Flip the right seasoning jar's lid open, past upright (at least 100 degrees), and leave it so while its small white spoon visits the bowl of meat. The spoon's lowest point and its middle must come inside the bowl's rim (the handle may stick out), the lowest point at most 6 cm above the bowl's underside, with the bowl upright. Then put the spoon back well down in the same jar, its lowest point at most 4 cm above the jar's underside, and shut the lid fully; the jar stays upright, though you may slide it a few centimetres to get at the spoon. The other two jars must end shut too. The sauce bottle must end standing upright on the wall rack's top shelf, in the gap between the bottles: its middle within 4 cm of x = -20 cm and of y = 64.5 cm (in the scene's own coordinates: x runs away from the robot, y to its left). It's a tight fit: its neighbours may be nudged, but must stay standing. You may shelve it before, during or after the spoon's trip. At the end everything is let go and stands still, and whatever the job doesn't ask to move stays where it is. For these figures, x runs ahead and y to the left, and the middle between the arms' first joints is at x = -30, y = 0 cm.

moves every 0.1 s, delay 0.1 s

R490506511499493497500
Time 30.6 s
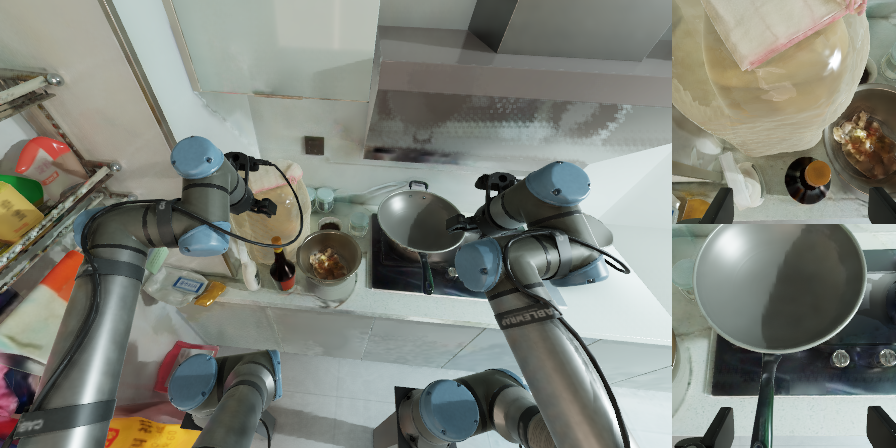C548 R592635367502588547600502492087 L446633379505587549600500490088

R480513522497485495500
R466523538495475491500
R460528545494470490500
R455529551494466488500
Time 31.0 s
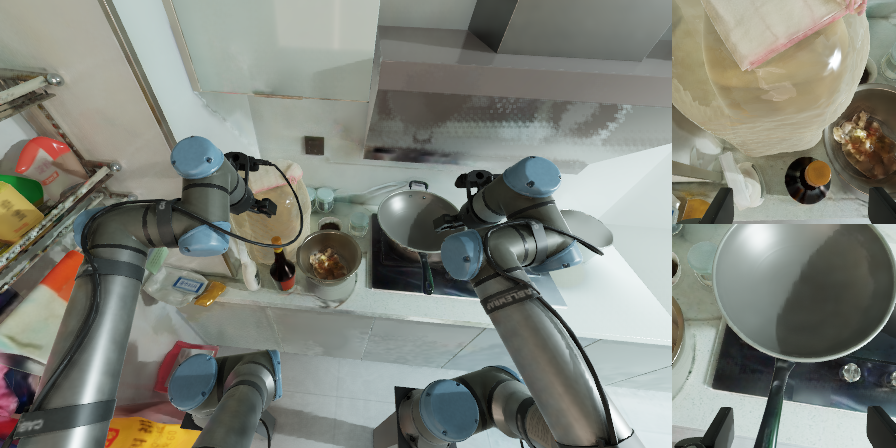C548 R584640375500590543599495512087 L446633379505587549600500490088

R455529551493466488500
R454528551493466488500
R454529551493466489500
R455529551494466489500
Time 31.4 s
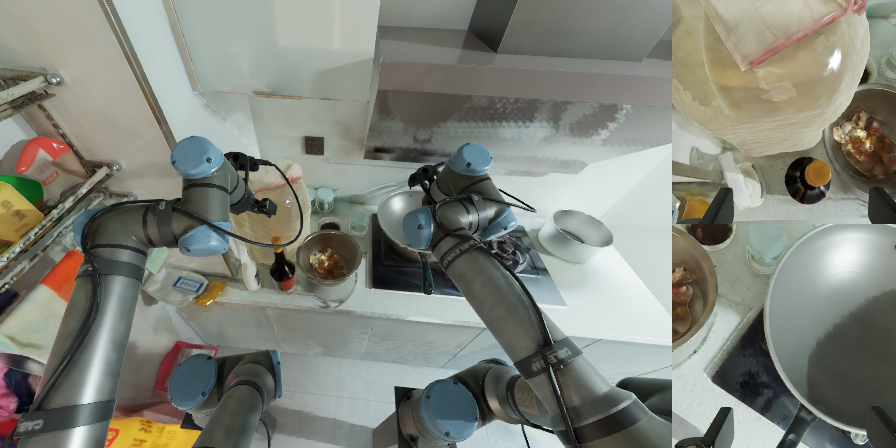C548 R568651393497594535583483553087 L446633379505587549600500490088

R455529550494466488500
R455529550494467488500
R455529551493466488500
R456530551493467488500
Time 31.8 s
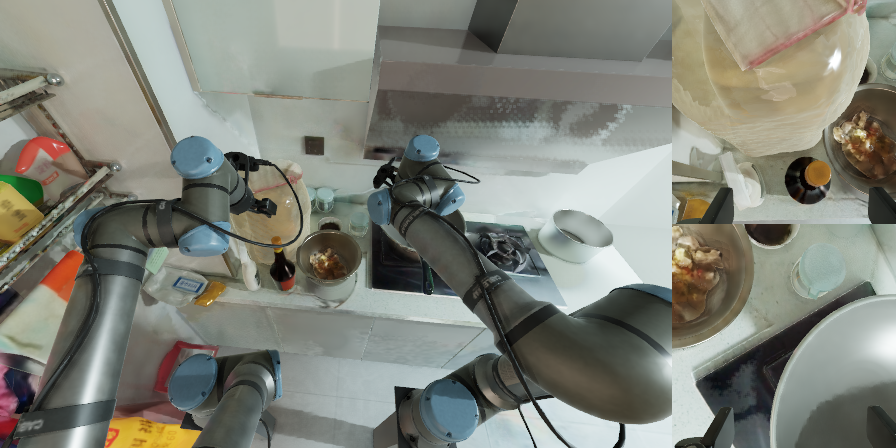C548 R551661411498596526551478583087 L446633379505587549600500490088

R457530551493466488500
R461531549494467489500
R464532549493467489500
R472533547494469489500
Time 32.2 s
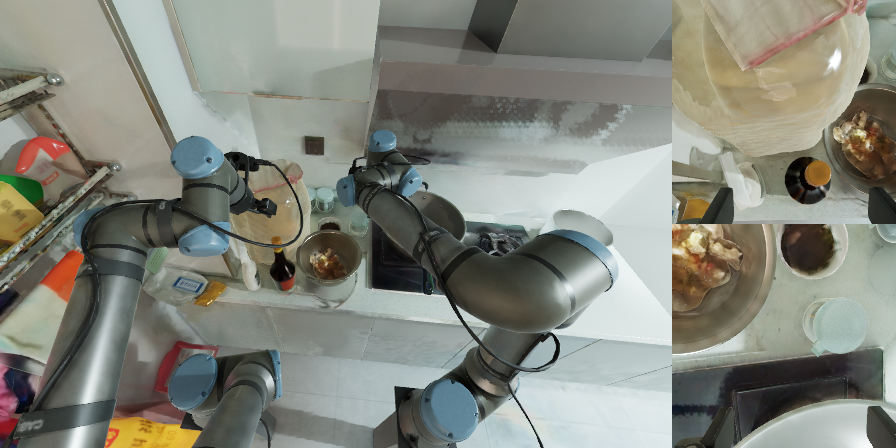C548 R536672429503598519509481598087 L446633379505587549600500490088

R477534547494469489500
R489536545494471490500
R495537545494472490500
R501532537495477491500
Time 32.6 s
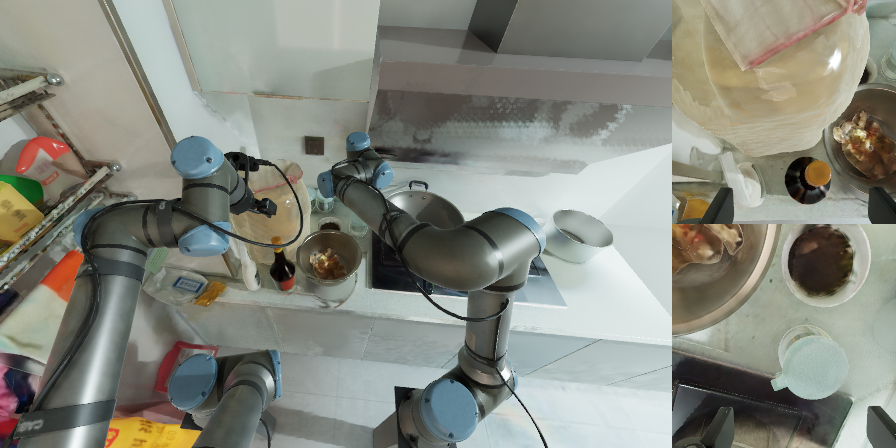C548 R528684445510599514470490595087 L446633379505587549600500490088

R501526531496480493500
R501515516498489496500
R501507508499495499500
hold
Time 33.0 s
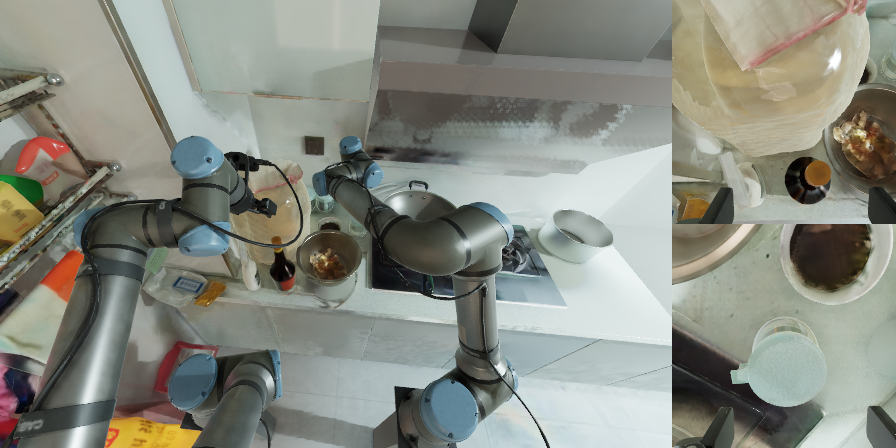C548 R528693455515598512449497586087 L446633379505587549600500490088

hold
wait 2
R499509499500502500500
R498519498499503500500
R496533496498505500500
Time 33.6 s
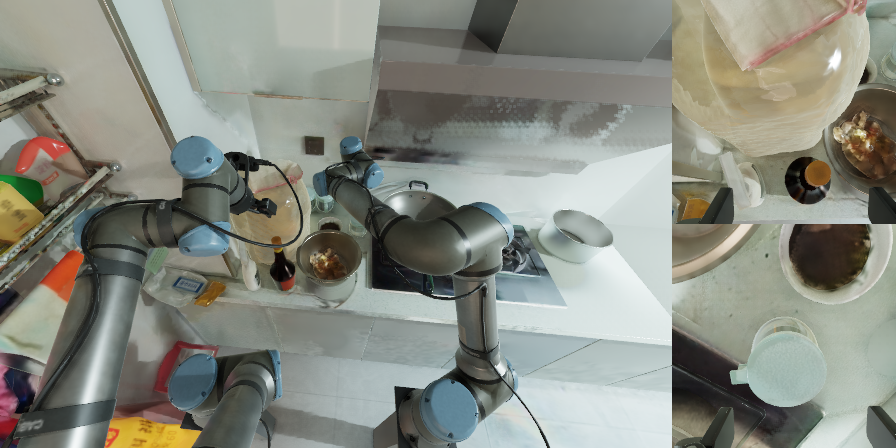C548 R528694455515598512450496587087 L446633379505587549600500490088

R494541495497505500500
R494543495498505500500
R495540496498504500500
R497533497498503500500
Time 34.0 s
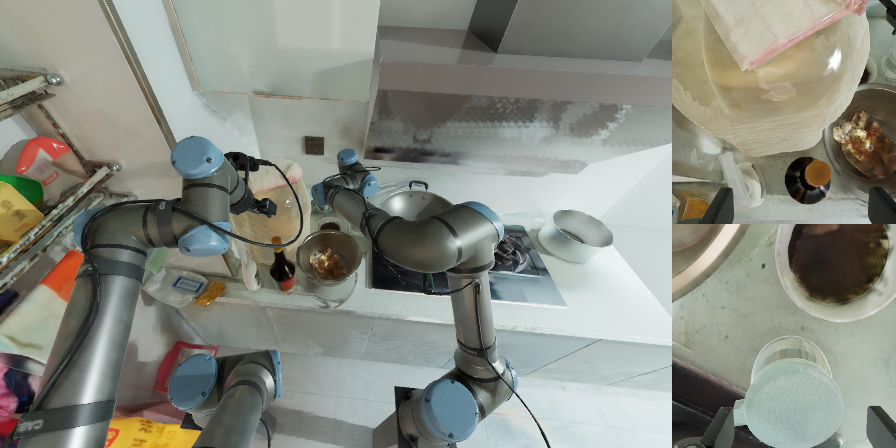C548 R527707453515598509456499590087 L446633379505587549600500490088

R499529498
R502522500
R504518501
R505511502
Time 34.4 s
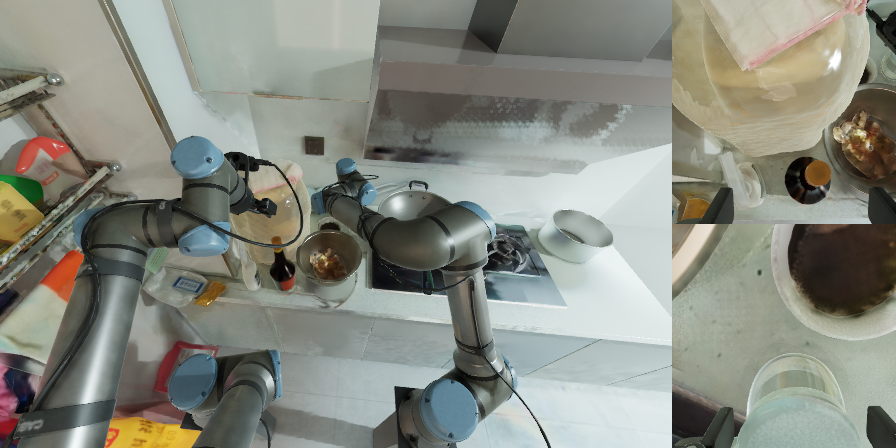C548 R526716453515599507458500591087 L446633379505587549600500490088

R505508501
R503504500500500499460
R502502500500500499460
R501501499500500500460
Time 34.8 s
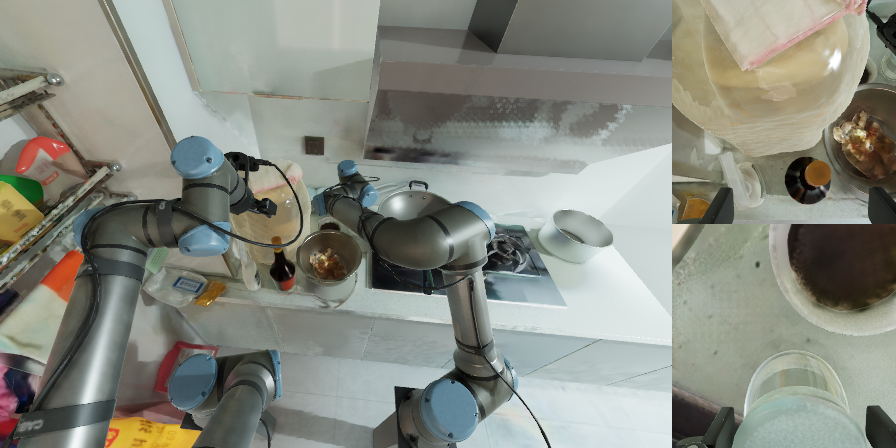C548 R528718454516598508458500591084 L446633379505587549600500490088

R500500499500500500460
R500500499500500500460
R500500499500500500460
hold
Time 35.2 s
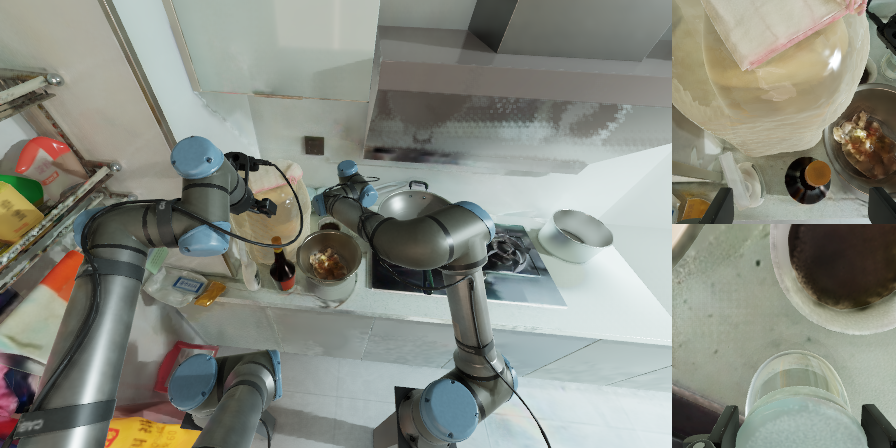C548 R528718454516598508458500591082 L446633379505587549600500490088

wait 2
R498500500500503500490
R496500501500507500490
R494500501500512500490
R493500502500515500490
R492500502500517500490
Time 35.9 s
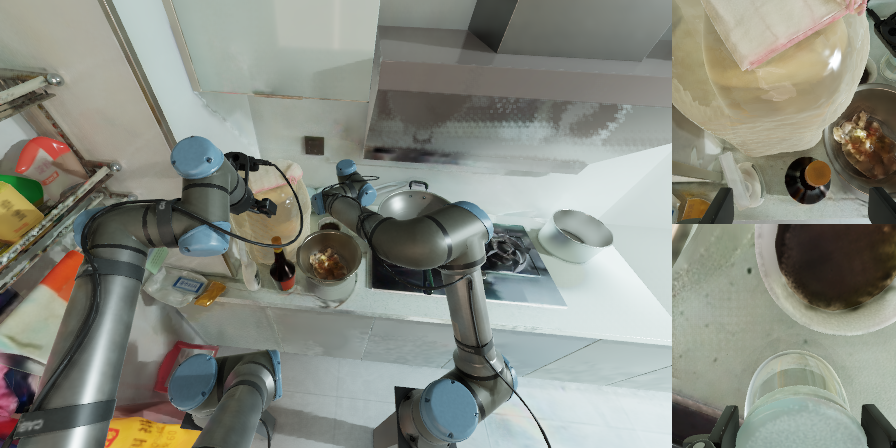C548 R527718454516598506467500594082 L446633379505587549600500490088

R492501503500518500490
R493501502500515500490
R494501502500513500490
R496501501500507500514
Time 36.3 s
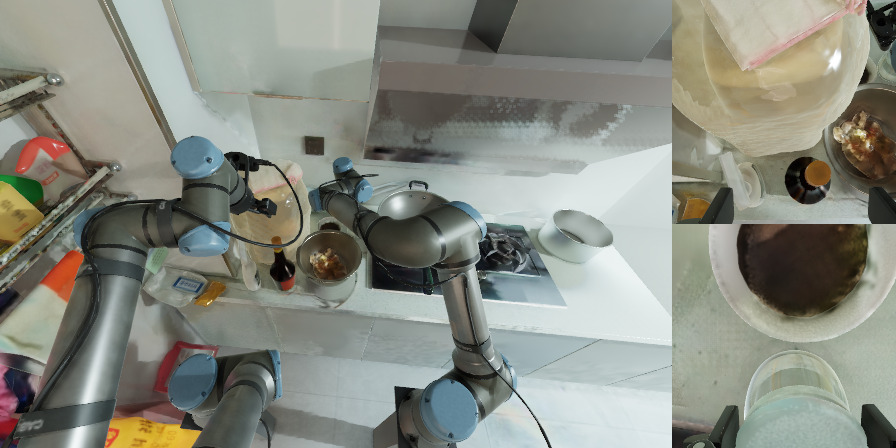C548 R524717454517598503487500599082 L446633379505587549600500490088

R498501501500503500506
R500501500500500500506
hold
hold
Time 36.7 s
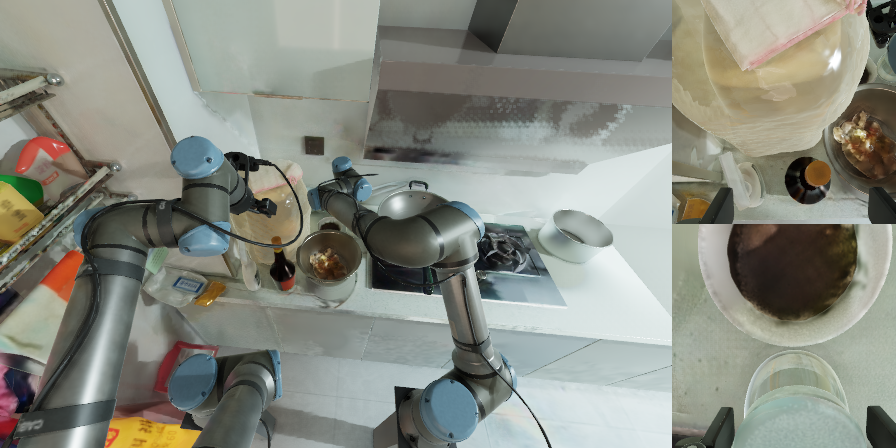C548 R524717454517598502491500600087 L446633379505587549600500490088

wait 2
R500494500
R500486500
R502478501496498499500
R505474503493496499500
R511481505485492498500
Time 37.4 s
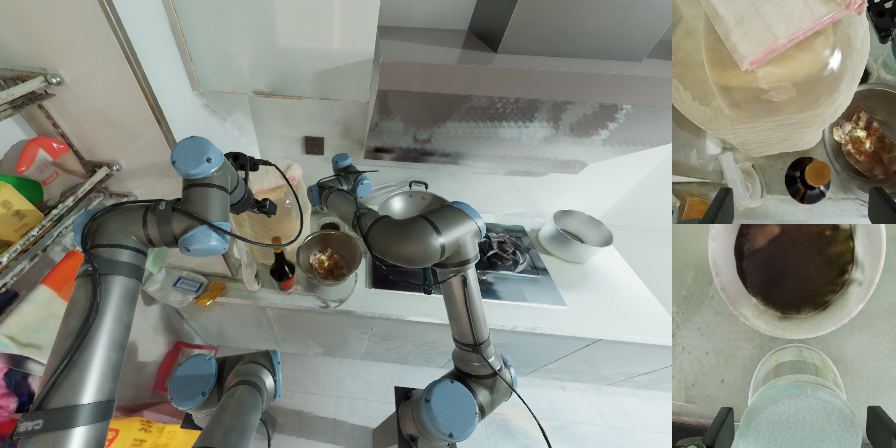C548 R524713454518598500490502599087 L446633379505587549600500490088

R517491505480489498500
R514504505482490498500
R510513502488494499500
R505519498495498499500
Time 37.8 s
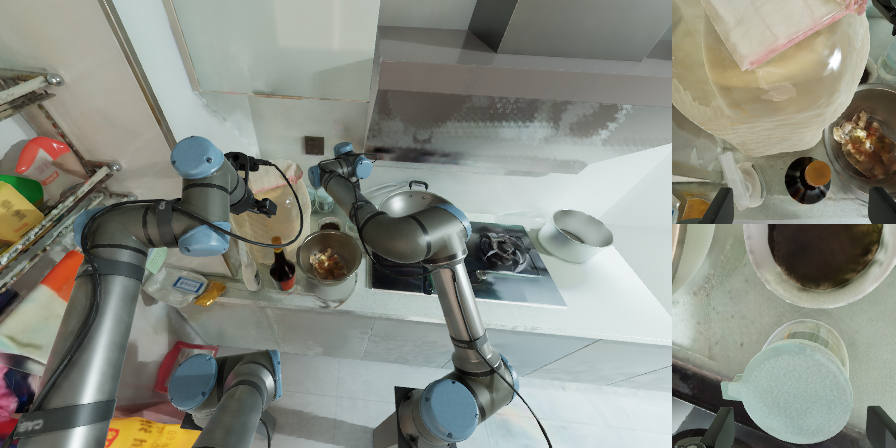C548 R529710456522596482479523595087 L446633379505587549600500490088

R503518497
R502511493
R502503491
R502494492
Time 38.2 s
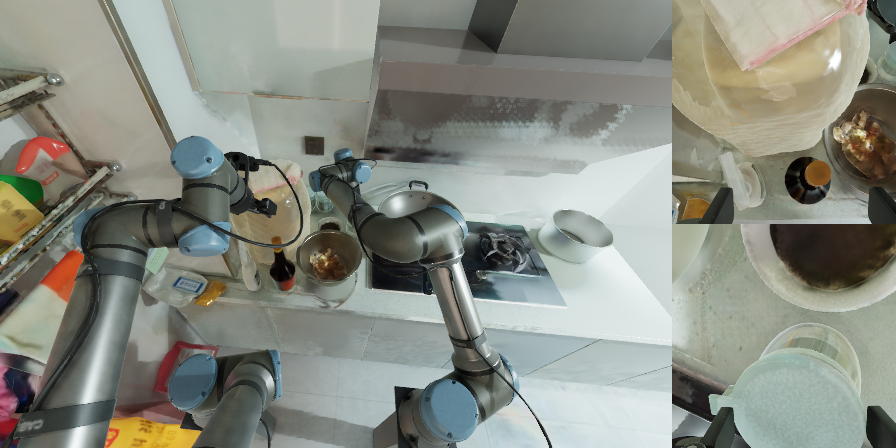C548 R530716454523595479478526594087 L446633379505587549600500490088

R501491495
R500487496
R500486496
R500484495
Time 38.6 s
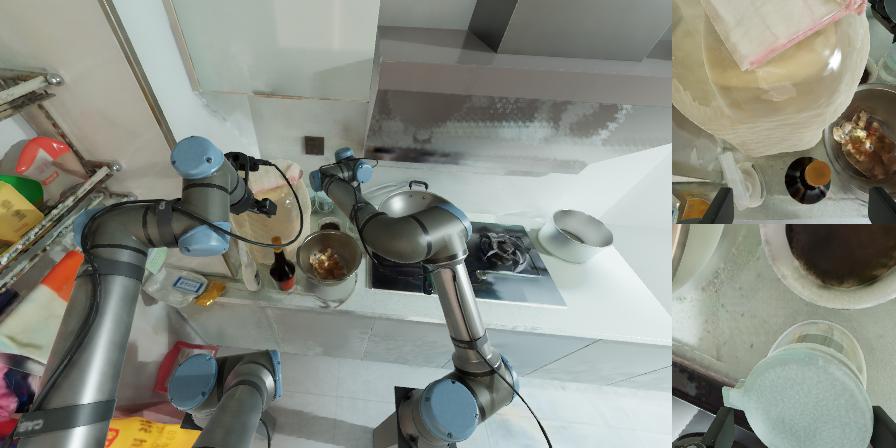C548 R531713452523595479478526594087 L446633379505587549600500490088

R501484495
R501480493
R501478491
R502475487
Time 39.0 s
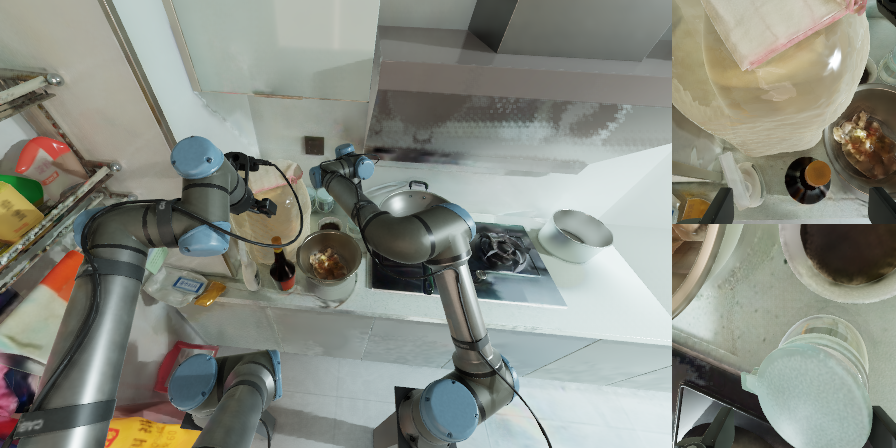C548 R531707450523595479478526594087 L446633379505587549600500490088

R503475484
R504476479
R504477477
R505480474
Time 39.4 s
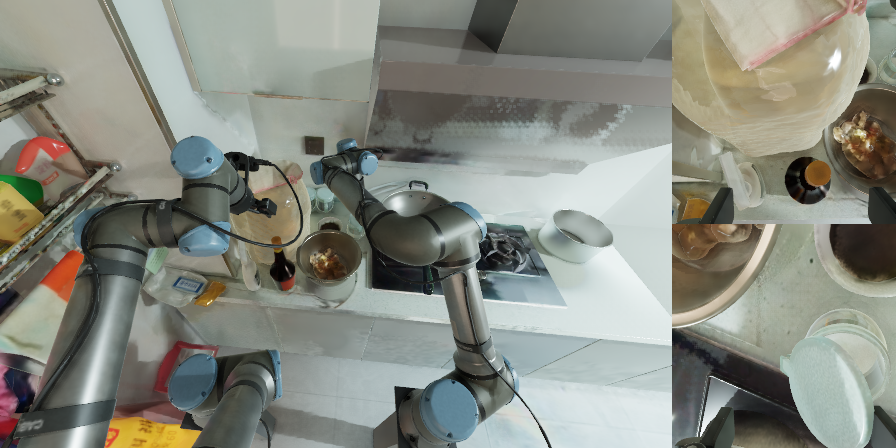C548 R532699444523595479478526594087 L446633379505587549600500490088

R505483473
R506488470
R506491469
R506497469
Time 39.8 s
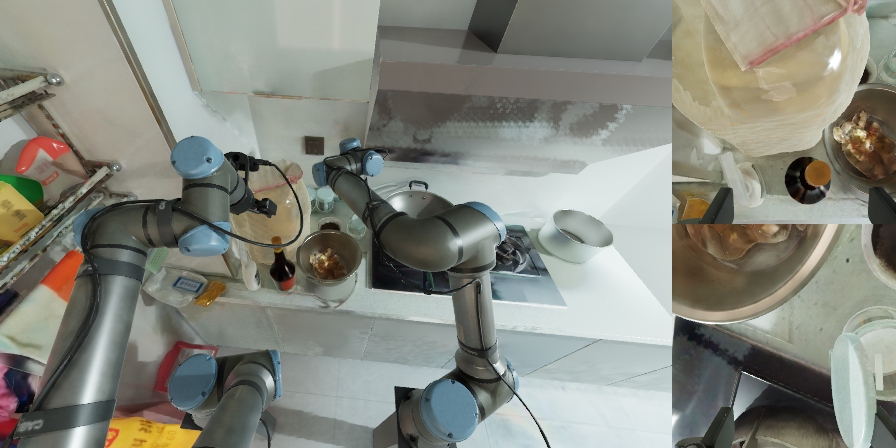C548 R535694434523595479478526594087 L446633379505587549600500490088

R505500470
R504502475
R504502479
R502501489
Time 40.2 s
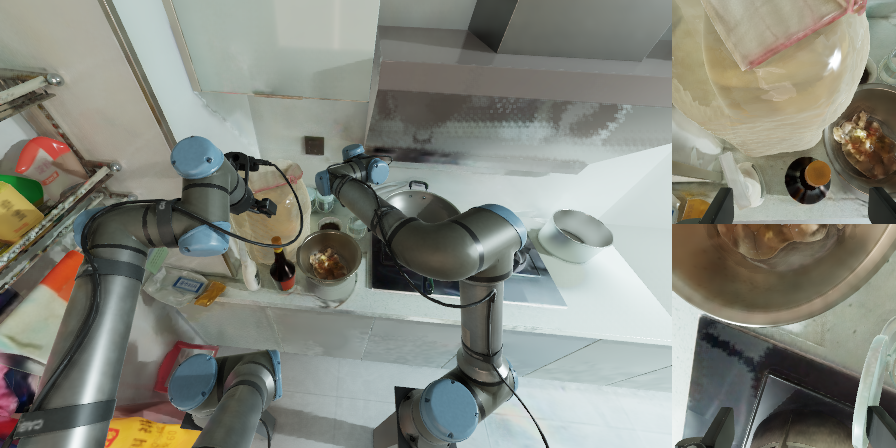C548 R537694424523595479478526594087 L446633379505587549600500490088

R501500495
hold
hold
hold
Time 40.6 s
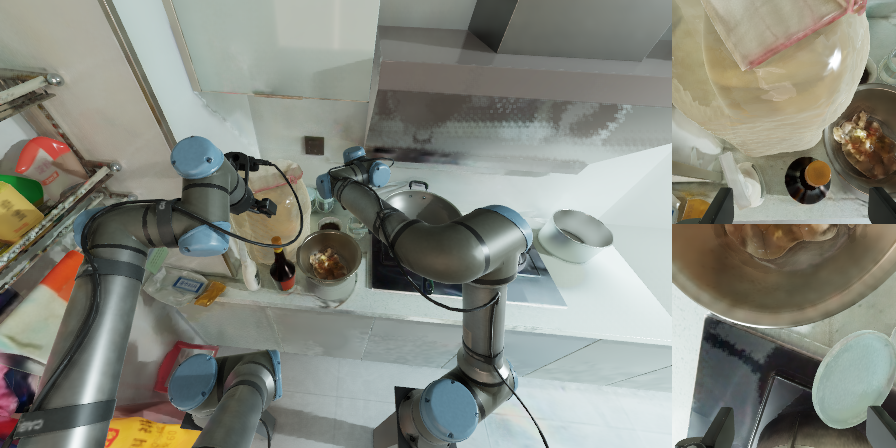C548 R538695422523595479478526594087 L446633379505587549600500490088

hold
hold
R499497512505500499477
R497495523510499498477
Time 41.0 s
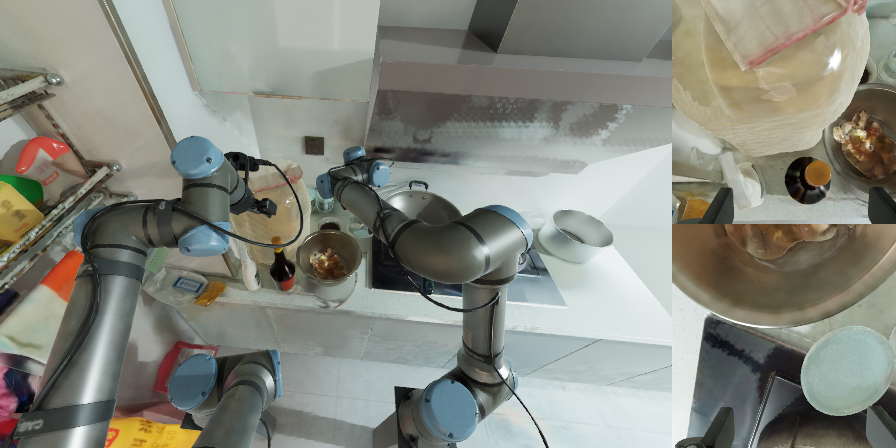C548 R538694423523595479478526594087 L446633379505587549600500490088

R496494539517499497460
R495494545519499497460
R495505546516499497460
R495515541512499498465
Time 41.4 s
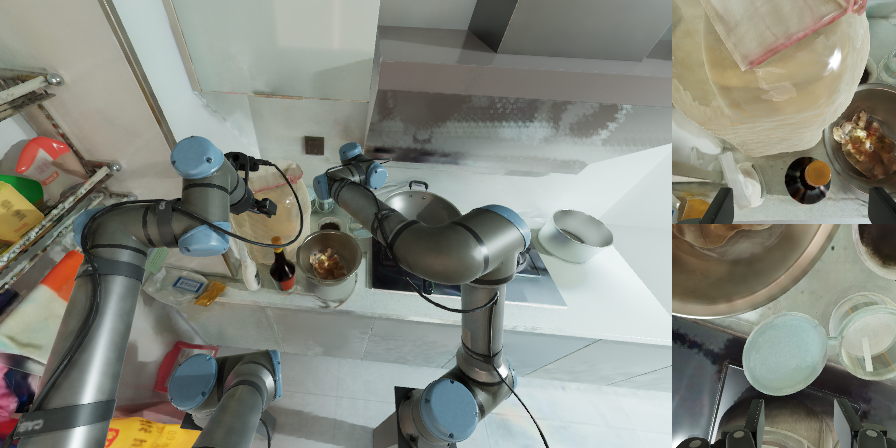C548 R536692436526597499478507597043 L446633379505587549600500490088

R494531536506500499480
R494537533503500499491
R496538527
R497531522
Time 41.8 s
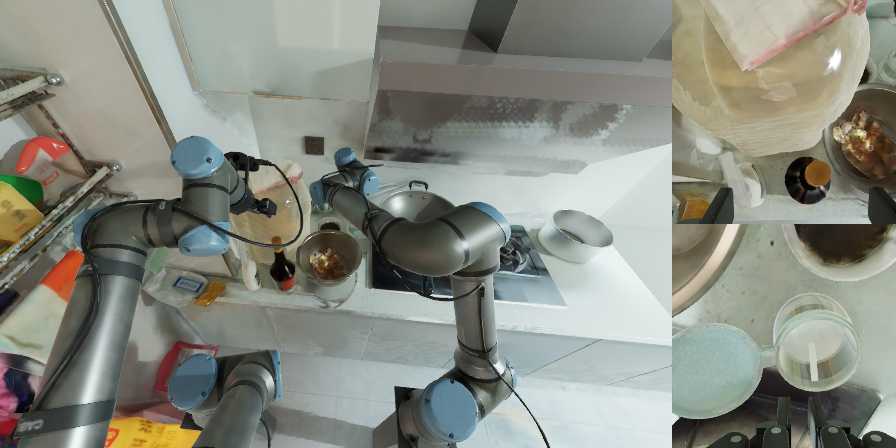C548 R533702449527596507477499597015 L446633379505587549600500490088

R499518511
R500509505
R501502500
R501502500
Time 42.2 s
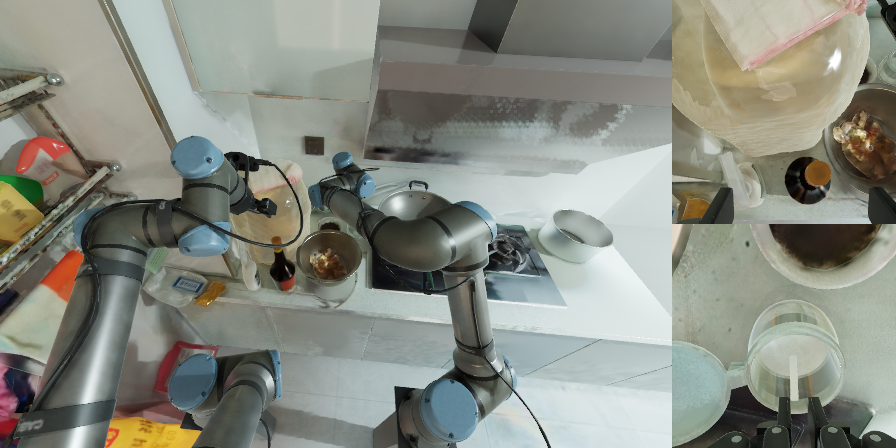C548 R532707453527596507477499597015 L446633379505587549600500490088

R502502500
R501502500
R501502500
hold
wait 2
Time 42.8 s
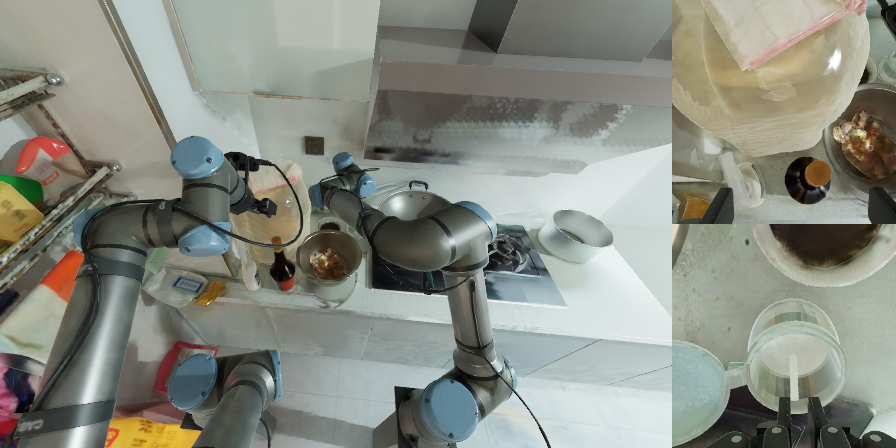C548 R532708453527596507477500597015 L446633379505587549600500490088

hold
R500507500
R500514499
R500522499
R500525499
R501524500
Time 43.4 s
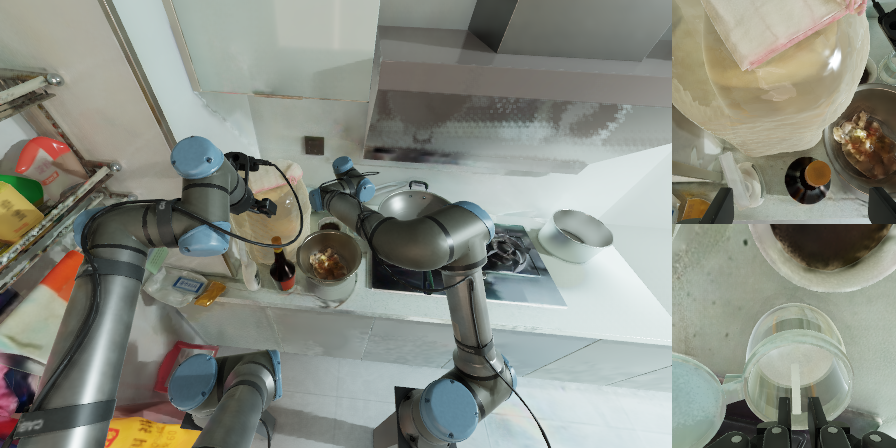C548 R532713453527596507477500597015 L446633379505587549600500490088

R503520500
R504516501
R505515501
R504513501
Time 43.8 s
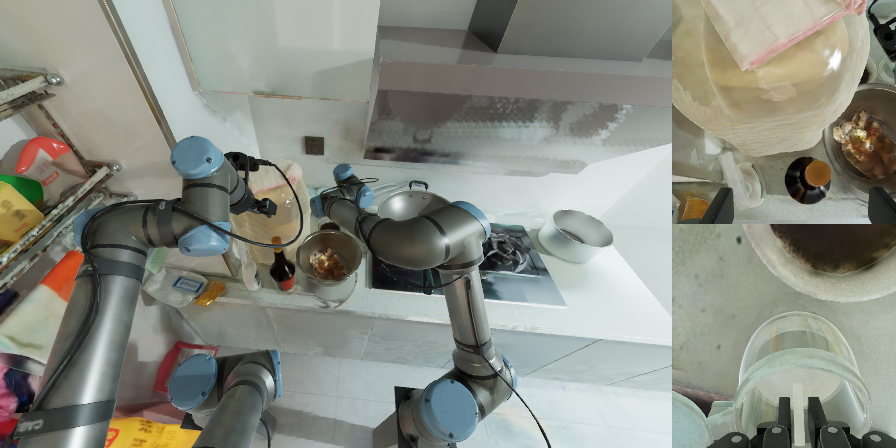C548 R533720453527596507477500597015 L446633379505587549600500490088

R504510501
R503506501
R502503501
R501501500500500500485
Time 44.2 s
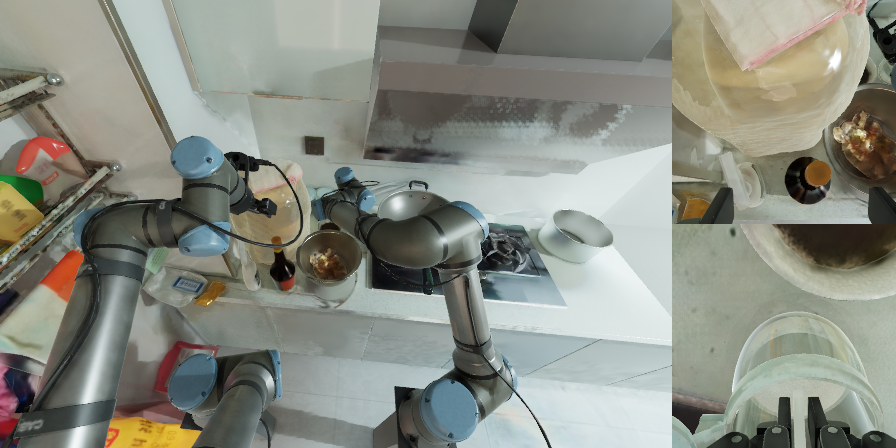C548 R534724453527596507477500597015 L446633379505587549600500490088

R501501499499500500485
R501501499499500500486
R501501500499500500493
R500500501500500501493
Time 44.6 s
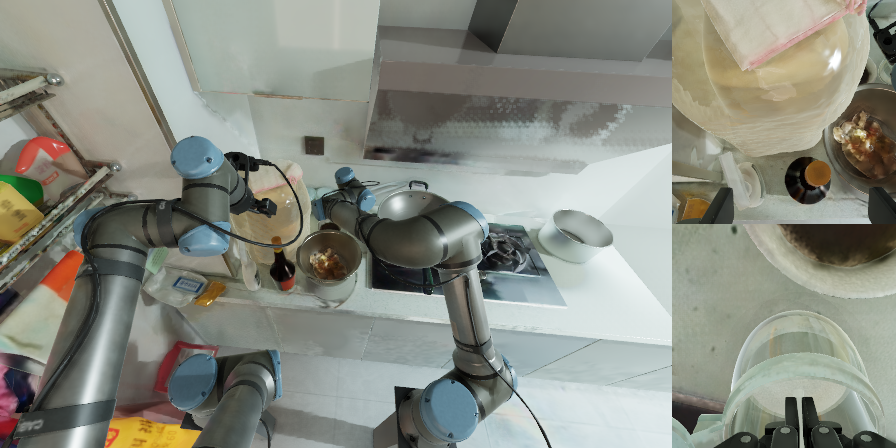C548 R535724453527596506477500597006 L446633379505587549600500490088

R500500501500500501493
hold
hold
hold
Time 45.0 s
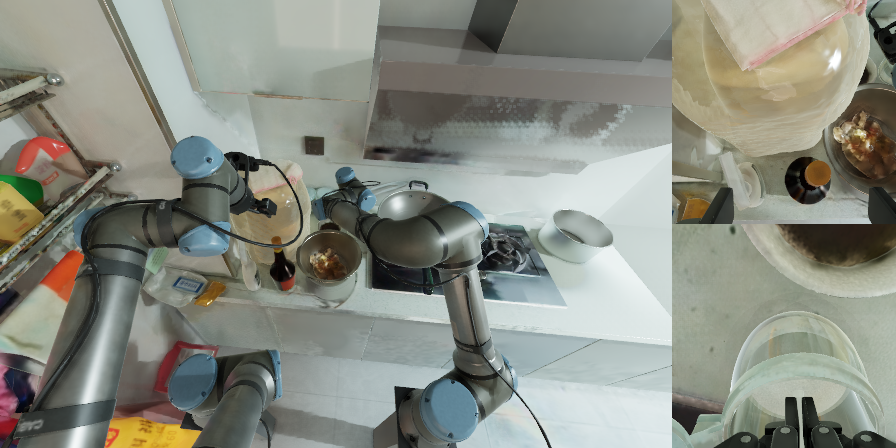C548 R535724453527596506477500597006 L446633379505587549600500490088

R498499499
R497498499
R496493499
R496487499
R497476500
R498468501
R500458502
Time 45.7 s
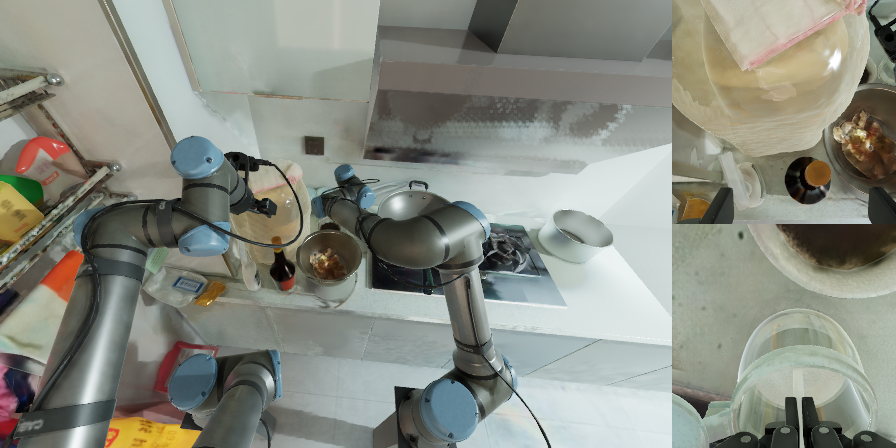C548 R534720453527596505477501597006 L446633379505587549600500490088

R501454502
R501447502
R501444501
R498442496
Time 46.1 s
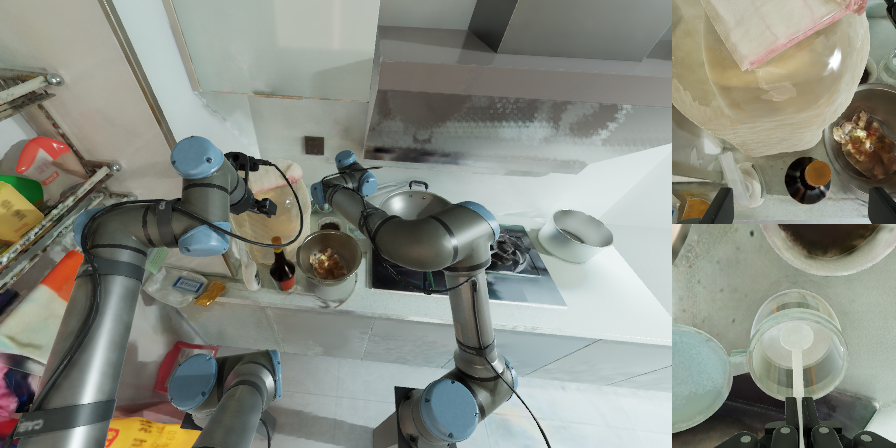C548 R534704453527596506477501597004 L446633379505587549600500490088

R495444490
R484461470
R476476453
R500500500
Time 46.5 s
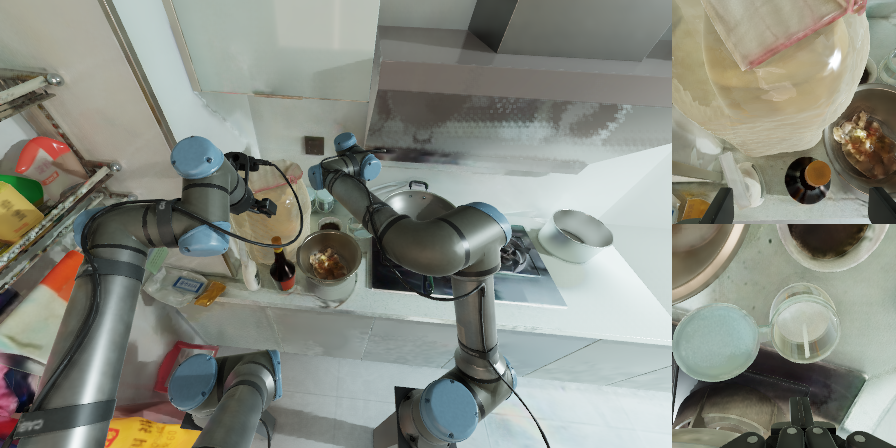C548 R532687446527596506477501597000 L446633379505587549600500490088

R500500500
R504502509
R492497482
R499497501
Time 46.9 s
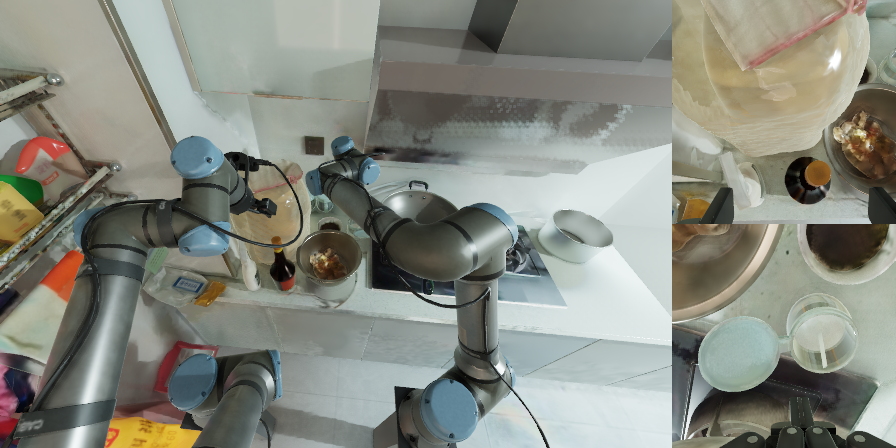C548 R530688443527596506477501597000 L446633379505587549600500490088

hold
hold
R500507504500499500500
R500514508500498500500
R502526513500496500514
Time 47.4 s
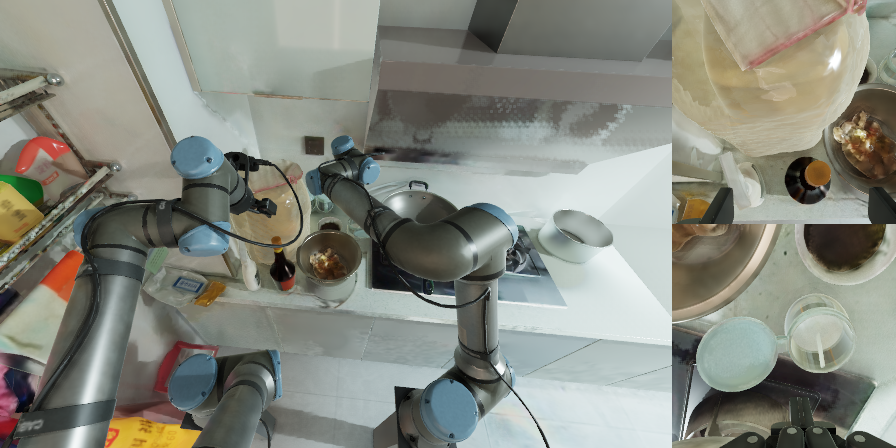C548 R530688444527596506476500597000 L446633379505587549600500490088

R503532515500495500507
R503536516500495500512
R502535516500495500500
R502530513500496499508
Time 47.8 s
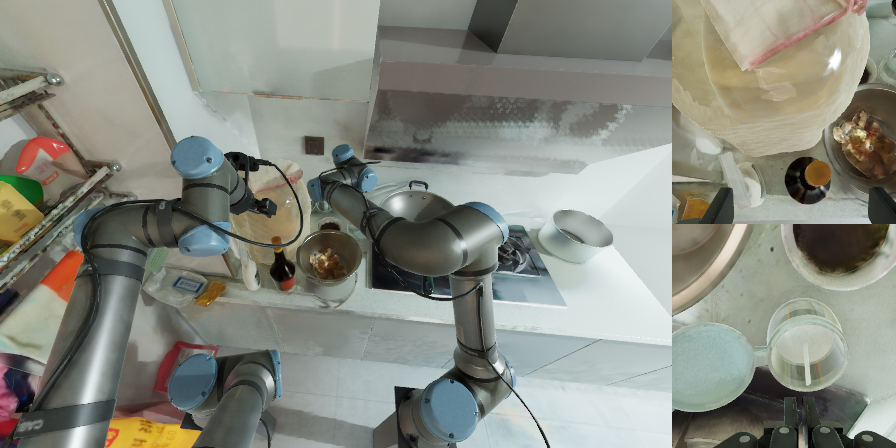C548 R531699450526596508471500596010 L446633379505587549600500490088

R502525511500496499500
R502515506
R501507503
hold
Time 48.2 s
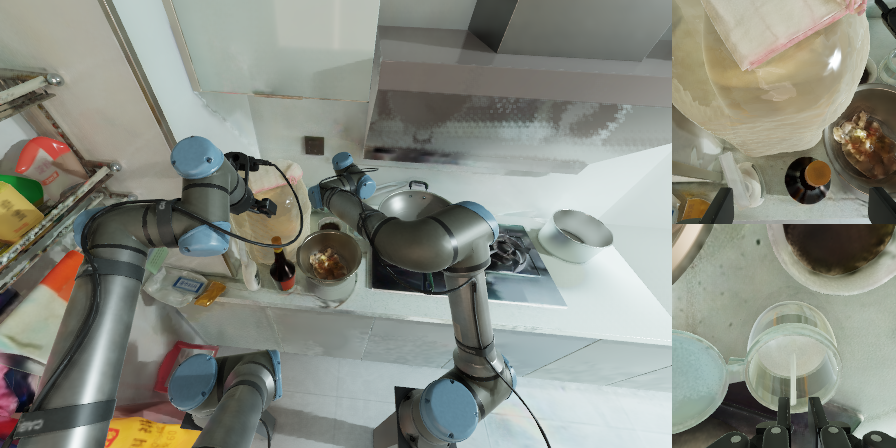C548 R531707453526596509467500594015 L446633379505587549600500490088

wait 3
R500507500500501500500
R500514500
R501523499500503500500
R502528499500503500500
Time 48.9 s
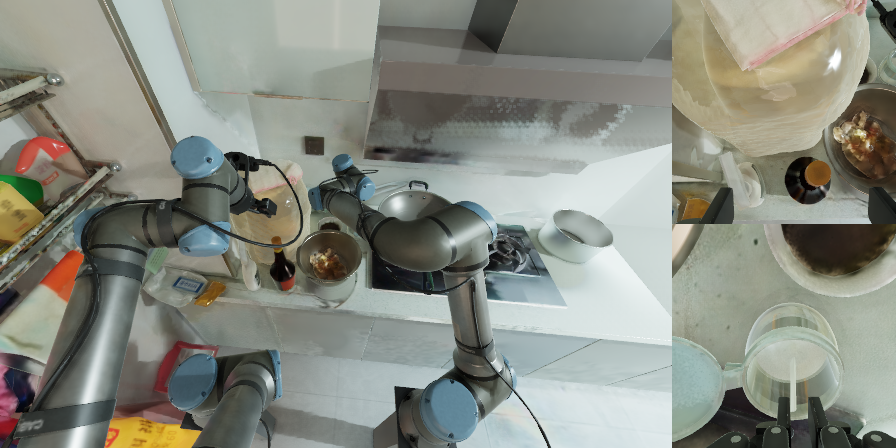C548 R531710453526596509468500595015 L446633379505587549600500490088

R503527499
R504523500
R505518500
R505516501
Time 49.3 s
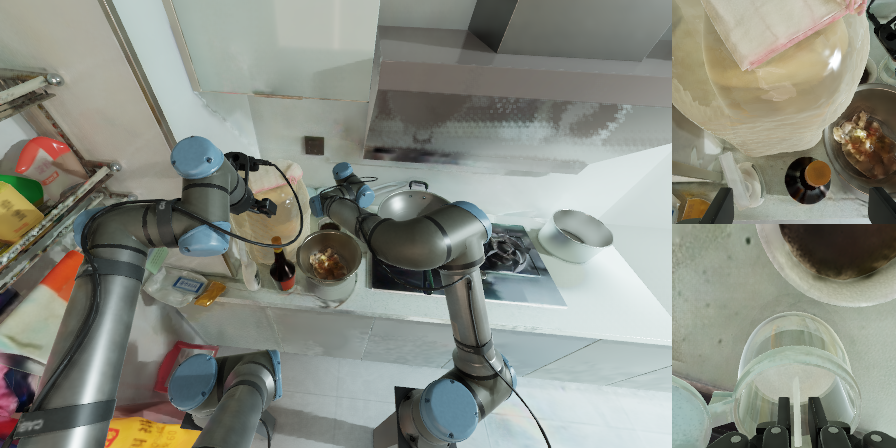C548 R532718453527596508470500595015 L446633379505587549600500490088

R504513501
R504512501
R503508500500501500495
R503506500500501500495
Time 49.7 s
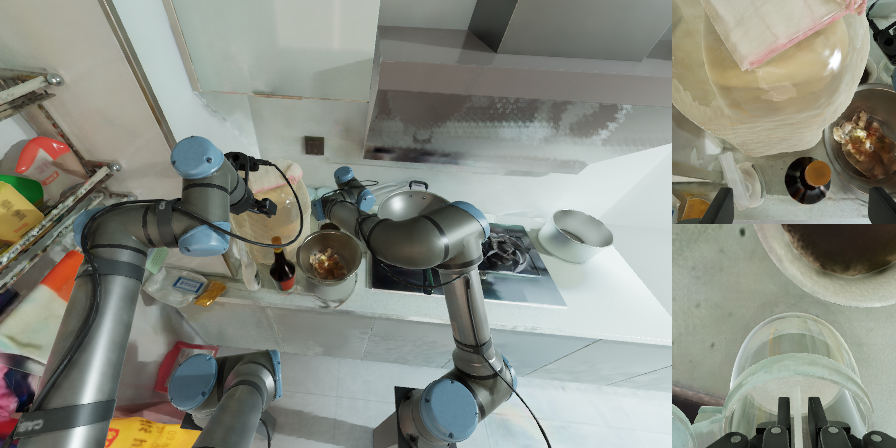C548 R534723454527596508470500595015 L446633379505587549600500490088

R502503500500500500485
R501502500500500500490
R501502499500500500490
hold
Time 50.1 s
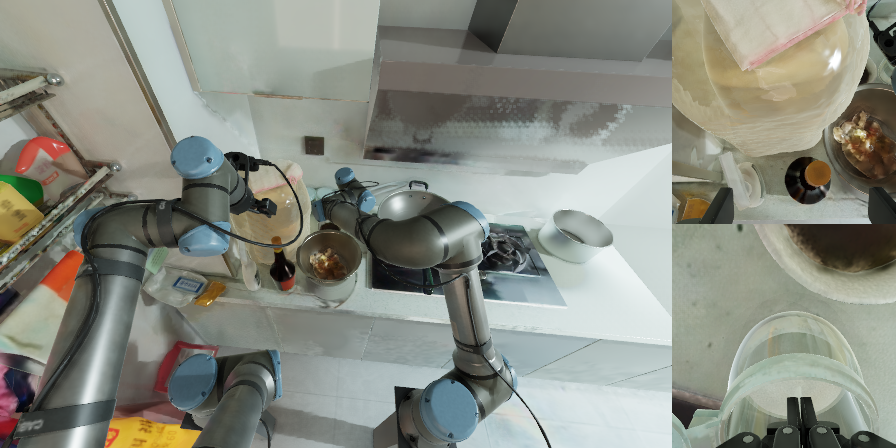C548 R534724454527596508471500596004 L446633379505587549600500490088

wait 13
R499500498
R498499498
R498495498
R497490498
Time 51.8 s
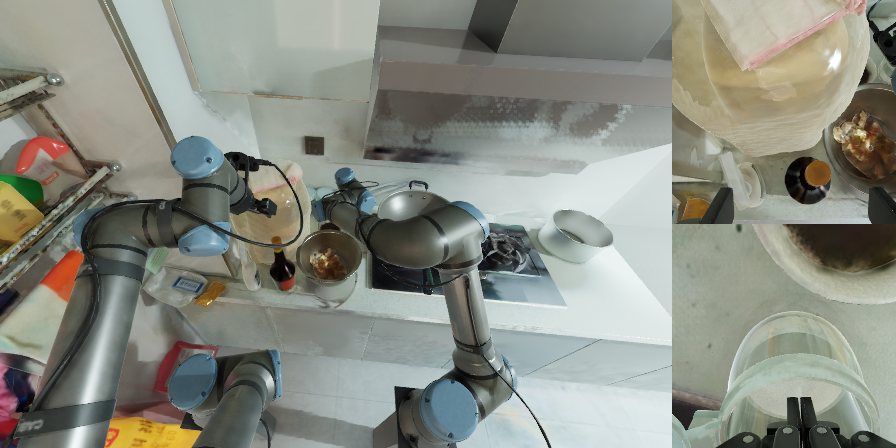C548 R534724454527596508471500596004 L446633379505587549600500490088

R497488499
R497488500
R498493500
R499495500
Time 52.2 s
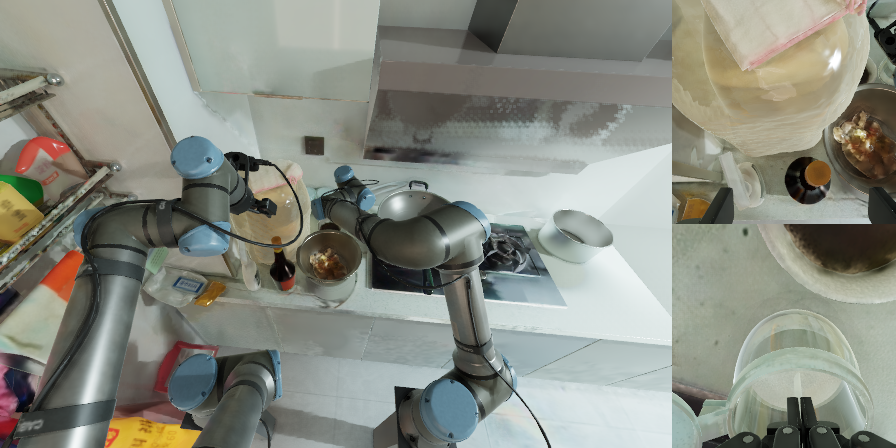C548 R534721453527596508471500596004 L446633379505587549600500490088

R499497500
R499497500
hold
hold
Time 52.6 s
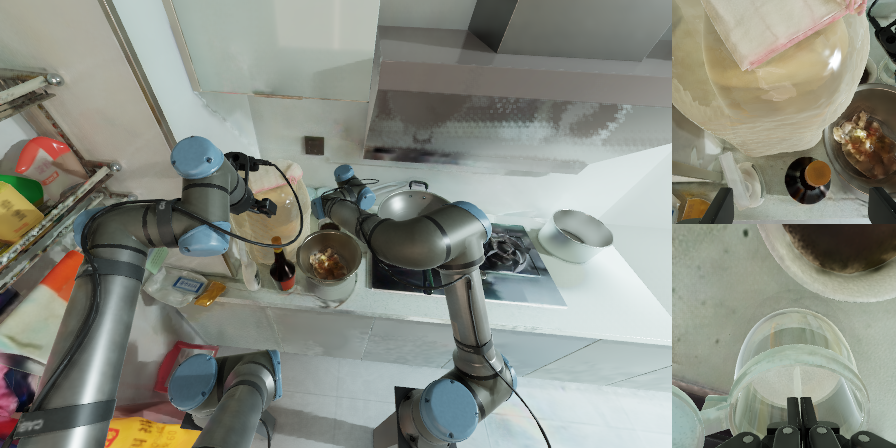C548 R533720453527596508471500596004 L446633379505587549600500490088

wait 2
R500491500
R501482500
R501468501
R501462501
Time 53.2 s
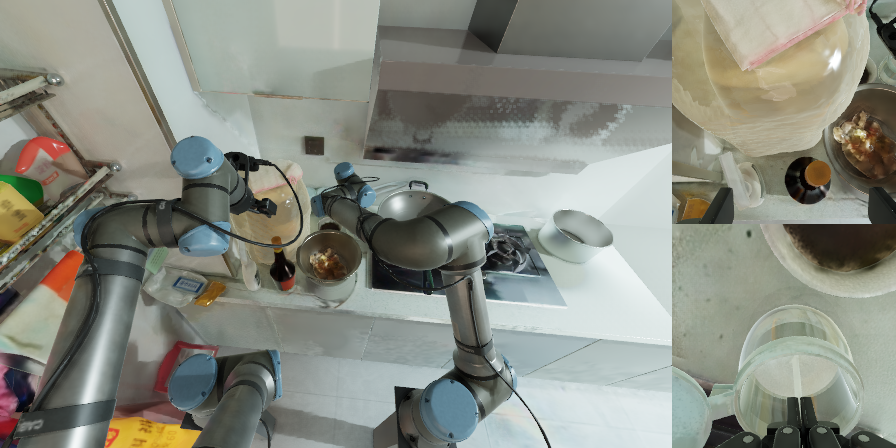C548 R533716453527596508471500596004 L446633379505587549600500490088

R501455501
R502454501
R501450500
R500449498
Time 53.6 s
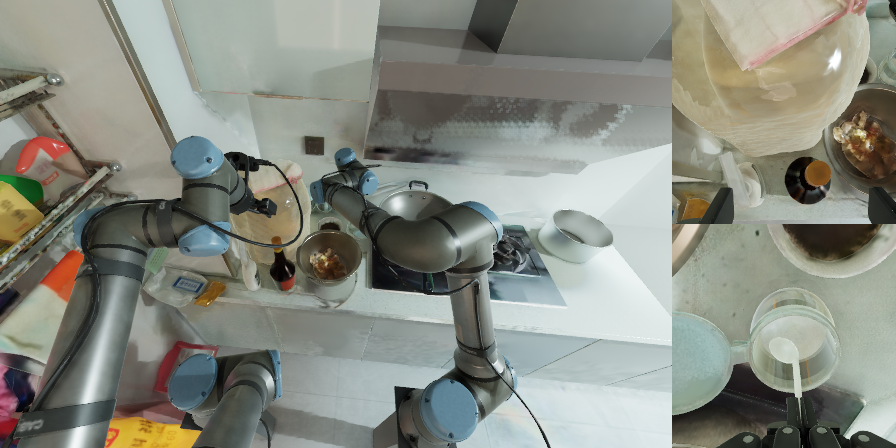C548 R534701453527596508471500596004 L446633379505587549600500490088

R493458484
R486470471
R478486452
R474495443
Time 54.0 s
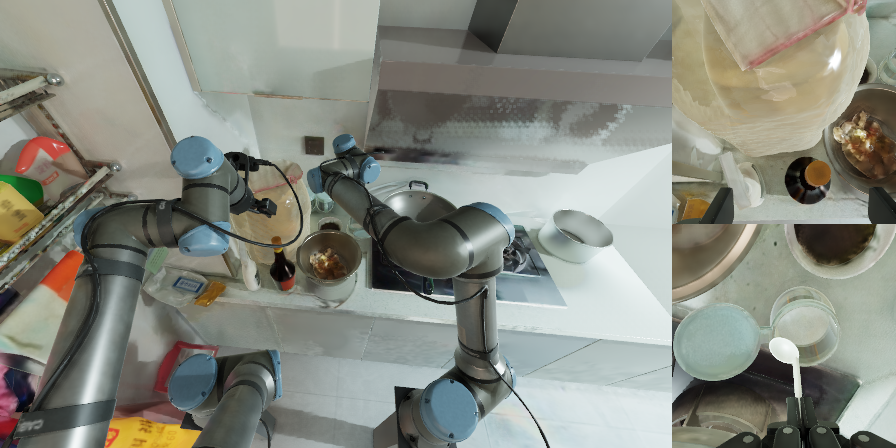C548 R531687446527596509471500596004 L446633379505587549600500490088

R471501437
R470500437
R470500437
R470500437
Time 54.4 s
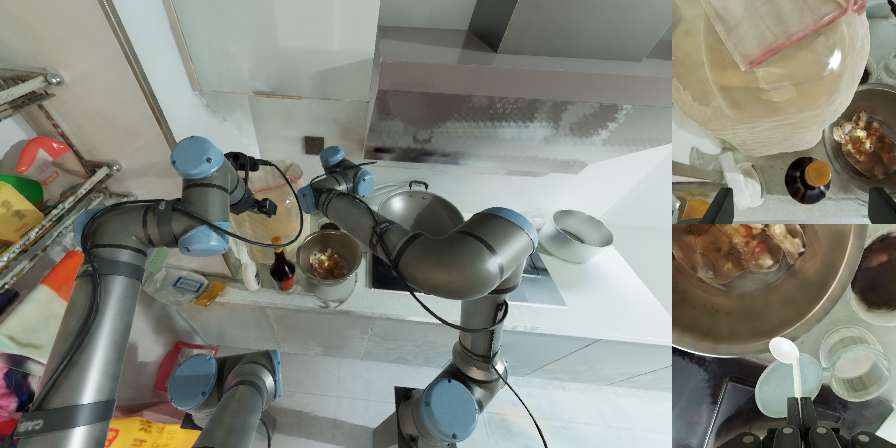C548 R521686424527596508471500596004 L446633379505587549600500490088

R474506445
R477512452
R486527471
R492537483
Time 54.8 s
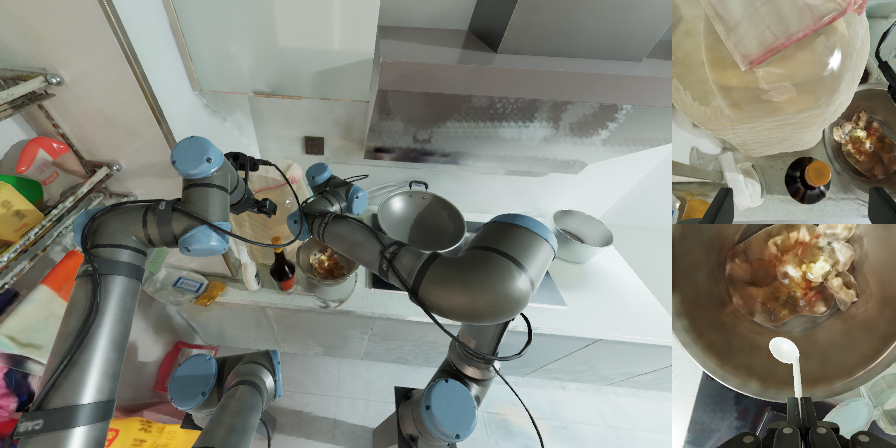C548 R512689404527596509471500596004 L446633379505587549600500490088

R498547496
R499550498
R500543500
R501534499
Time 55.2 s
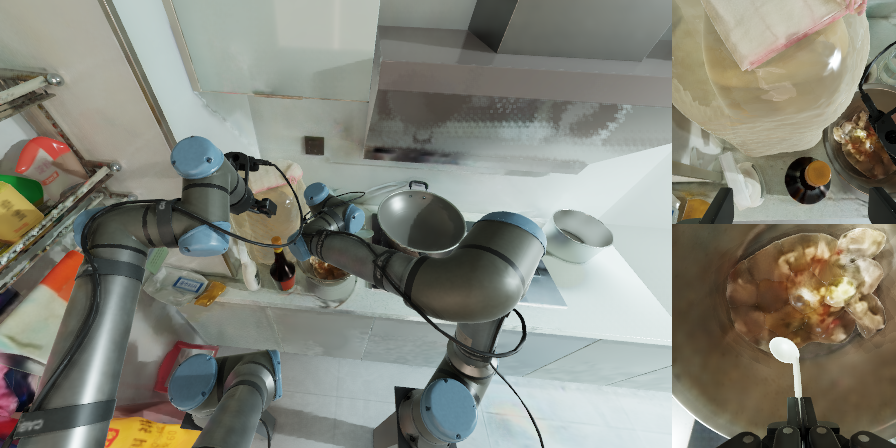C548 R511704402526596509471499596004 L446633379505587549600500490088

R500523500
R500519500
R500510500
R501506499
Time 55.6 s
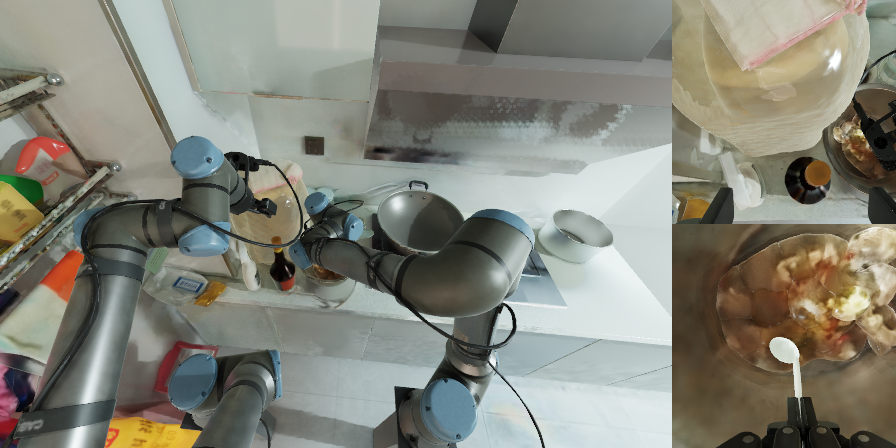C548 R511712402526596509471499596004 L446633379505587549600500490088

R501502499
R500502500
hold
hold
hold
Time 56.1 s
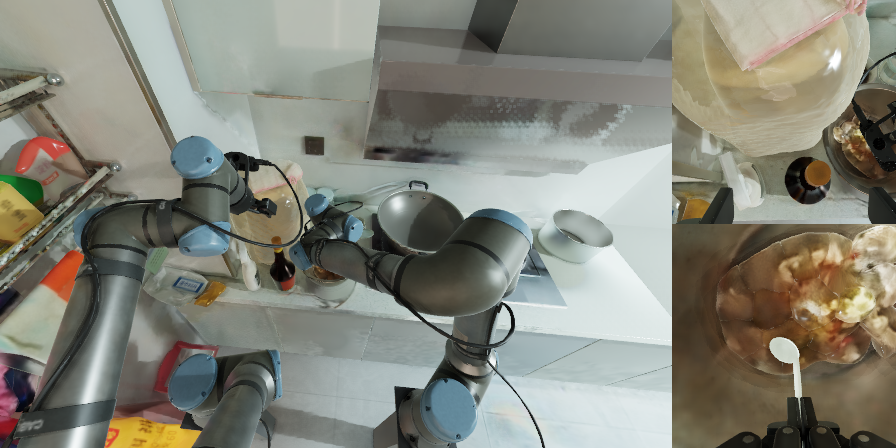C548 R511713402527596508471500596004 L446633379505587549600500490088

hold
R500489500
R500477500
R500460500
R500451500
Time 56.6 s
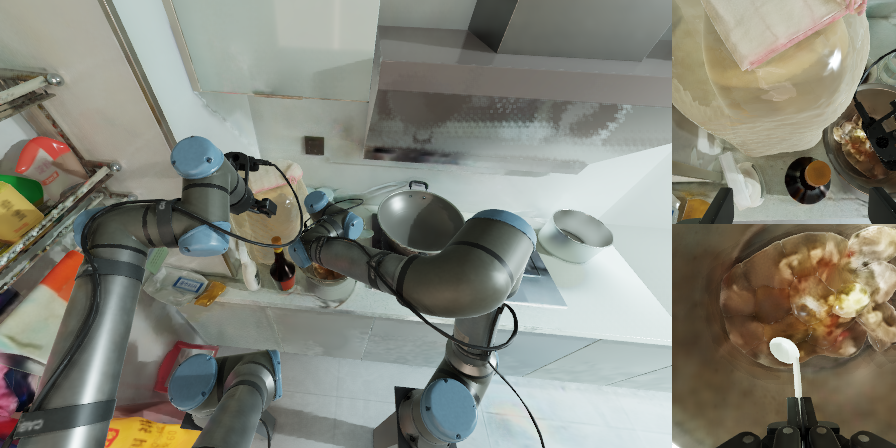C548 R511708402527596508471500596004 L446633379505587549600500490088

R501448502
R503450505
R509463519
R516473531
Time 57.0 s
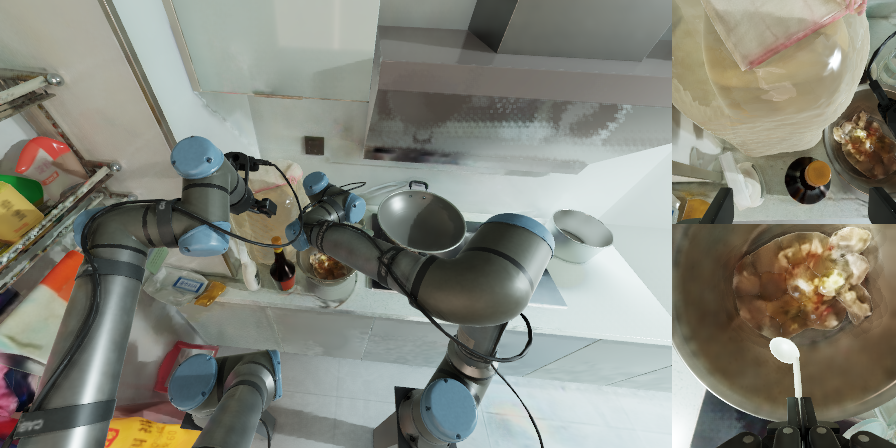C548 R511691403527596508471500596004 L446633379505587549600500490088

R523488547
R527495555
R529500560
R529500560
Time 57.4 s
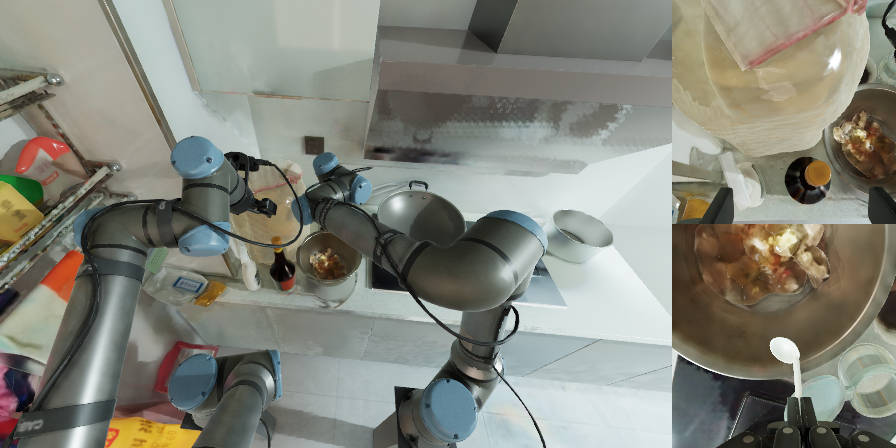C548 R519686420526596509471499596004 L446633379505587549600500490088

R529501560
R529501560
R527505554
R524508549
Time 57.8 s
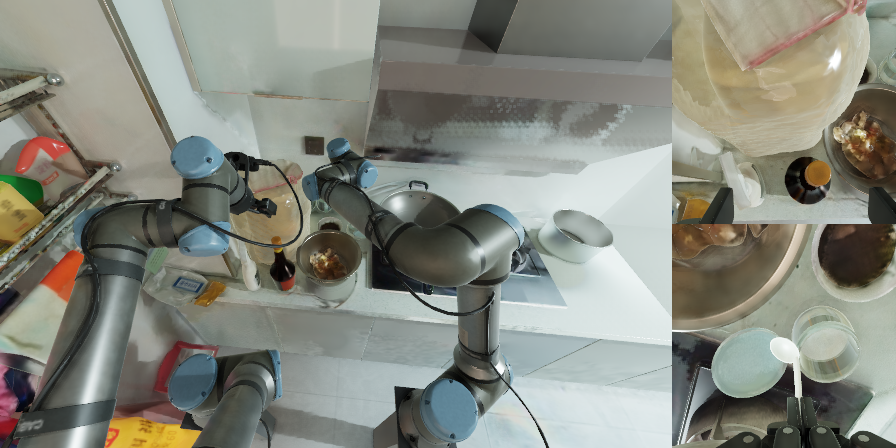C548 R528686442526596509471499596004 L446633379505587549600500490088

R517520532
R510529519
R504533505
R503530502
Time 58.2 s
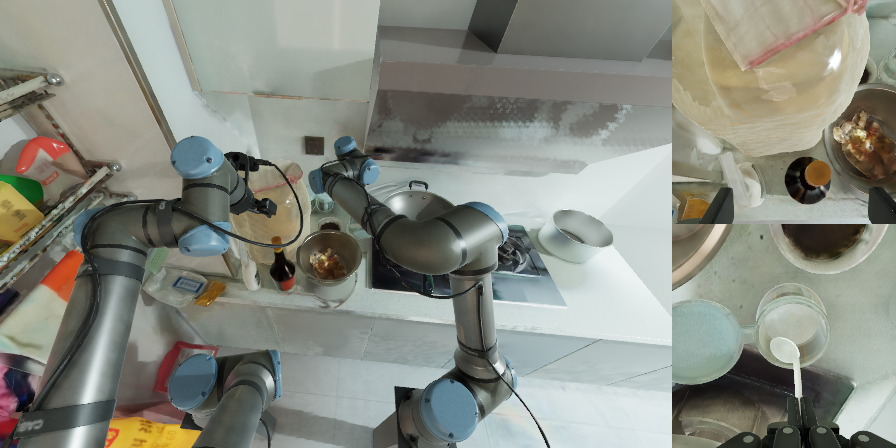C548 R533693453526596509471499596004 L446633379505587549600500490088

R502518500
R502508500
R502501500
hold
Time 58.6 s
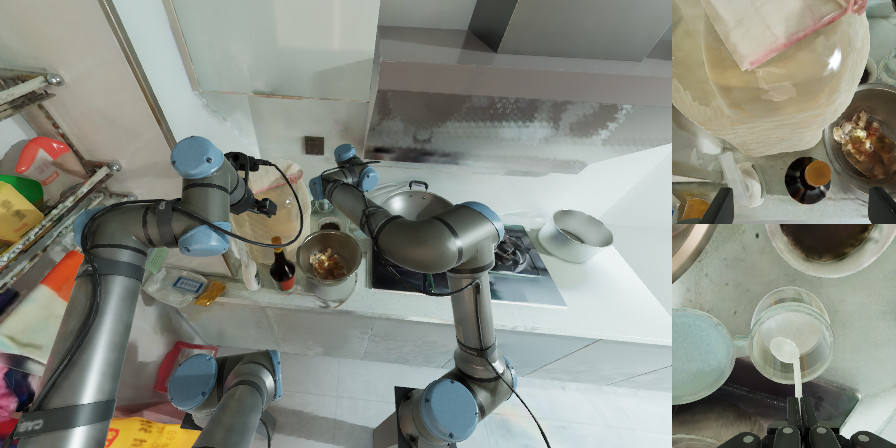C548 R533699453526596509471499596004 L446633379505587549600500490088

hold
R501507500
R501515499
R501526499
R501531498
R500533498
R499531498
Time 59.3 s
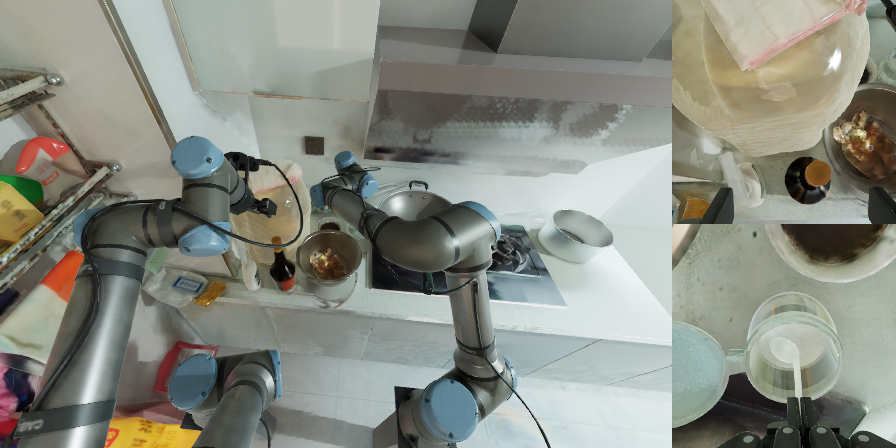C548 R533708453526596509471499596004 L446633379505587549600500490088

R498529499
R497527499
R498523499
R498520499
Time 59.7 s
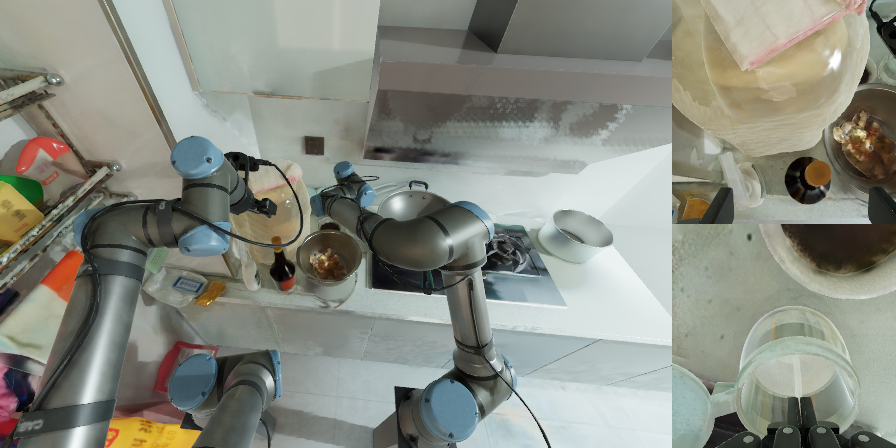C548 R533717453526596509471499596004 L446633379505587549600500490088

R499516499
R499514499
R500508499499500500514
R500504499499500500512
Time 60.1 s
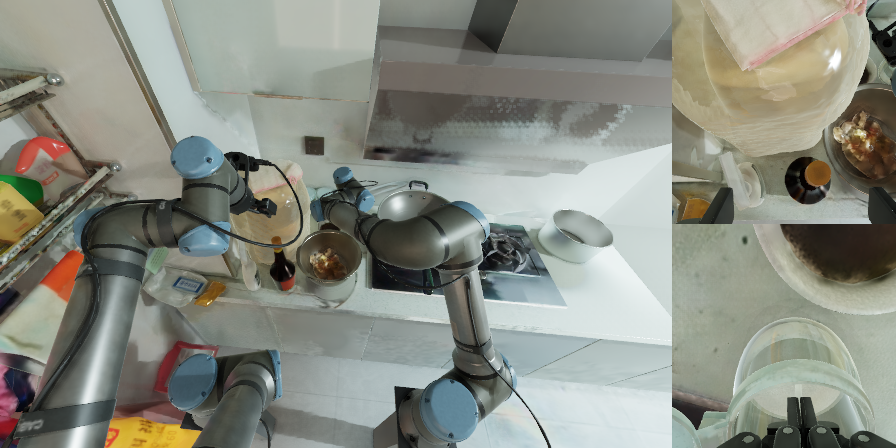C548 R532723453527596509471500596004 L446633379505587549600500490088

R500501499500500500512
hold
hold
hold
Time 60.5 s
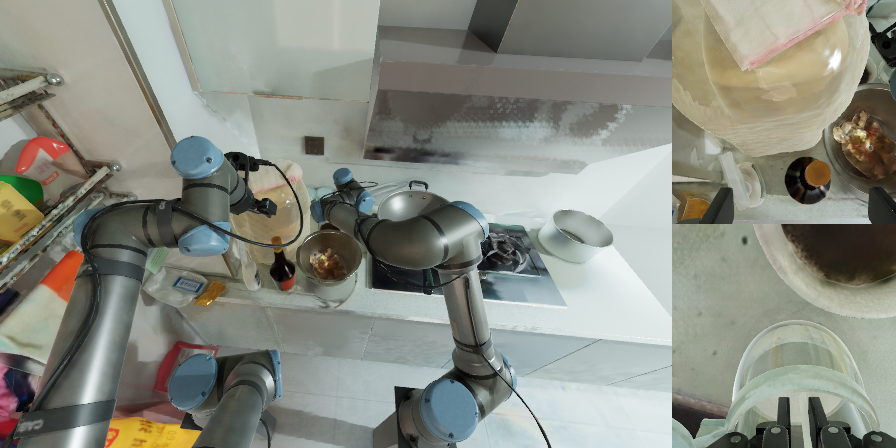C548 R532724453527596508471500596016 L446633379505587549600500490088

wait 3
R499494500
R499489500
R498477500
R498469500
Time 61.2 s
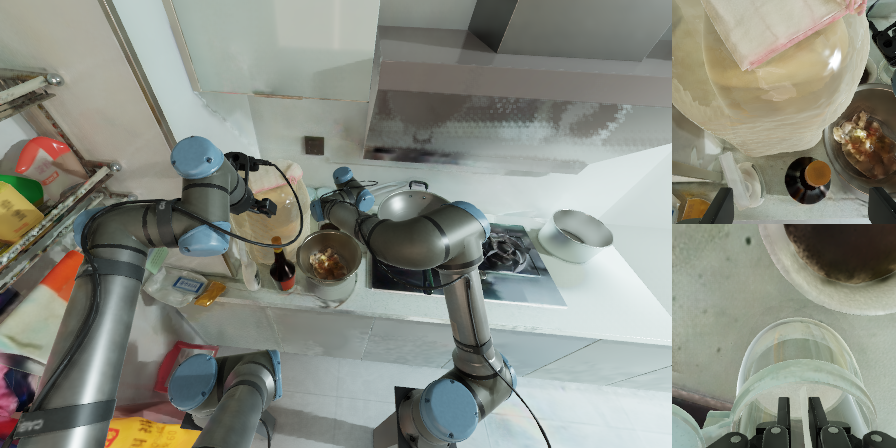C548 R532721452527596508471500596016 L446633379505587549600500490088

R498459498500500500517
R499456496500500500517
R500457492501500501540
R501462489502500502528
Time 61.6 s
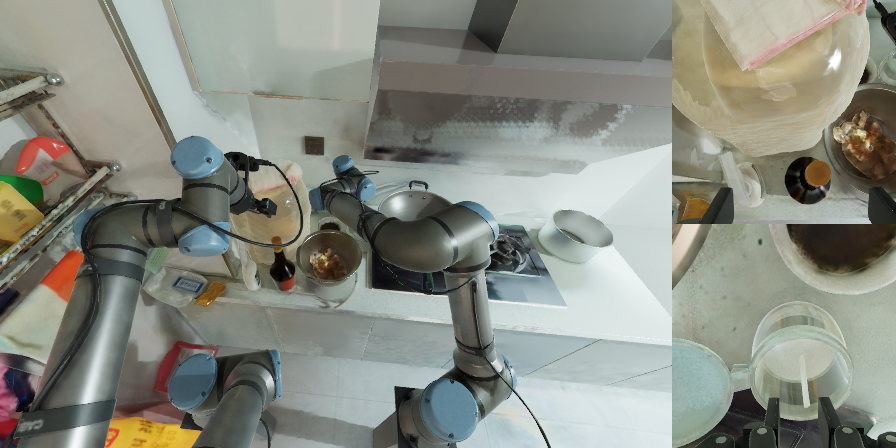C548 R532707451527596508471500596031 L446633379505587549600500490088

R503475479505500504533
R504485473507501505520
R505495466510501507518
R504497465510502508510
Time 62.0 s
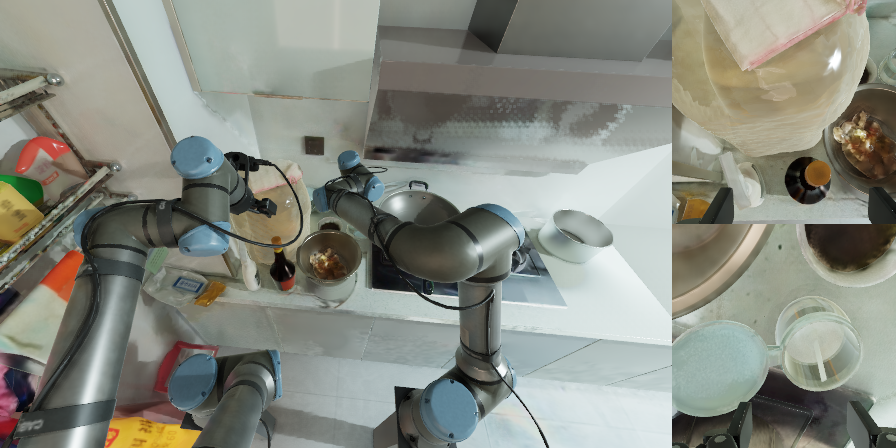C548 R533699444522597514472492596066 L446633379505587549600500490088

R504501464510501508518
R504500465510502507510
R503506475508501505511
R502510484506501504500
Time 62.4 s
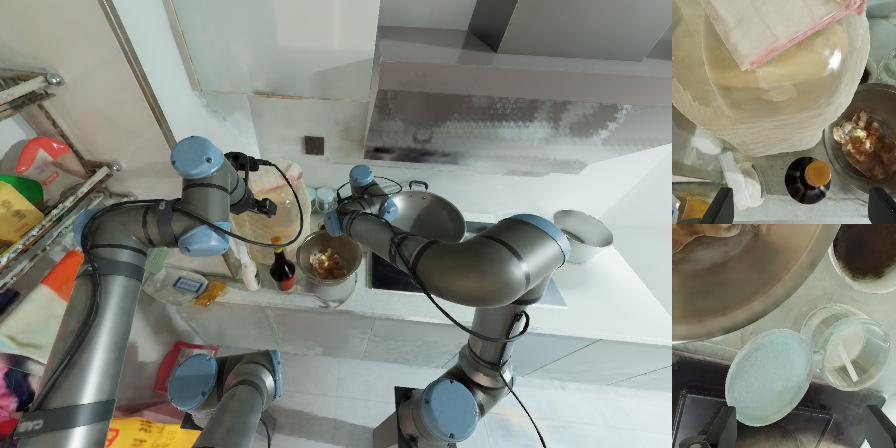C548 R535699431513596526475478594085 L446633379505587549600500490088

R501516496
R501518499
R501517502
R501517502
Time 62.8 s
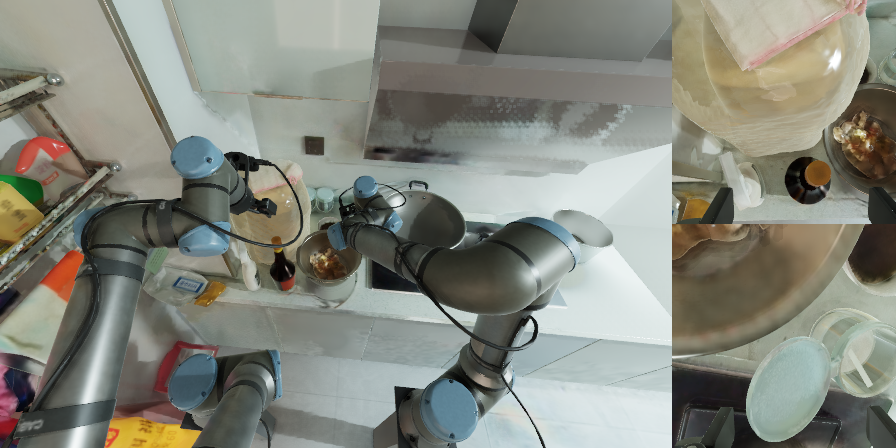C548 R535703429510595530476473593087 L446633379505587549600500490088

R501510501
R501506501
R501502500
hold
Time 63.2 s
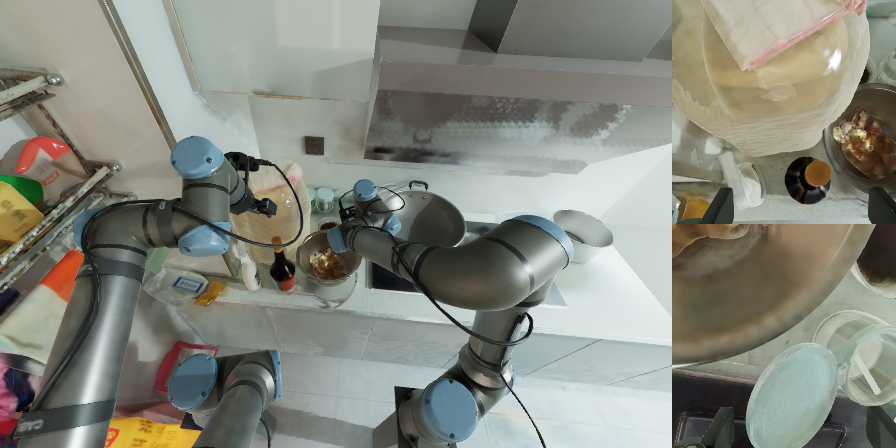C548 R536707429510595529476474593087 L446633379505587549600500490088

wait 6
R500500502
R499500505
R498498509
R497497511
R497493512
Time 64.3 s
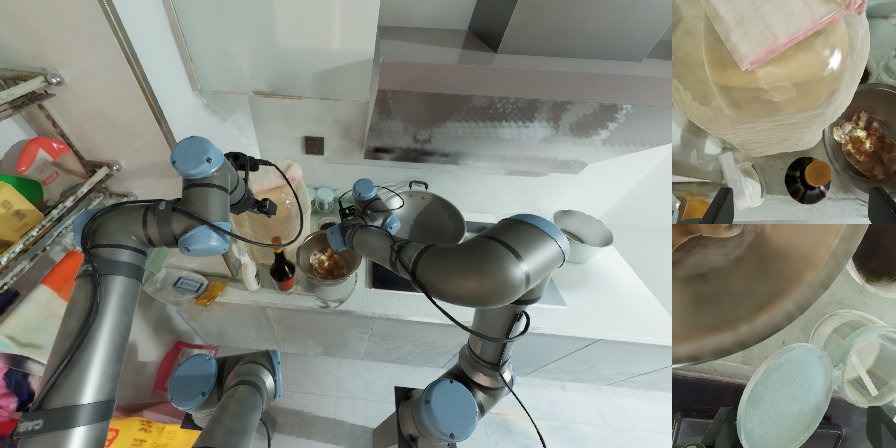C548 R535707431510595529476474593087 L446633379505587549600500490088

R497490511
R497485512
R497483513
R496481518
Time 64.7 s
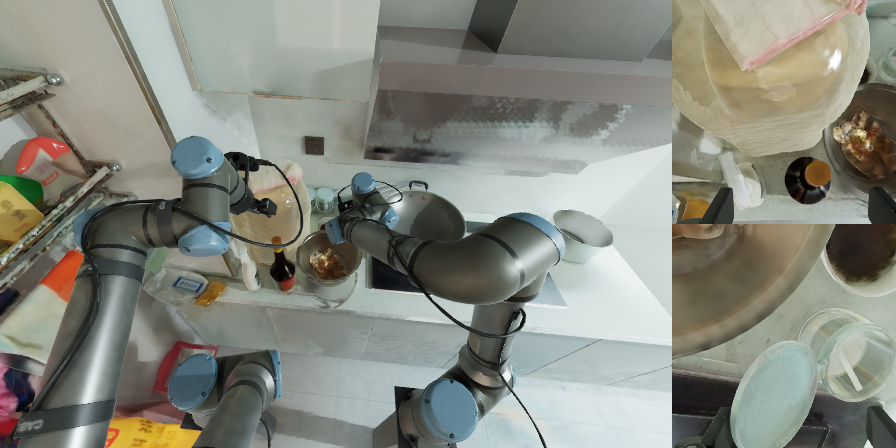C548 R534703435510595529476474593087 L446633379505587549600500490088

R495480521
R494482525
R494484527
R494489529
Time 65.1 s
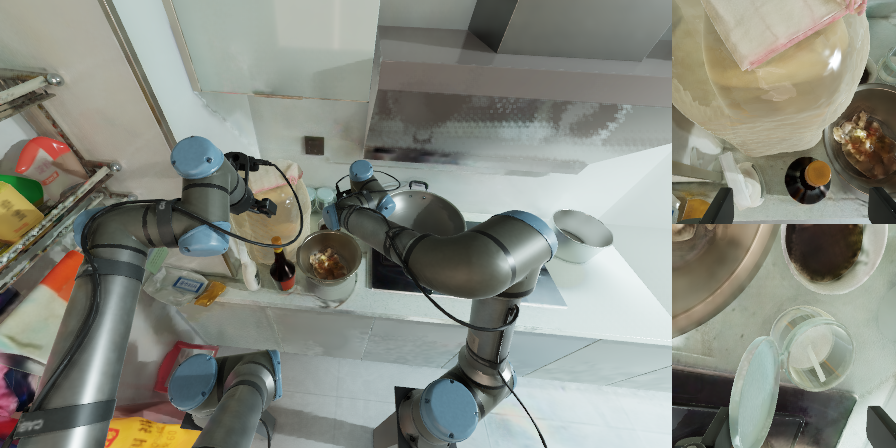C548 R532696443510595529476474593087 L446633379505587549600500490088

R493491530
R493496531
R493500531
R494503526
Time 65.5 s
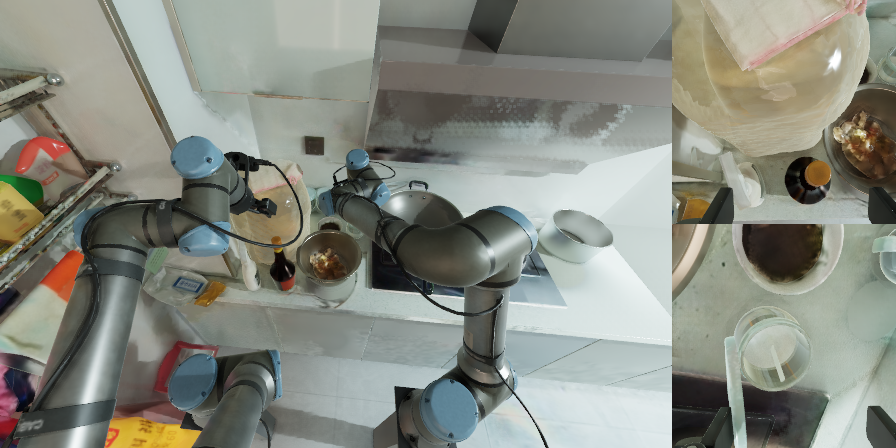C548 R529694454510595529476474593087 L446633379505587549600500490088

R495504521
R497502511
R499500505
hold
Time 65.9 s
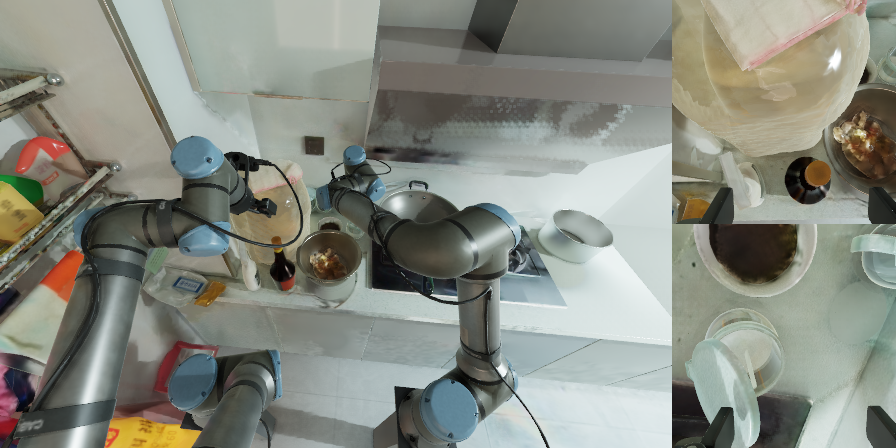C548 R528695460510595529476474593087 L446633379505587549600500490088

hold
hold
hold
hold
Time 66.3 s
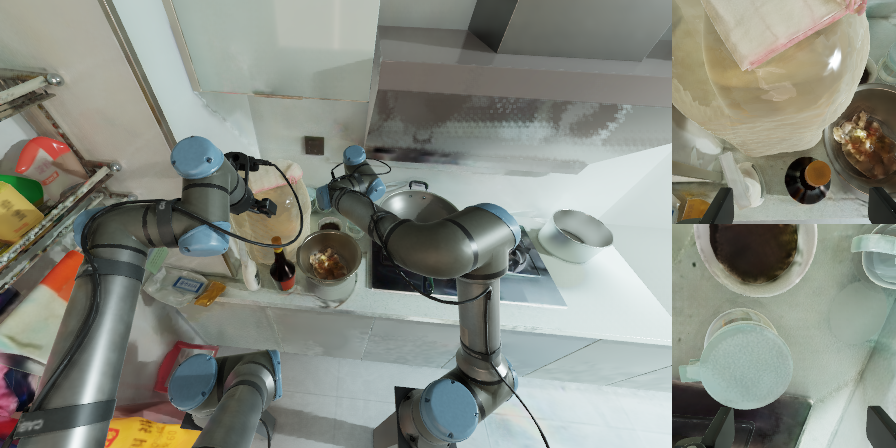C548 R528695460510595529476474593087 L446633379505587549600500490088

hold
hold
R498490495 L502506499504498500500
R496480491 L504512498507496501500
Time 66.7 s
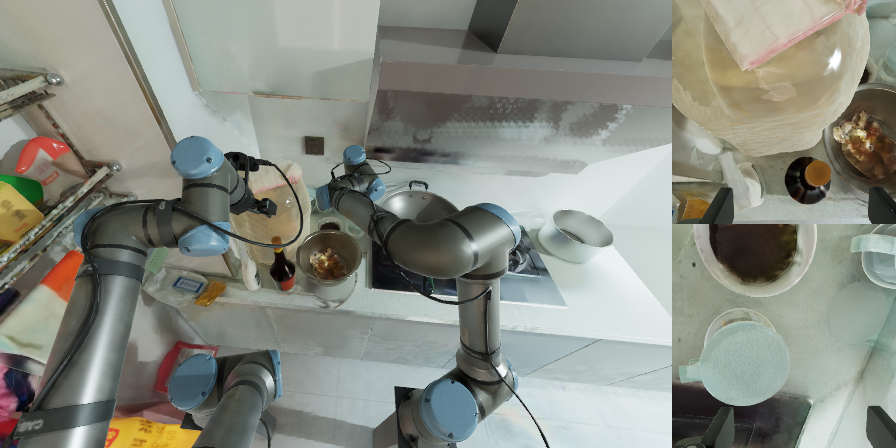C548 R528695460510595529476474594087 L446633379505587549600500491088

R497467480 L508522496513493502500
R501463473 L509525495515492502500
R508462463 L510529494517491502493
R513466459 L509528494517491502493
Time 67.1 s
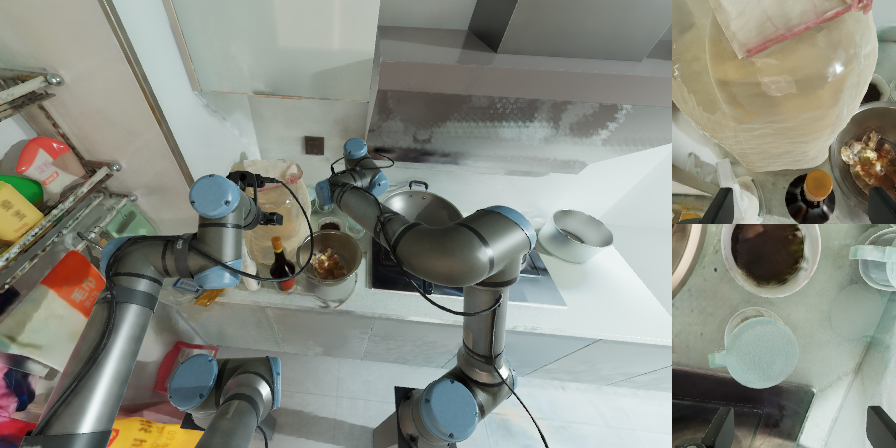C548 R528684453510595529476474593087 L449640377498578562600503499088

R516469455 L510529494517491502490
R517469455 L510529493517491502500
R515474461 L510529494517491502495
R513478468 L510529494517491502500
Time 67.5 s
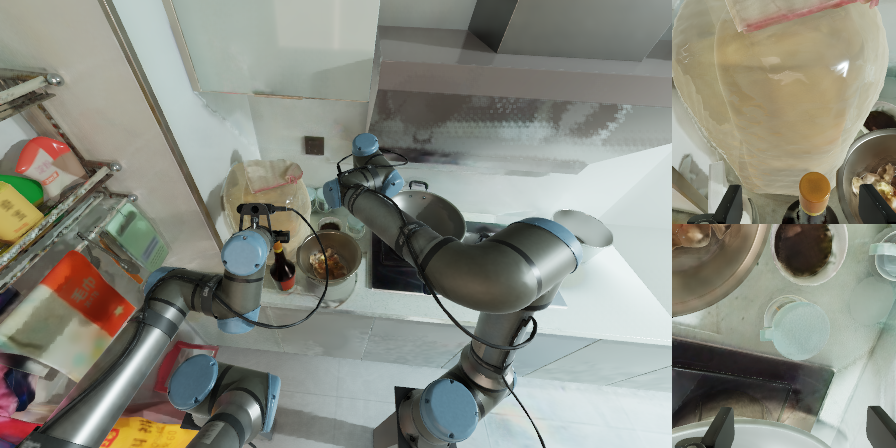C548 R534672438510595529476474593087 L452651375488563577599505512078

R507489483 L509529494517491502495
R503495492 L509529494516491502500
L509530494516491503494
L510530494517491503500
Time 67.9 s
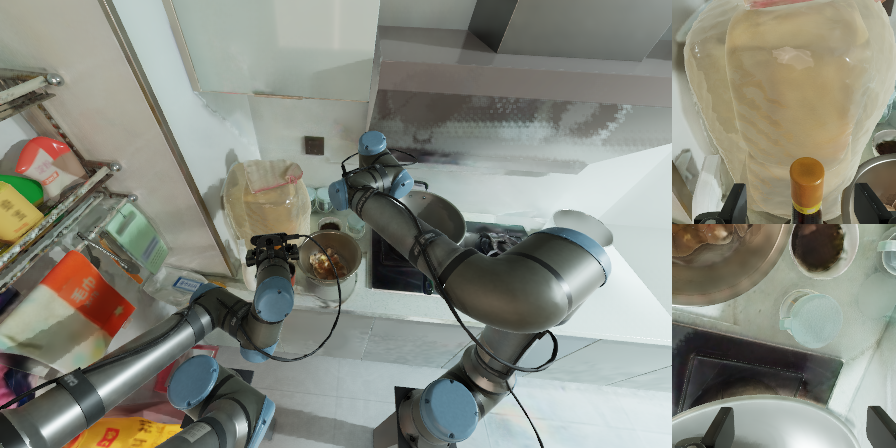C548 R536668432510595529476474593087 L456661374476545586597505524073

L510530493517491503495
L509530493517491502500
L508526494514493502500
L507522495511494502500
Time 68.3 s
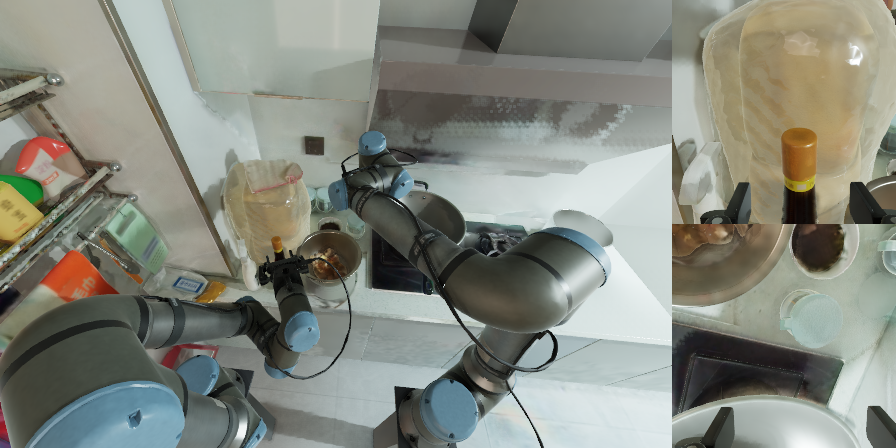C548 R536668432510595529476474593087 L459671371465525590593502536068

L504511497506497501500
L502505499503498500500
hold
hold
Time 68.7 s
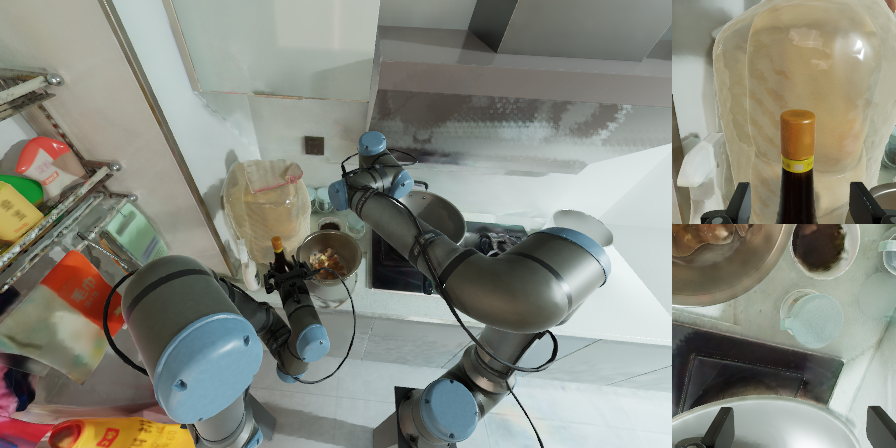C548 R536668432510595529476474593087 L460675370461517590592500540068

hold
hold
L497502508
L494504516
L490508528
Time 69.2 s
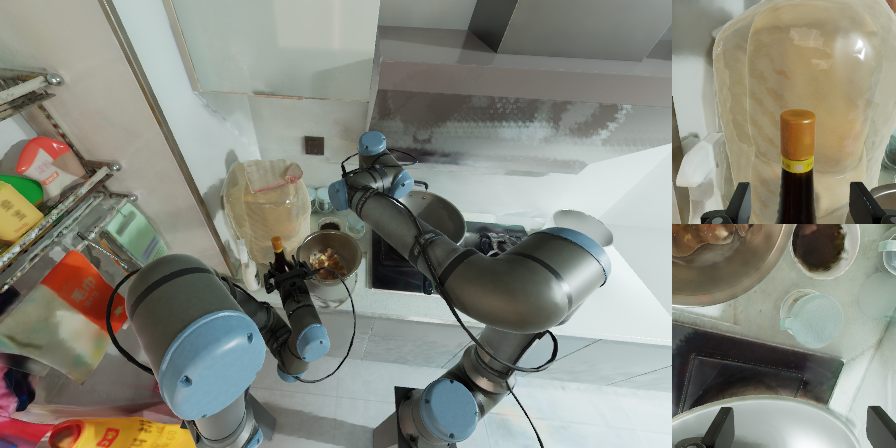C548 R536668432510595529476474593087 L460675372461517590592500540068

L488510533
L487510535499500501493
L488509532499500501493
L491506523500500500484
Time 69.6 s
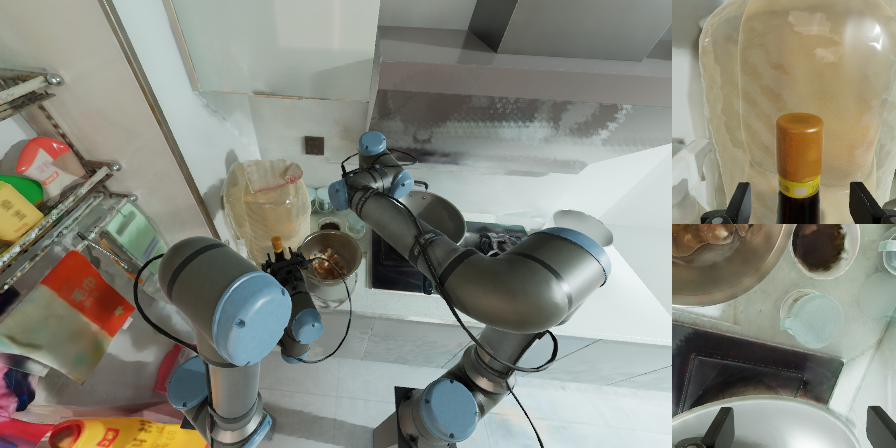C548 R536668432510595529476474593087 L455679383461517590592500540065

L493504517500500500491
L497502507500500500460
L499501504500500500460
L500501500500500500460
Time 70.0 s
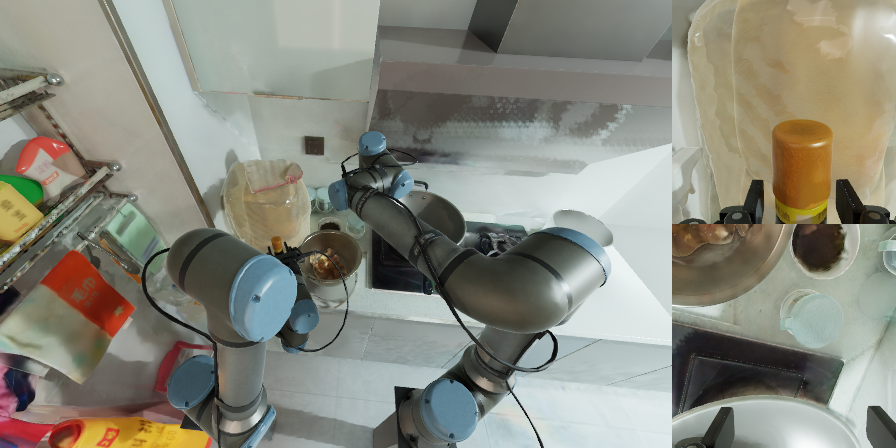C548 R536668432510595529476474593087 L453680388461517590592500540044

L500500500500500500464
L500500500500500500466
L500500500500500500466
L500500500500500500466
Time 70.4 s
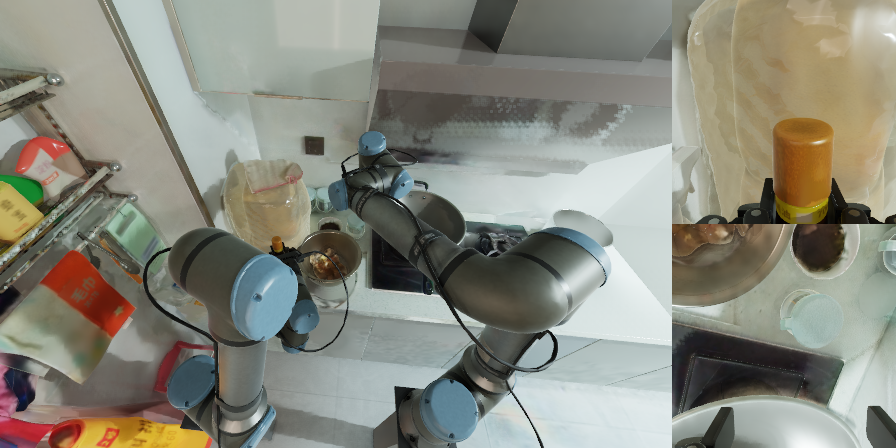C548 R536668432510595529476474593087 L453680388461517590592500540034

hold
L500494500
L499488499
L499473497
L499464495
L499447493500499500490
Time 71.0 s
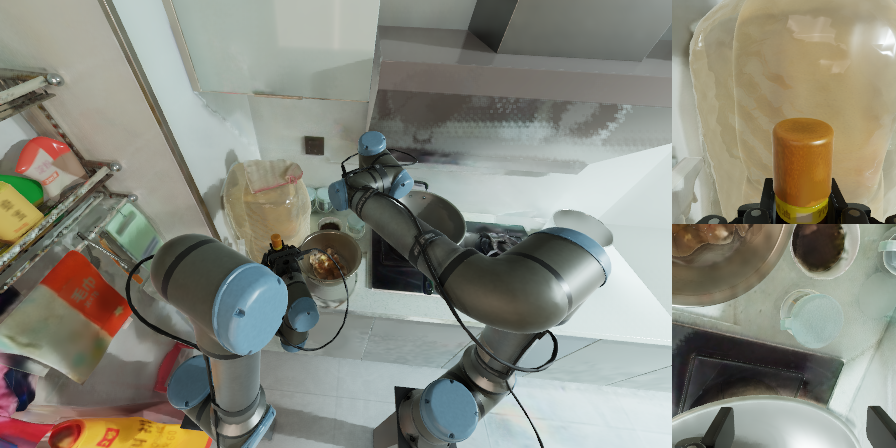C548 R536668432510595529476474593087 L453675388461518590592501540034

L499437491501498500490
L498428490501497499490
L497429490501497499490
L493428490501496499490
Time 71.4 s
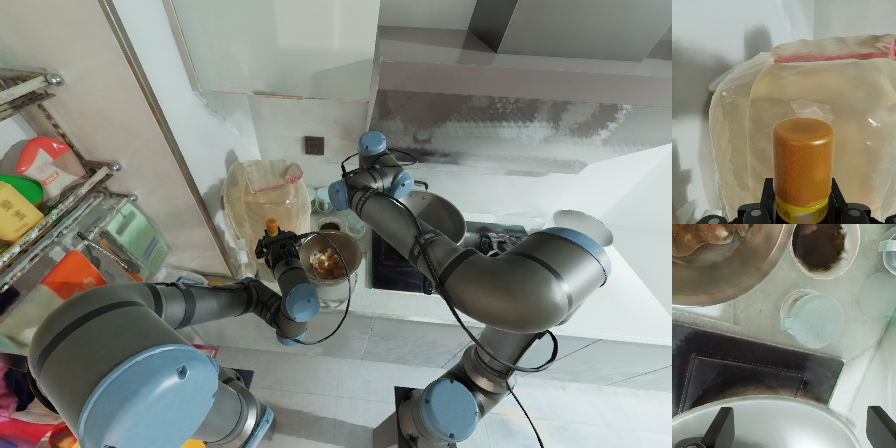C548 R536668432510595529476474593087 L453653385459518589591501542034

L489428489501495500490
L482427488501493500490
L478426488500492500490
L471425488501491499490
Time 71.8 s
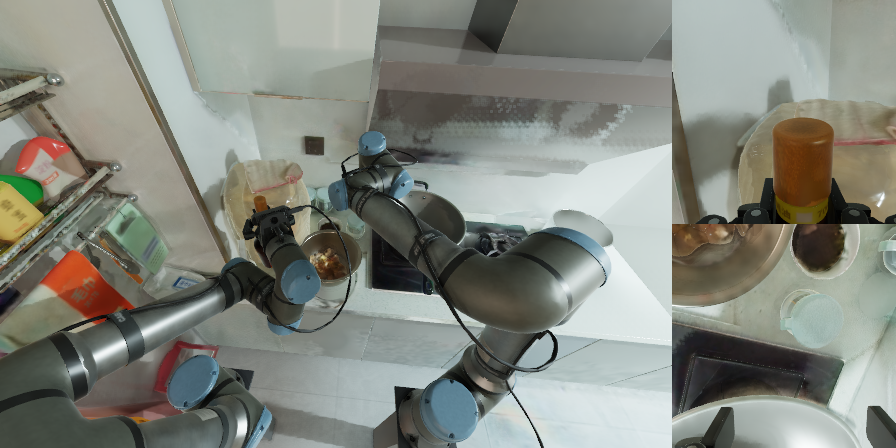C548 R536668432510595529476474593087 L448628381453518586588501548034

L467424488501490499490
L463424487501489499490
L464423487500489500490
L463424487501489500490
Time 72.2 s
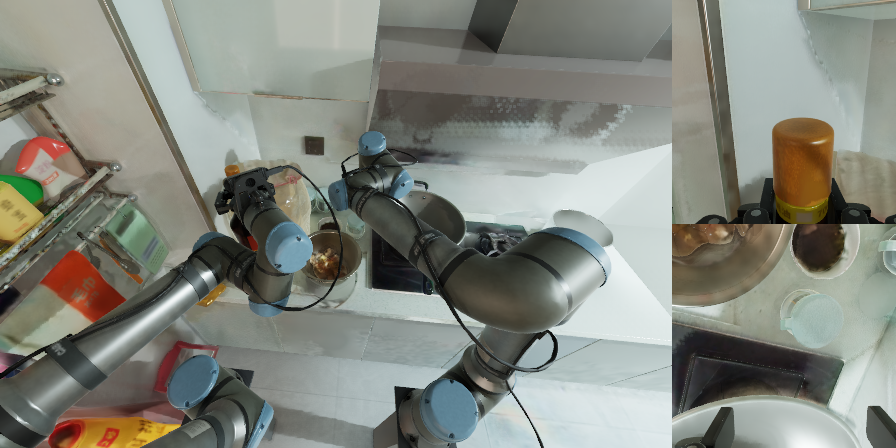C548 R536668432510595529476474593087 L437601377443518580581501558034

L463424487501489500490
L463425487501489500490
L463424486500489500490
L463424486501489500490
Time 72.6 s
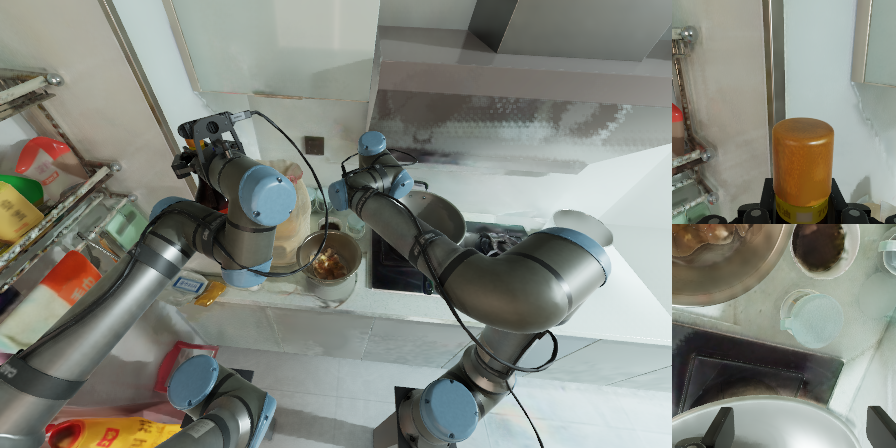C548 R536668432510595529476474593087 L424574372432518572573501569034

L463424487501489500490
L464426488501489500490
L464426488500489500490
L464426487500490500490
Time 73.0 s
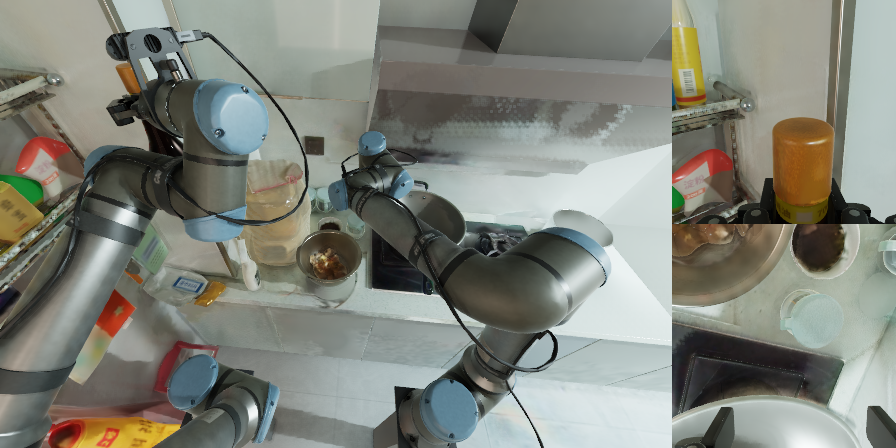C548 R536668432510595529476474593087 L411547367423517562563500578034

L464425488500490500490
L464426487500489500490
L464427487500488500490
L463434484500488500490
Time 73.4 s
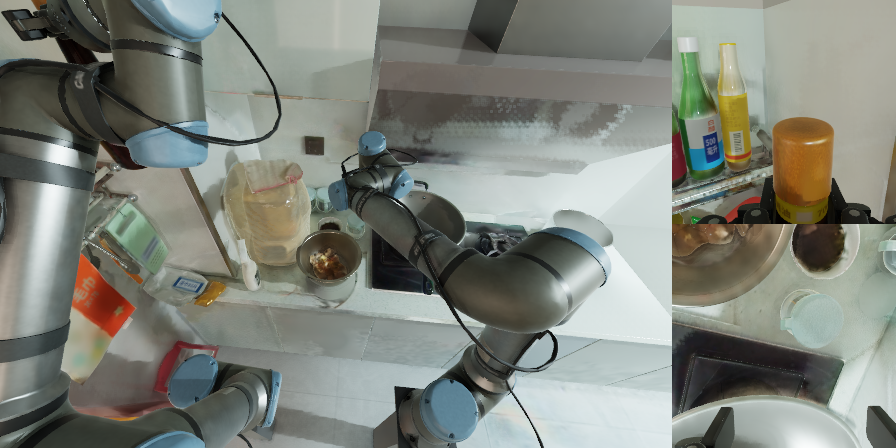C548 R536668432510595529476474593087 L398520362416517551552500585034

L462439482500488500490
L460450477500486500490
L458456474500484500490
L456469468500482500490
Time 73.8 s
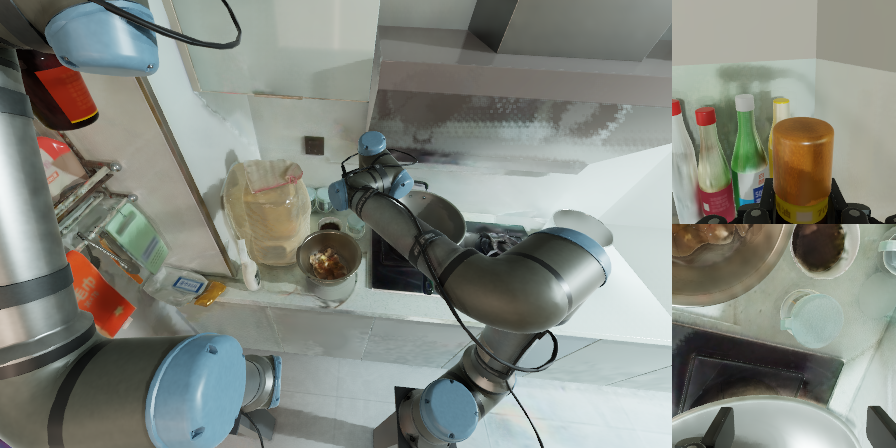C548 R536668432510595529476474593087 L385499354409517537537501593034

L455476465500481500490
L461485468500484500490
L468487473501486500490
L483493486500493500490
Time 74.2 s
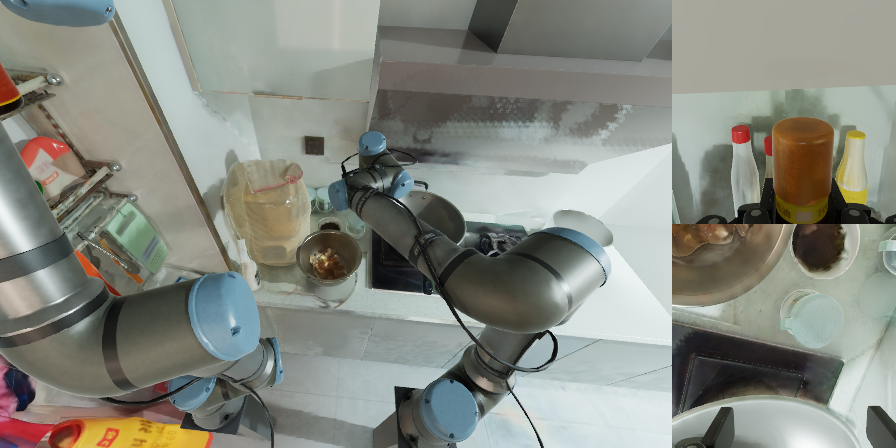C548 R536668432510595529476474593087 L370490342403517516516501599034

L493497494500496500490
hold
hold
hold
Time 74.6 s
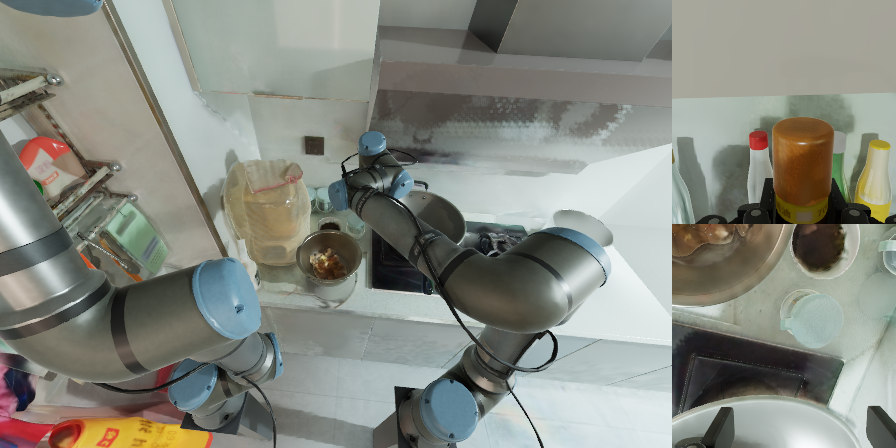C548 R536668432510595529476474593087 L367489339402518511511501599034

hold
L493499492501497500490
L486500484501494500490
L477500472500490500490
L473500466500488500490
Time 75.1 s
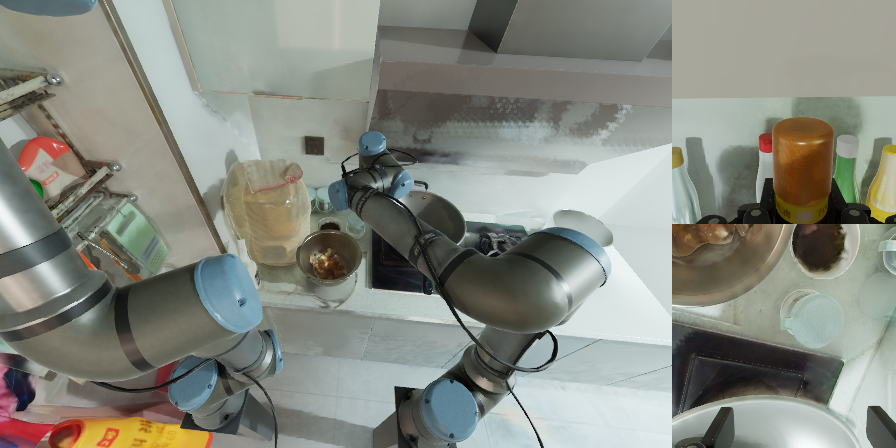C548 R536668432510595529476474593087 L364489336402518507507500600034

L470500462500487500490
L470501463500487500490
L469501468500488500490
L468500473500489500490
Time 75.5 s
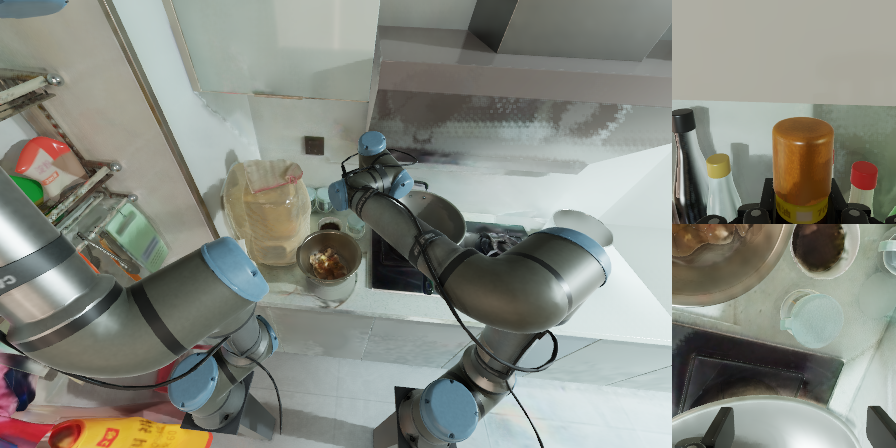C548 R536668432510595529476474593087 L354489323402518491491500600034

L467500482500492500490
L466501488500493500490
L469502495500495500490
L472502497500496500490
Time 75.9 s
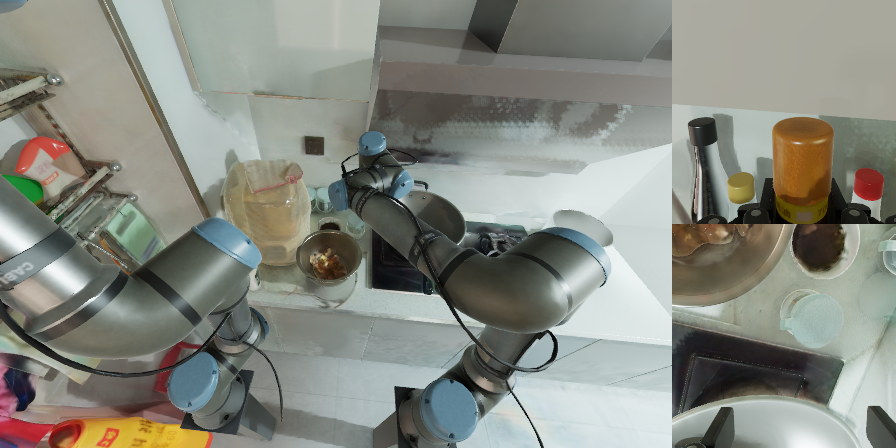C548 R536668432510595529476474593087 L342490316403518481480500598034

L476502500
L478501500500498501490
L485507501
L490514501
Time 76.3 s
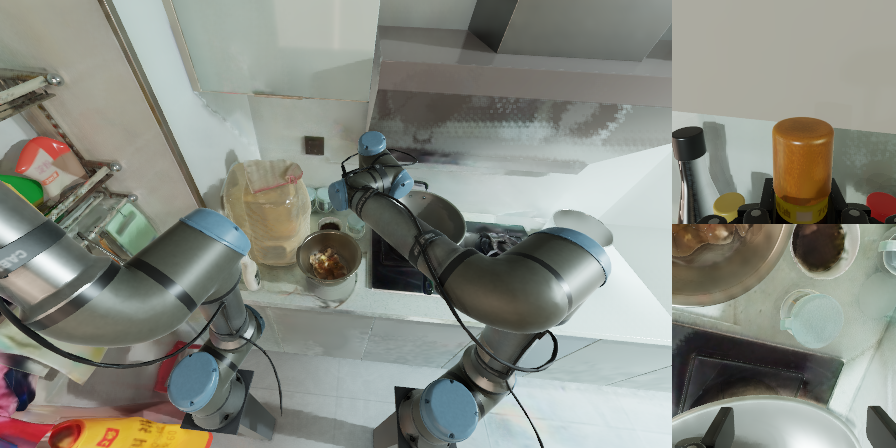C548 R536668432510595529476474593087 L333490316404517478477500597034

L496521500
L501521499
L502520499
L502517499
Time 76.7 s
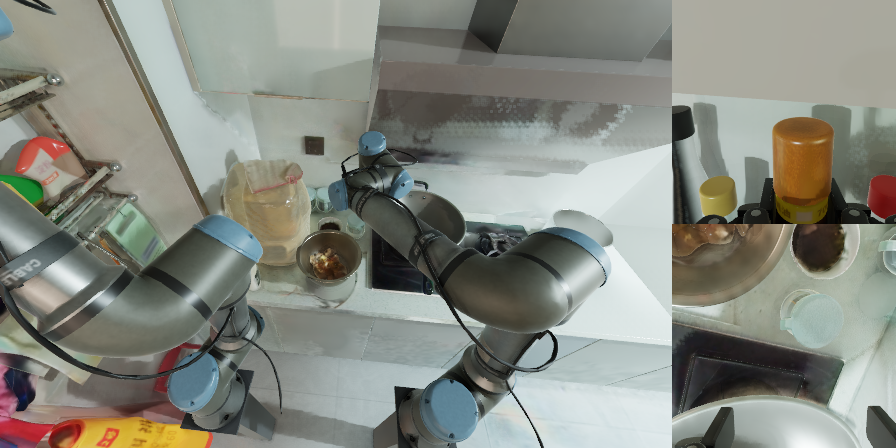C548 R536668432510595529476474593087 L331498316404517477477501597034

L501512499
L501509499
L501506499
L501505499
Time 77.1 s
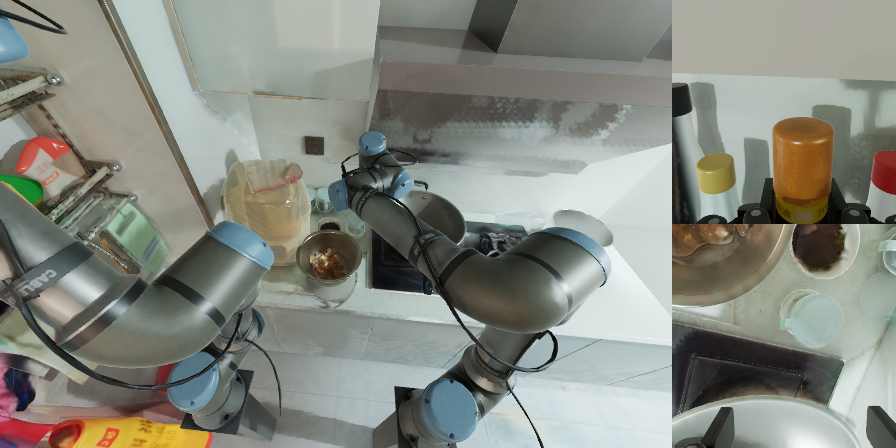C548 R536668432510595529476474593087 L332502316404517477477501597034

L501503500
hold
hold
hold
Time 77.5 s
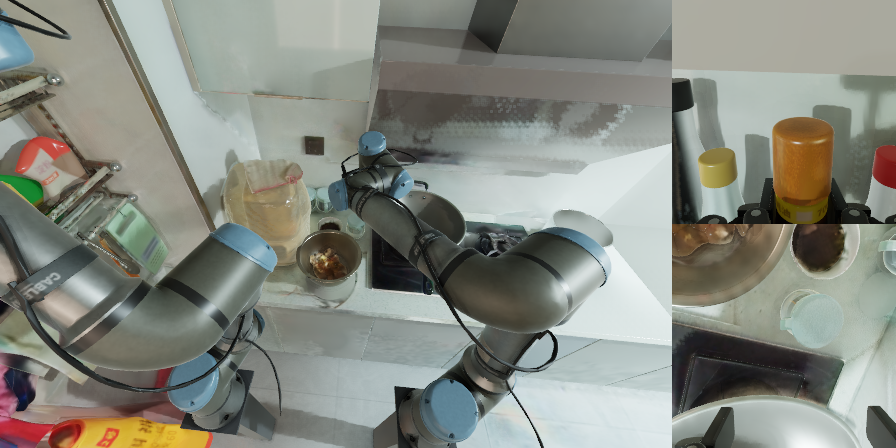C548 R536668432510595529476474593087 L332503316404517477477500597034

hold
L499501500500500499524
L499501500500500499524
L499501500500500499524
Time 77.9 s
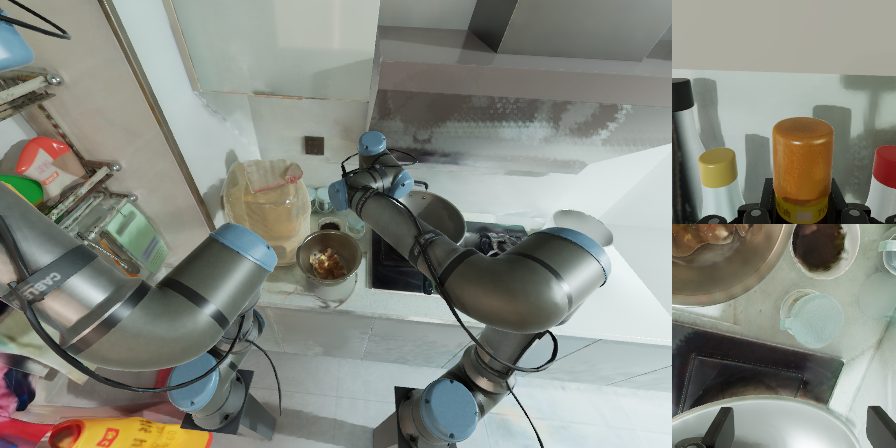C548 R536668432510595529476474593087 L332503316404517477477500597037

L500500500500500500519
L500500500500500500505
hold
hold
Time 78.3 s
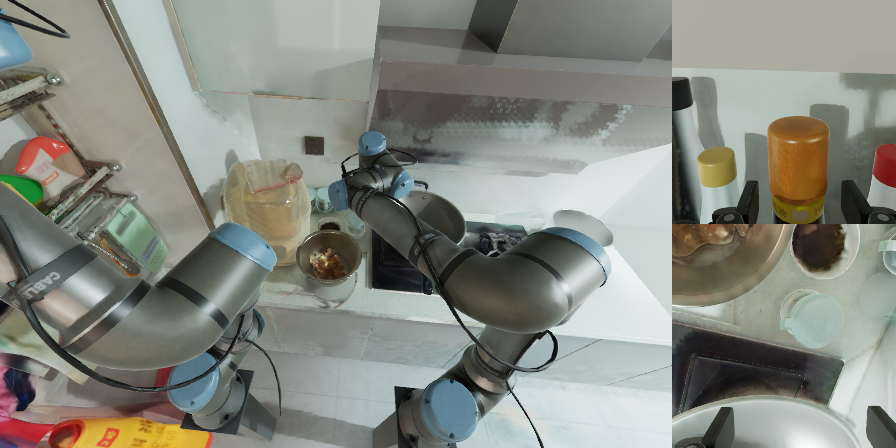C548 R536668432510595529476474593087 L332503316404518477477500597058

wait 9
L509498502
L517497504
L530495508500501501500
L537494510500503501500
L547493516500507502500
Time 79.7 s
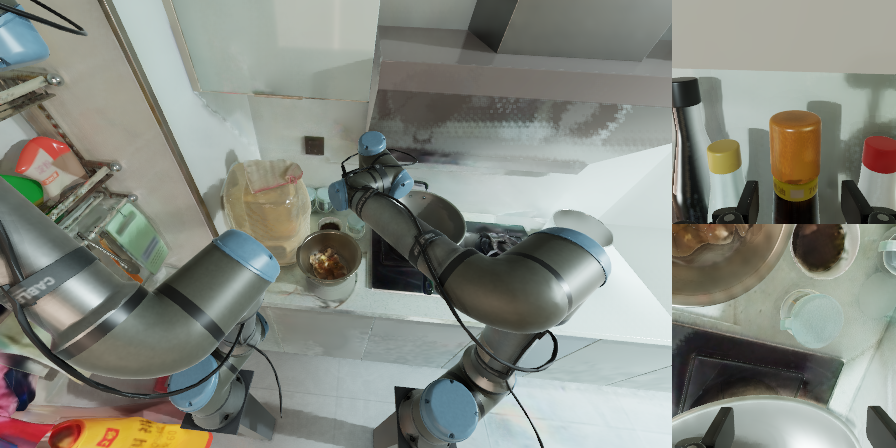C548 R536668432510595529476474593087 L339502318404517478478501597058

L551493519500509502500
L546495518500510502500
L538496515500508502500
L521497507500505501500
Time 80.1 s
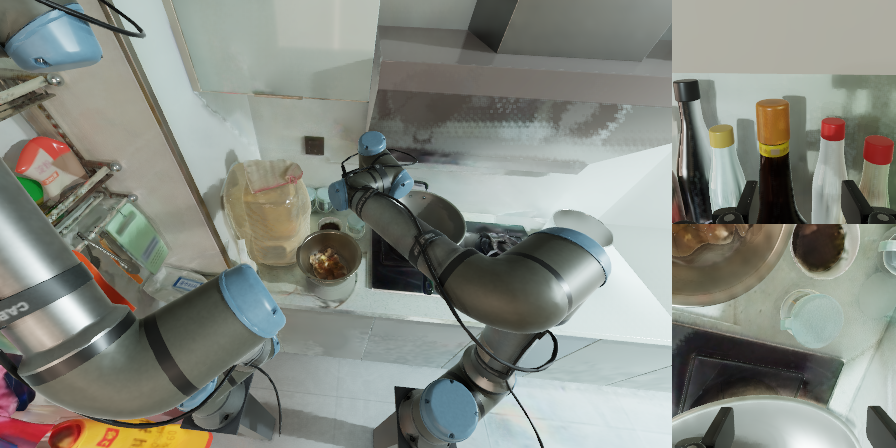C548 R536668432510595529476474593087 L355500325402515488488500599058

L509499504
hold
hold
hold
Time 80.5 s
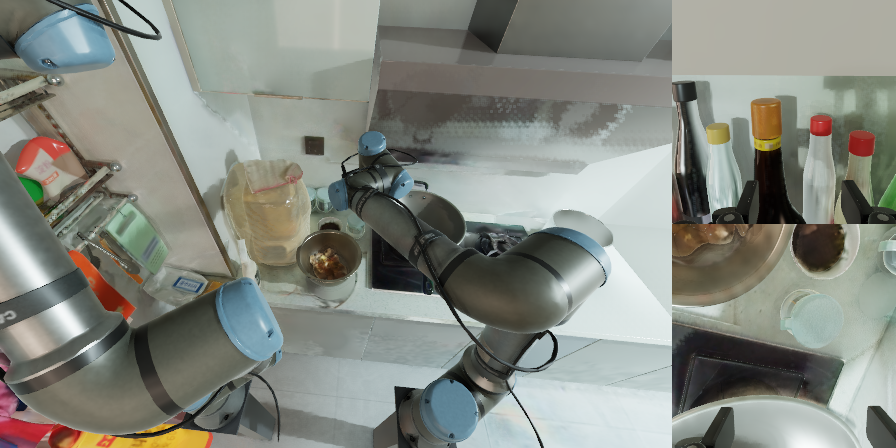C548 R536668432510595529476474593087 L359499326401514491491500600058

hold
hold
hold
hold
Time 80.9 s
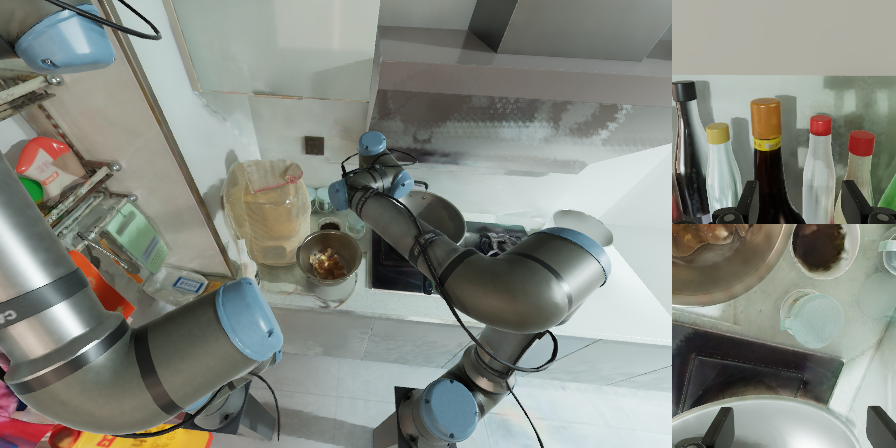C548 R536668432510595529476474593087 L359499326401514491491500600058

hold
hold
hold
hold
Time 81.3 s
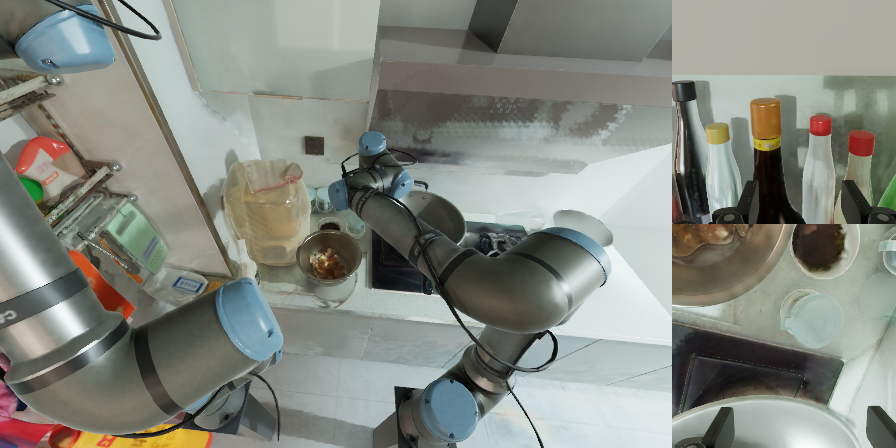C548 R536668432510595529476474593087 L359499326401514491491500600058

hold
hold
hold
hold
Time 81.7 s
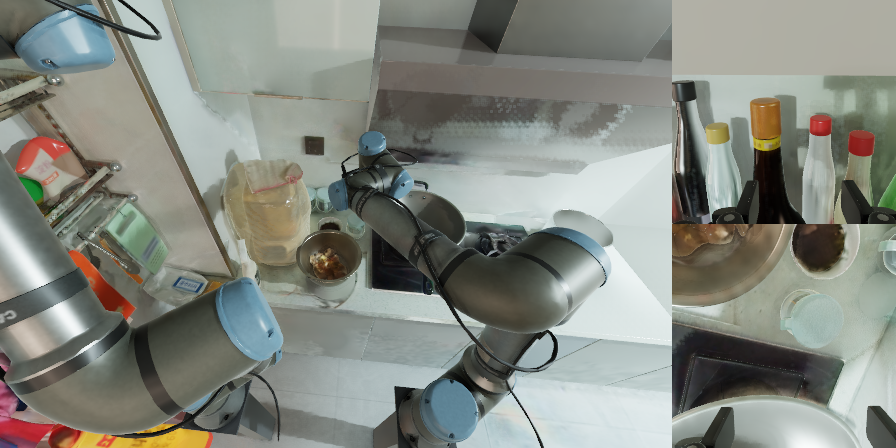C548 R536668432510595529476474593087 L359499326401514491491500600058

done
